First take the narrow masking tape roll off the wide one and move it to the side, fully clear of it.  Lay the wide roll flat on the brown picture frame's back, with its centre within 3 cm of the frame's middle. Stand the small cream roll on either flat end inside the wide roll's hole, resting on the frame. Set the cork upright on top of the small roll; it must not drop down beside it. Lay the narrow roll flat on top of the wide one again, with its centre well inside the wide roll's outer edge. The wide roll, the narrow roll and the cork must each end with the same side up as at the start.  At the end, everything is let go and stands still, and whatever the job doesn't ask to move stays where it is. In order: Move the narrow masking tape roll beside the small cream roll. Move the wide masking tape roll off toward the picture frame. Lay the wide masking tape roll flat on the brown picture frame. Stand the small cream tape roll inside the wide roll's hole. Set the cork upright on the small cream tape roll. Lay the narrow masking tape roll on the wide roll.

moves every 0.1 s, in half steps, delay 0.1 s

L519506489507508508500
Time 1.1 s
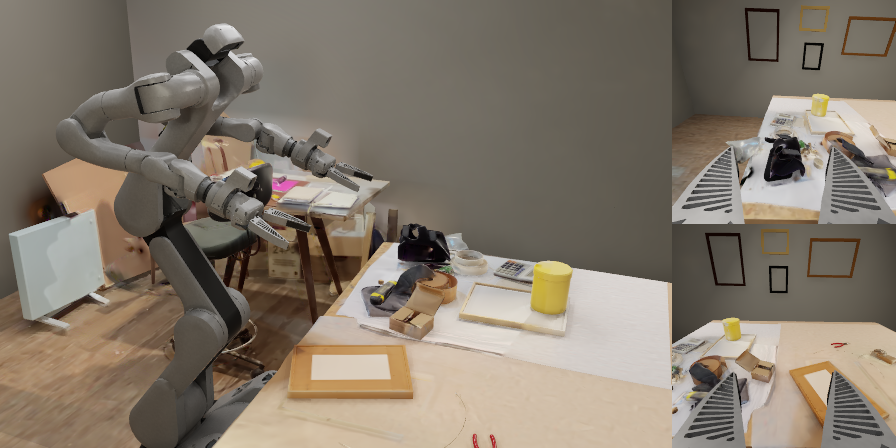C520 R480653649587533465464496407119e335606727 L525657771588535466465496406119e374608831

L537514478513516517500
L555510463514522520500
L564506459517524522500
L571504457517524524500e755668510
L576506457515524518500e756588559
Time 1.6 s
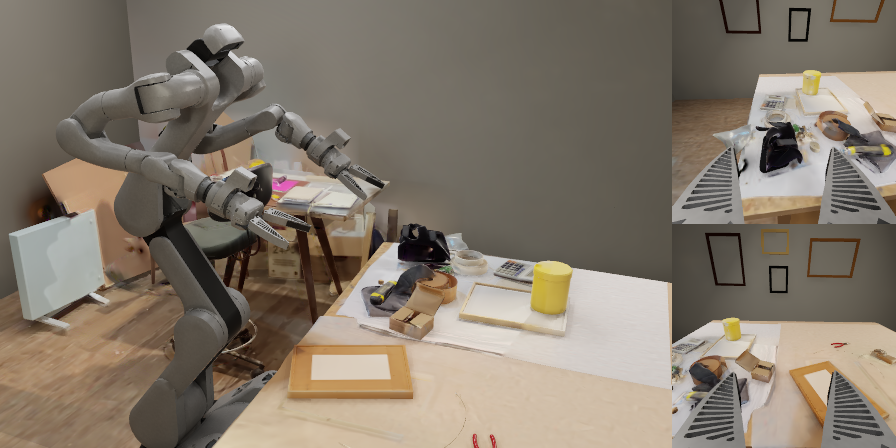C520 R480653649587533465464496407119e335606727 L533663767575553460453499411119e395628835

L560494472514516514500e720508594
L564504483521514518500e745450610
L572512480526516524500e775410605
L589516480529516528460e801378589
L605516485533514531460e814340572
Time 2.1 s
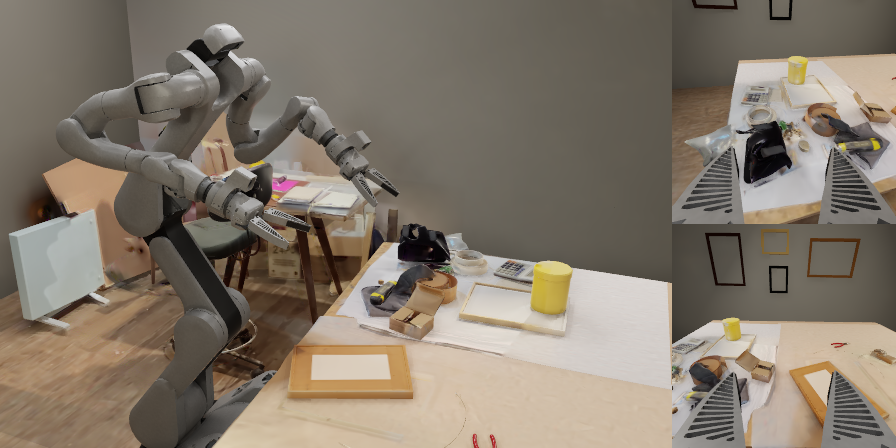C520 R480653649587533465464496407119e335606727 L541666756564562454444497417109e433634846

L618512497535510532460e803312546
L634510510536500529460e774302516
L646506525534490524464e732316481
L650492530527484516488e674360457
L638482509518480508500e625416441
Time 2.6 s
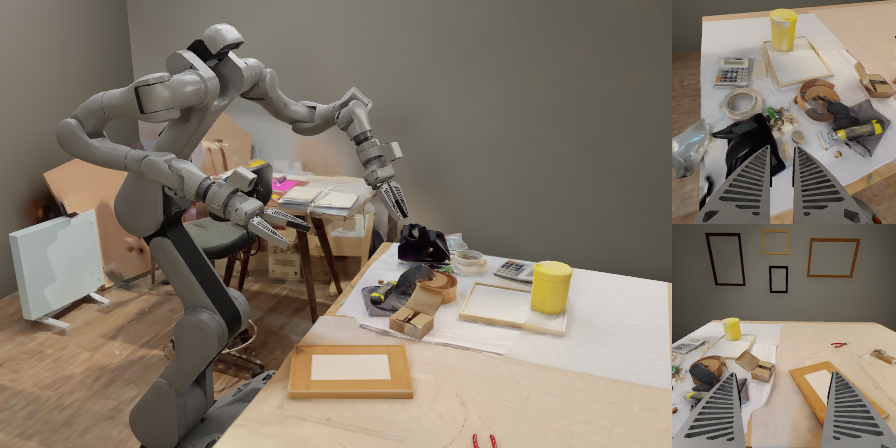C520 R480653649587533465464496407119e335606727 L554676746541583461437496423029e481610849

L619476482510480503500
L593480464503482503500
L578494458501480504500
L582496461501474502500
L582492463500472500500
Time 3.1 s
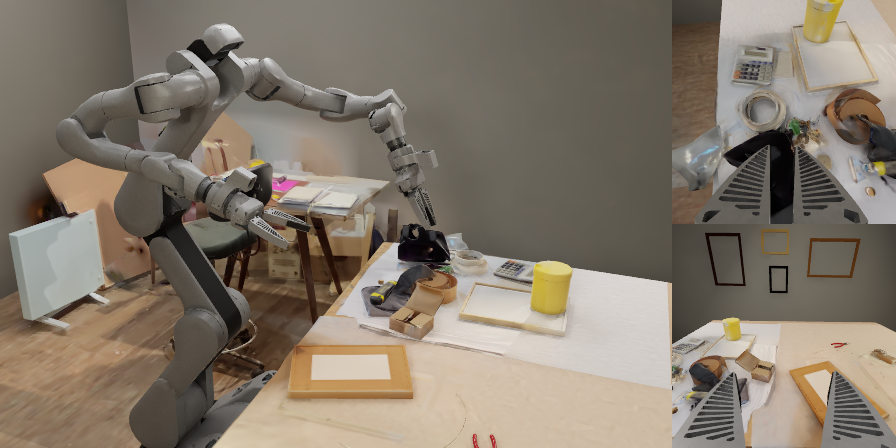C520 R480653649587533465464496407119e335606727 L573682742538590477450499413029e504596834

L579494465500474500500
L569498466500478500500
L551502471500482500500
L538506475501486502500e526474448
L530504483501490502500
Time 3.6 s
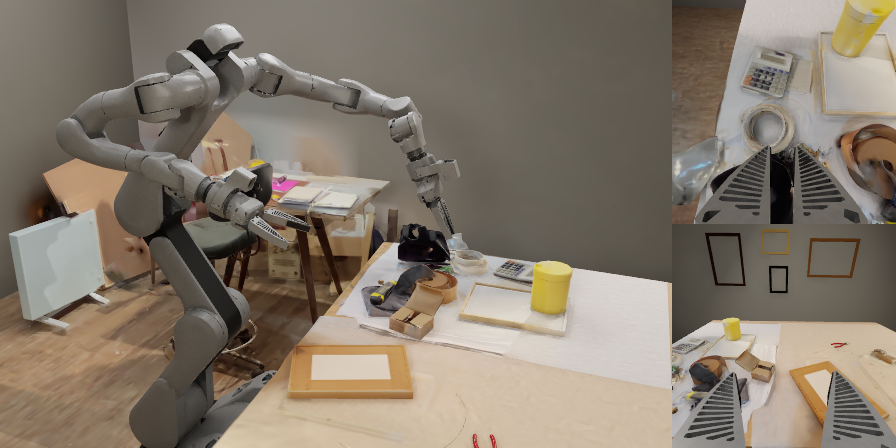C520 R480653649587533465464496407119e335606727 L586686736539591486467500405029e515587819

L527498481500492500500
L516506486500492500500
L511510490501494502500e511476472
L511508494501494502500e510468475
L524486491499494498500
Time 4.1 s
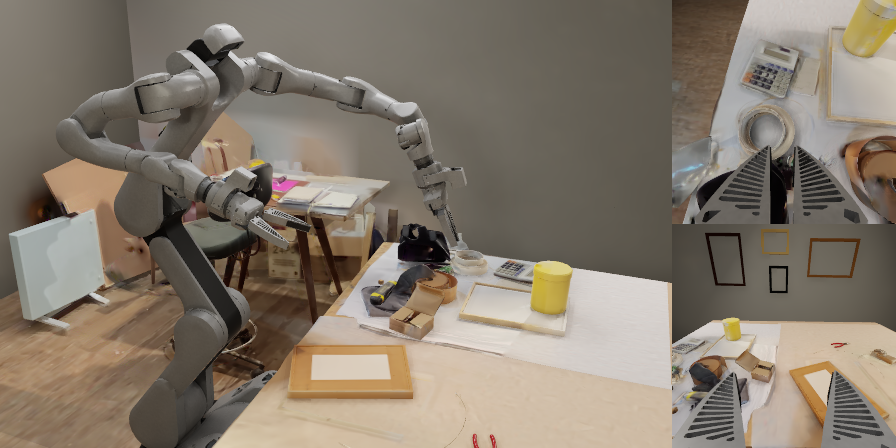C520 R480653649587533465464496407119e335606727 L590690734537592490473501404029e518584810

L517492489
L510504492498496501500
L508506493e507478478
L505504496e506470481
L514482493
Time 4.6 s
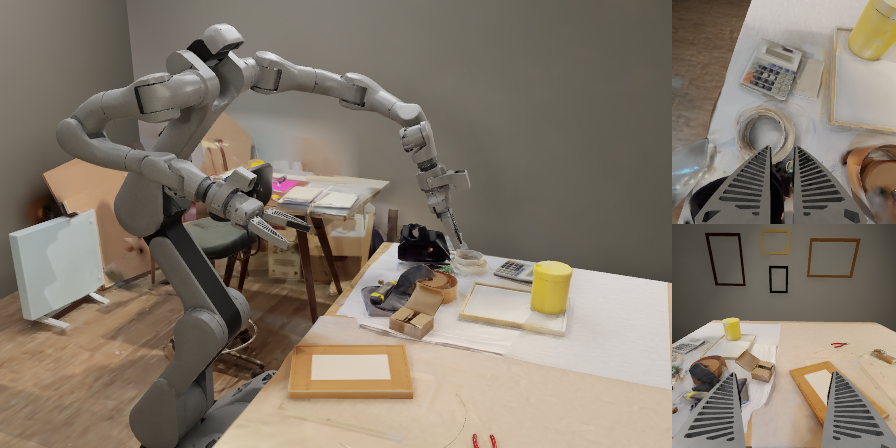C520 R480653649587533465464496407119e335606727 L592692733537593491476500403029e519581806

L511484494
L501496497
hold
hold
L511522496
L519542495
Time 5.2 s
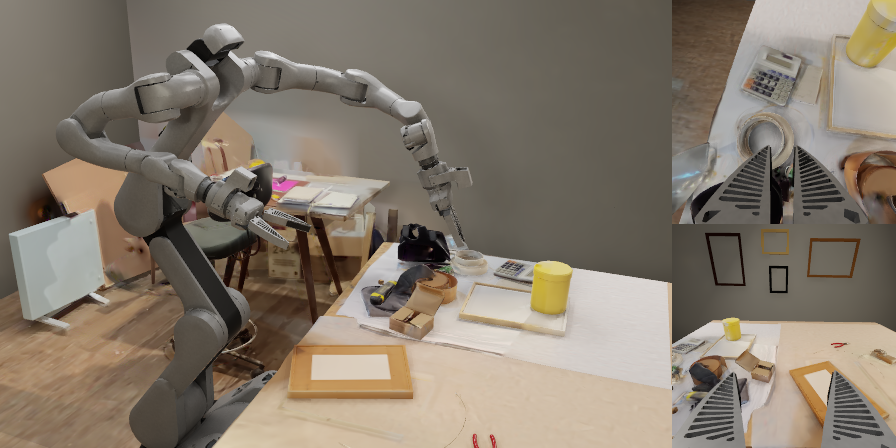C520 R480653649587533465464496407119e335606727 L594691732538592490477499403029e520578805

L519548499
L509534501503500501500
L504530500e502500471
L506528500e503498473
L515514494
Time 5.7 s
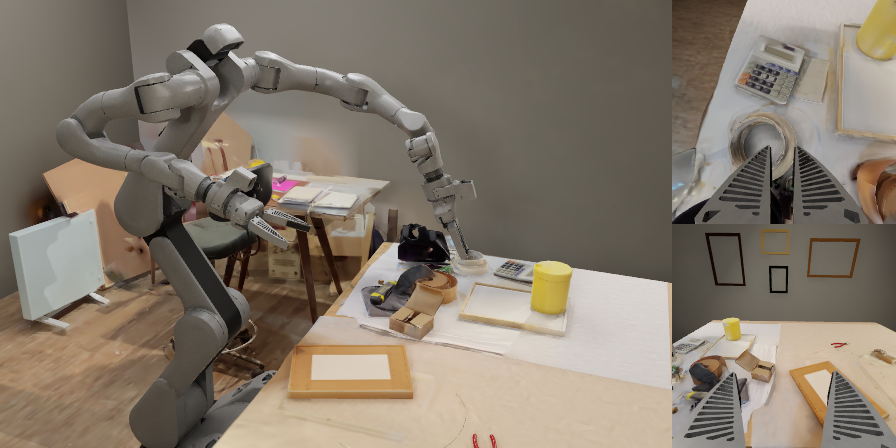C520 R480653649587533465464496407119e335606727 L596700732537592491477500403029e520581799

L513512495
L509514501
L503516503
L501516504
L501516504
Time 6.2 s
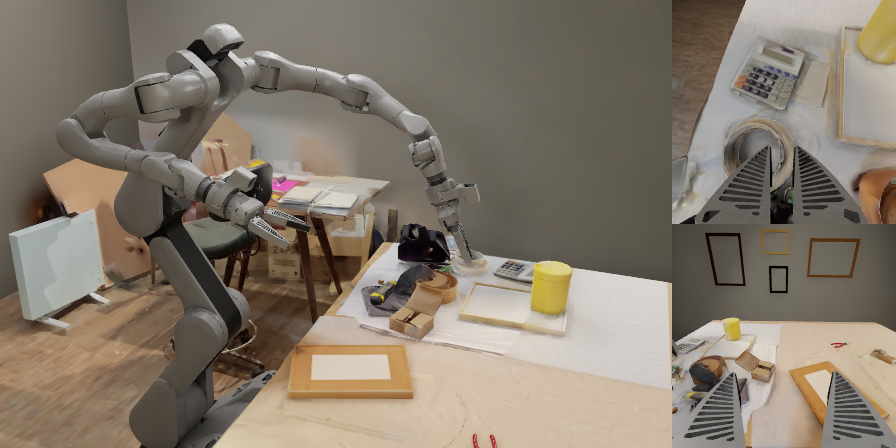C520 R480653649587533465464496407119e335606727 L599702730538592490477499403029e520581795

L503516503
L501514504e500498483
L499510503
L507494495
L504498499
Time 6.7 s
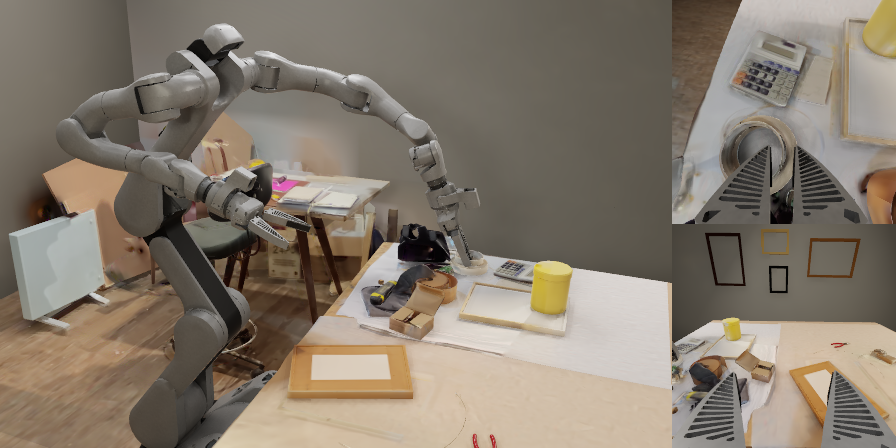C520 R480653649587533465464496407119e335606727 L599705731538592491477500403029e520581793

hold
hold
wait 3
L500500500500500500471
L500500500500500500471
L500500500500500500489
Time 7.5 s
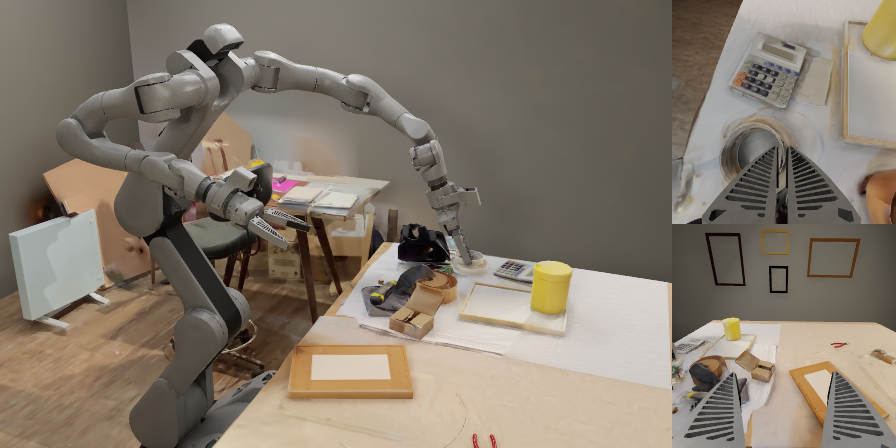C520 R480653649587533465464496407119e335606727 L600705731538592491477500403007e520581793

hold
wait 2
L500482500
L500464500
L500436500
L501418502
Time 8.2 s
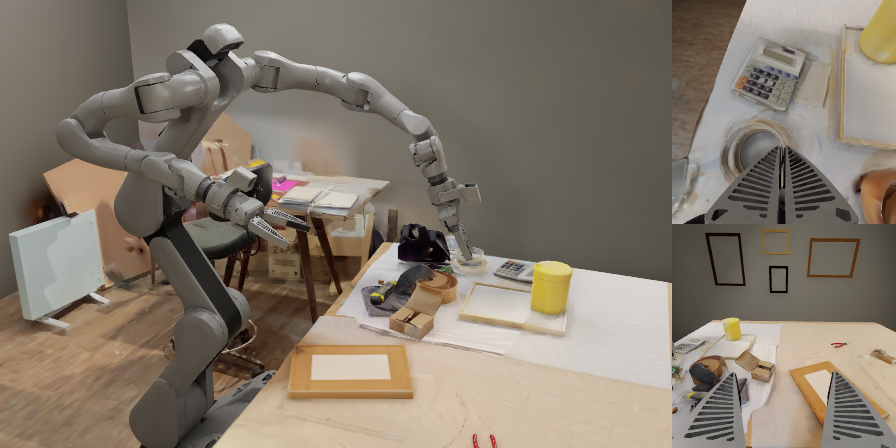C520 R480653649587533465464496407119e335606727 L599700731538592491477500403004e521579794

L498412501
L496416501
L470440498
L443462495
L437476496e493472534
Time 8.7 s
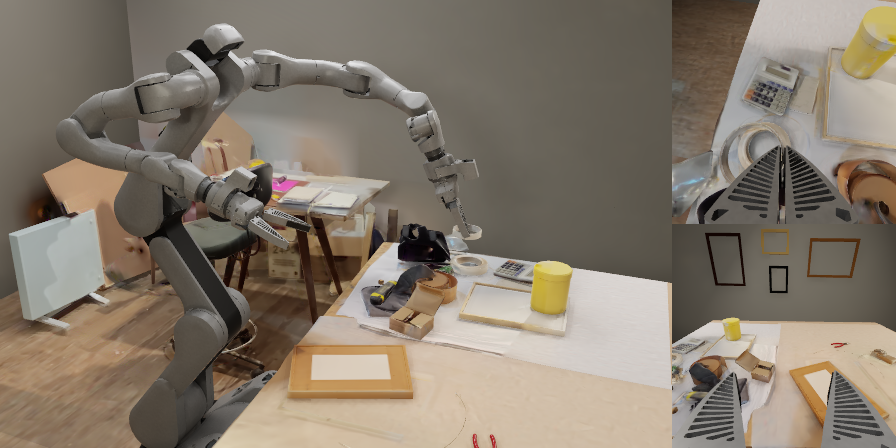C520 R480653649587533465464496407119e335606727 L595683730538592491477500403004e520571801

L437482496e493468528
L442474492
L437480491
L430492496
L433488491e495448498
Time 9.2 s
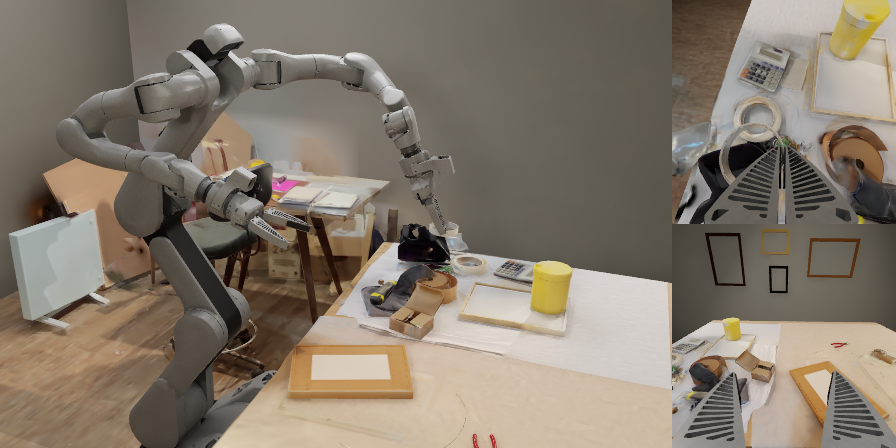C520 R480653649587533465464496407119e335606727 L577681729537592491477500403004e519565808

L440484488e495448491
L442478481
L434484484
L431494491e495462481
L434494488e496460472
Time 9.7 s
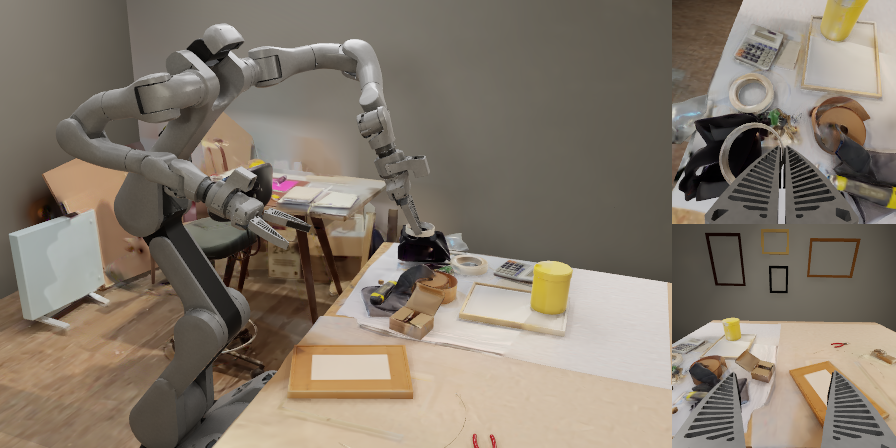C520 R480653649587533465464496407119e335606727 L560681728537592492478500403004e518557807

L435490481
L432496484
L433506493e498478465
L437508491e497476458
L446506486
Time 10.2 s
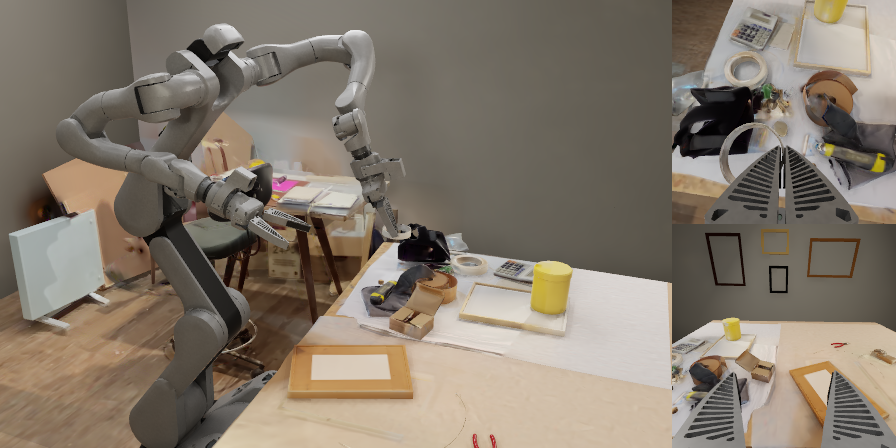C520 R480653649587533465464496407119e335606727 L543682726538592492478500402004e517551801

L449512489
L463526497
L476536498e500498453
L487540500e498494449
L502530493
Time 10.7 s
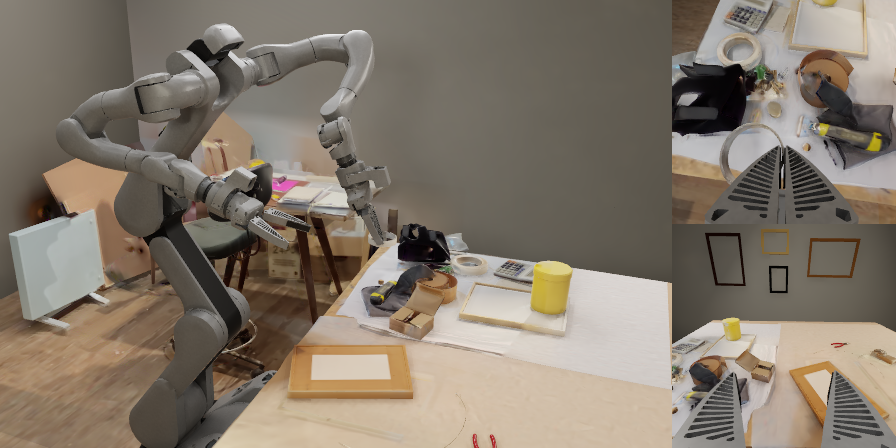C520 R480653649587533465464496407119e335606727 L534688725537592491478500403004e518551793

L500534496
L497540499e499512462
L496542500e497510458
L500536496
L499538496
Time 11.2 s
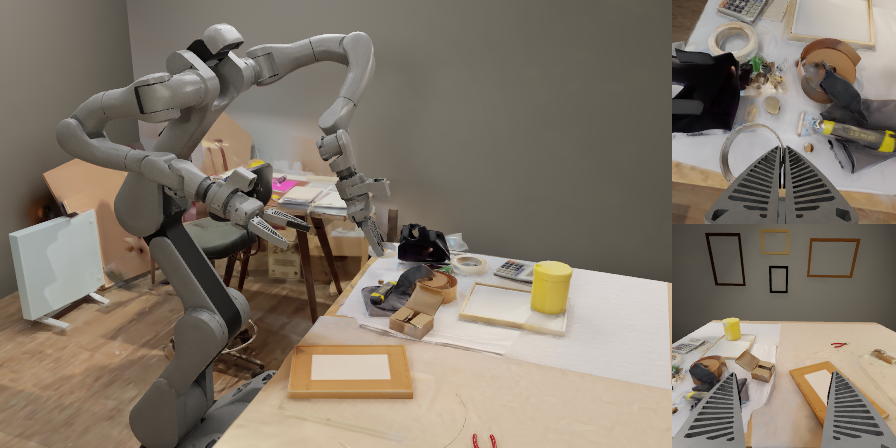C520 R480653649587533465464496407119e335606727 L534696724538592491477500403004e518553784

L496542500
L496540500
L496540500e499524475
L496534500e499518475
L495526498
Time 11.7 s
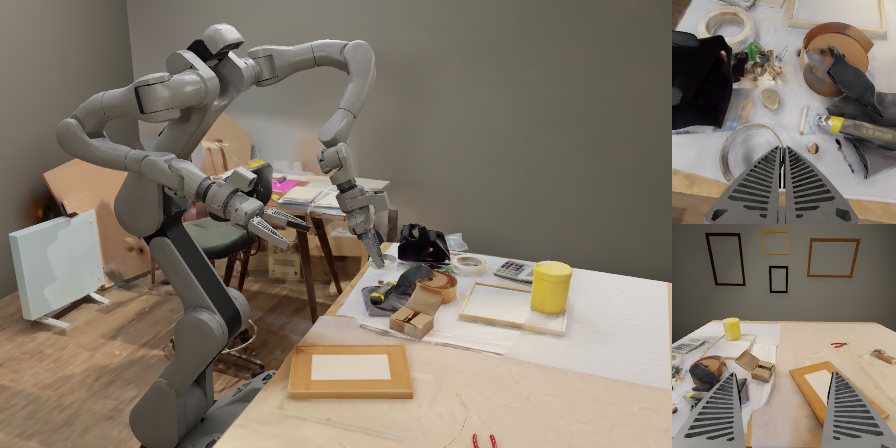C520 R480653649587533465464496407119e335606727 L535706724538592491477500403004e518559780

L496520500
L496516501
L496508501501500502515
L496504500500500500515
L496504500500500500513
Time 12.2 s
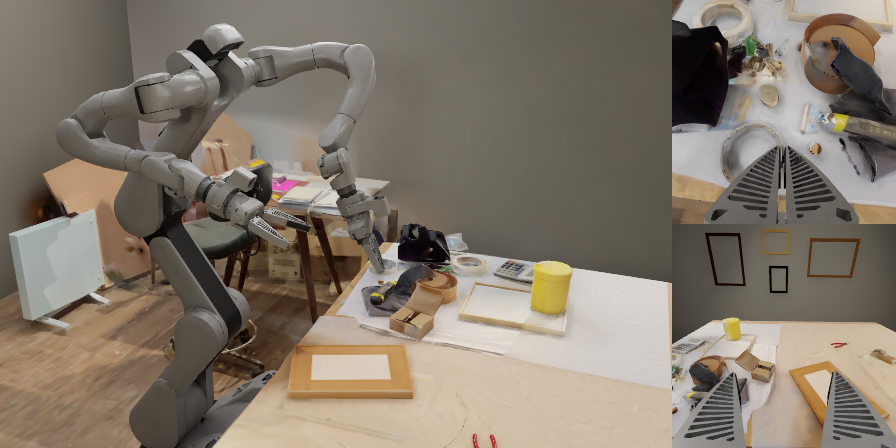C520 R480653649587533465464496407119e335606727 L535709724538592491478500403010e518561778

L494504500
L494502500
hold
hold
L500484500
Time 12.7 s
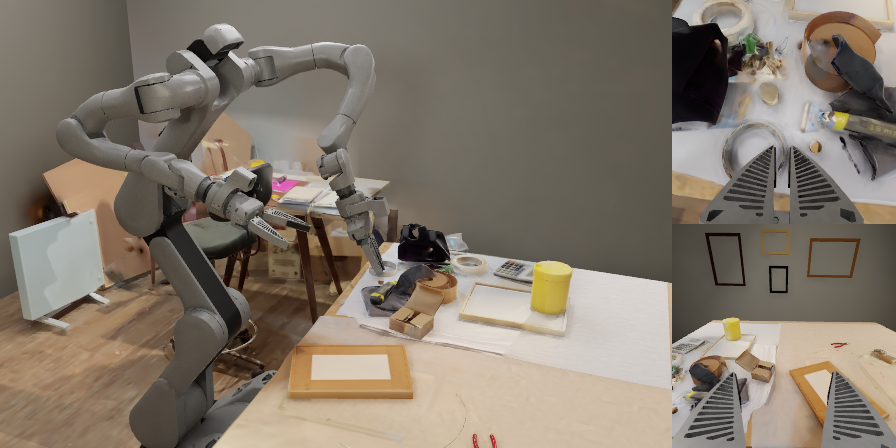C520 R480653649587533465464496407119e335606727 L534709724538592491478500403017e518561778

L500466500
L512436498
L518420502
L537416503
L549422505
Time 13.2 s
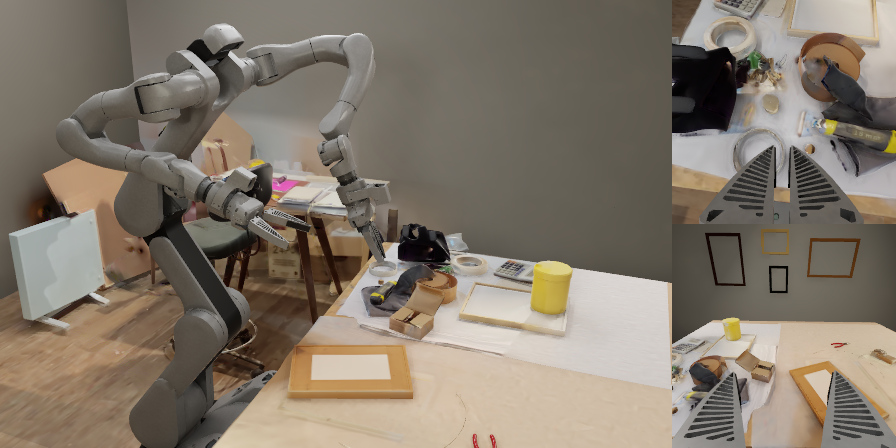C520 R480653649587533465464496407119e335606727 L536698724538592491477500403017e517552782

L555434505
L557444505
L563454504499498498525
L572462503499498498525
L565470504500500500514
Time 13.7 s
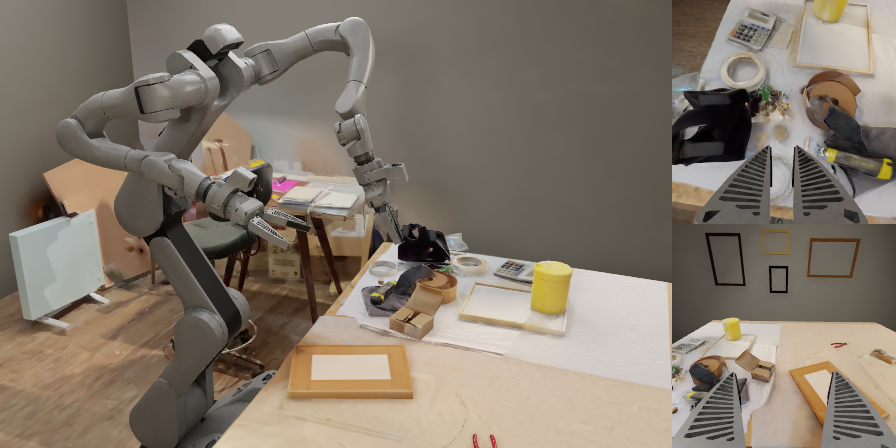C520 R480653649587533465464496407119e335606727 L549684726538592492477501403034e515542790

L566480506e501502525
L571488508e505510524
L566496512
L565502508500498500500
L570504506
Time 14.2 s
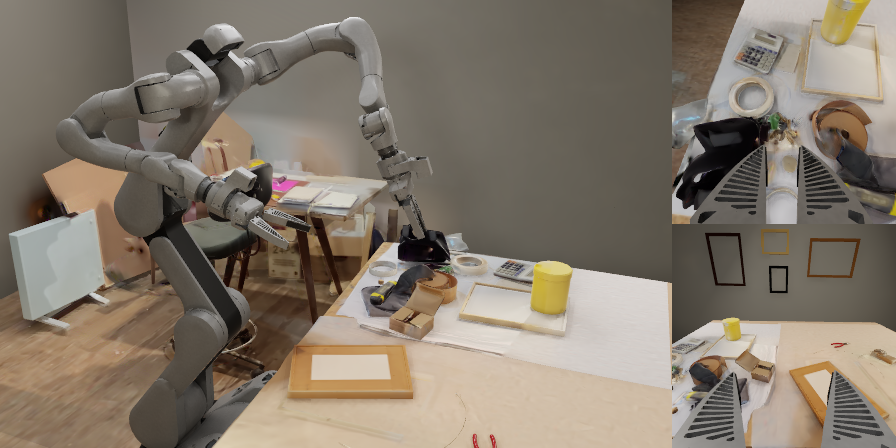C520 R480653649587533465464496407119e335606727 L565681727539592492478501403041e515543794

L564506506
L562510507e510528503
L566516506499502498500e513534500
L559524515
L547524511
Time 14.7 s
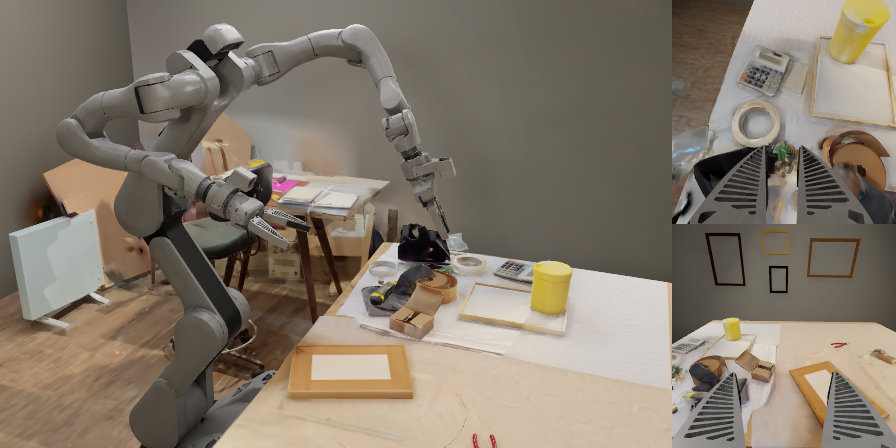C520 R480653649587533465464496407119e335606727 L583682728540591491477500403041e517548792

L536522506
L529522504
L520516503e506526500
L511518502e507526506
L503524508
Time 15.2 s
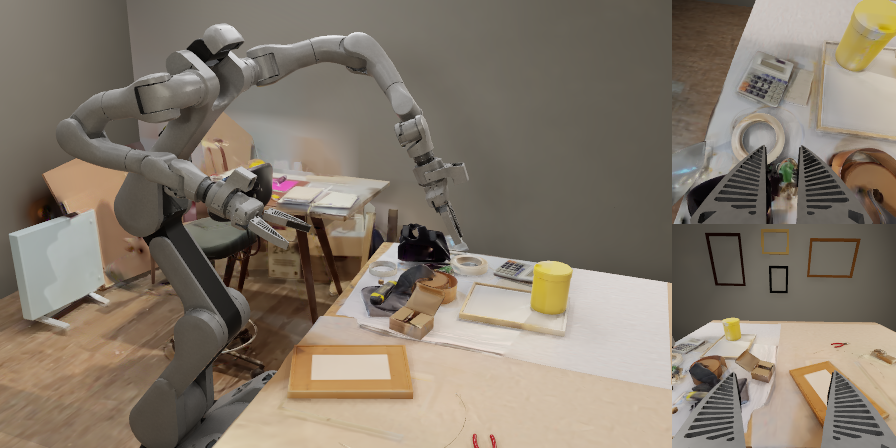C520 R480653649587533465464496407119e335606727 L591686728540591491477500403041e518553789

L500522506
L503514501
L502512499
L502512499
L502512499
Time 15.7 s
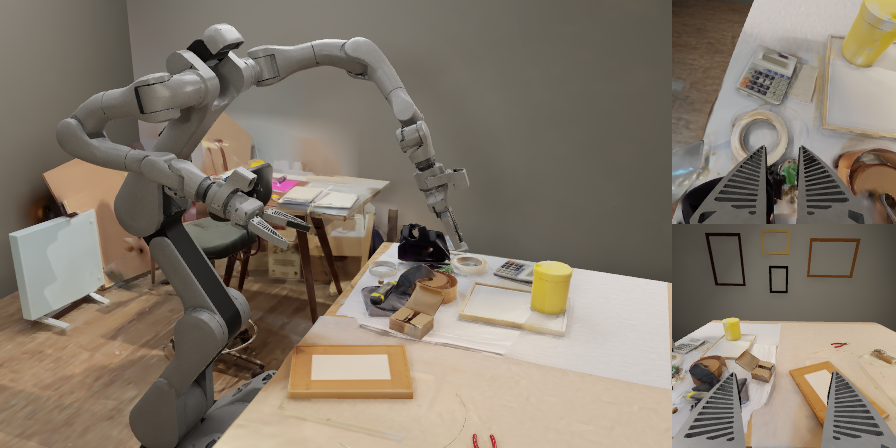C520 R480653649587533465464496407119e335606727 L591691730540591491477500403041e519556789

L504508500
L503504501
hold
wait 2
L512528498
L521550494
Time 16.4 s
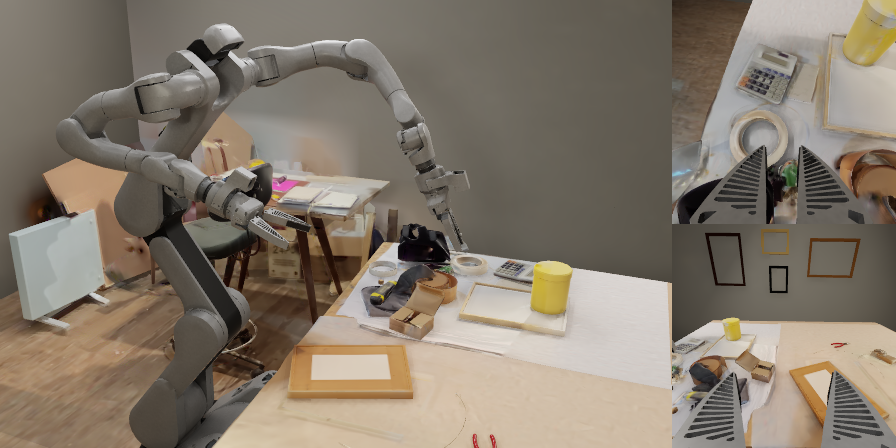C520 R480653649587533465464496407119e335606727 L592692729540591491477500403041e519558788

L512542498
L508536497
L511534496
L509536497
L507530495e501532491
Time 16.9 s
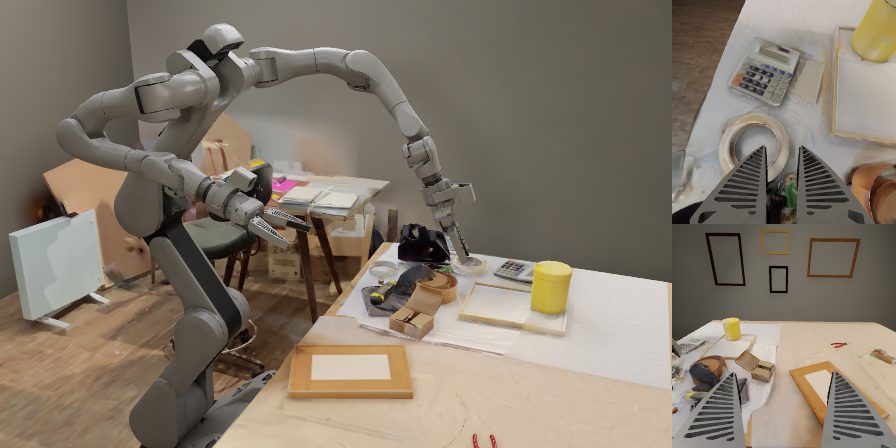C520 R480653649587533465464496407119e335606727 L597702729540591491478500403041e520566783

L505524496e500526494
L502524506
L503518501
L502512499
L502510499
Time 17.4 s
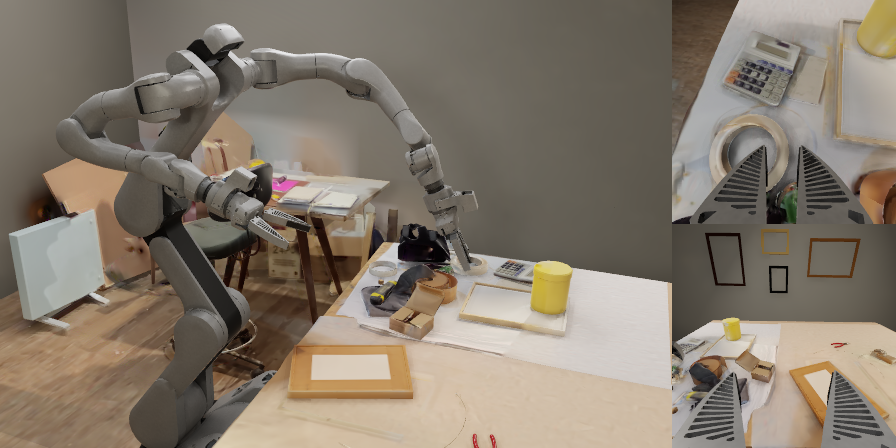C520 R480653649587533465464496407119e335606727 L598707728540591491478500403041e520571780

L502510499
L502512499
L502512499
L500506500
hold
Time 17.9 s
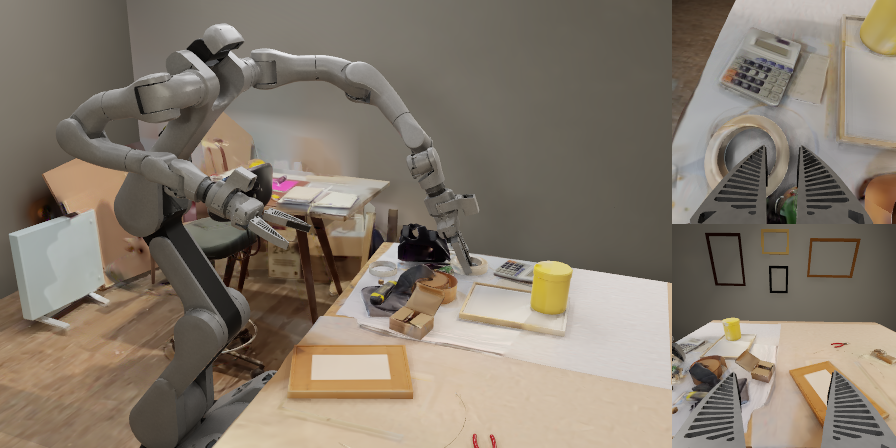C520 R480653649587533465464496407119e335606727 L599709728540591491478500403041e519573779

hold
hold
L500500500500500500468
L500500500500500500468
L500500500500500500485
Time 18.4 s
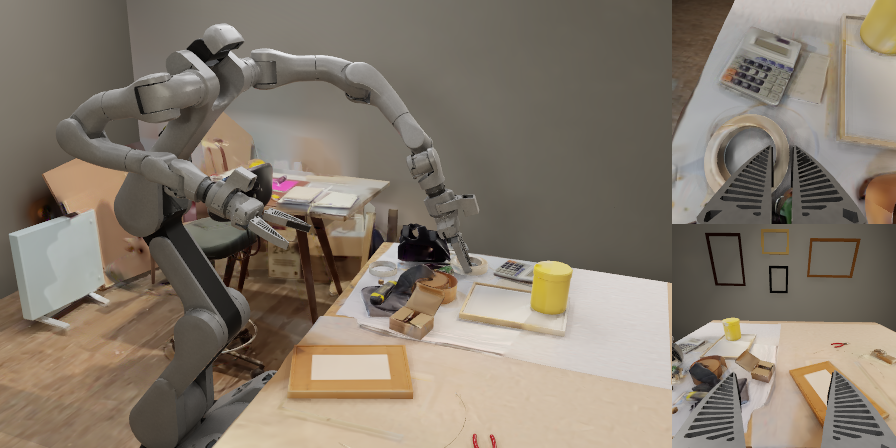C520 R480653649587533465464496407119e336607726 L599709728540591491477500403021e519573778

L500500500500500500493
L500500500500500500493
L500500500500500500493
R512508481504498511500 L500480500
R527514462508496523500 L500462500
R540504458508494523500 L500438487498502501490
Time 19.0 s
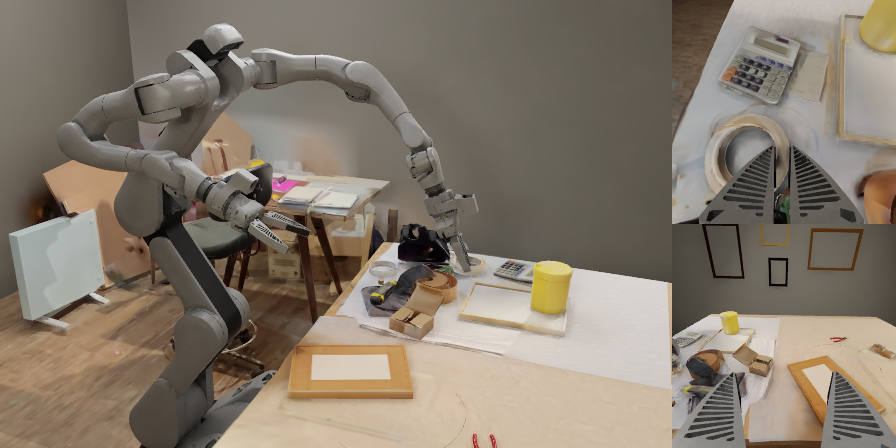C520 R480656646585540466465496407119e339613723 L598708728539591491477501403018e519572779

R542500457508494523500 L495426476498506501490
R537496463508494516500e639654374 L495434476499508498490
R540496458509494518500e629616335 L493438470499508498490
R537502450504492516500 L489434464500510500490e499468515
R525504457502496518500e544504273 L495454474498506501490e500482513
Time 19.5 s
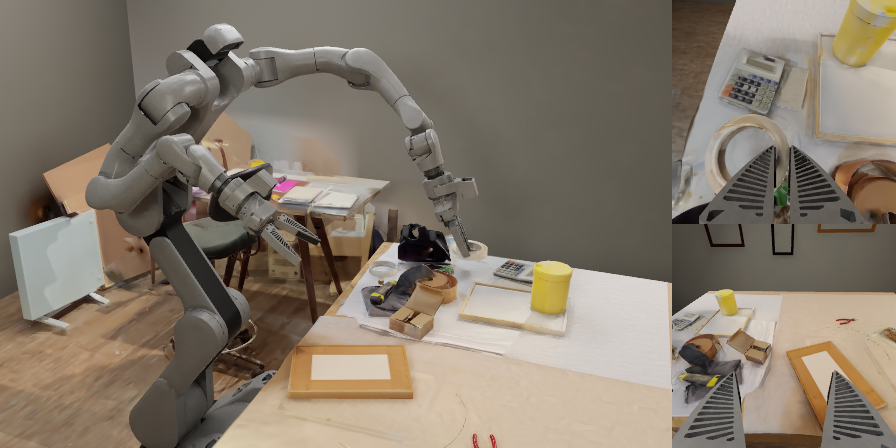C520 R486659638578556474470499405119e361644696 L596693722539592488471500404018e519563782

R518502461501498519500e525476295 L497478492500504500490
R517508447506498528500e543448269 L490470478500508500490
R518516423508498538500e553410246 L483450455499512498490
R521518401510498543460e560372241 L478458440499514498490
R520518382509498548460e568342256 L472474436500514500490
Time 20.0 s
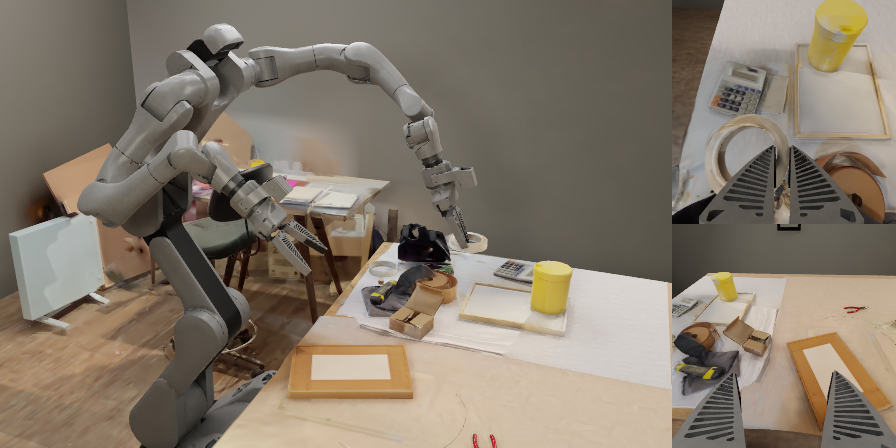C520 R491664633571567481474500404109e368640662 L593685715537592485464500407018e519558782

R518520374507498547460e571328295 L462488437500512500490
R516518377505500543468e573332345 L454492440499512498490e500504494
R514518395504500535477e572354395 L448496445497512499490e502506499
R511514409502500529500 L445506456500512500490
R506518419503500525500 L445502456500512500490
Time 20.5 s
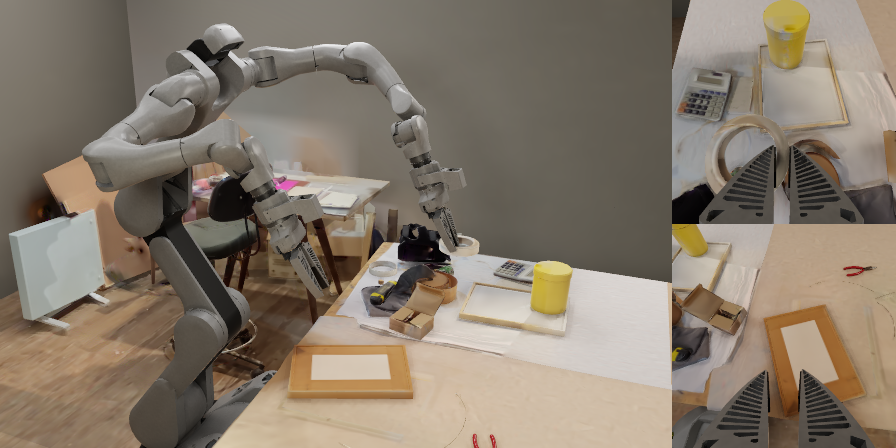C520 R493673613545589490476501403041e382609626 L582682700536591481453500412018e518557778

R509508409499500522500 L443496451500512500490
R512502410499500520500 L447494454500512500490
R522492415502498518500e605506478 L446494452499512498490
R527494418504498518500e611482476 L445494450497512499490
R528492415505498519500e612458476 L445494450497512499490
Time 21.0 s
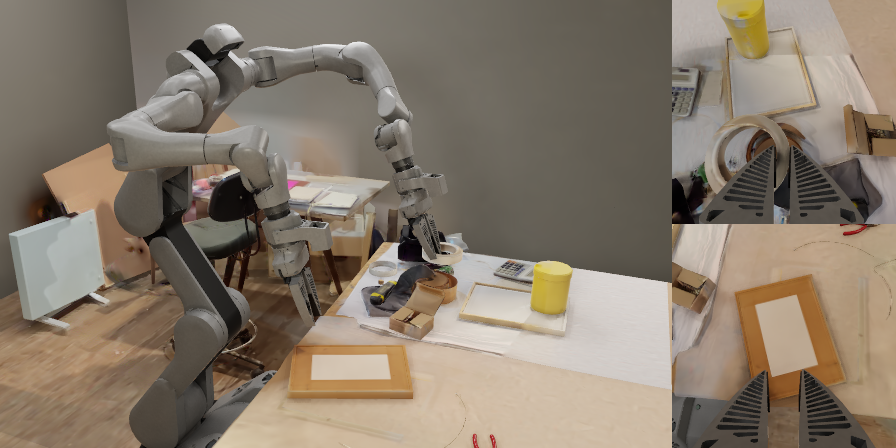C520 R489683600527596494476500403041e394598619 L567683690533592478444500417018e517557775

R529478428501498515500e590454479 L447494454499512498490
R528466438498500507500e567454486 L444494452499512498490
R531456450e545460490 L446494452500512500490
R534452466e525472493 L446496452500512500490
R524468485 L442498453500512500490
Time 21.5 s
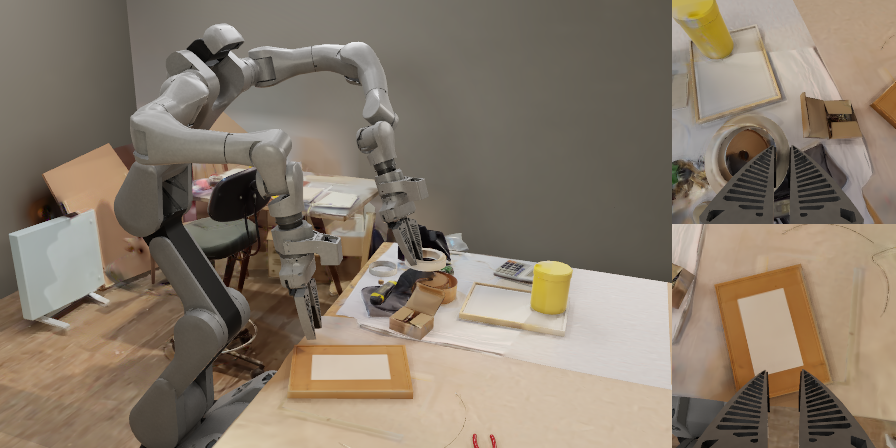C520 R490684591519598496477500403041e406594616 L553682678531591474435500424018e515556770

R507490495 L438500454500512500490
L438500453500512500490
L438500453500512500490
L440500454500512500490
L440500454498512501490
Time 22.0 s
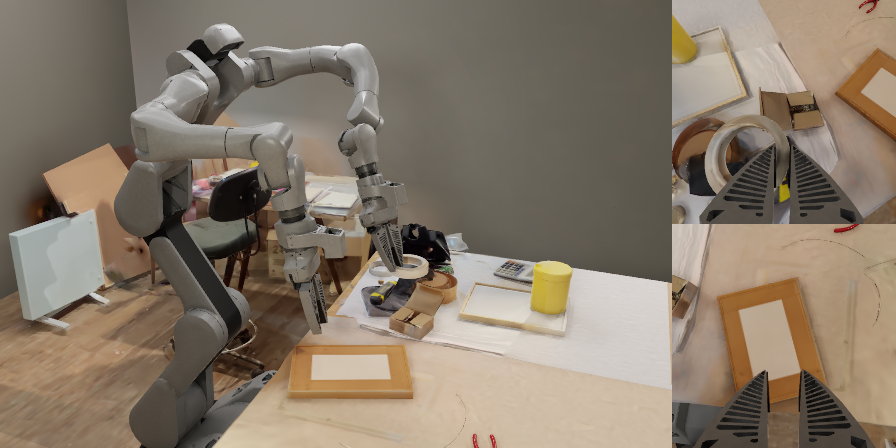C520 R492681590521598495477500403041e406592616 L539682667528592471427500432018e512557762

L440498454498512501490
L440498454500512500490
Re501488497 L442498451500512500490
Re499486498 L440502454500512500490
R518482496 L439502456500512500490
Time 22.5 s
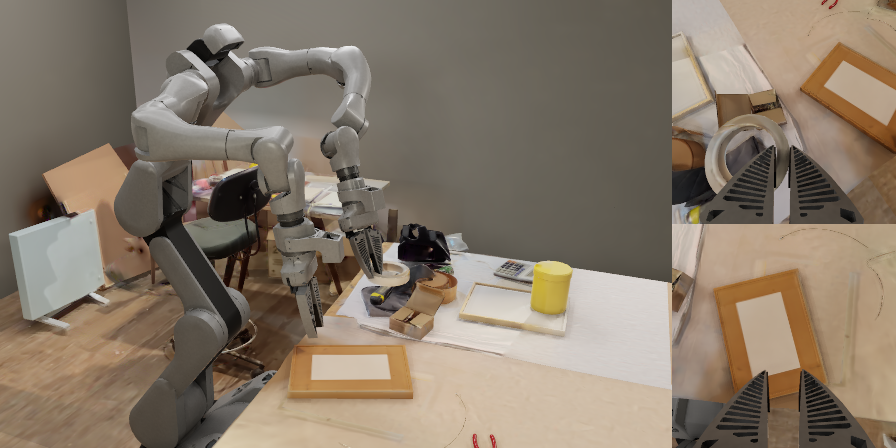C520 R491683589519598495477499403041e406592616 L524682656524591468420500440018e507557754

R504498505 L438506454500512500490e470502460
R496506508 L440510454500514500490e468506459
R496506506 L441512456500514500490
L444524459500514500490
L444534459500514500490
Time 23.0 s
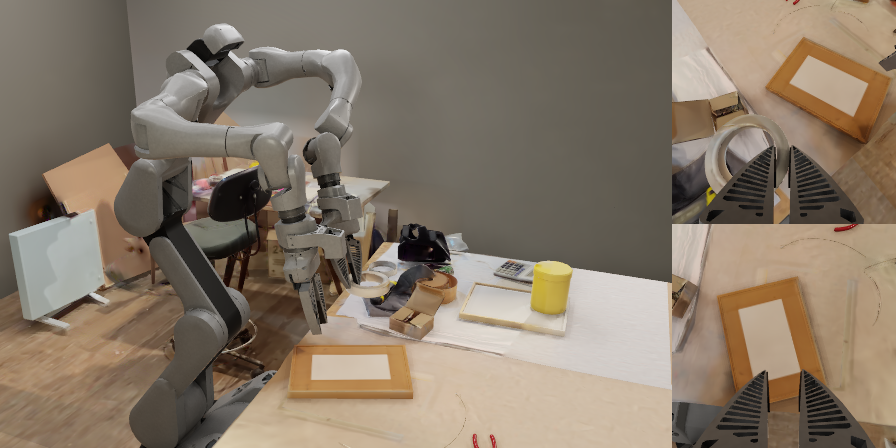C520 R492681590520598495477500403041e406591616 L510684645521591465414500449018e501560745

L446540462501514502490
L451548467501514502490e480552473
L458554473500512500490e482560479
L459558481501510502490
Re499486498 L472534487501506502490
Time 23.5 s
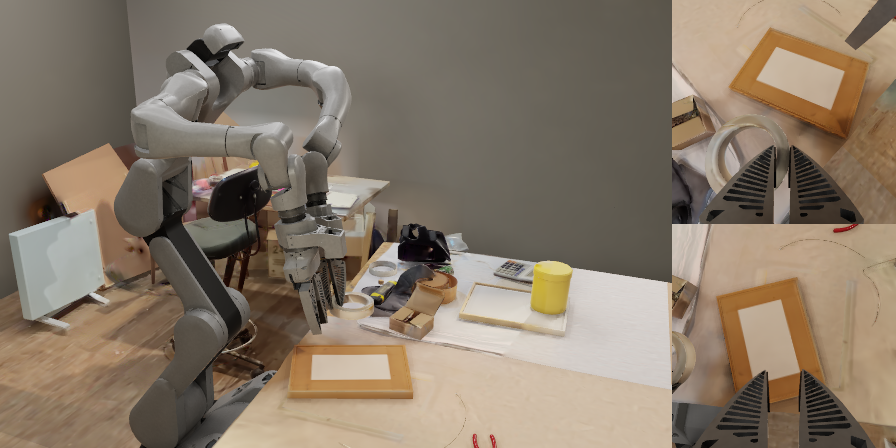C520 R492681589521598495477500403041e406591616 L500695637517591463409500459018e495570738

Re499486498 L484526491
R517480494 L489530493500502500490e497538497
L490526495e503538501
R489512504 L492528503
R494506502 L501524502
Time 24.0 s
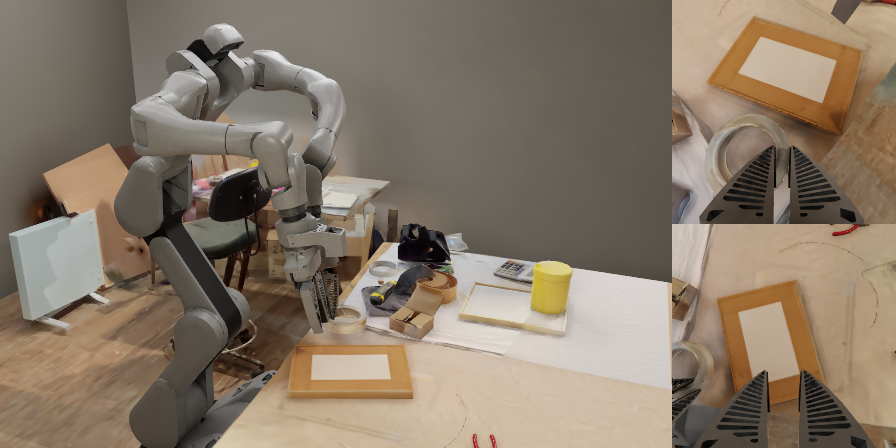C520 R493681589521598495477500403041e406589615 L496702634516591462407500462018e492577736

L498520501
L497516499e504524505
L499510498e505524507
L498516507
L501514504
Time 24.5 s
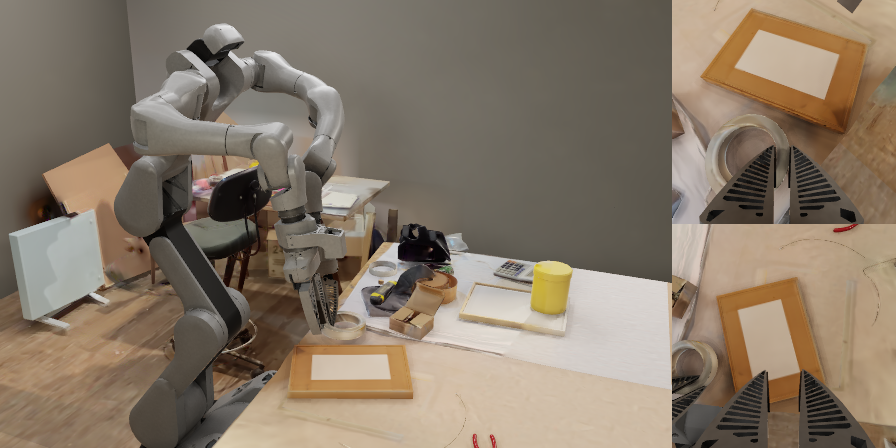C520 R492681589521598495477500403041e406589615 L496706634515591462407500462018e492581736

L504512500
Re502488499 L502510499
Re502488499 L499506498e501516504
R517482494 Le504514505
L500506504
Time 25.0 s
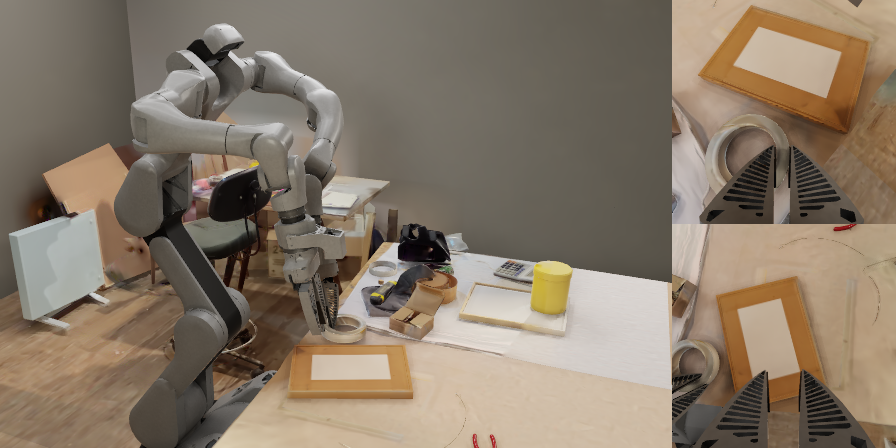C520 R493681589521598495476500403041e406588615 L496707634515591462407500462018e492584737

R489512504 L503502503
R492508503 L504498500
L504500500
hold
hold
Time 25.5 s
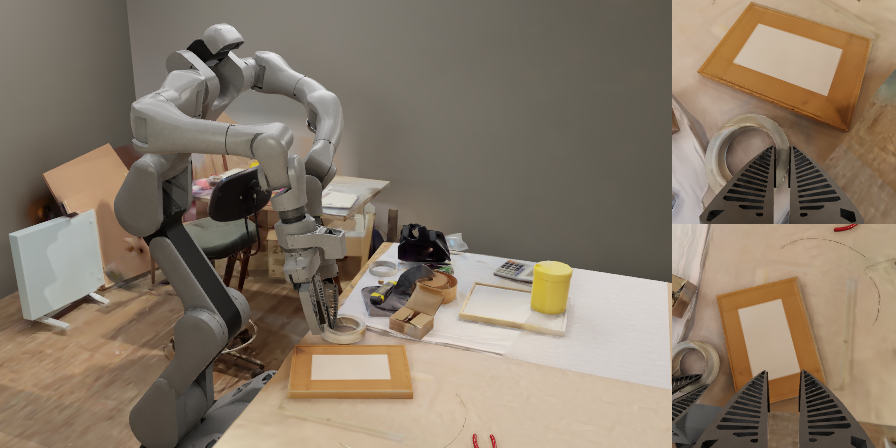C520 R492681590520598495477500403041e406588615 L496708635515591462408500462018e492584737

hold
hold
L500500500500502500516
L500500500500502500516
L500498500500500500514
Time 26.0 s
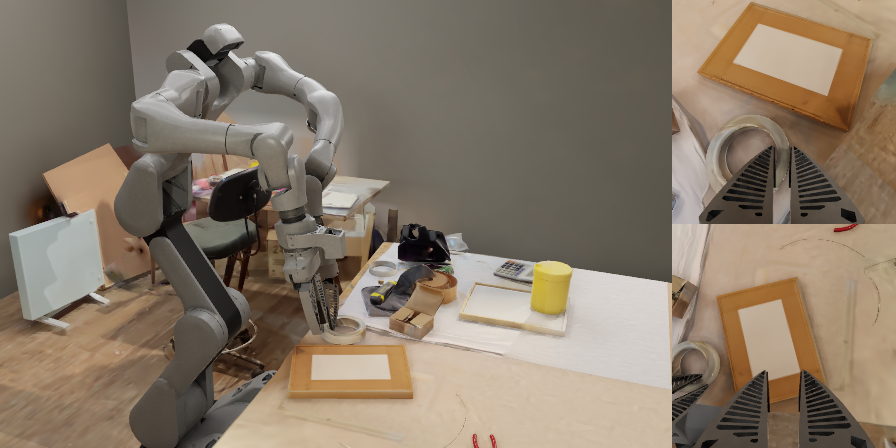C520 R492681590521598495477500403041e406588615 L496708635515591462407500462025e492584737

hold
hold
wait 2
L499480498
L499460498
L505442509
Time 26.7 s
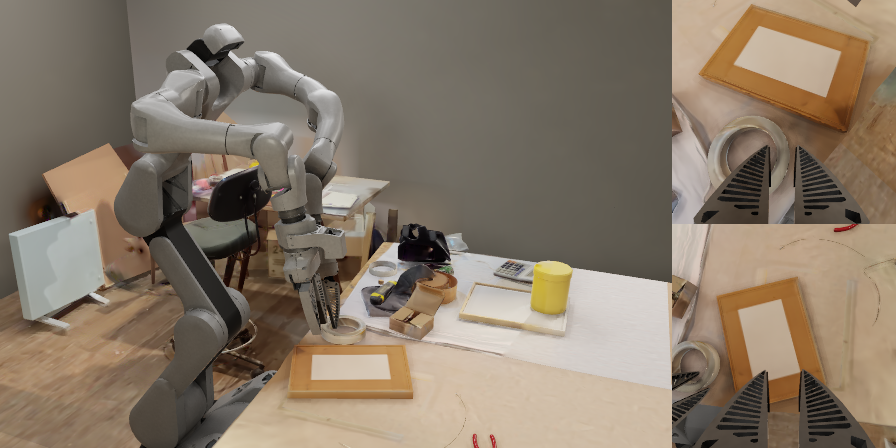C520 R492681590521598495477500403041e406588615 L496705634515591462407500462032e493583738

L509432518500498500500
L511442517500496500500e534482528
L515446524502494499500e533486532
L512448538502492499500
L511454534500494500500
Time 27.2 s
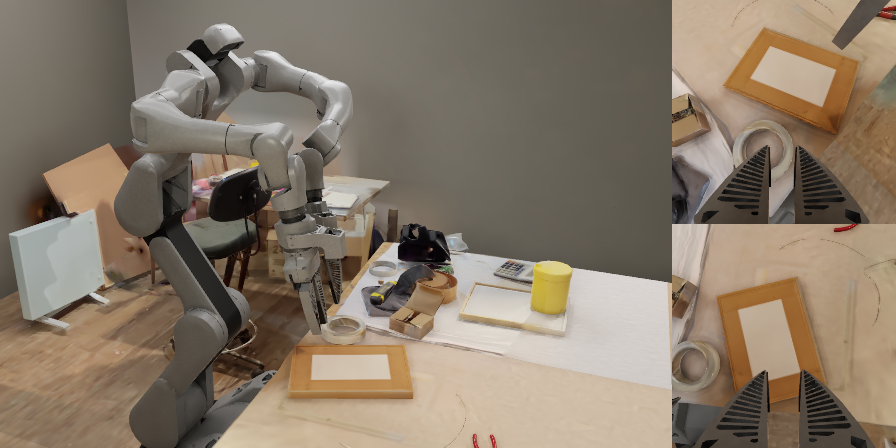C520 R492681590521598495477500403041e406588615 L497690639516592463409500459032e501577744

L518456536500492500500
L521454546500490500500e528448536
Re502488499 L525458555499490498500e531442544
Re502486499 L535456555497488497500
R522482520 L532474563499488498500
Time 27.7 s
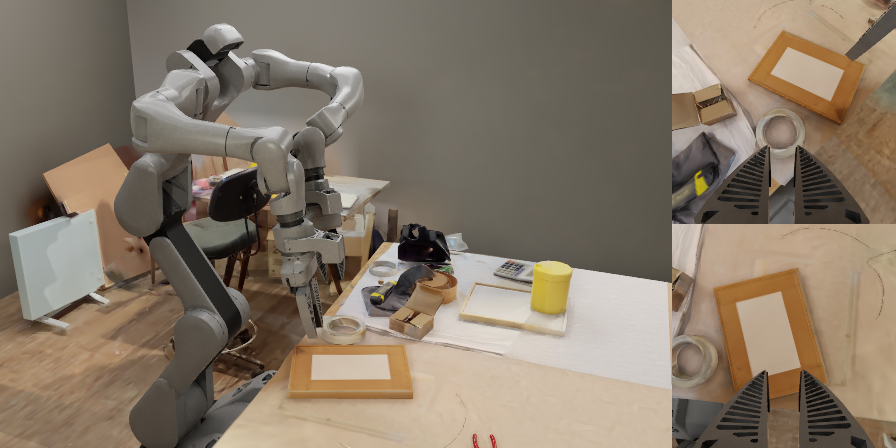C520 R491683590519598495477500403041e405587615 L500680650519592465412500453032e509569754

R510500550 L529486568500490500500e527466556
R500512553 L526490565500490500500e520458548
R500518558 L531486561497490499500
R500520568 L530492564497490499500
R501518566 L529498566500492500500
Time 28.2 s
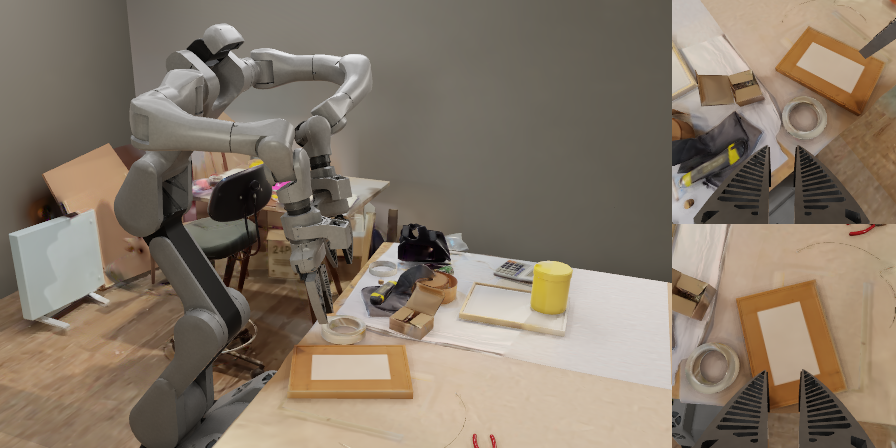C520 R496681602522597495476500403041e405587615 L506677667522592466416500446032e515562767

R501522566 L528498564500492500500e508464546
R504528569 L531498567499490498500e504456545
R503530567 L530488557497490499500
R503536565 L528492560497490499500
R503540565 L529498566500490500500e502472552
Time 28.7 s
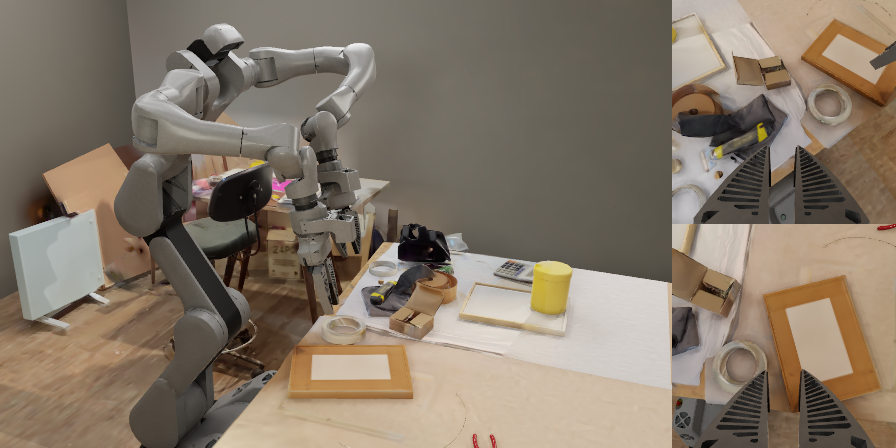C520 R499684618522597495476500403041e406588615 L512677683524592468420500440032e518556780

R502540563 L528500564500492500500e497464544
R496532542 L528492558497492499500
R492524524 L529496562497490499500
R490520512 L527500561499490498500
R488516509 L524502553499492498500e491470533
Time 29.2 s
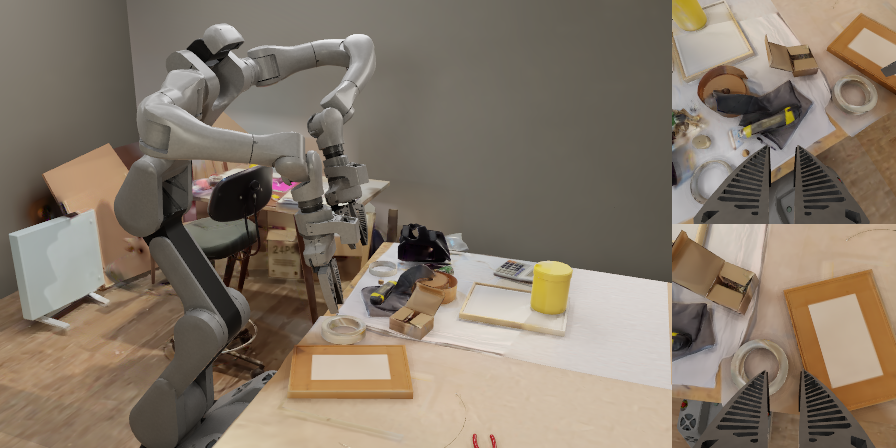C520 R502689628522597495477500403041e408590616 L518678700526592470425500434032e518552793

R486514503 L520502544499494498500e488462519
R486512503 L522490526
R485512501 L515494518497498499500
R485512501 L511500517
R485512501 L506502517500498500500e490474495
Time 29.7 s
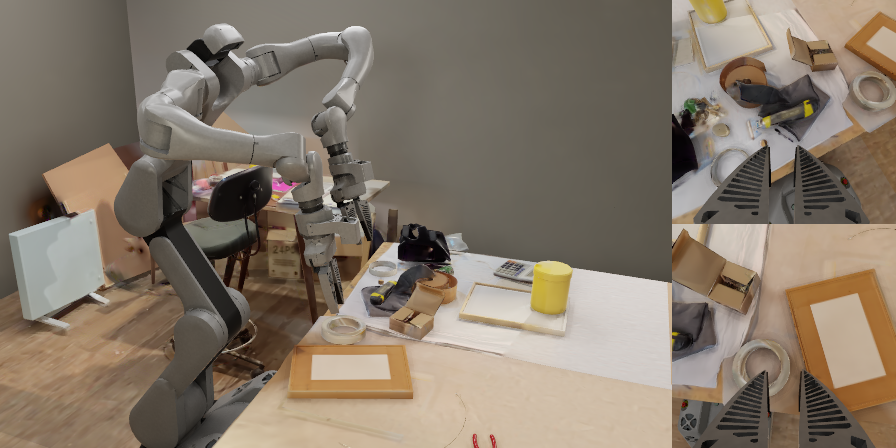C520 R501690629522598495477500403041e409590616 L522679709528592471428500431032e516547799

L506502515e489466487
Re506486498 L510492505499498496500
Re506486498 L507496506
R518486496 L503500509
L506500511500498500500e491478493
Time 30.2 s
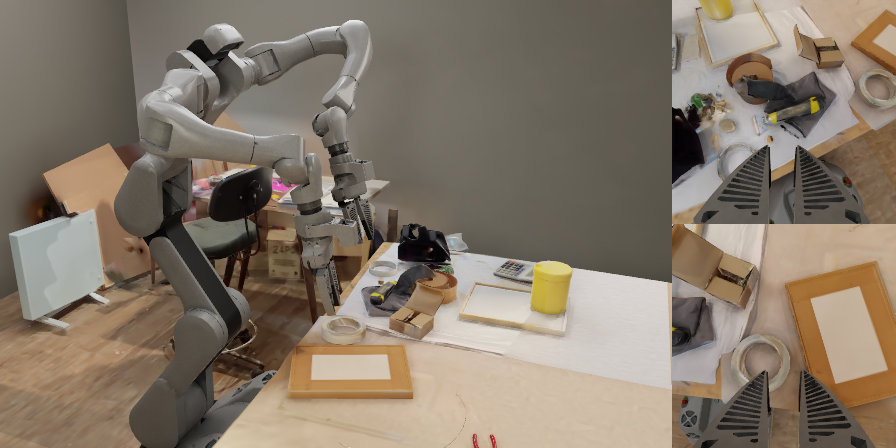C520 R500690629521598495476500403041e409589616 L522680713528592472428500430032e515544798

R493508498 L506500511e490474489
R493508498 L506494500
L503498497
hold
hold
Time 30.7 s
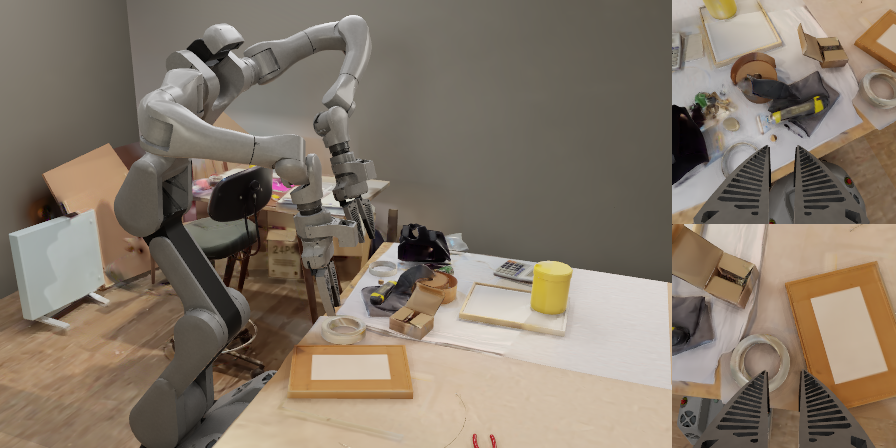C520 R500691629520598495477500403041e409588616 L523680715528592472429501430032e514541798

hold
hold
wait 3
R506528498501498502493
R509550497501498502493
R502544499
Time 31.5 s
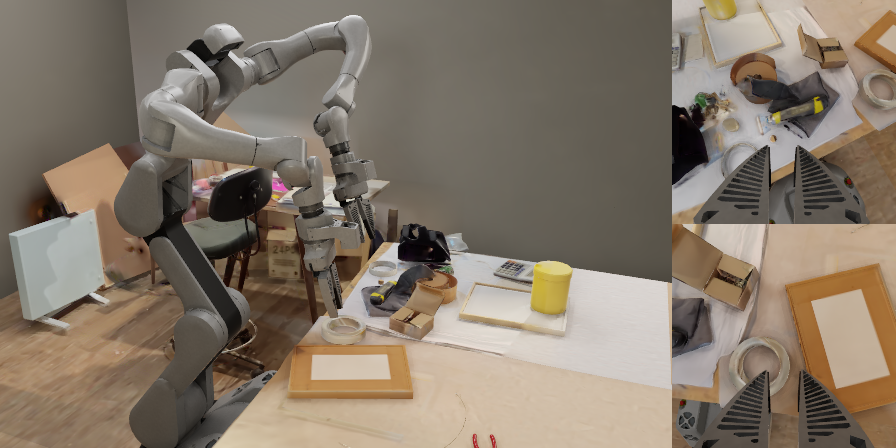C520 R502694628521598495477500403036e410589616 L524680714529592472429500430032e514541797

R498540501
R501542497
R500542500
R498534501
R496528501
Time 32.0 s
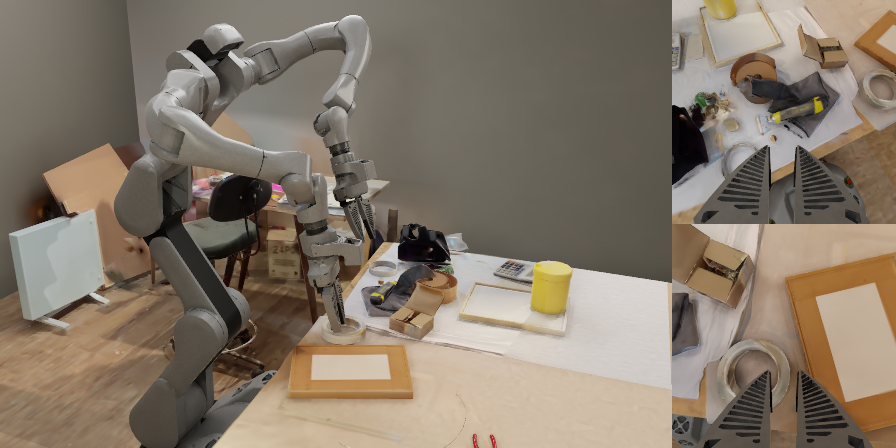C520 R503702628521598495478500403034e413592616 L524680714529592472429500430032e514541797

R496524501
R498520501
R496516501
R496516500
R496518500
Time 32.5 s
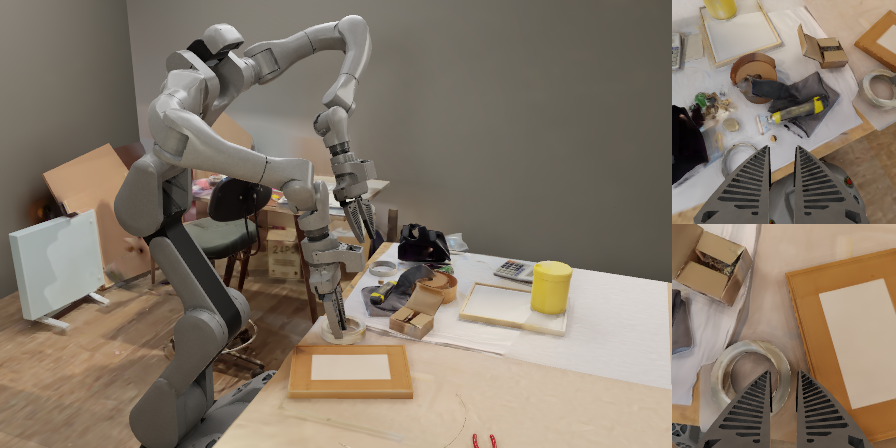C520 R504706628520598495478500403034e414593617 L524680714529592472429500430032e514541797

R496518500
R496516501
R496510501
R494506502
R494506500
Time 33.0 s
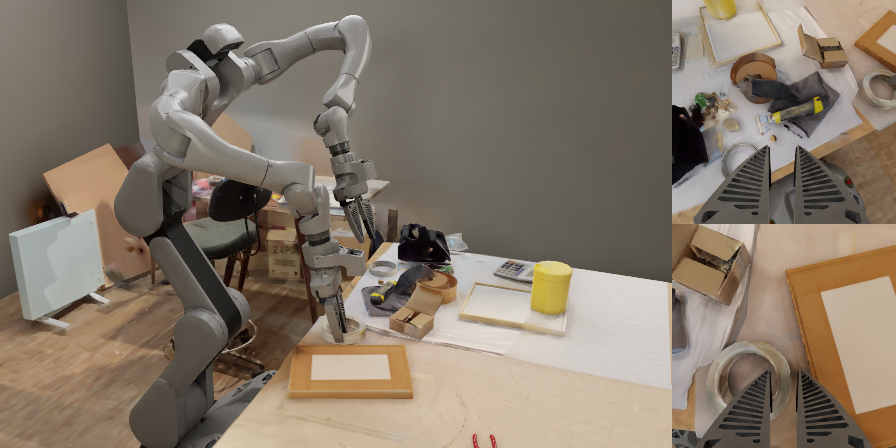C520 R504709628520598495478500403034e415594617 L524680714529592472429500430032e514541797

R494506500
R494504500
R496502500
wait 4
R500500500500500500476
R500500500500500500476
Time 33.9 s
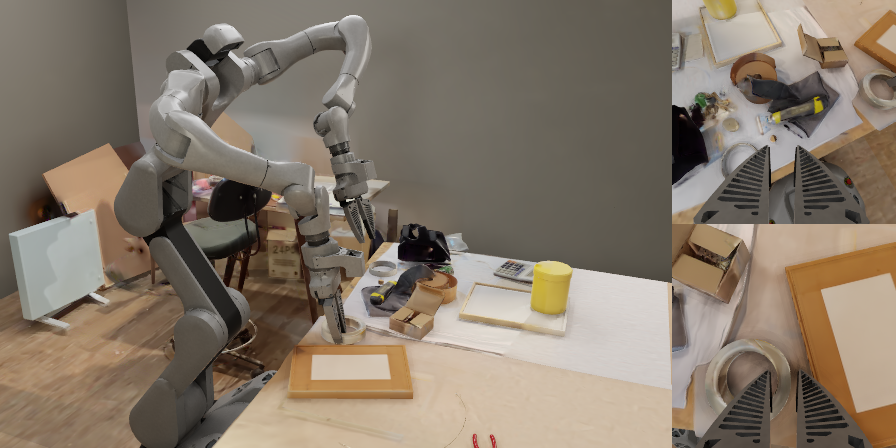C520 R504709628520598495477500403027e415594617 L524680714529592472429500430032e514541798

R500500500500500500491
R500500500500500500492
R500500500500500500492
R500500500500500500492
R500474496 L516494526501498502500
R500446489 L533488550
R507444491 L537482542500498500500
R512456468 L539480541500496500500
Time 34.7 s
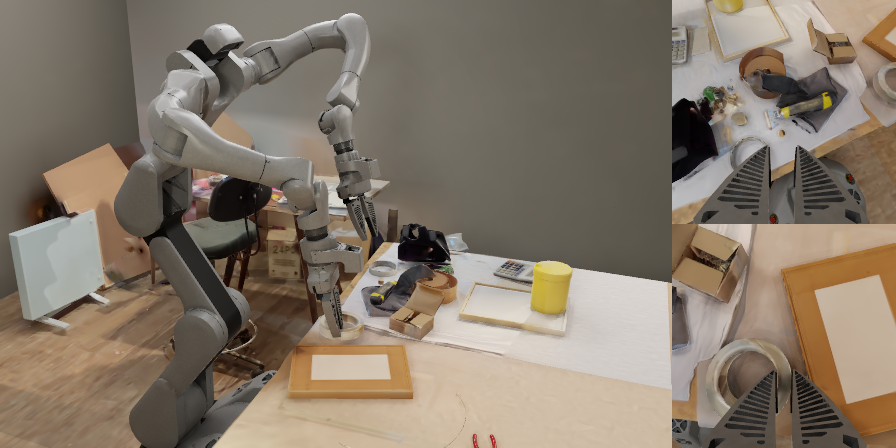C520 R503704626519598495477500403018e414592617 L526680720527592473430499429032e513539803

R512464446 L543482552503496501500
R513466431 L545480554
R512476429 L547478553502498499500
R511484426 L546480555
R510486430 L545480554502498499500
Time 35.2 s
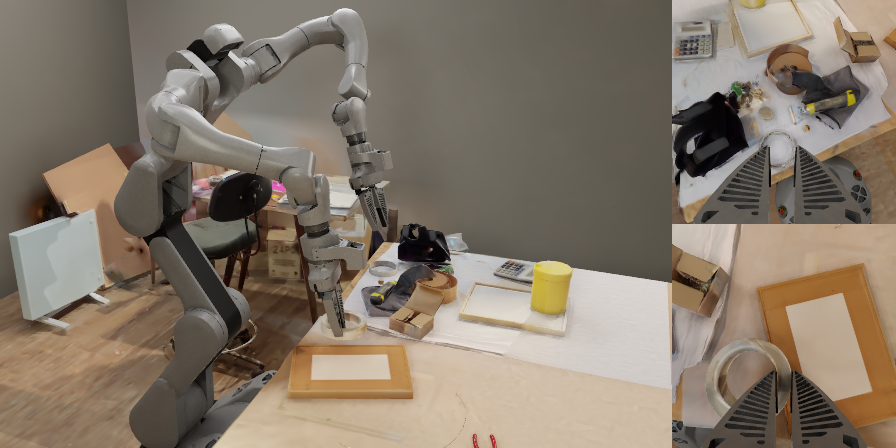C520 R504698613519598496478500403018e414590616 L535677734526593476432499427032e509537815

R511488432 L543482554503496501500
R514492429 L547484557e477506553
R514492433 L544484556500498500500e479512553
R514494433 L539488560501496504500
R513496431 L544488563503496501500
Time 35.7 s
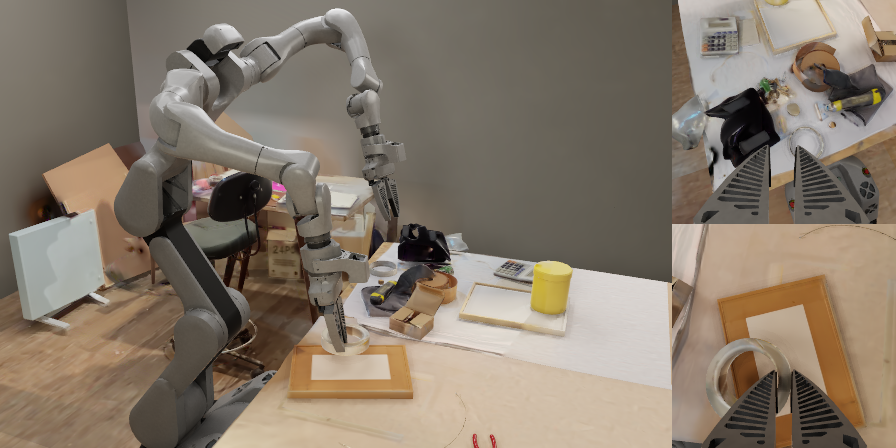C520 R504698595519598496477500403018e418590616 L544675748524594478434499425032e504537826

R512498434 L543490559502496499500
R510508458 L540490558503496501500
R511516477 L542490561e484520538
R508522488 L542492561503498501500e486524537
R504516494 L534498562503496503500
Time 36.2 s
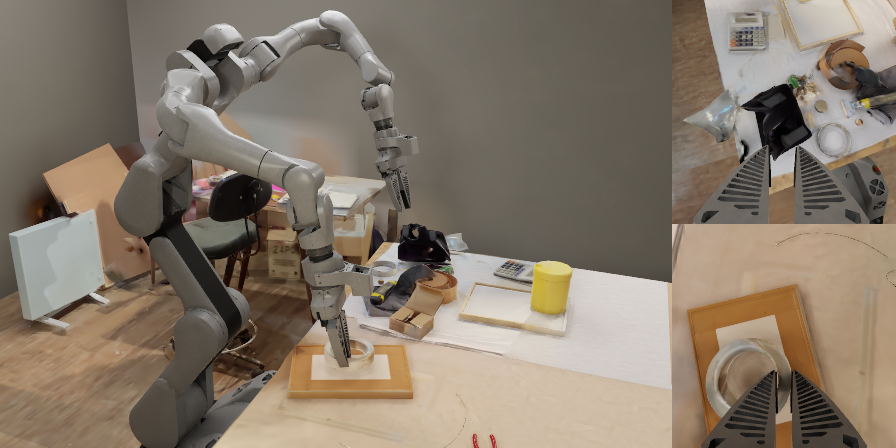C520 R506700583520598495477500403018e423590617 L554673763523595480436500423032e500538833

R504506499 L535500566503496503500
L536496563503496501500
L535494553
L527494543503498501500
L521494535
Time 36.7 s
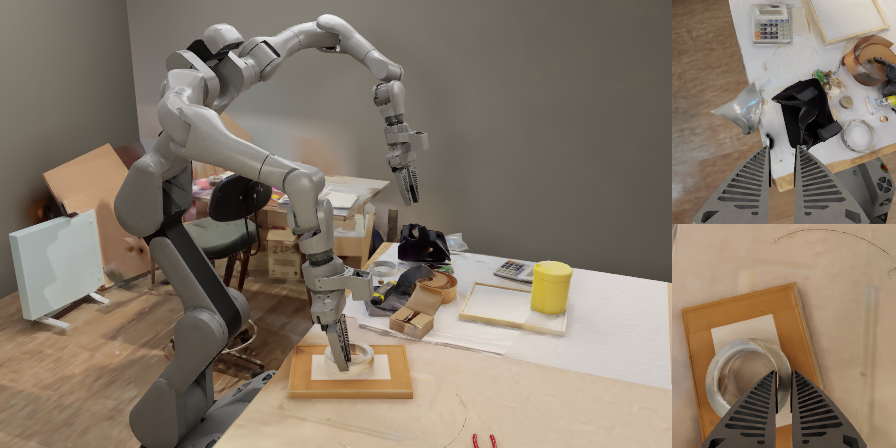C520 R506702583520598495477500403018e424591618 L562674777522596482439499421032e497541838

L519496529
L515496524503500501500
L512496521
L511498517e498506505
L507500514e498508507
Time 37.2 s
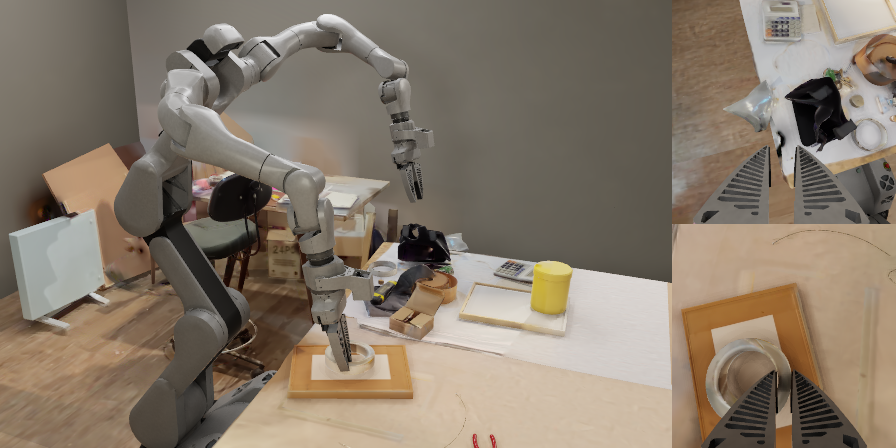C520 R506702583520598495477500403018e424591618 L566673782521596483439499421032e497541838

L502504516
L504502516502498499500
L506500515
L507498512
L505496507
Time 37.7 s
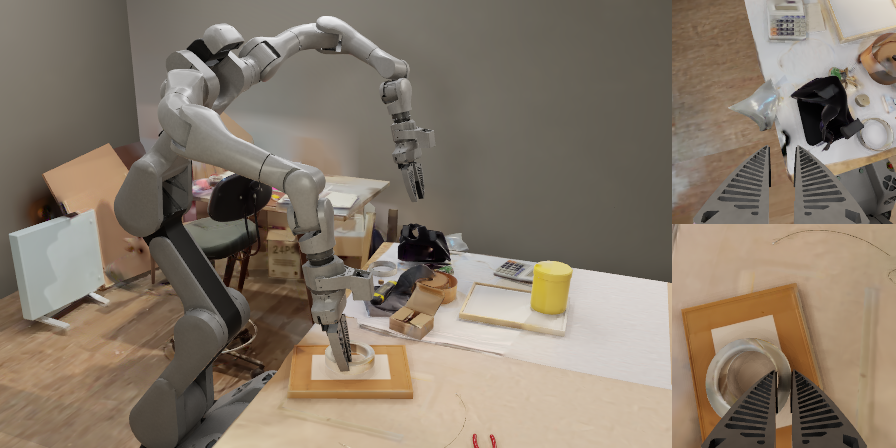C520 R506702583520598495477500403018e424591618 L567673785521597484440500420032e497542839

L504496505
L501496504
L501496504
L501498504
hold
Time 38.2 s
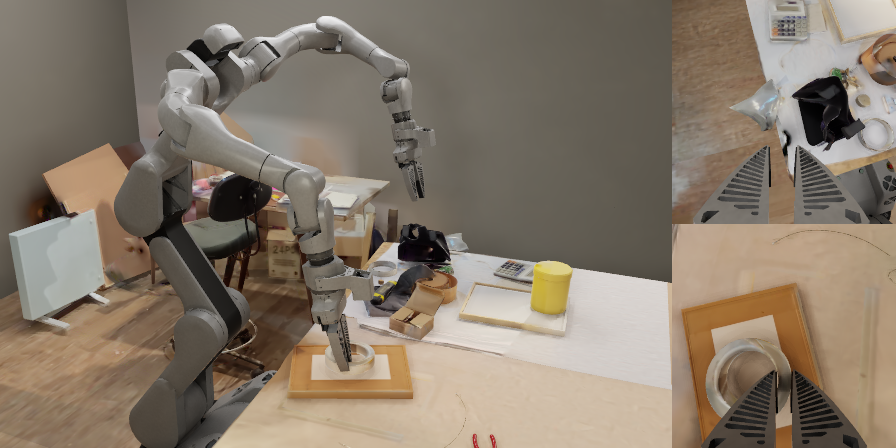C520 R506702583520598495477500403018e424591618 L567673785521597484440500420032e497542839

hold
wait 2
R500506500
R500512500
R498512501
R498510501
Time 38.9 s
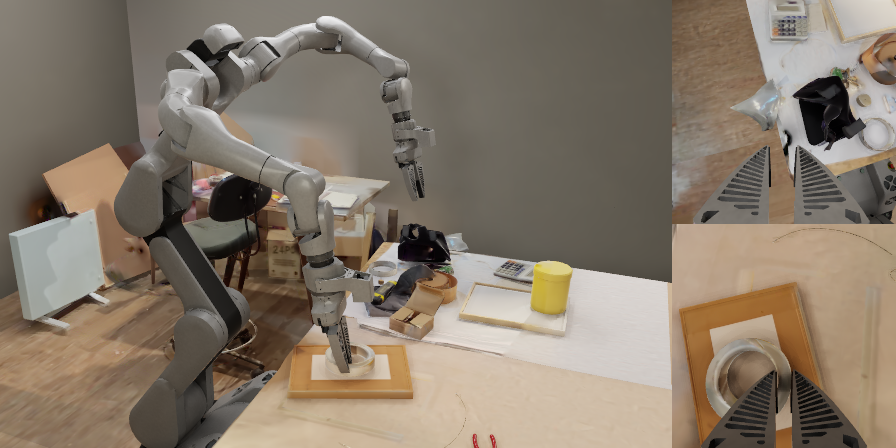C520 R506703583520598495477500403018e424592618 L567673786521597484440500420032e497542839

R500506500500502500516
R500502500500502500516
R501500502500500500512
hold
hold
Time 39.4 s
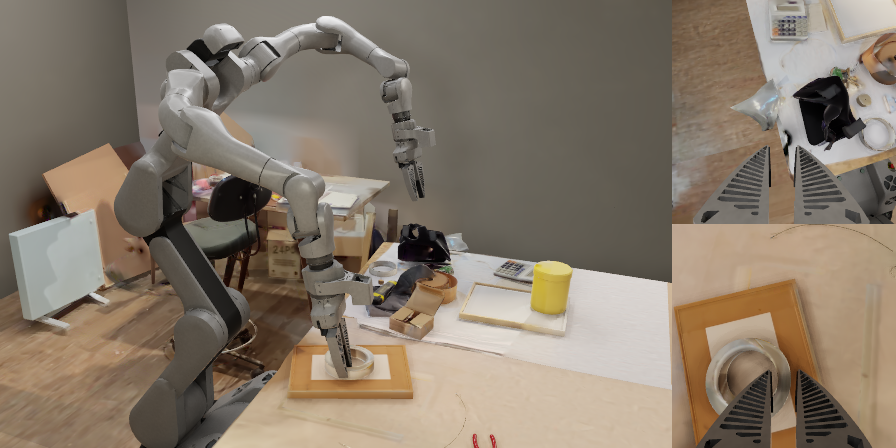C520 R506704582520598495477500403032e424592618 L567673786521597484440500420032e497542839

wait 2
R501480502
R501462502
R508442510
R515432522
R520444544501498497500
R523460557501496497500
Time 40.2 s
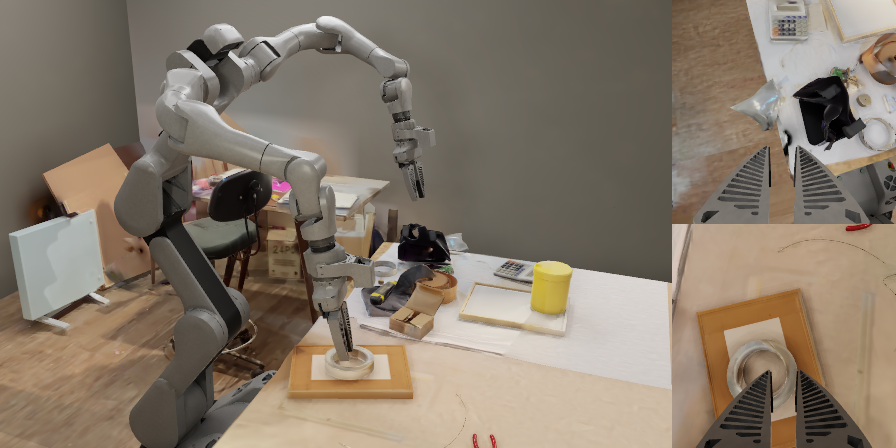C520 R507694586520598495477500403032e423589617 L567673786521597484440500420032e497542839

R520472561499494498500
R520480561500494500521
R524484566500496500521
R526486565500496500512
R527490567499494498500
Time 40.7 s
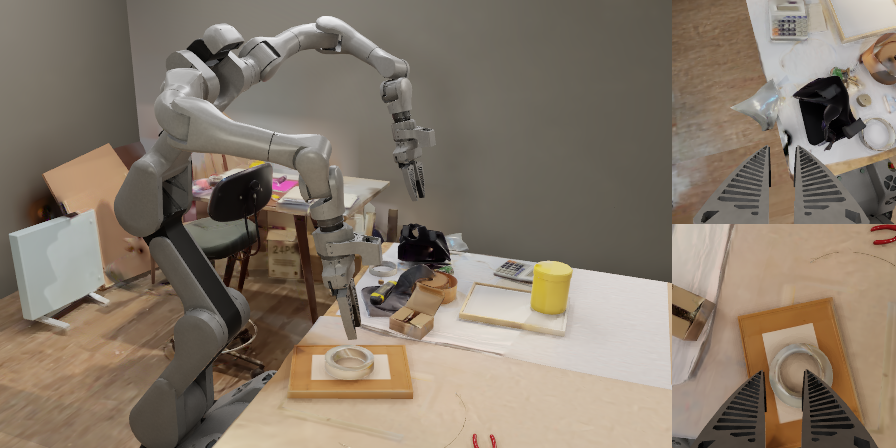C520 R512690602520598496481500402051e423587617 L567673786521597484440500420032e497542839

R529492568499494498500
R529494566
R527496567499496498500
R526498569499494498500
R523500568
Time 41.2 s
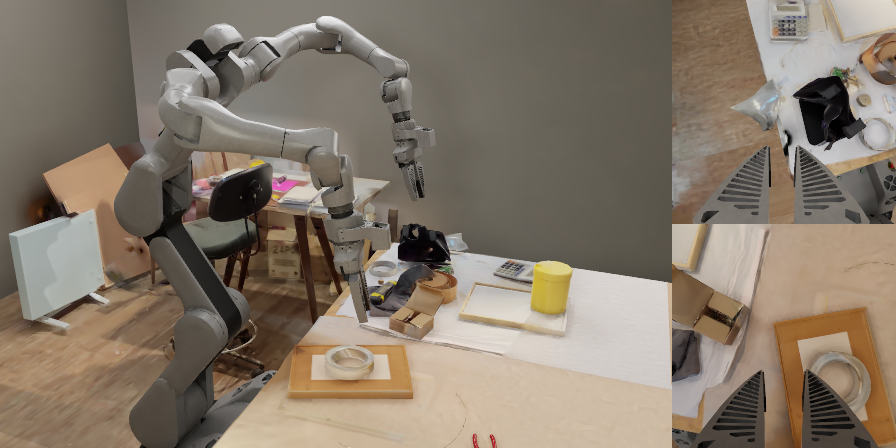C520 R518688618521598496484500401051e427587618 L567673786521597484440500420032e497542839

R521502569500494500500
R522502571
R521504569501496502500
R521502569500494500500
R522502571
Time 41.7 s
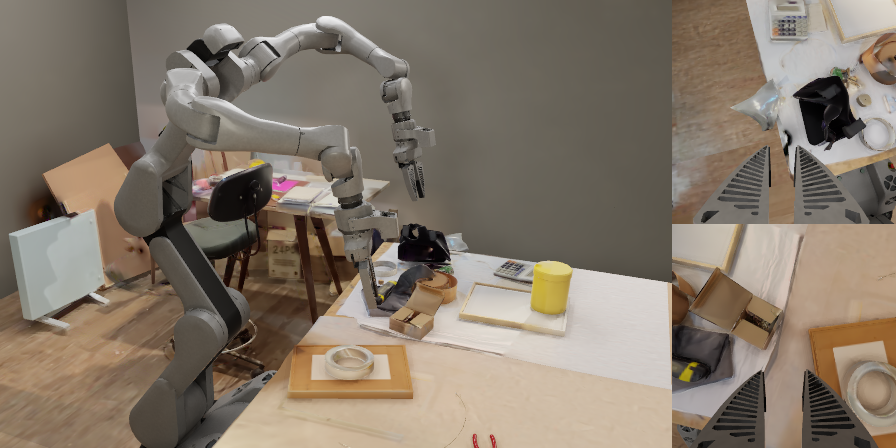C520 R524688635521598497488500401051e433587620 L567673786521597484440500420032e497542839

R519504570502496499500
R521504569501494502500
R520502572501494502500
R521502569
R520502567500496500500
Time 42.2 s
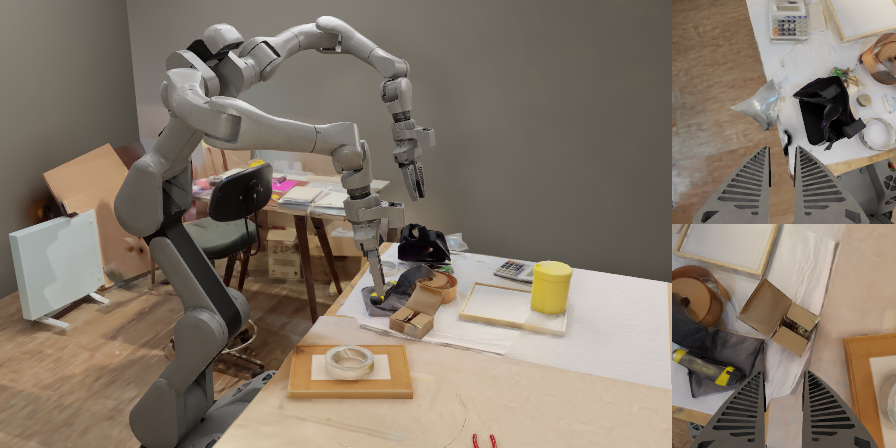C520 R530688652522598498492500400051e441588623 L567673786521597484440500420032e497542839

R521504573
R520504572500494500500
R521504569500494500500e541482525
R521502569e544476526
R535486566499496496500
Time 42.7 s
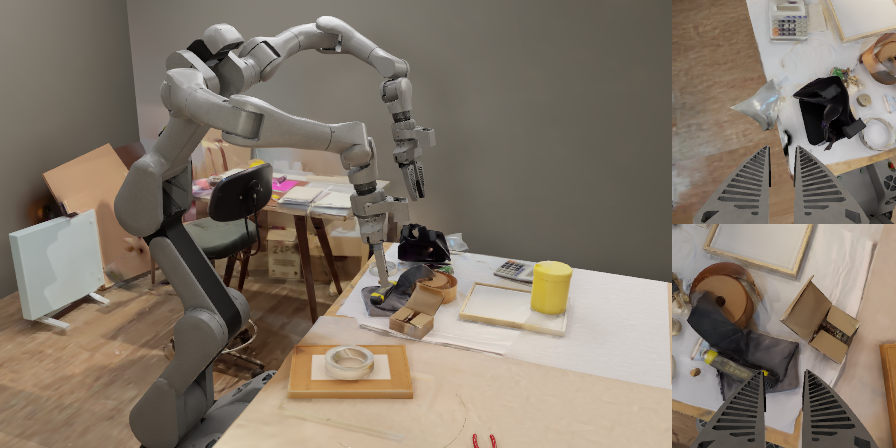C520 R534690669521598499495500400051e450588629 L567673786521597484440500420032e497542839

R532490565499494498500
R527496567
R526498565500496500500e542478538
R526500569e542474540
R535488570499496496500
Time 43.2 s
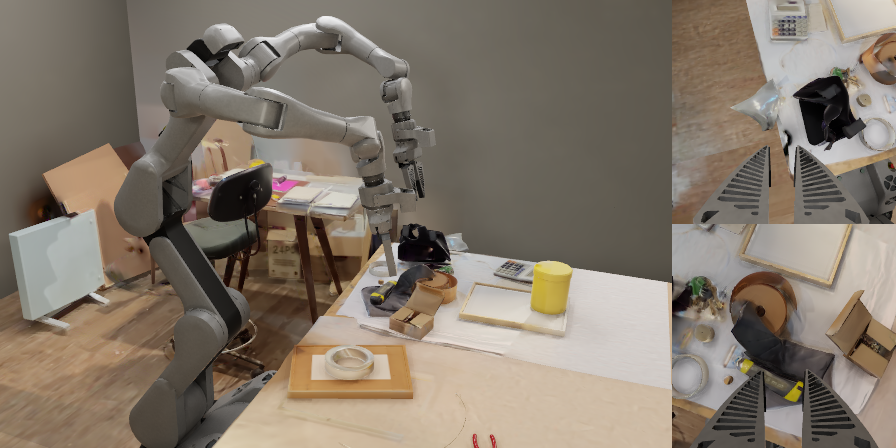C520 R540690685520598500499500400051e461585638 L567673786521597484440500420032e497542839

R531490567499494496500
R524496566
R526498571500496500500e538482552
R524500570e537478555
R531492567501494497500
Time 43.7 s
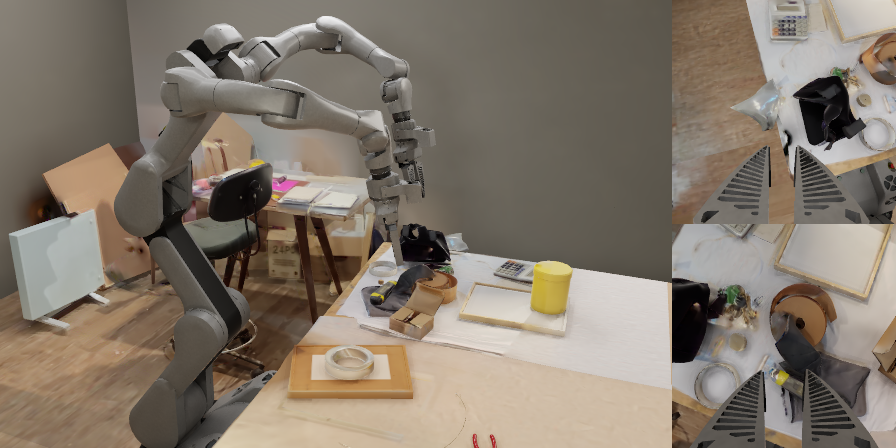C520 R545690702521598501502500400051e470583649 L567673786521597484440500420032e497542839

R530494570501494497500
R522500566
R510502543
R506504534500498500500e515488535
R511502534500498500500e514486538
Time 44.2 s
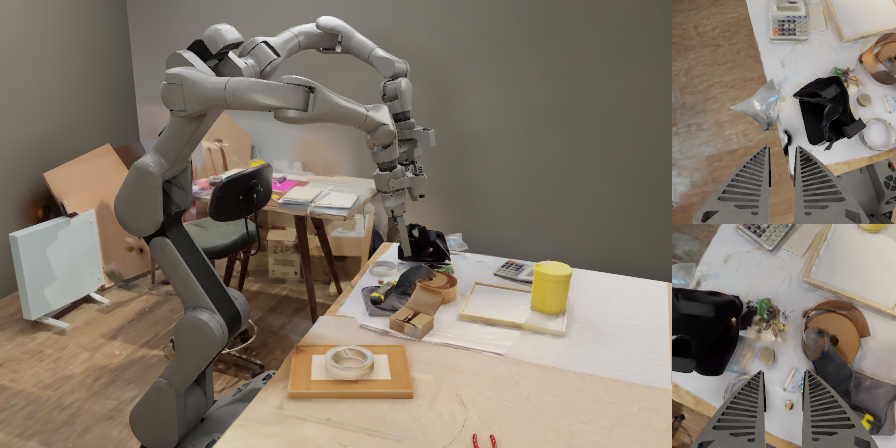C520 R551689716522598502505501400051e476583661 L567673786521597484440500420032e497542839

R520492537
R515496529499498498500
R505506519
R500514513
R501516508
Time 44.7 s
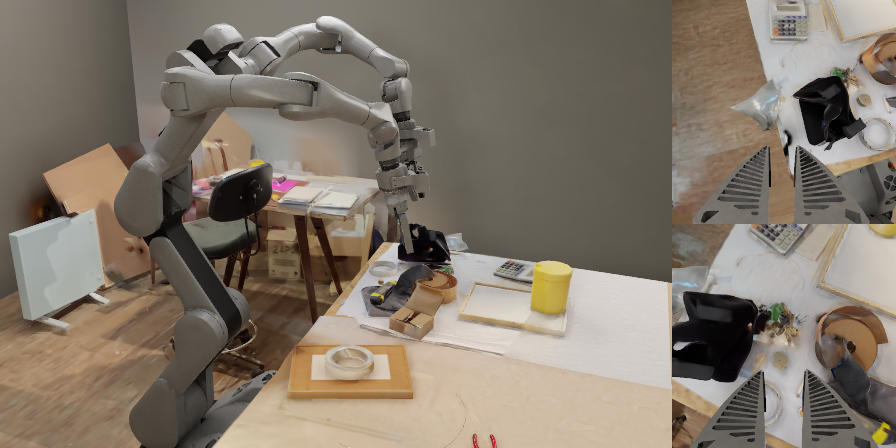C520 R553690723523597502506500400051e478582667 L567673786521597484440500420032e497542839

R504514505
R503512503e503498514
R501512502498498501500e503498514
R507504506
R506504504
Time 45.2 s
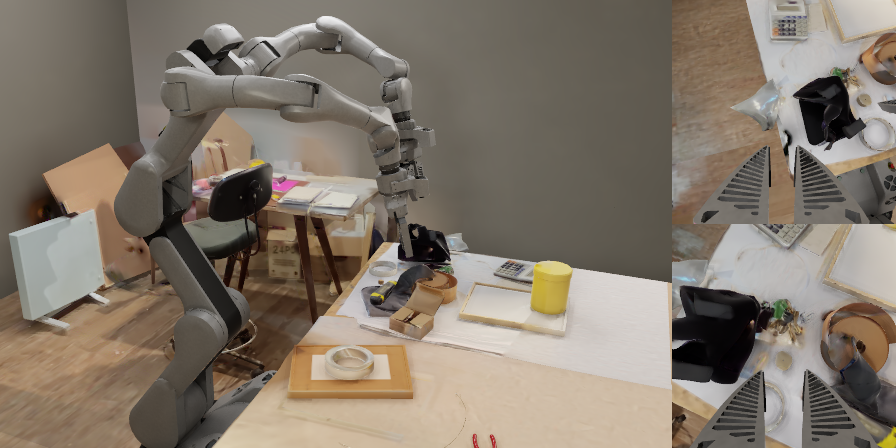C520 R554693724522597502507500400051e478583670 L567673786521597484440500420032e497542839

R500504500
R497504499
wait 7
R508526499
R513546500
R509550501
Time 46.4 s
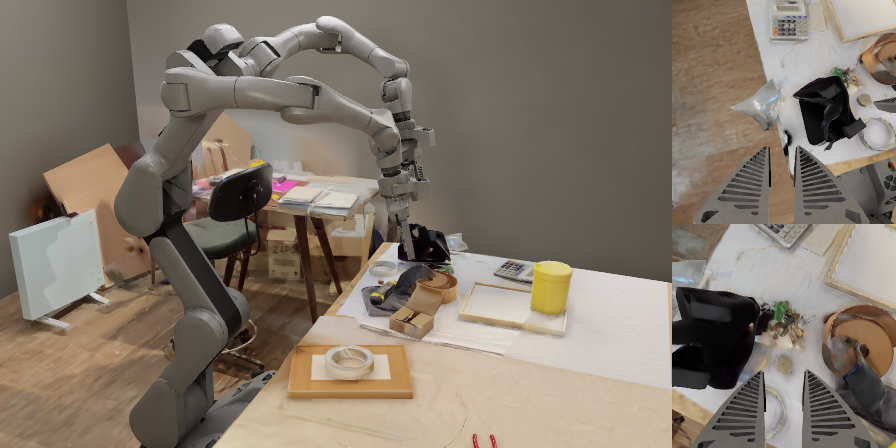C520 R555696724523597501507500400051e479585672 L567673786521597484440500420032e497542839

R503532503
R503526503
R507526502
R505524502
R503520503
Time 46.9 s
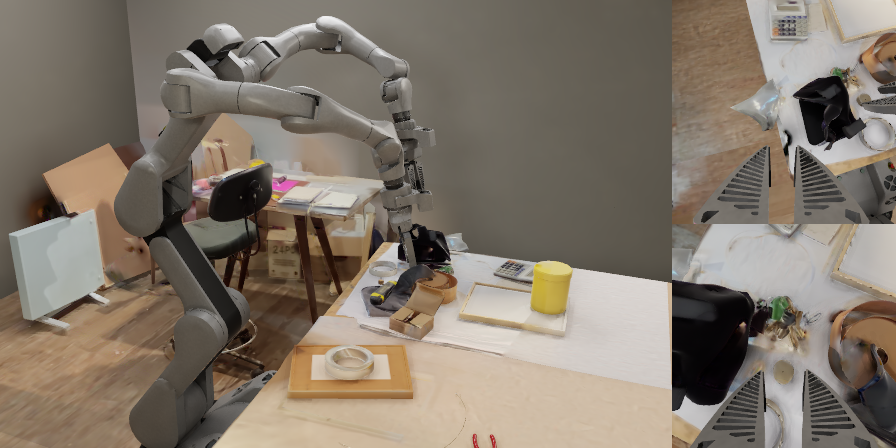C520 R557705724523597501507500400051e478592677 L567673786521597484440500420032e497542839

R503516501
R503512501
R503512501e495522510
R504512500e493524511
R499514498
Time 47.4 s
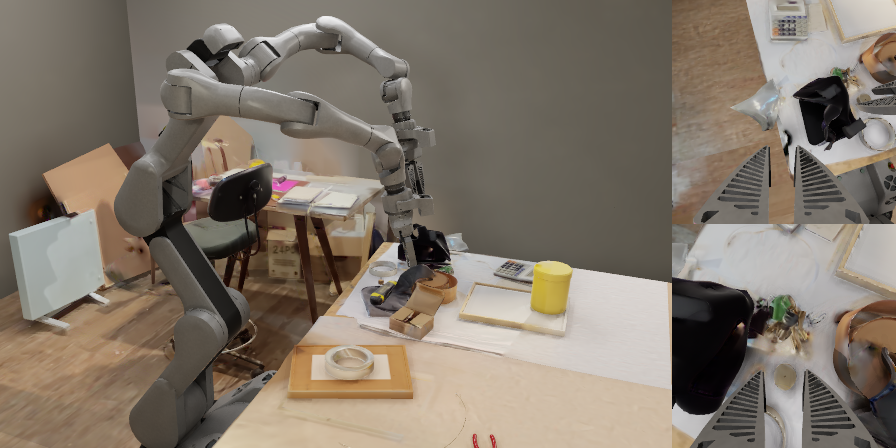C520 R558708725523597501508500400051e477596680 L567673786521597484440500420032e497542839

R502510499
R502502506
hold
hold
hold
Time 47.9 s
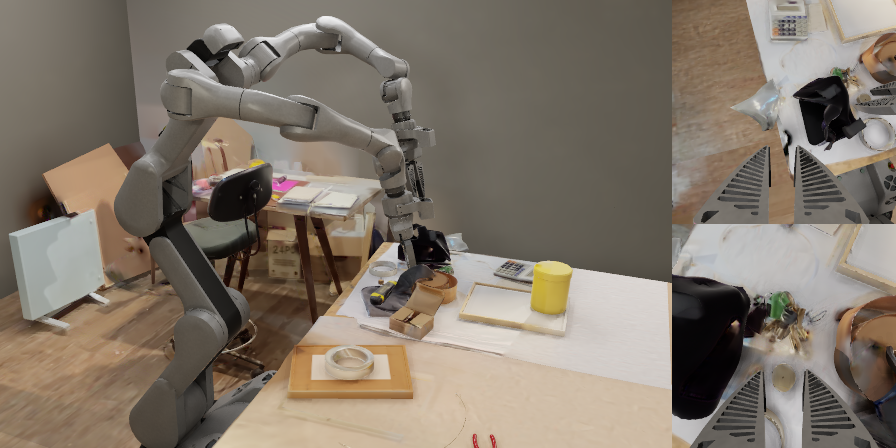C520 R558710724522597501507500400051e477598681 L567673786521597484440500420032e497542839

R501498502500500500471
R502498499500500500471
R501500502502500499487
R501500502502500499494
R502498499500500500494
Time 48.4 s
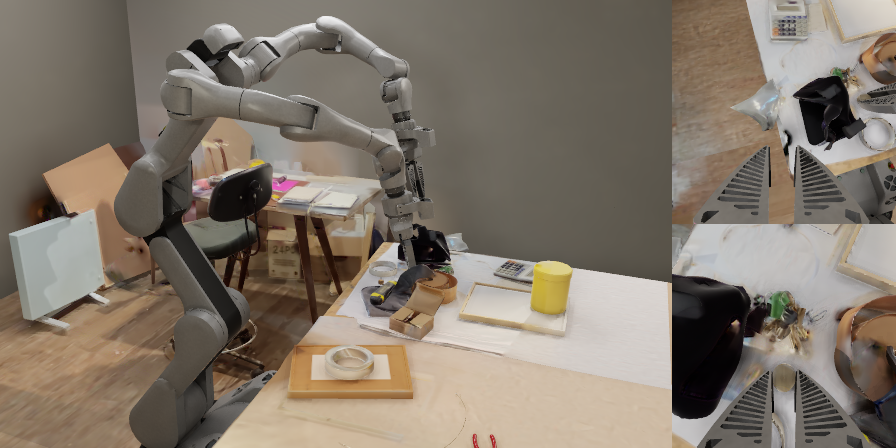C520 R558710724522597502507500400029e477598681 L567673786521597484440500420032e497542839

R502498499500500500494
R503482501500500500504
R501464502
R501432497
R502412495
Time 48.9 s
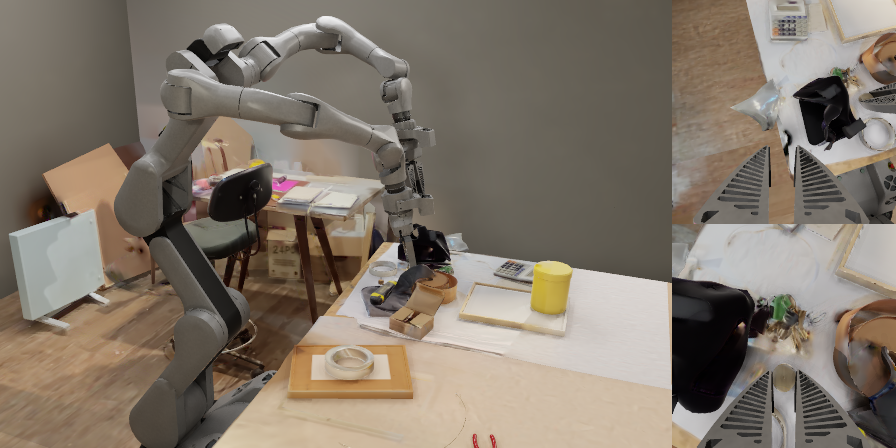C520 R557706725522598502507500400029e477595679 L567673786521597484440500420032e497542839

R499420473
R489438453
R485456437500504500500
R483464432
R482470434
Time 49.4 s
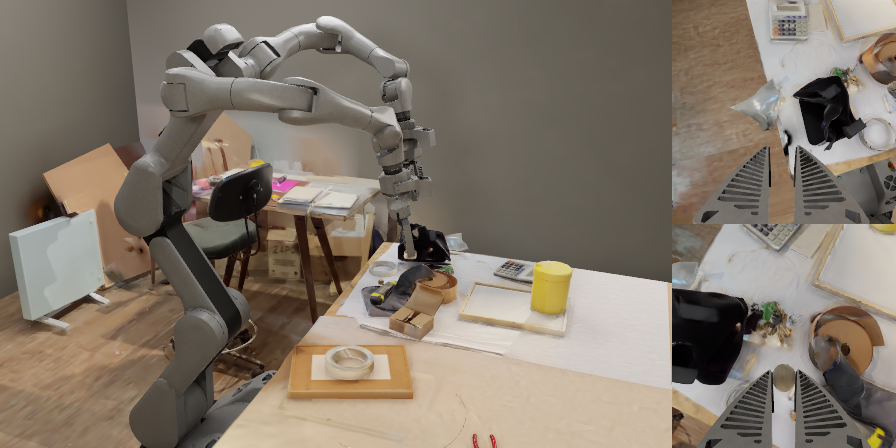C520 R554691717522598502507500400029e477584665 L567673786521597484440500420032e497542839

R481478430499504498500
R478486423
R481490424499504498500
R481492426500506500500
R479494425
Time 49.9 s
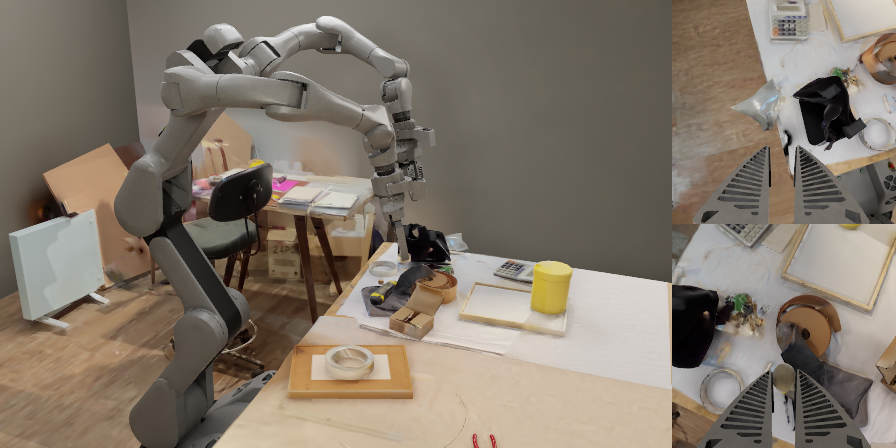C520 R548688701522598502505501400029e471579650 L567673786521597484440500420032e497542839

R479496427
R476496428499502498500
R473496427500504500500e464480454
R476496430e464482460
R483492430
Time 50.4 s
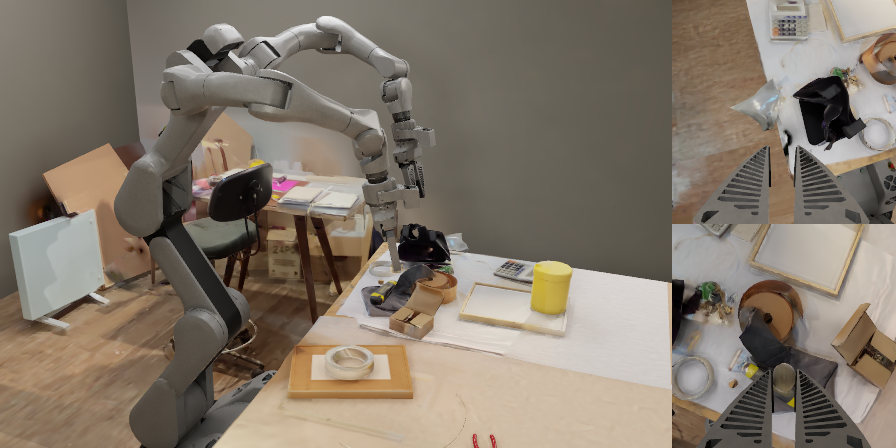C520 R542688684522598501502501400029e462576638 L567673786521597484440500420032e497542839

R475496426497504499500
R476496428
R476496430
R474496429500502500500
R474498431
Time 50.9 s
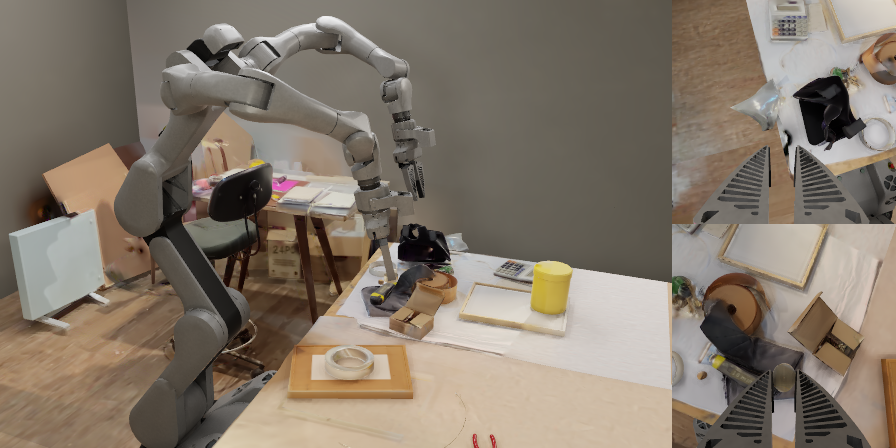C520 R536688667523597500501500400029e453574629 L567673786521597484440500420032e497542839

R474498431500504500500e455512472
R474498429e454516472
R468504431
R467504433501504502500
R471500432
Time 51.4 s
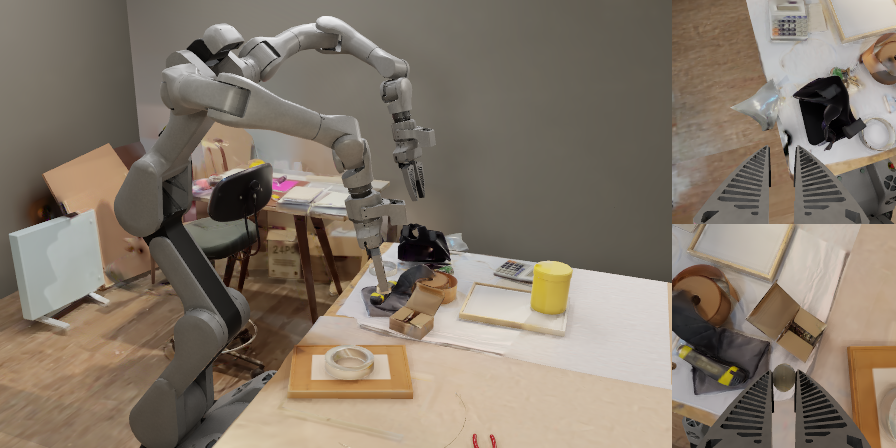C520 R530687651523597500499500400029e442576623 L567673786521597484440500420032e497542839

R473498431
R472498429500504500500
R472498425
R474498429500506500500e465516487
R474498429e467518491
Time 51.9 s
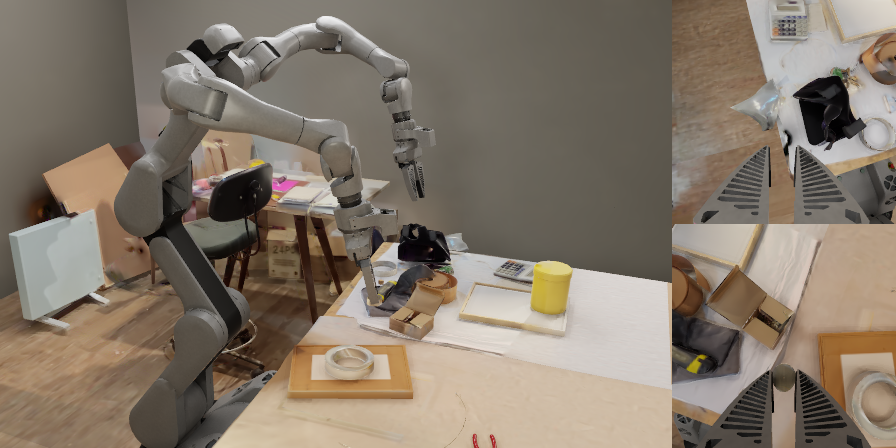C520 R524687635523597499497500400029e433577619 L567673786521597484440500420032e497542839

R465506428
R466506431501504504500
R473502431
R473502427500504500500
R473500431
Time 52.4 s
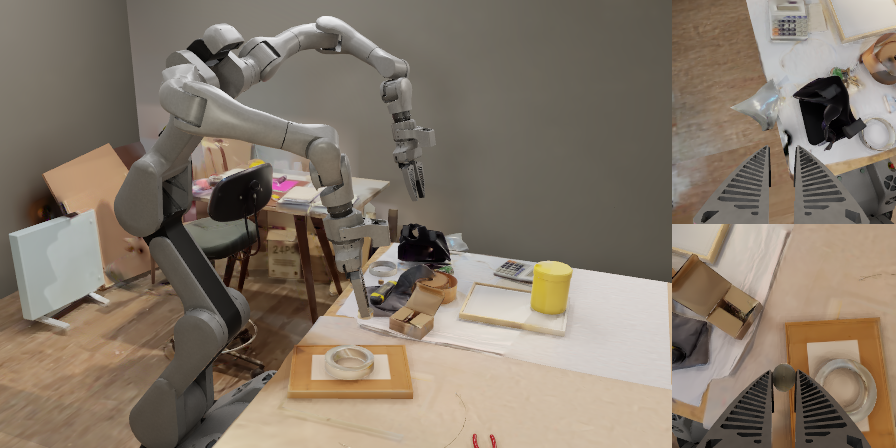C520 R518688618522597500495501400029e426579617 L567673786521597484440500420032e497542839

R473506431500506500500
R472510429
R473512431
R481508460
R486512467
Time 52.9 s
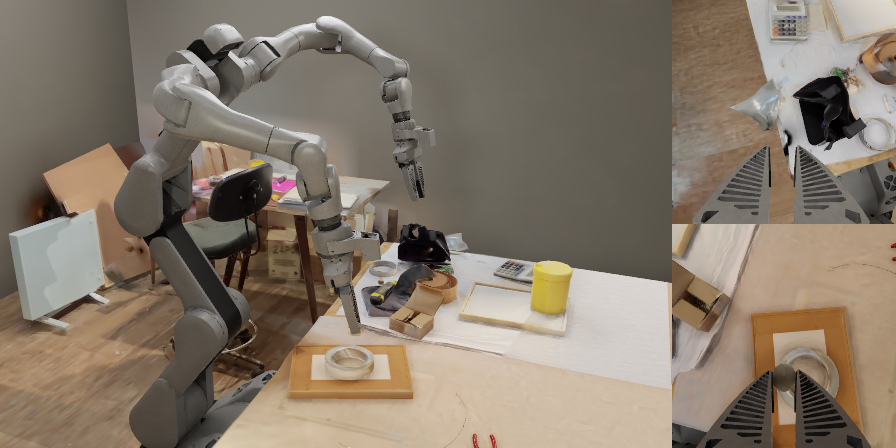C520 R512689602523597499493501400029e421580616 L567673786521597484440500420032e497542839

R485518465500504500500
R482520464
R486516473
R491518482
R494520489
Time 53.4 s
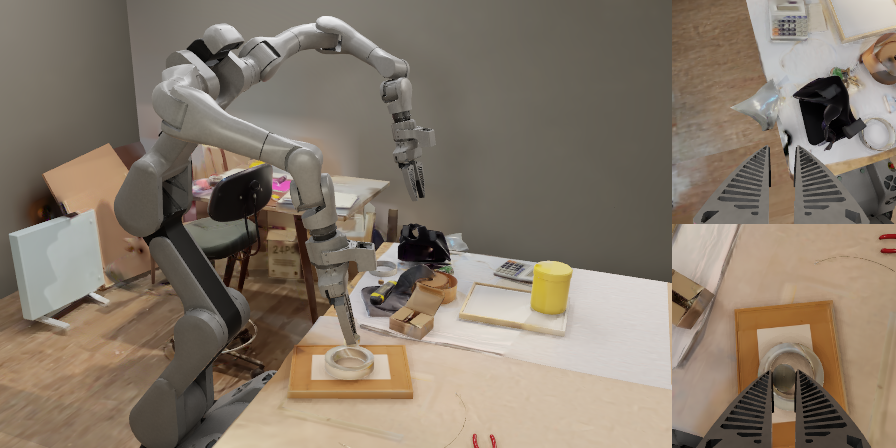C520 R510692596523597499491501400029e420581616 L567673786521597484440500420032e497542839

R493520494
R494516496
R495516493
R495516493
R496516495
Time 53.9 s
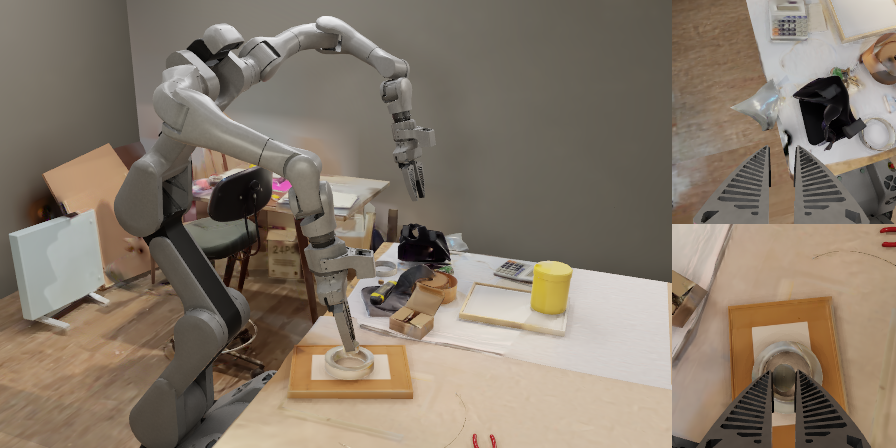C520 R509696594523597499491501400029e420582616 L567673786521597484440500420032e497542839

R494514496
R495508498
R497504497
R497504497
R497504497
R497504497
hold
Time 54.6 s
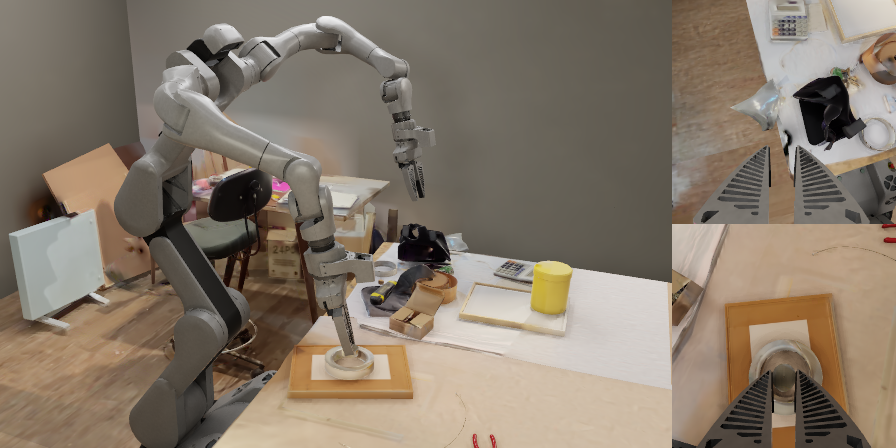C520 R509697594523597499491501400029e420583616 L567673786521597484440500420032e497542839

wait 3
R500510500
R500522500
R499530498
R499530498
R499524498
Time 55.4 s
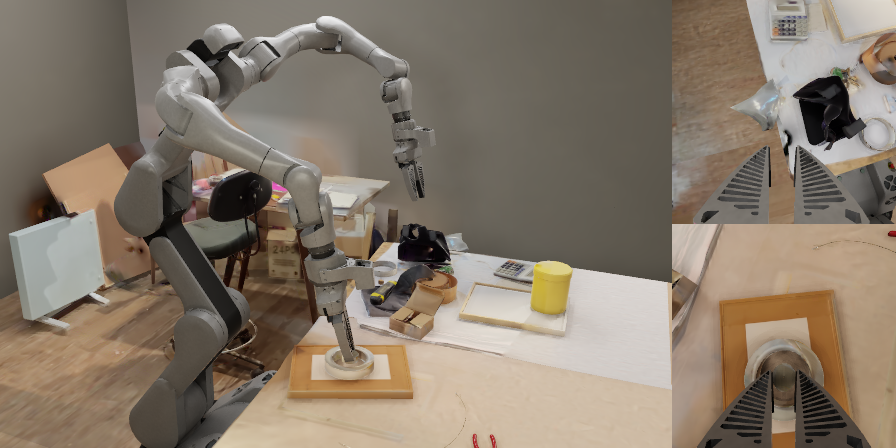C520 R509702593523597498491501400029e421584616 L567673786521597484440500420033e497542839

R498518501
R500510500500500500514
R500504500500500500510
R500502500500500500506
hold
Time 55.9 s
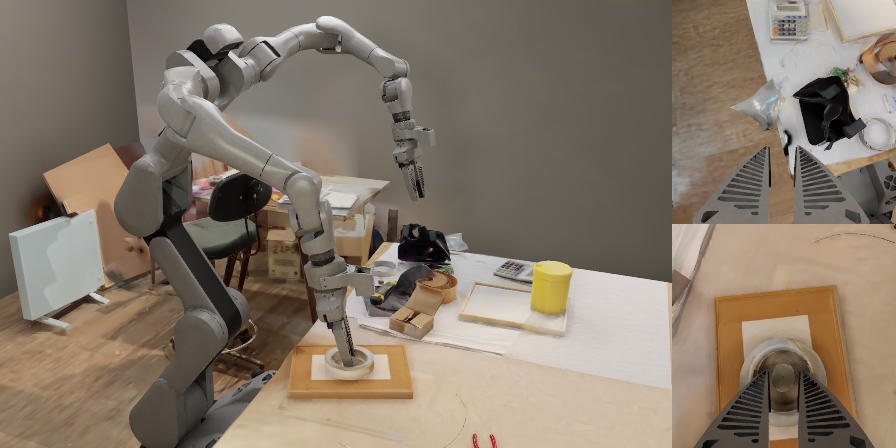C520 R509705593523597498491501400038e422586616 L567673786521597484440500420033e497542839

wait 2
R500480500
R500462500
R504442511
R508432523
R516442549
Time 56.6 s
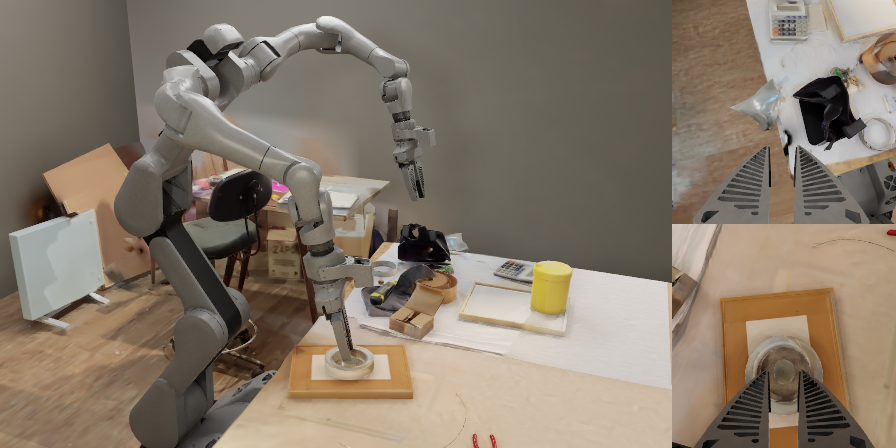C520 R508698594522598498491500400038e421583616 L567673786521597484440500420033e497542839

R520458565500500500500
R517470568
R517478570
R519482574500498500500
R518484572
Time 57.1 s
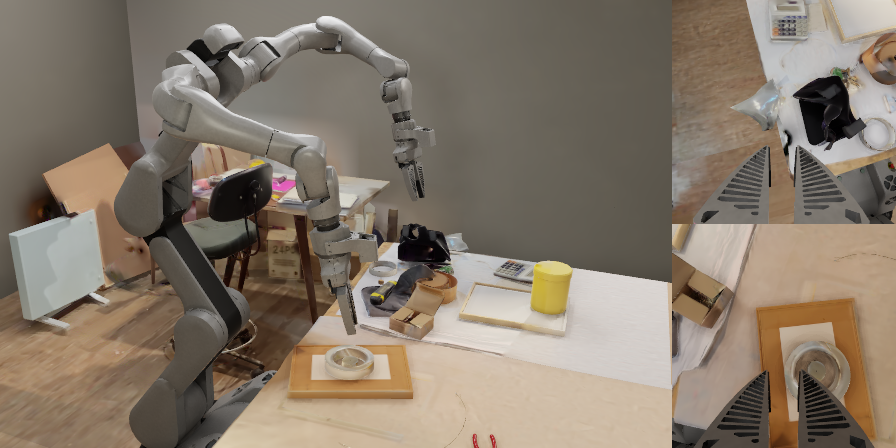C520 R511691609521598498490500400038e421581616 L567673786521597484440500420033e497542839

R523486573502496499500e516506503
R521490575e521510505
R505504577
R509502578501498502500
R518496579
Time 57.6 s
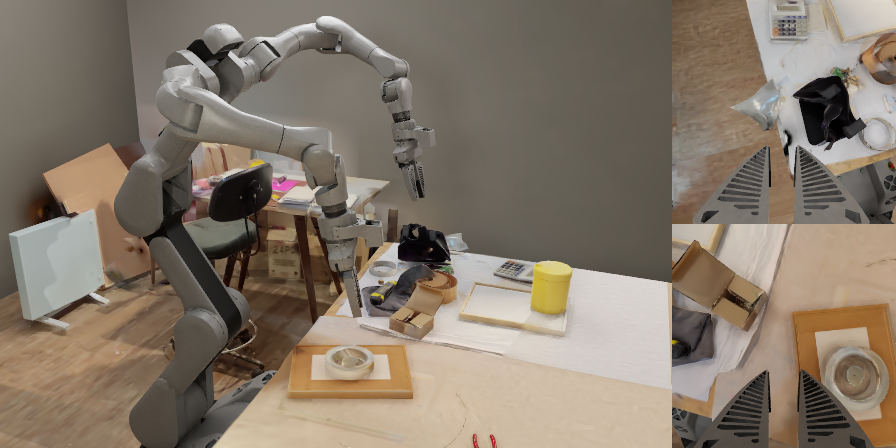C520 R514690626521598498492500400038e425581617 L567673786521597484440500420033e497542839

R515498575501498502500
R512500574
R511502577
R511500575501496502500e529512510
R509500576e533512514
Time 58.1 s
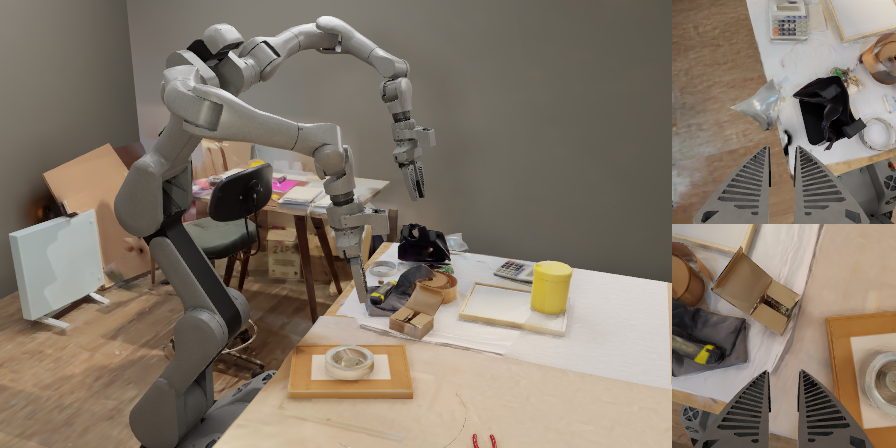C520 R519689643520598498492499400038e432581618 L567673786521597484440500420033e497542839

R506504581
R509502578
R511500577501498502500
R512500579
R511498577501496502500
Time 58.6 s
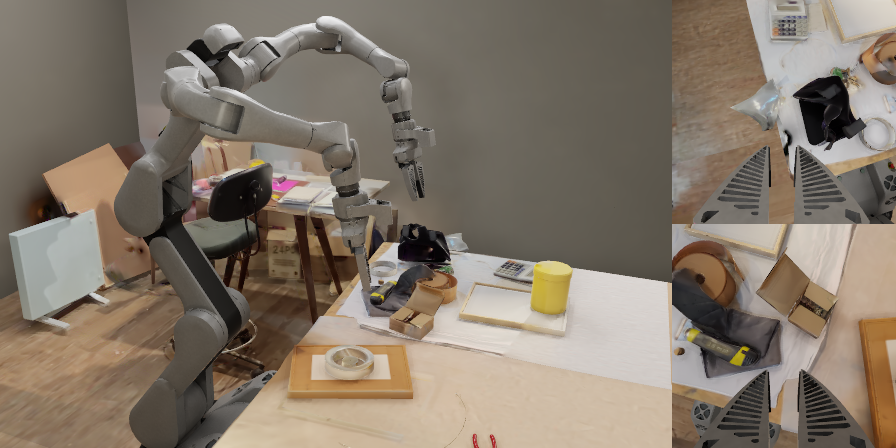C520 R522690661519598498493499400038e440582622 L567673786521597484440500420033e497542839

R511498577e548478525
R513498581e551472528
R521486575502498499500
R519490574
R518496572
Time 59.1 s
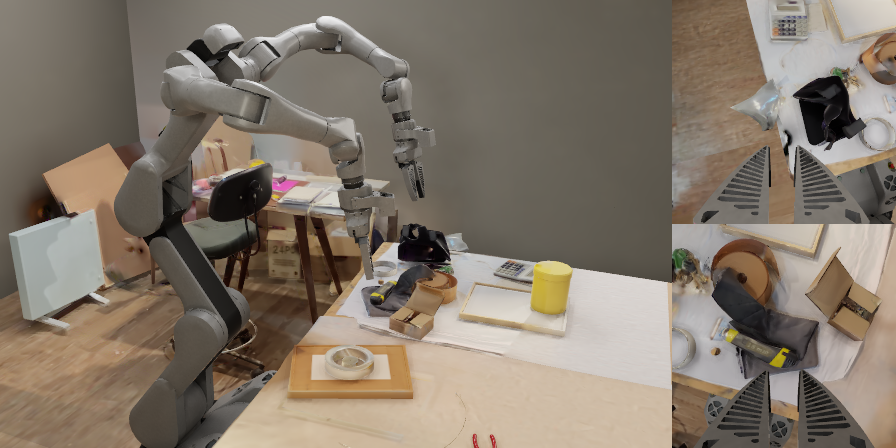C520 R524690679517598499495500400038e451580629 L567673786521597484440500420033e497542839

R514500574e549478541
R510506573501498502500e551472545
R521498573
R520500572
R512506562501498502500
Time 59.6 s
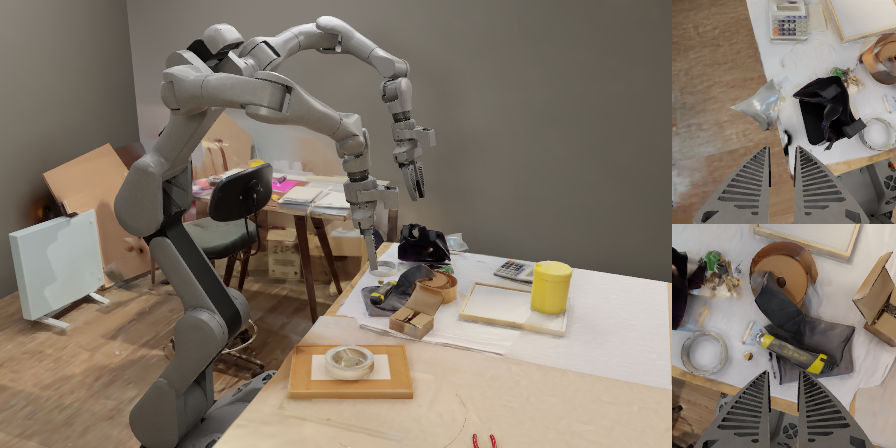C520 R528691696517599499496500400038e462577638 L567673786521597484440500420033e497542839

R504510552e535484543
R503510542e529478538
R511496530
R509498524
R505502519
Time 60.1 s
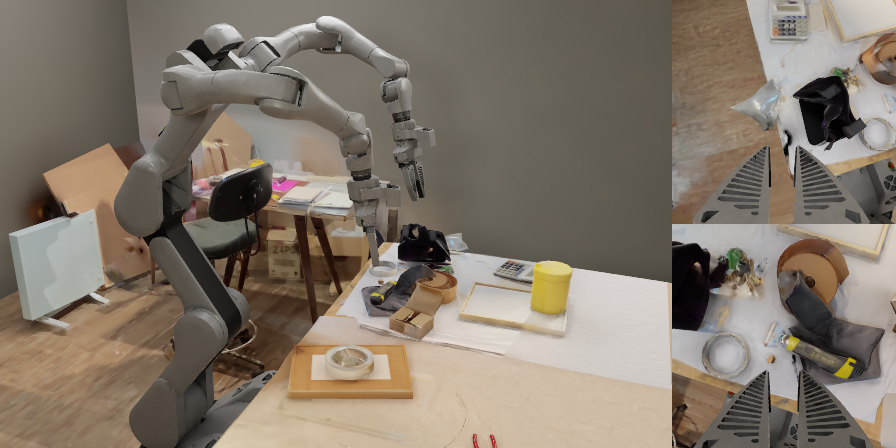C520 R530694706516599500497500400038e469575646 L567673786521597484440500420033e497542839

R503502520e515486522
R501502519e514484520
R507496514
R504498511
R502500512
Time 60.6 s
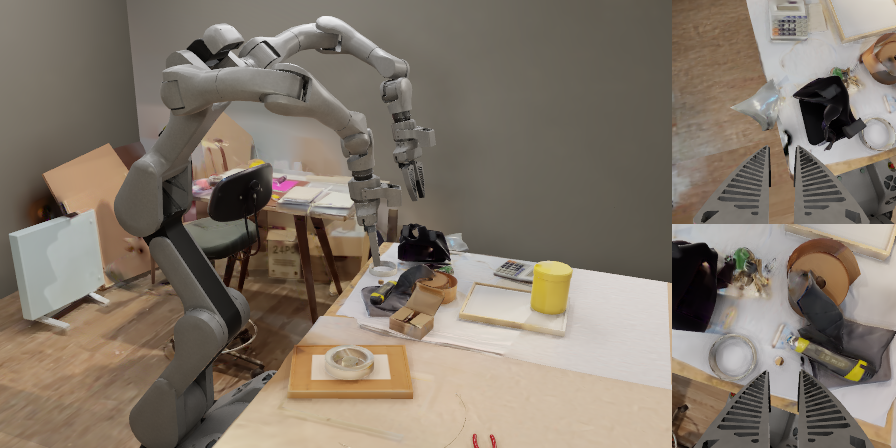C520 R530695710516599500497500400038e471574650 L567673786521597484440500420033e497542839

R500500513
R497500510
R498500507e506492511
R498498505e505490509
R503494501
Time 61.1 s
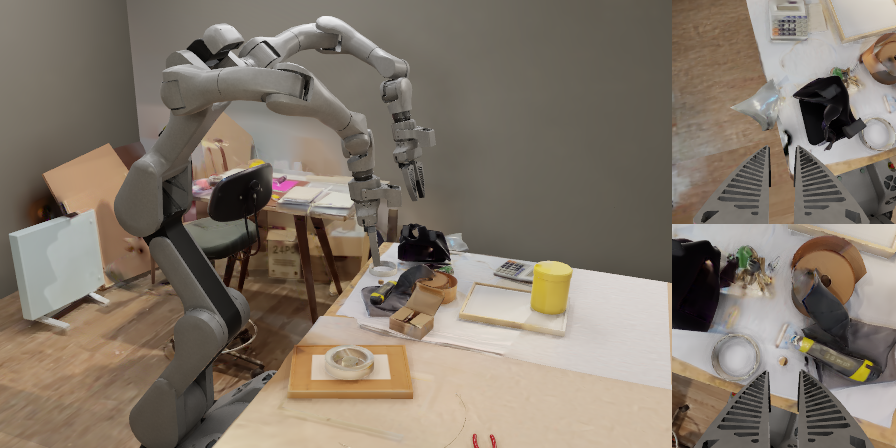C520 R530696712516599500497500400038e472574651 L567673786521597484440500420033e497542839

R503494501
R499496503
R500496500
hold
hold
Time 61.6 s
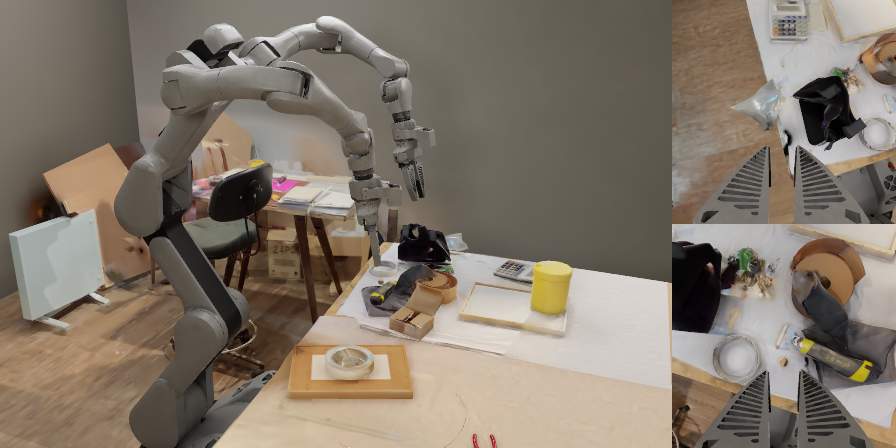C520 R531695712516599500496500400038e472574652 L567673786521597484440500420033e497542839

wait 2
R505526502
R510546503
R509554501
R504538500
R503532501
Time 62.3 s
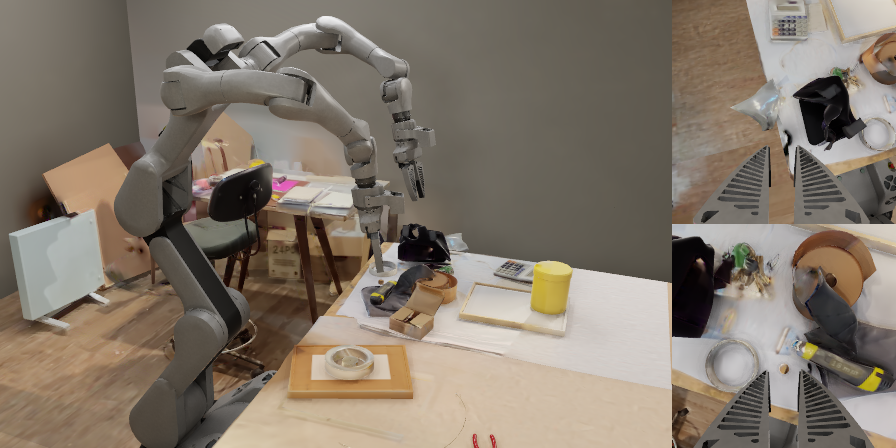C520 R533701712516599500496501400038e473578654 L567673786521597484440500420033e497542839

R503532501
R500530500
R500526500
R500522500
R498518501
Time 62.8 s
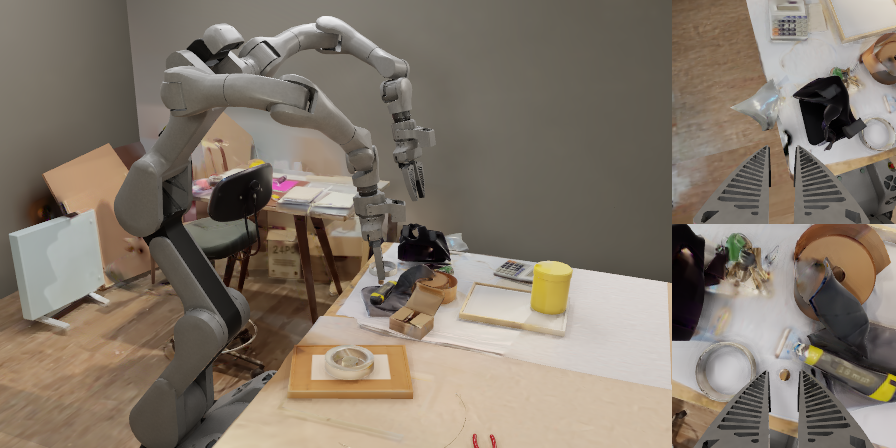C520 R534707712516599500496501400038e474581656 L567673786521597484440500420033e497542839

R497518499
R499518498
R499518498
R500514500
R500510500
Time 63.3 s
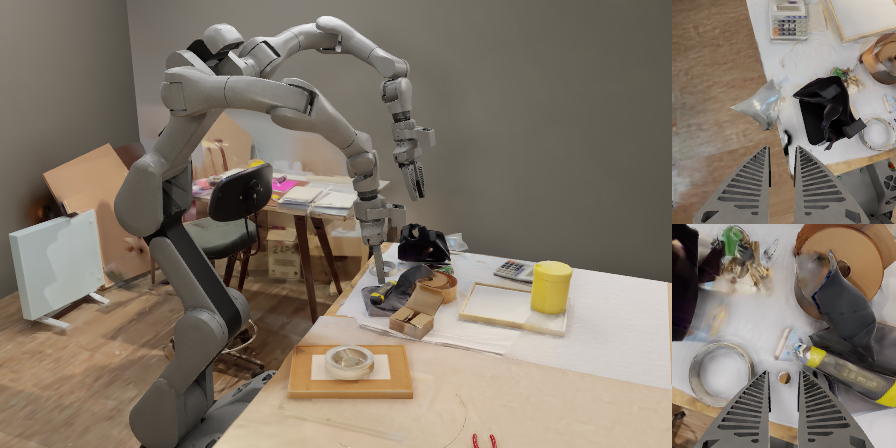C520 R534710712516599500496501400038e474583656 L567673786521597484440500420033e497542839

R497506499
R497506499
R497506499
R497506499
R497504499
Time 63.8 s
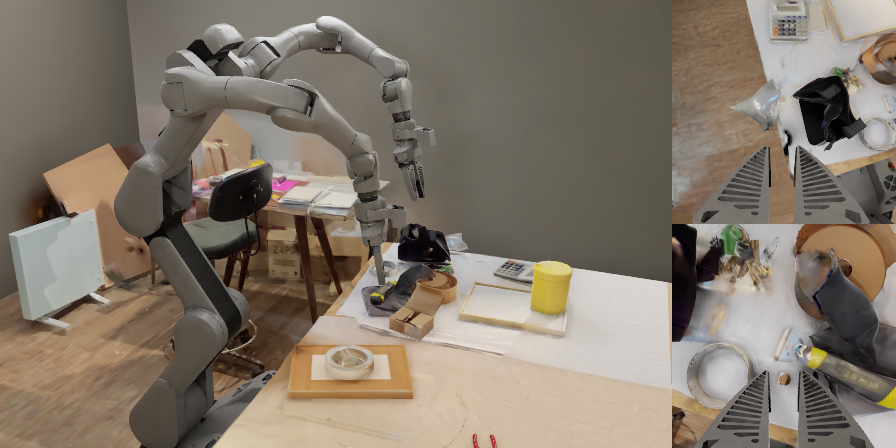C520 R534711712516599500496501400038e474584657 L567673786521597484440500420033e497542839

hold
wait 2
R500502500499500503491
R500504500499500503491
R501502502500500500477
R499500503500500500482
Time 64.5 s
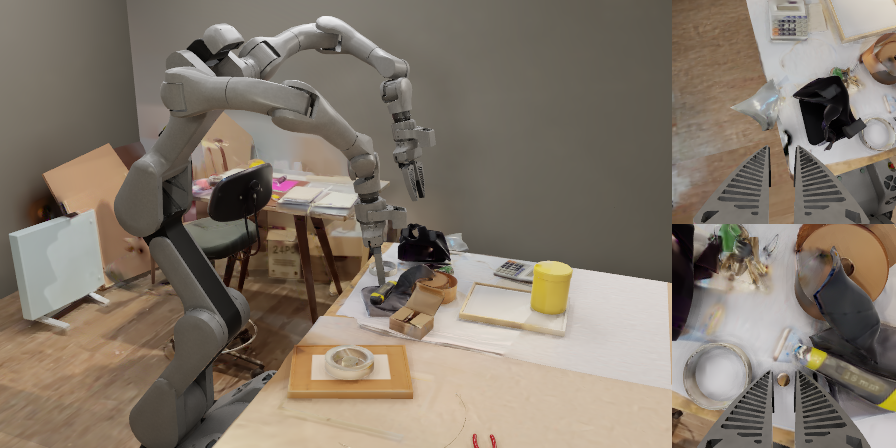C520 R534711712516599499497500400023e474585657 L567673786521597484440500420033e497542839

R498500501500500500493
R500500500500500500496
hold
R502500499500500500496
R502480499500500500504
R500462500
R498440484
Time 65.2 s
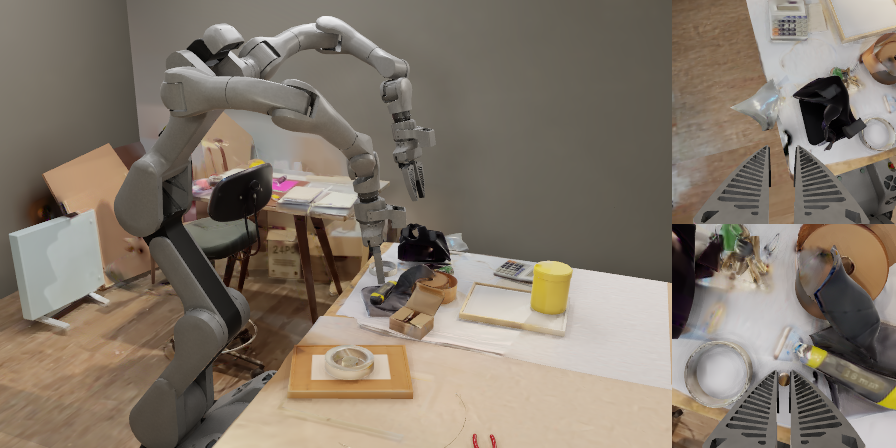C520 R534710712515599499497500400015e474583656 L567673786521597484440500420033e497542839

R497428469
R496432455e478460453
R496442448502502499500e474466452
R494456436
R494460432
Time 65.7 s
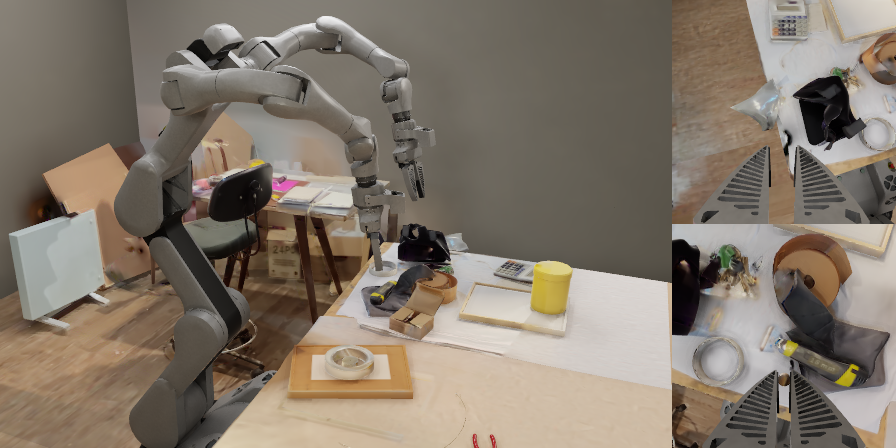C520 R531697703515599500496501400015e469575647 L567673786521597484440500420033e497542839

R491466435499502498500
R492474433
R491482429
R489486429
R489490429
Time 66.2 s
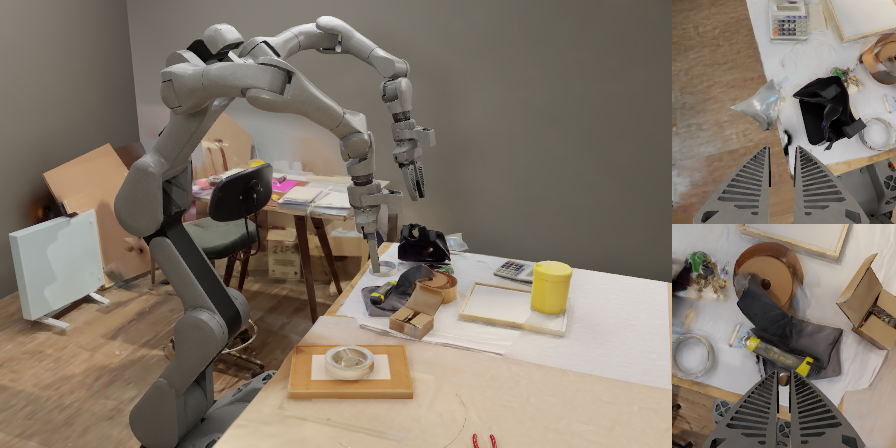C520 R528692686515599500495500400015e461569637 L567673786521597484440500420033e497542839

R488492428
R490494431500502500500
R490494431
R490494427
R490494427e459510470
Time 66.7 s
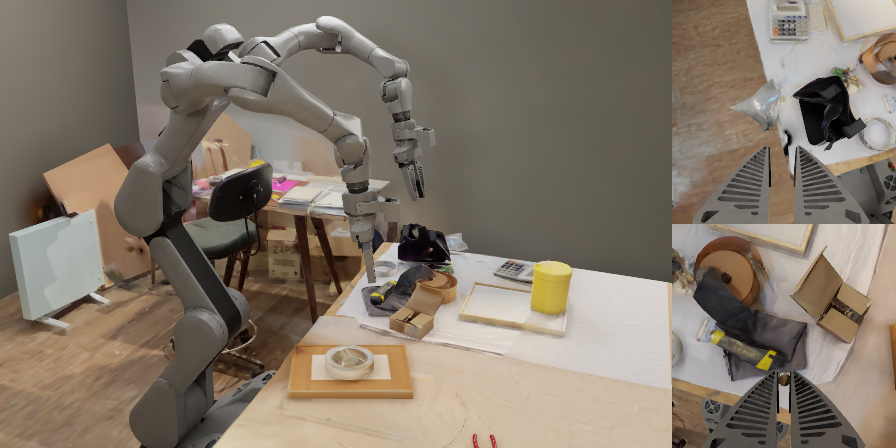C520 R524691670515599500495501400015e453568629 L567673786521597484440500420033e497542839

R490492427499504498500e457514471
R486498426
R485500431
R486498428
R489494425
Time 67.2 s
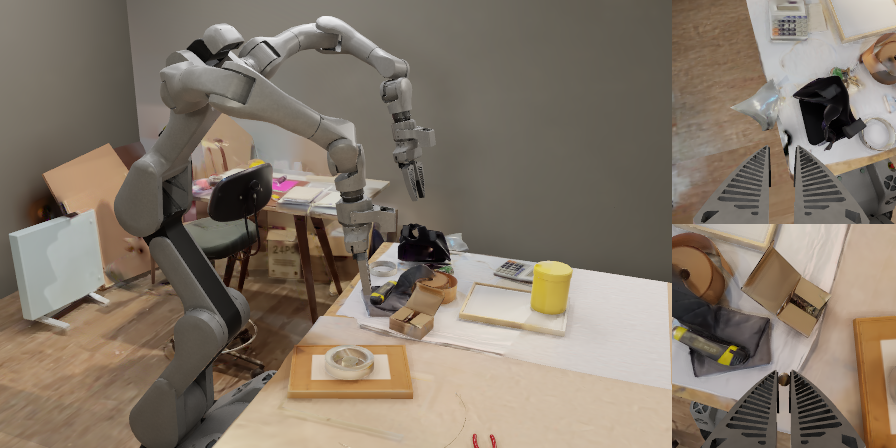C520 R521691652515599500494501400015e443570623 L567673786521597484440500420033e497542839

R490494427
R490494427
R489494423e469518486
R488494426500504500500e470520488
R480502428
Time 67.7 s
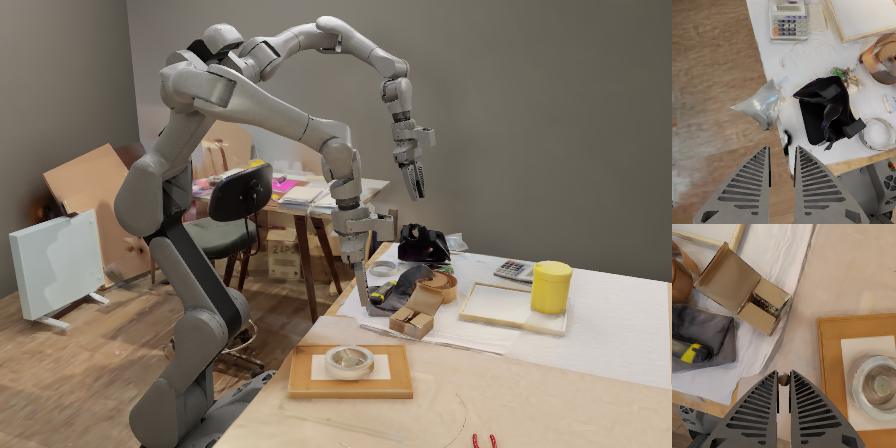C520 R518690634516599499494500400015e436571620 L567673786521597484440500420033e497542839

R482502428
R485498431
R485498431
R484500427
R484500427
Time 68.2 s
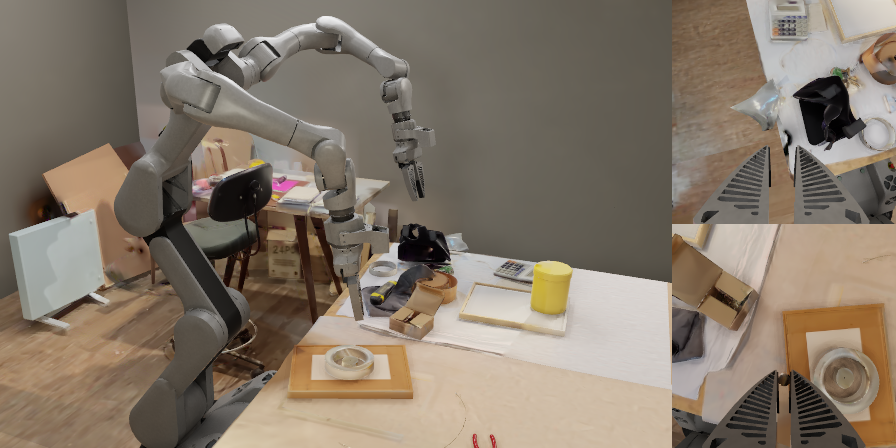C520 R514691617515599500493501400015e431574618 L567673786521597484440500420033e497542839

R484500427498504501500
R485500425e490518497
R484502429e491518499
R482510462
R489512470
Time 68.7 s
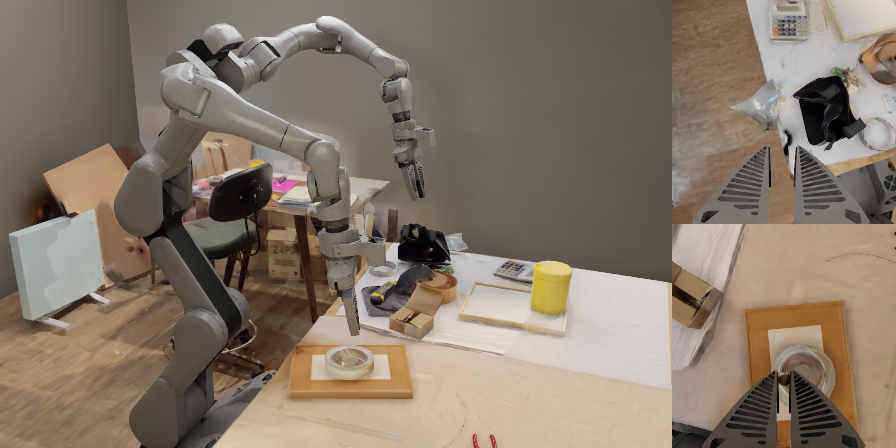C520 R511691601516599499492500400015e429576617 L567673786521597484440500420033e497542839

R491512465
R492514462
R495510474
R498514488
R500516496
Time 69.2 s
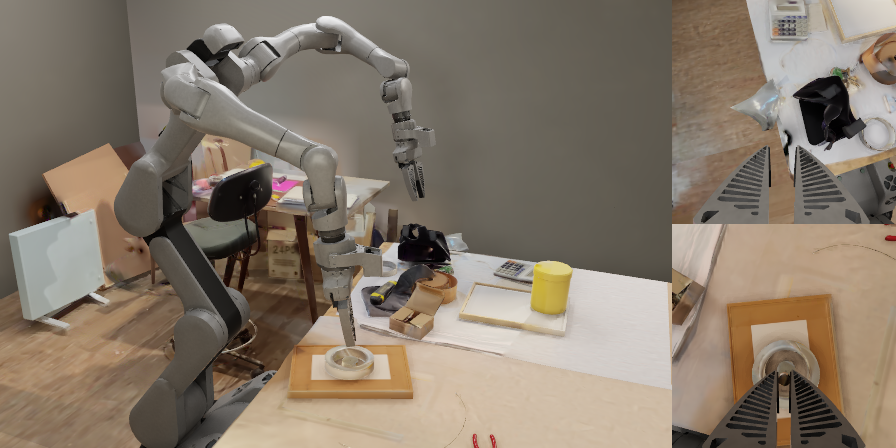C520 R509694594515599499491500400015e429577617 L567673786521597484440500420033e497542839

R501518497
R501516497
R499514498
R499512498
R499512498
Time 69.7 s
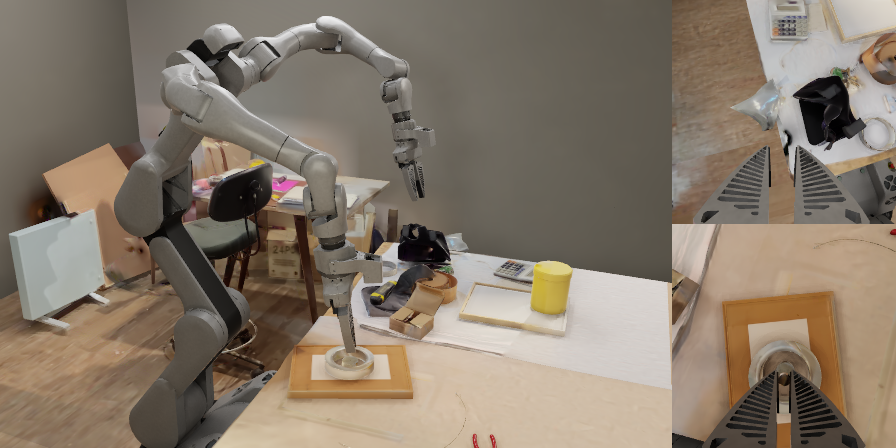C520 R509697594515599499491500400015e430579618 L567673786521597484440500420033e497542839

R501512497
R501508497
hold
hold
hold
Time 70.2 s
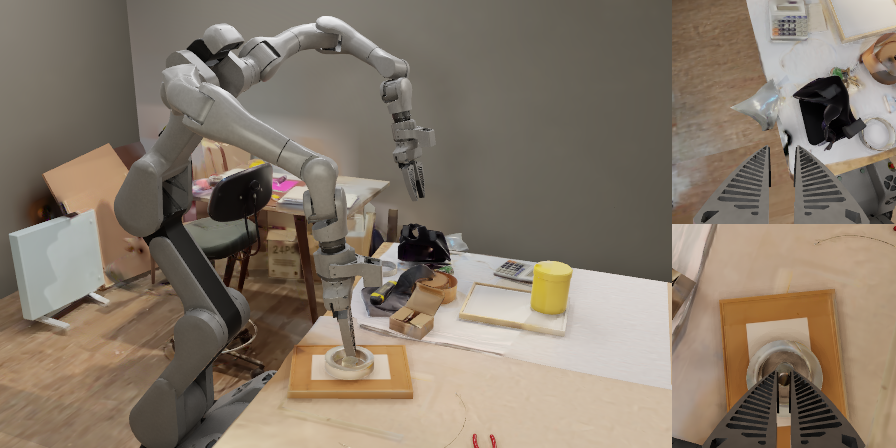C520 R509699594515599499491500400015e430580618 L567673786521597484440500420033e497542839

R499506498
R500512500
R500514500
R500512500
R501506502
hold
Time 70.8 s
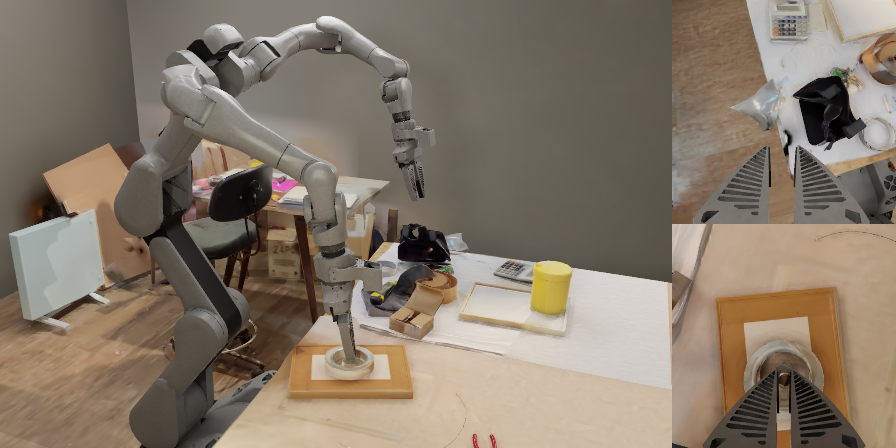C520 R509701593515599499491500400015e431581618 L567673786521597484440500420033e497542839

R503500501502502499515
R503500501502502499515
R503500501500500500511
R503498503
hold
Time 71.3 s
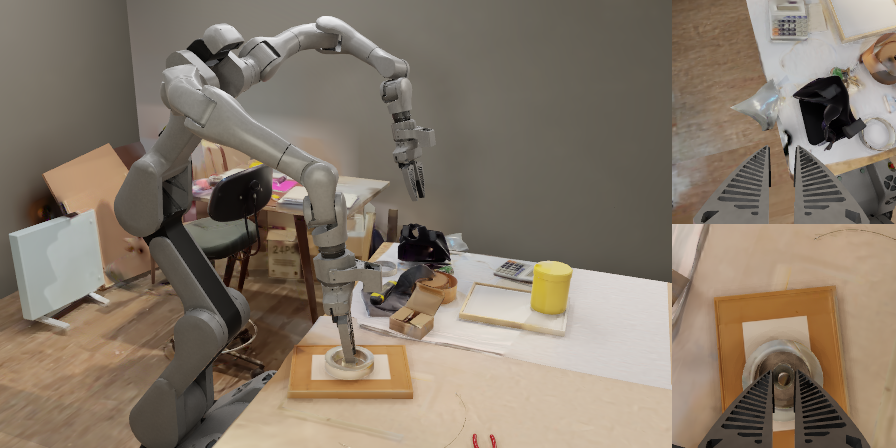C520 R509702593515599498491500400027e431581618 L567673786521597484440500420033e497542839

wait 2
R501480502
R501462502
R505446513
R507440525
R511456547501502497500
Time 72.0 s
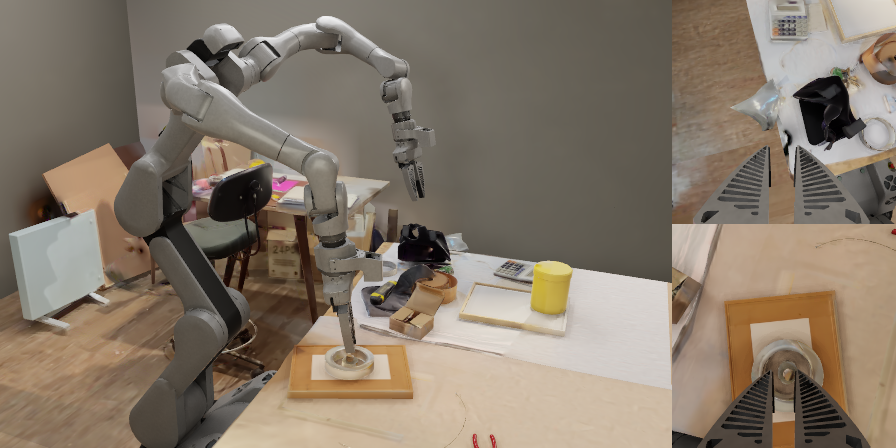C520 R509695596515599499491500400027e430578618 L567673786521597484440500420033e497542839

R512474562
R509486565
R511490564
R512492568
R513494565499500498500e500510500
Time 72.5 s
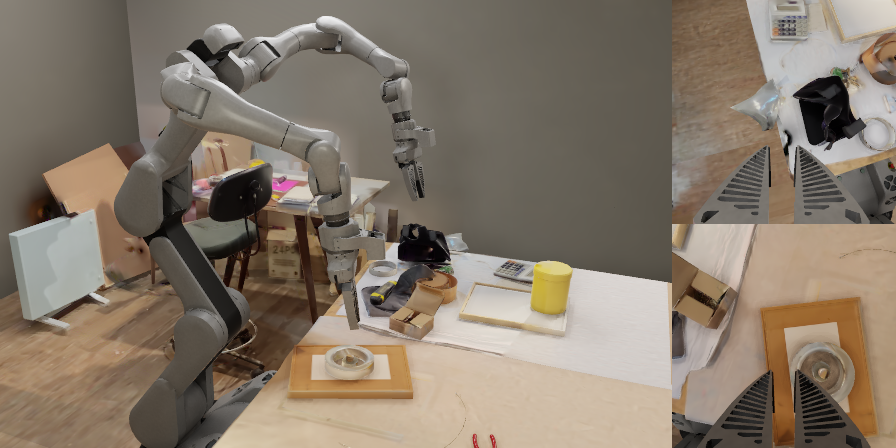C520 R512690611515599499490501401027e429576617 L567673786521597484440500420033e497542839

R516494567e500512500
R502508570
R506506568
R513502570499500498500
R514502572
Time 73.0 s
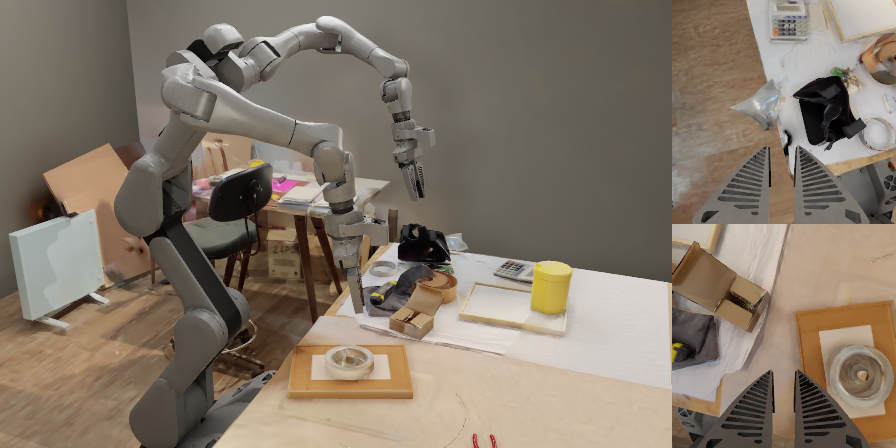C520 R516689628517599499489501401027e430577618 L567673786521597484440500420033e497542839

R510504569
R510504569
R509504571
R509504569499500498500e520514508
R511502571e522514509
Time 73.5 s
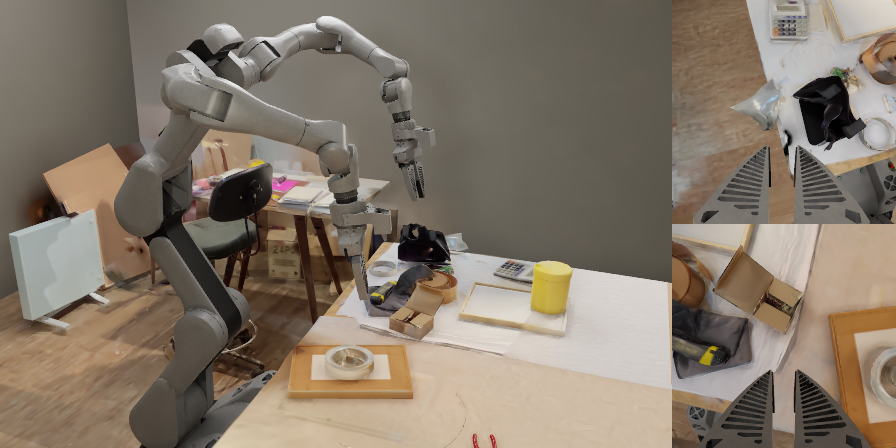C520 R519689646518598498489500401027e435577619 L567673786521597484440500420033e497542839

R506508574
R509504571
R511502571
R512502572
R511504571500500500500
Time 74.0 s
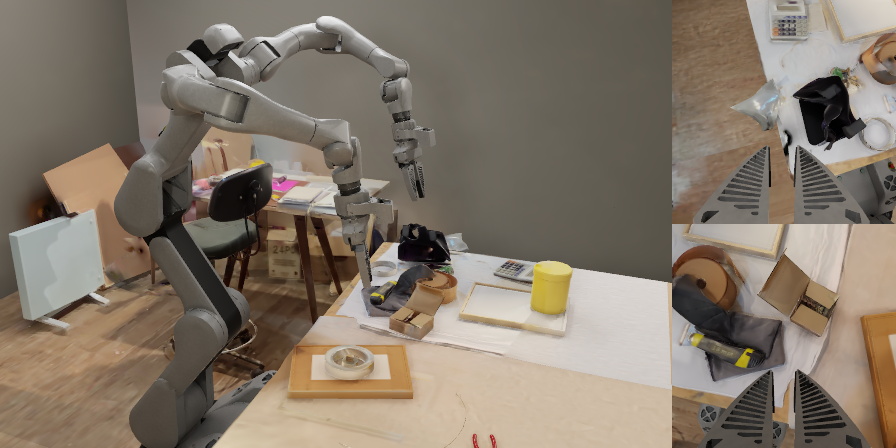C520 R522689663518598498488500401027e442578623 L567673786521597484440500420033e497542839

R512504572e543482525
R511502575499500498500e547476530
R517494570
R517496568
R516500571
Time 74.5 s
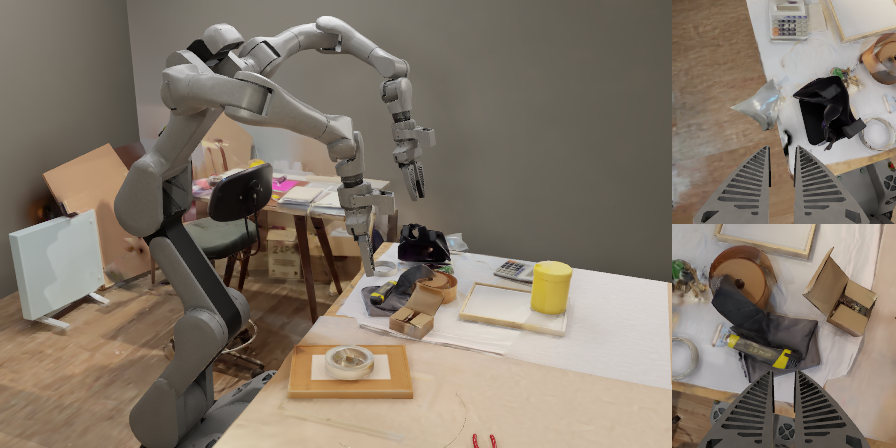C520 R525689681519598498487500401027e453575629 L567673786521597484440500420033e497542839

R510502569500502500500e547478540
R510504569e546474545
R523496568
R520498567
R516506567
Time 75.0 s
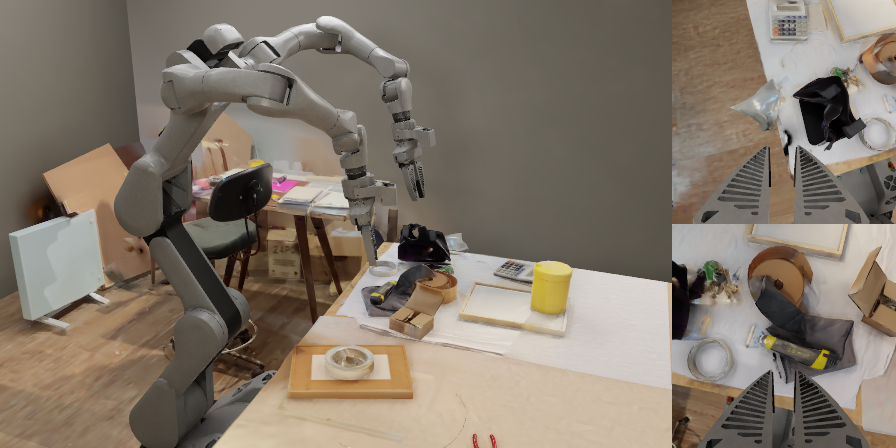C520 R528689698519598498487501401027e463573639 L567673786521597484440500420033e497542839

R513512570499500498500e539498554
R510514569e537496555
R513510557
R515508546
R508510538
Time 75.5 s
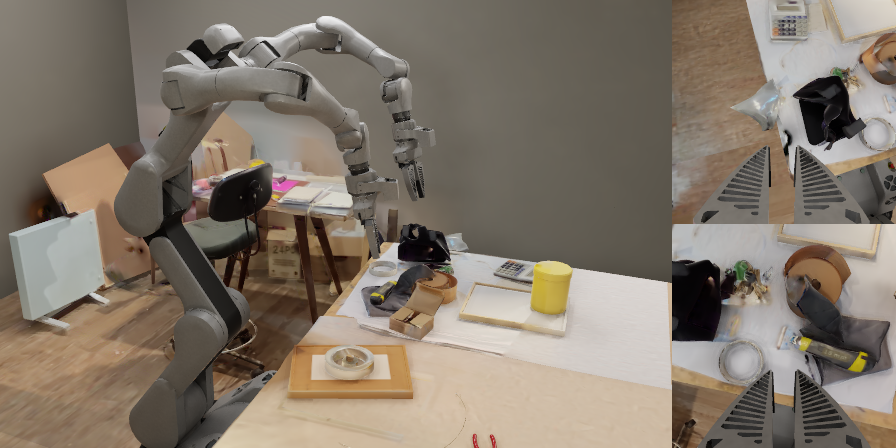C520 R531691714520598498487501401027e471574650 L567673786521597484440500420033e497542839

R503510526
R504508522499502498500
R504508518e510496522
R504508516e509494520
R508502510
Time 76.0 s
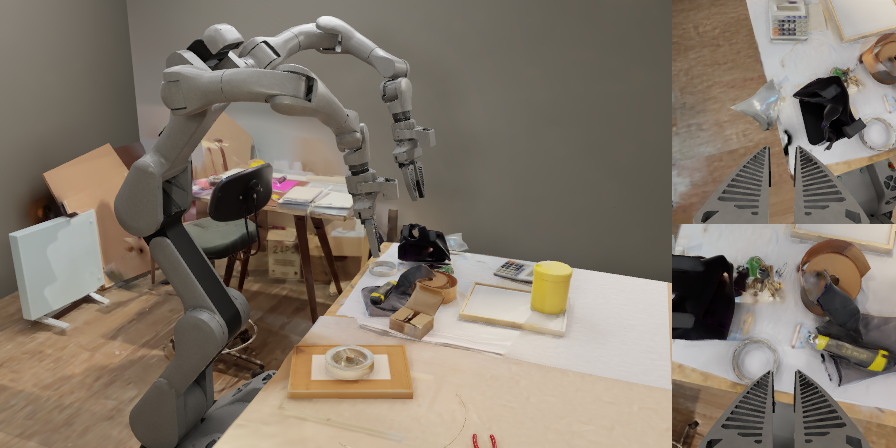C520 R531694721520598498486501401027e474576656 L567673786521597484440500420033e497542839

R508500510
R507502508
R505504509
R504504511
R503504508
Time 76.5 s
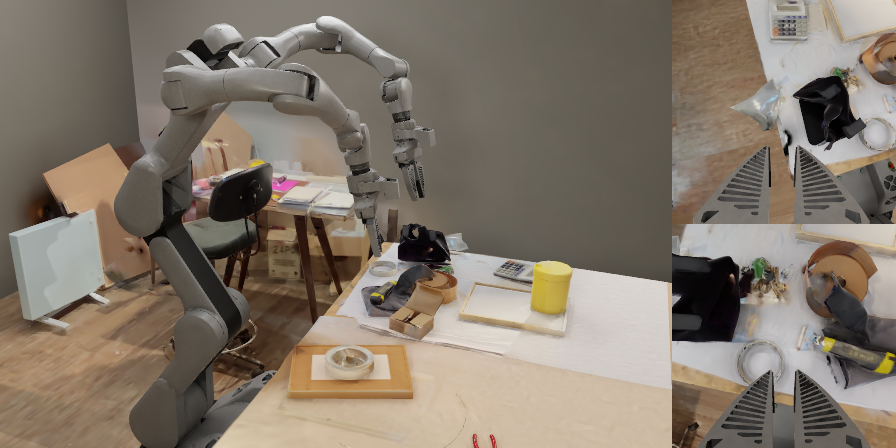C520 R532694723521598497486500401027e475576658 L567673786521597484440500420033e497542839

hold
hold
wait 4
R506526498
R510546498
R510552498
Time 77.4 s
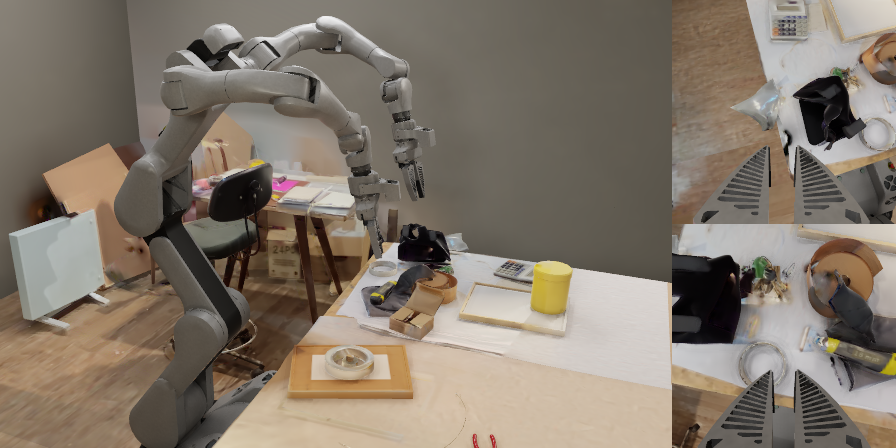C520 R533697724521598497485500401027e476578660 L567673786521597484440500420033e497542839

R504534500
R502528499
R504528499
R504528499
R504524499
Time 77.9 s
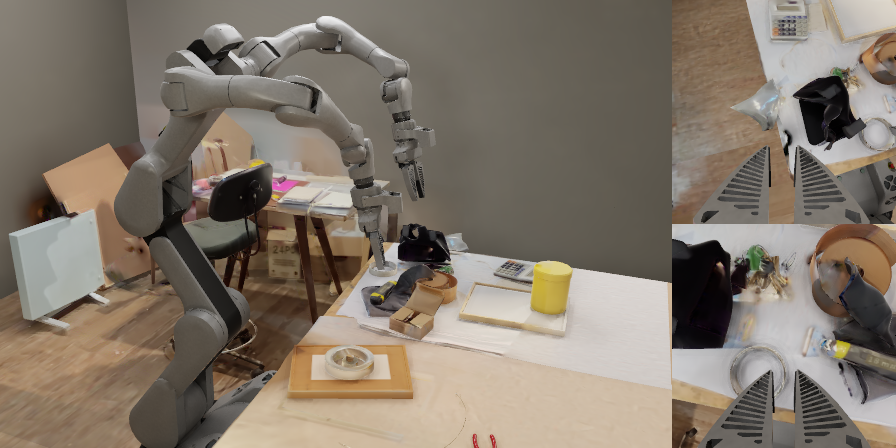C520 R535705724521598497485501401027e476583662 L567673786521597484440500420033e497542839

R501518497
R501516497
R501514497
R501514497
R501514497
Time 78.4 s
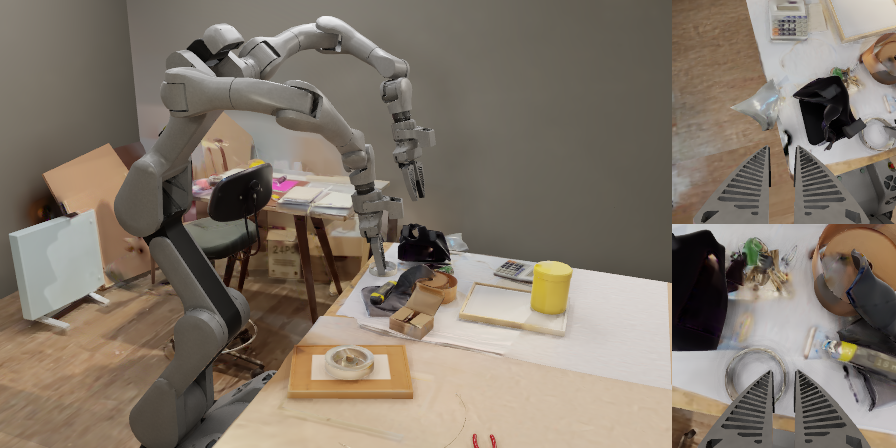C520 R535709724521598497485501401028e476586663 L567673786521597484440500420033e497542839

R502512499
R502508499
R501504497
R499504496
R499502496
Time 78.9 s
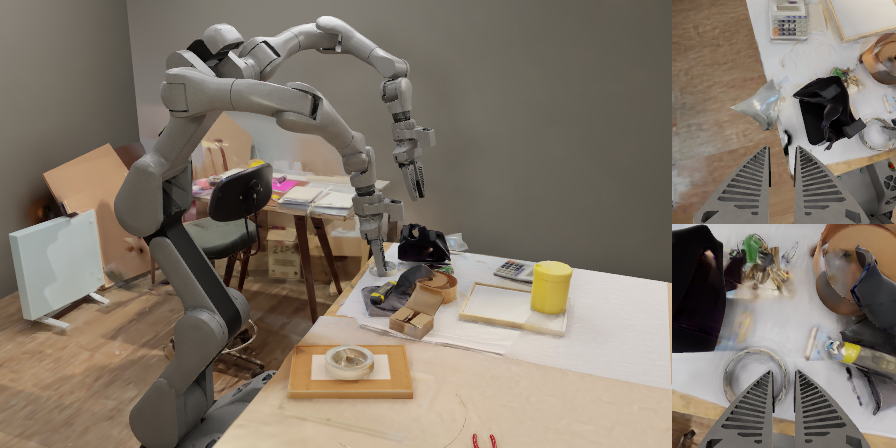C520 R536710724520598497485501401028e476587664 L567673786521597484440500420033e497542839

hold
hold
hold
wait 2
R502500499500500500473
R502500499500500500473
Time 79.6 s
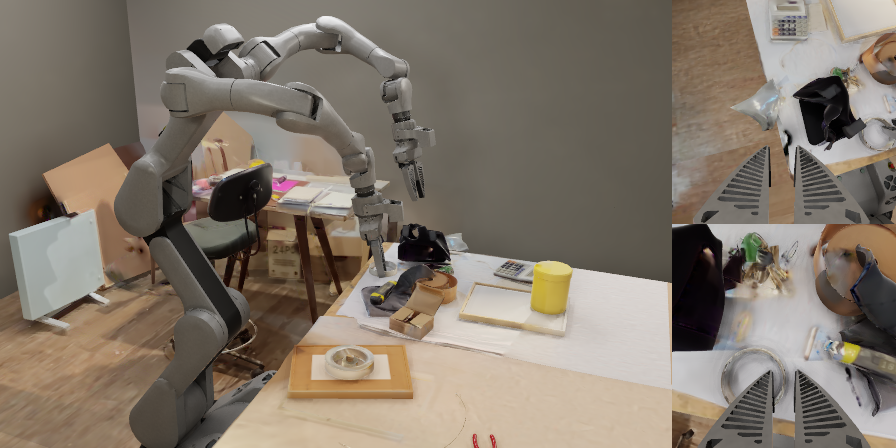C520 R536711724521598497486500401019e476587664 L567673786521597484440500420033e497542839

R502500499500500500491
hold
hold
hold
R500482500
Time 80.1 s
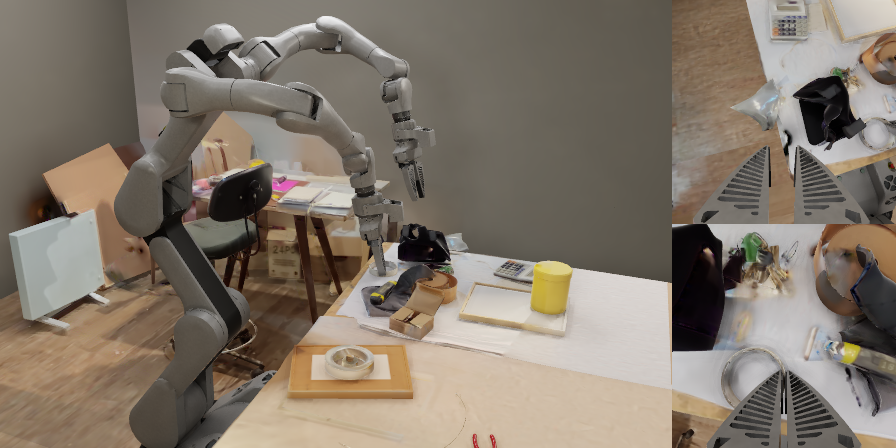C520 R536711724520598497486500401004e476586663 L567673786521597484440500420033e497542839

R500462500
R497442486
R494432472
R492436456500502500497
R492444450
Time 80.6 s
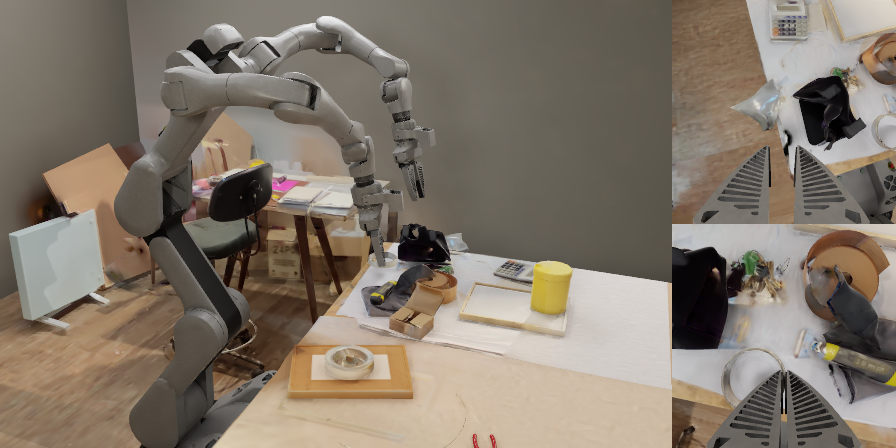C520 R535701720521598497486500401004e475580658 L567673786521597484440500420033e497542839

R489456440500504500497e474468446
R486464433e471472445
R489468436
R490476431
R488484428
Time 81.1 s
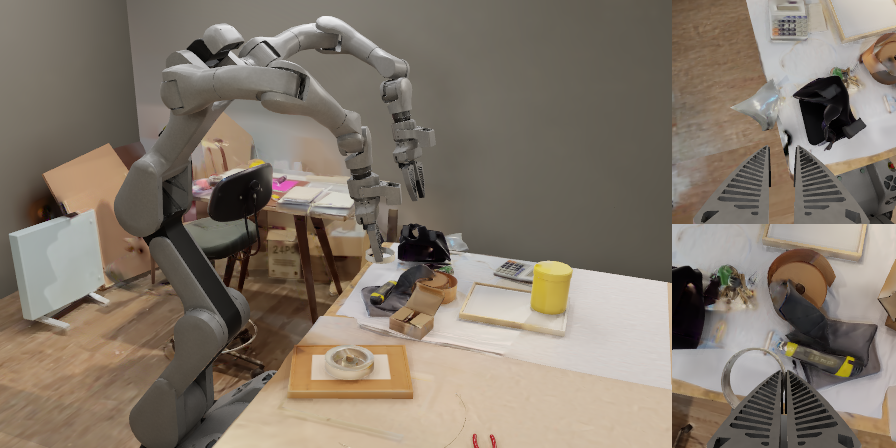C520 R532692705520598497485500401004e469572646 L567673786521597484440500420033e497542839

R488488432500502500497
R488490434
R487494430
R486494433500502500497
R486494433
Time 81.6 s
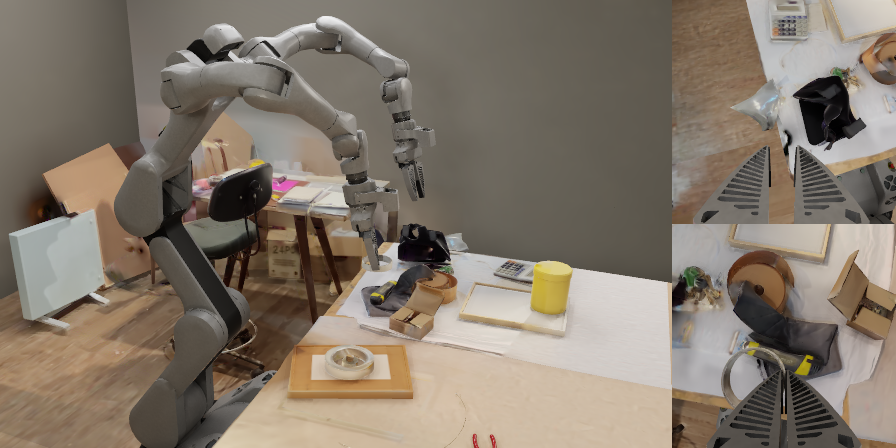C520 R528691687520598496484500401004e460569636 L567673786521597484440500420033e497542839

R487494430502502499497
R488494434
R488494434
R487494430499502498497
R487494435
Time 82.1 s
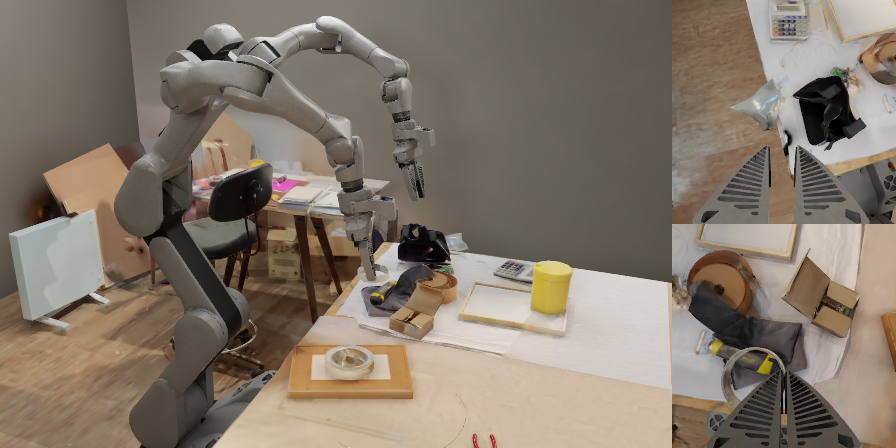C520 R524691670520598496483500402004e450567628 L567673786521597484440500420033e497542839

R487494436
R488496432500502500497
R490494431
R491494429
R490494427502504499497
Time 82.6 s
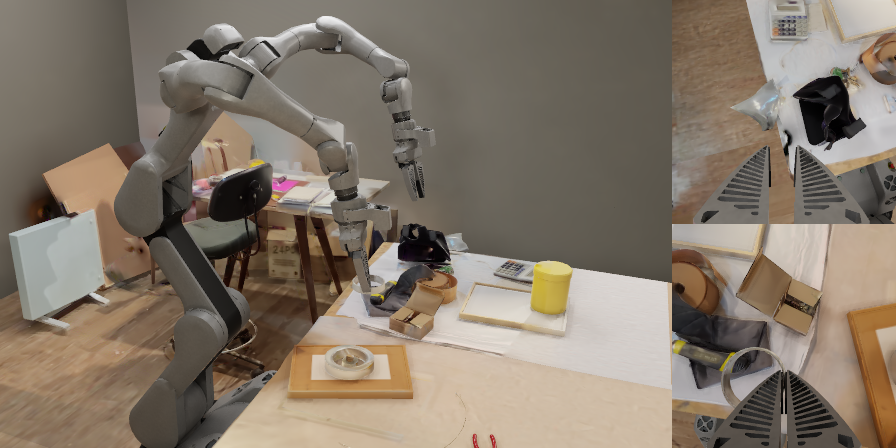C520 R520691653520598496482500402004e441566622 L567673786521597484440500420033e497542839

R489494429
R489494429
R488494428e462516484
R490494431e465518487
R484500433
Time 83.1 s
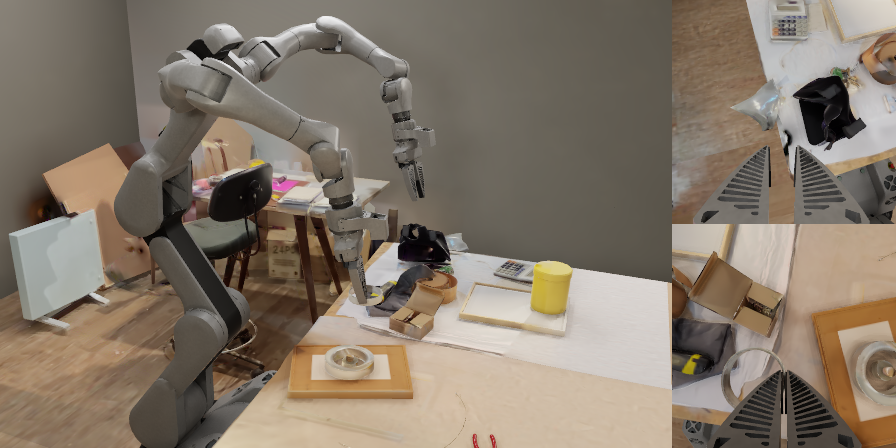C520 R517690636520598496481500402004e432568619 L567673786521597484440500420033e497542839

R483502432500504500497
R485500431
R490496431
R488496428
R487496430e479518495
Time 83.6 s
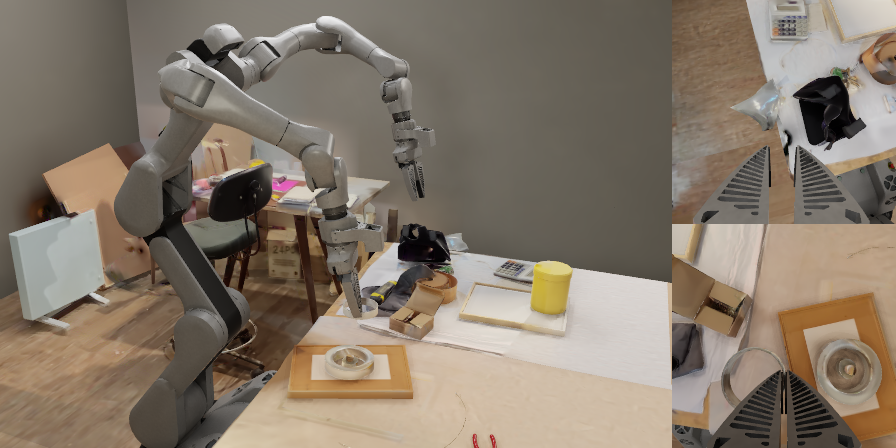C520 R514691619520598496480500402004e426570617 L567673786521597484440500420033e497542839

R487496430e482520496
R479506431503504501497
R482504434
R486502433
R485504431500504500497
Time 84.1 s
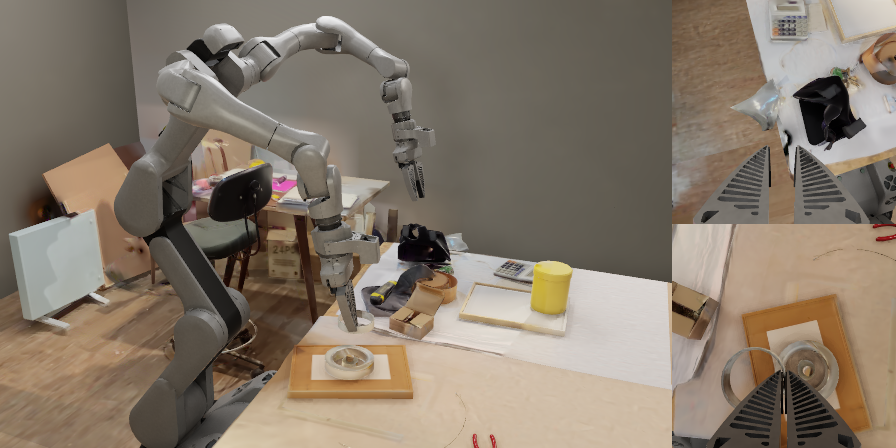C520 R511690601520598496479500402004e423573616 L567673786521597484440500420033e497542839

R481506432
R483508442
R488508455
R491508465e503518501
R495508474e502518499
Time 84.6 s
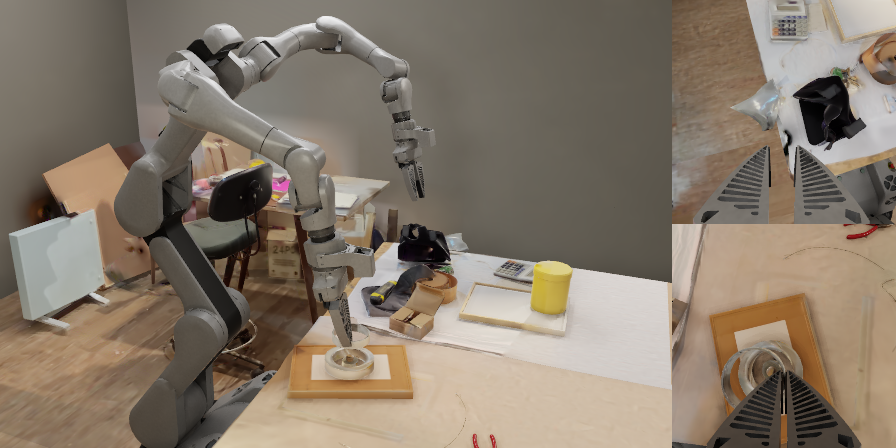C520 R508691587520598495478500403004e423574616 L567673786521597484440500420033e497542839

R490520489
R497520497
R504516499
R506514500
R506512500
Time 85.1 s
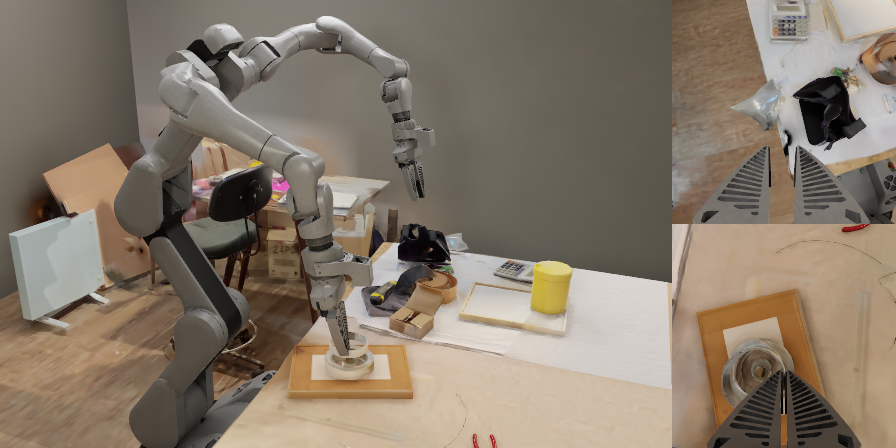C520 R506695584520598496477500403004e424577616 L567673786521597484440500420033e497542839

R504512500
R504510500
R506510500
R506506500
R506502500
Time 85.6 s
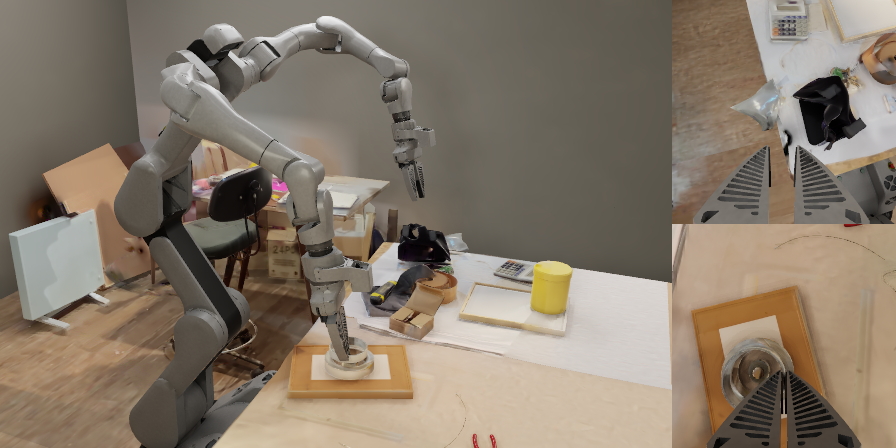C520 R506697584520598496477500403004e425578616 L567673786521597484440500420033e497542839

R506498500
R506498500
R507498502
R507498502
R504500500
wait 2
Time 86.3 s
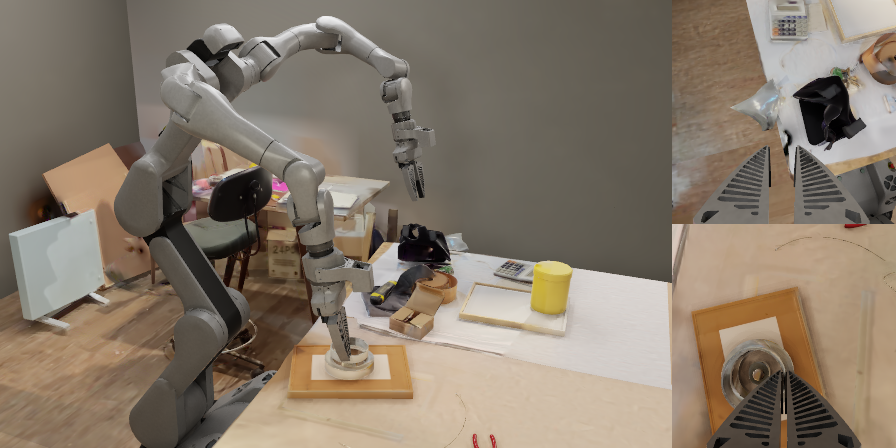C520 R506698584520598496477500403004e425578616 L567673786521597484440500420033e497542839

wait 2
R500504500
R500508500
R500508500
R500508500
R501504502500500500515
R501502502500500500515
R501500502500500500513
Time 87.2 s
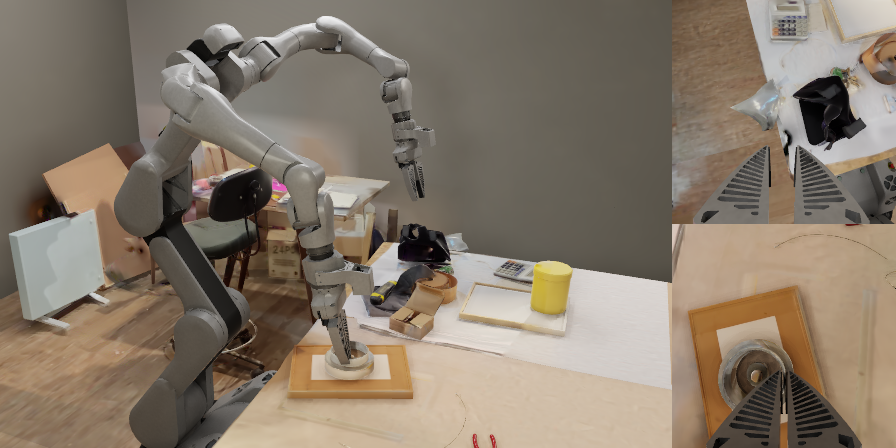C520 R506699584520598495477500403010e425579617 L567673786521597484440500420033e497542839

hold
hold
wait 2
R501486502
R501472502
R496446501
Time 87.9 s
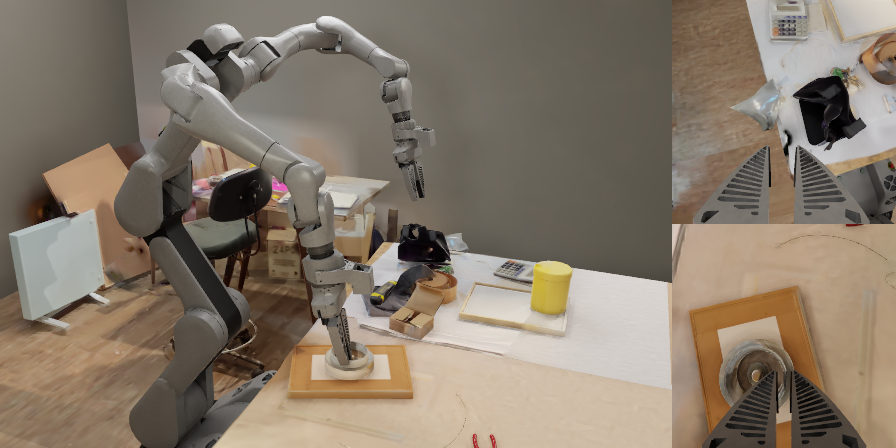C520 R506698584520598495477500403017e424578616 L567673786521597484440500420033e497542839

R494428500
R482422504499502498540
R472424506499500498540
R468440512502500499536
R470452507500502500518
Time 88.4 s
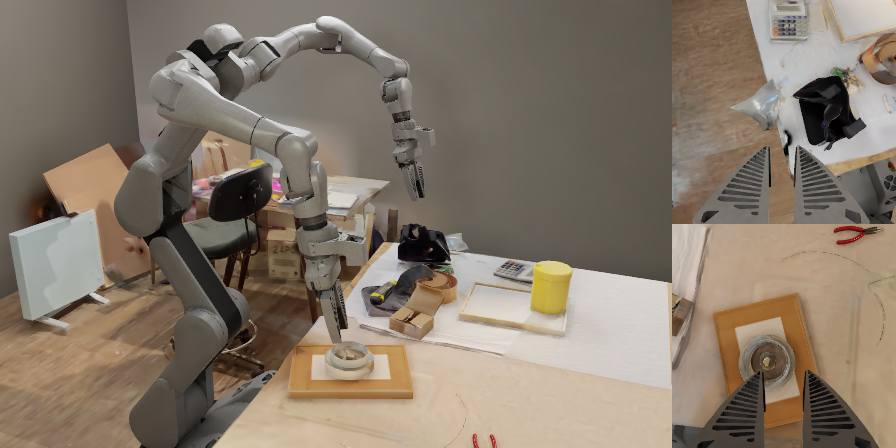C520 R503682586520598496477501403057e418573615 L567673786521597484440500420033e497542839

R482476502498502501509
R492490503
R496498501
R496500500
R496500500
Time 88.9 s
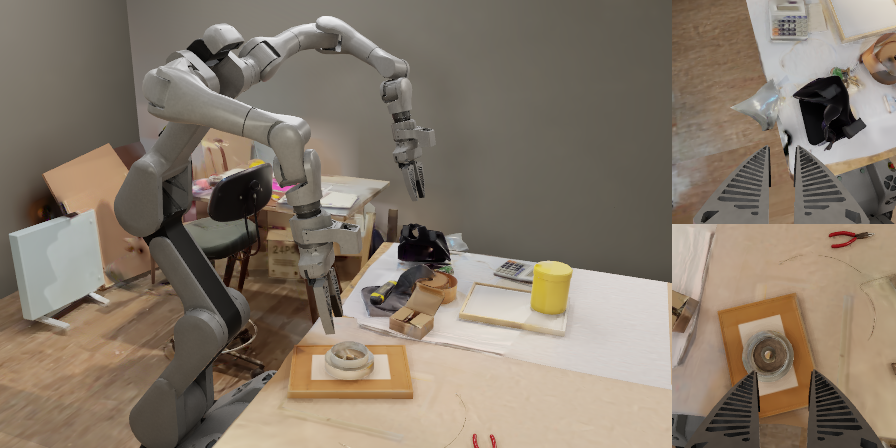C520 R500678587520598495477500403069e414571615 L567673786521597484440500420033e497542839

R496500500
hold
hold
hold
hold
hold
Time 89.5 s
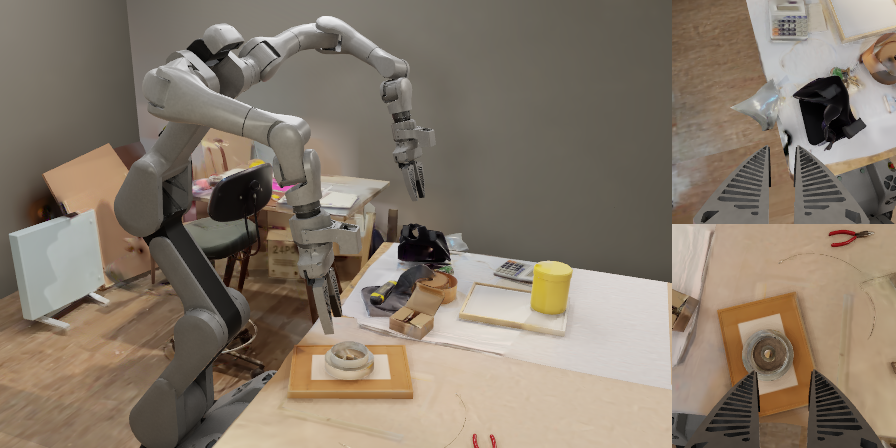C520 R500678587520598495477500403069e414571615 L567673786521597484440500420033e497542839

hold
hold
hold
hold
hold
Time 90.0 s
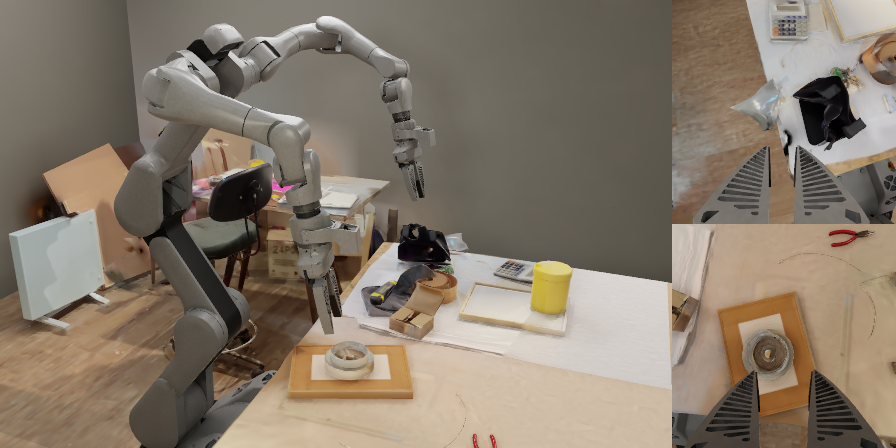C520 R500678587520598495477500403069e414571615 L567673786521597484440500420033e497542839

hold
hold
hold
hold
hold
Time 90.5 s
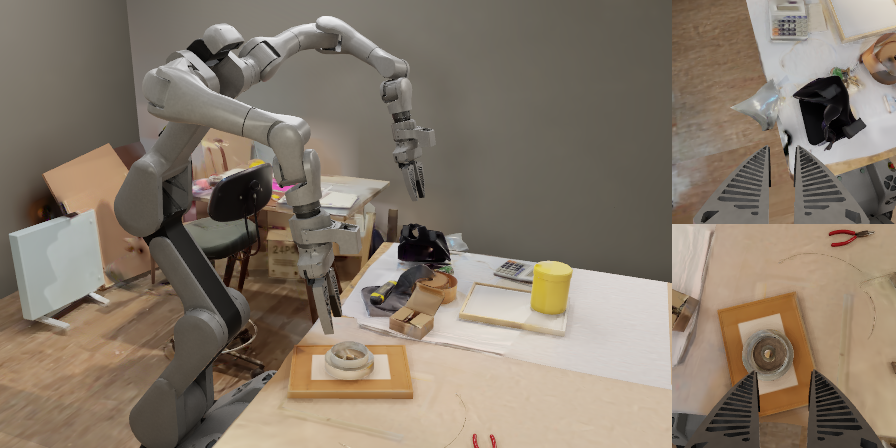C520 R500678587520598495477500403069e414571615 L567673786521597484440500420033e497542839

done
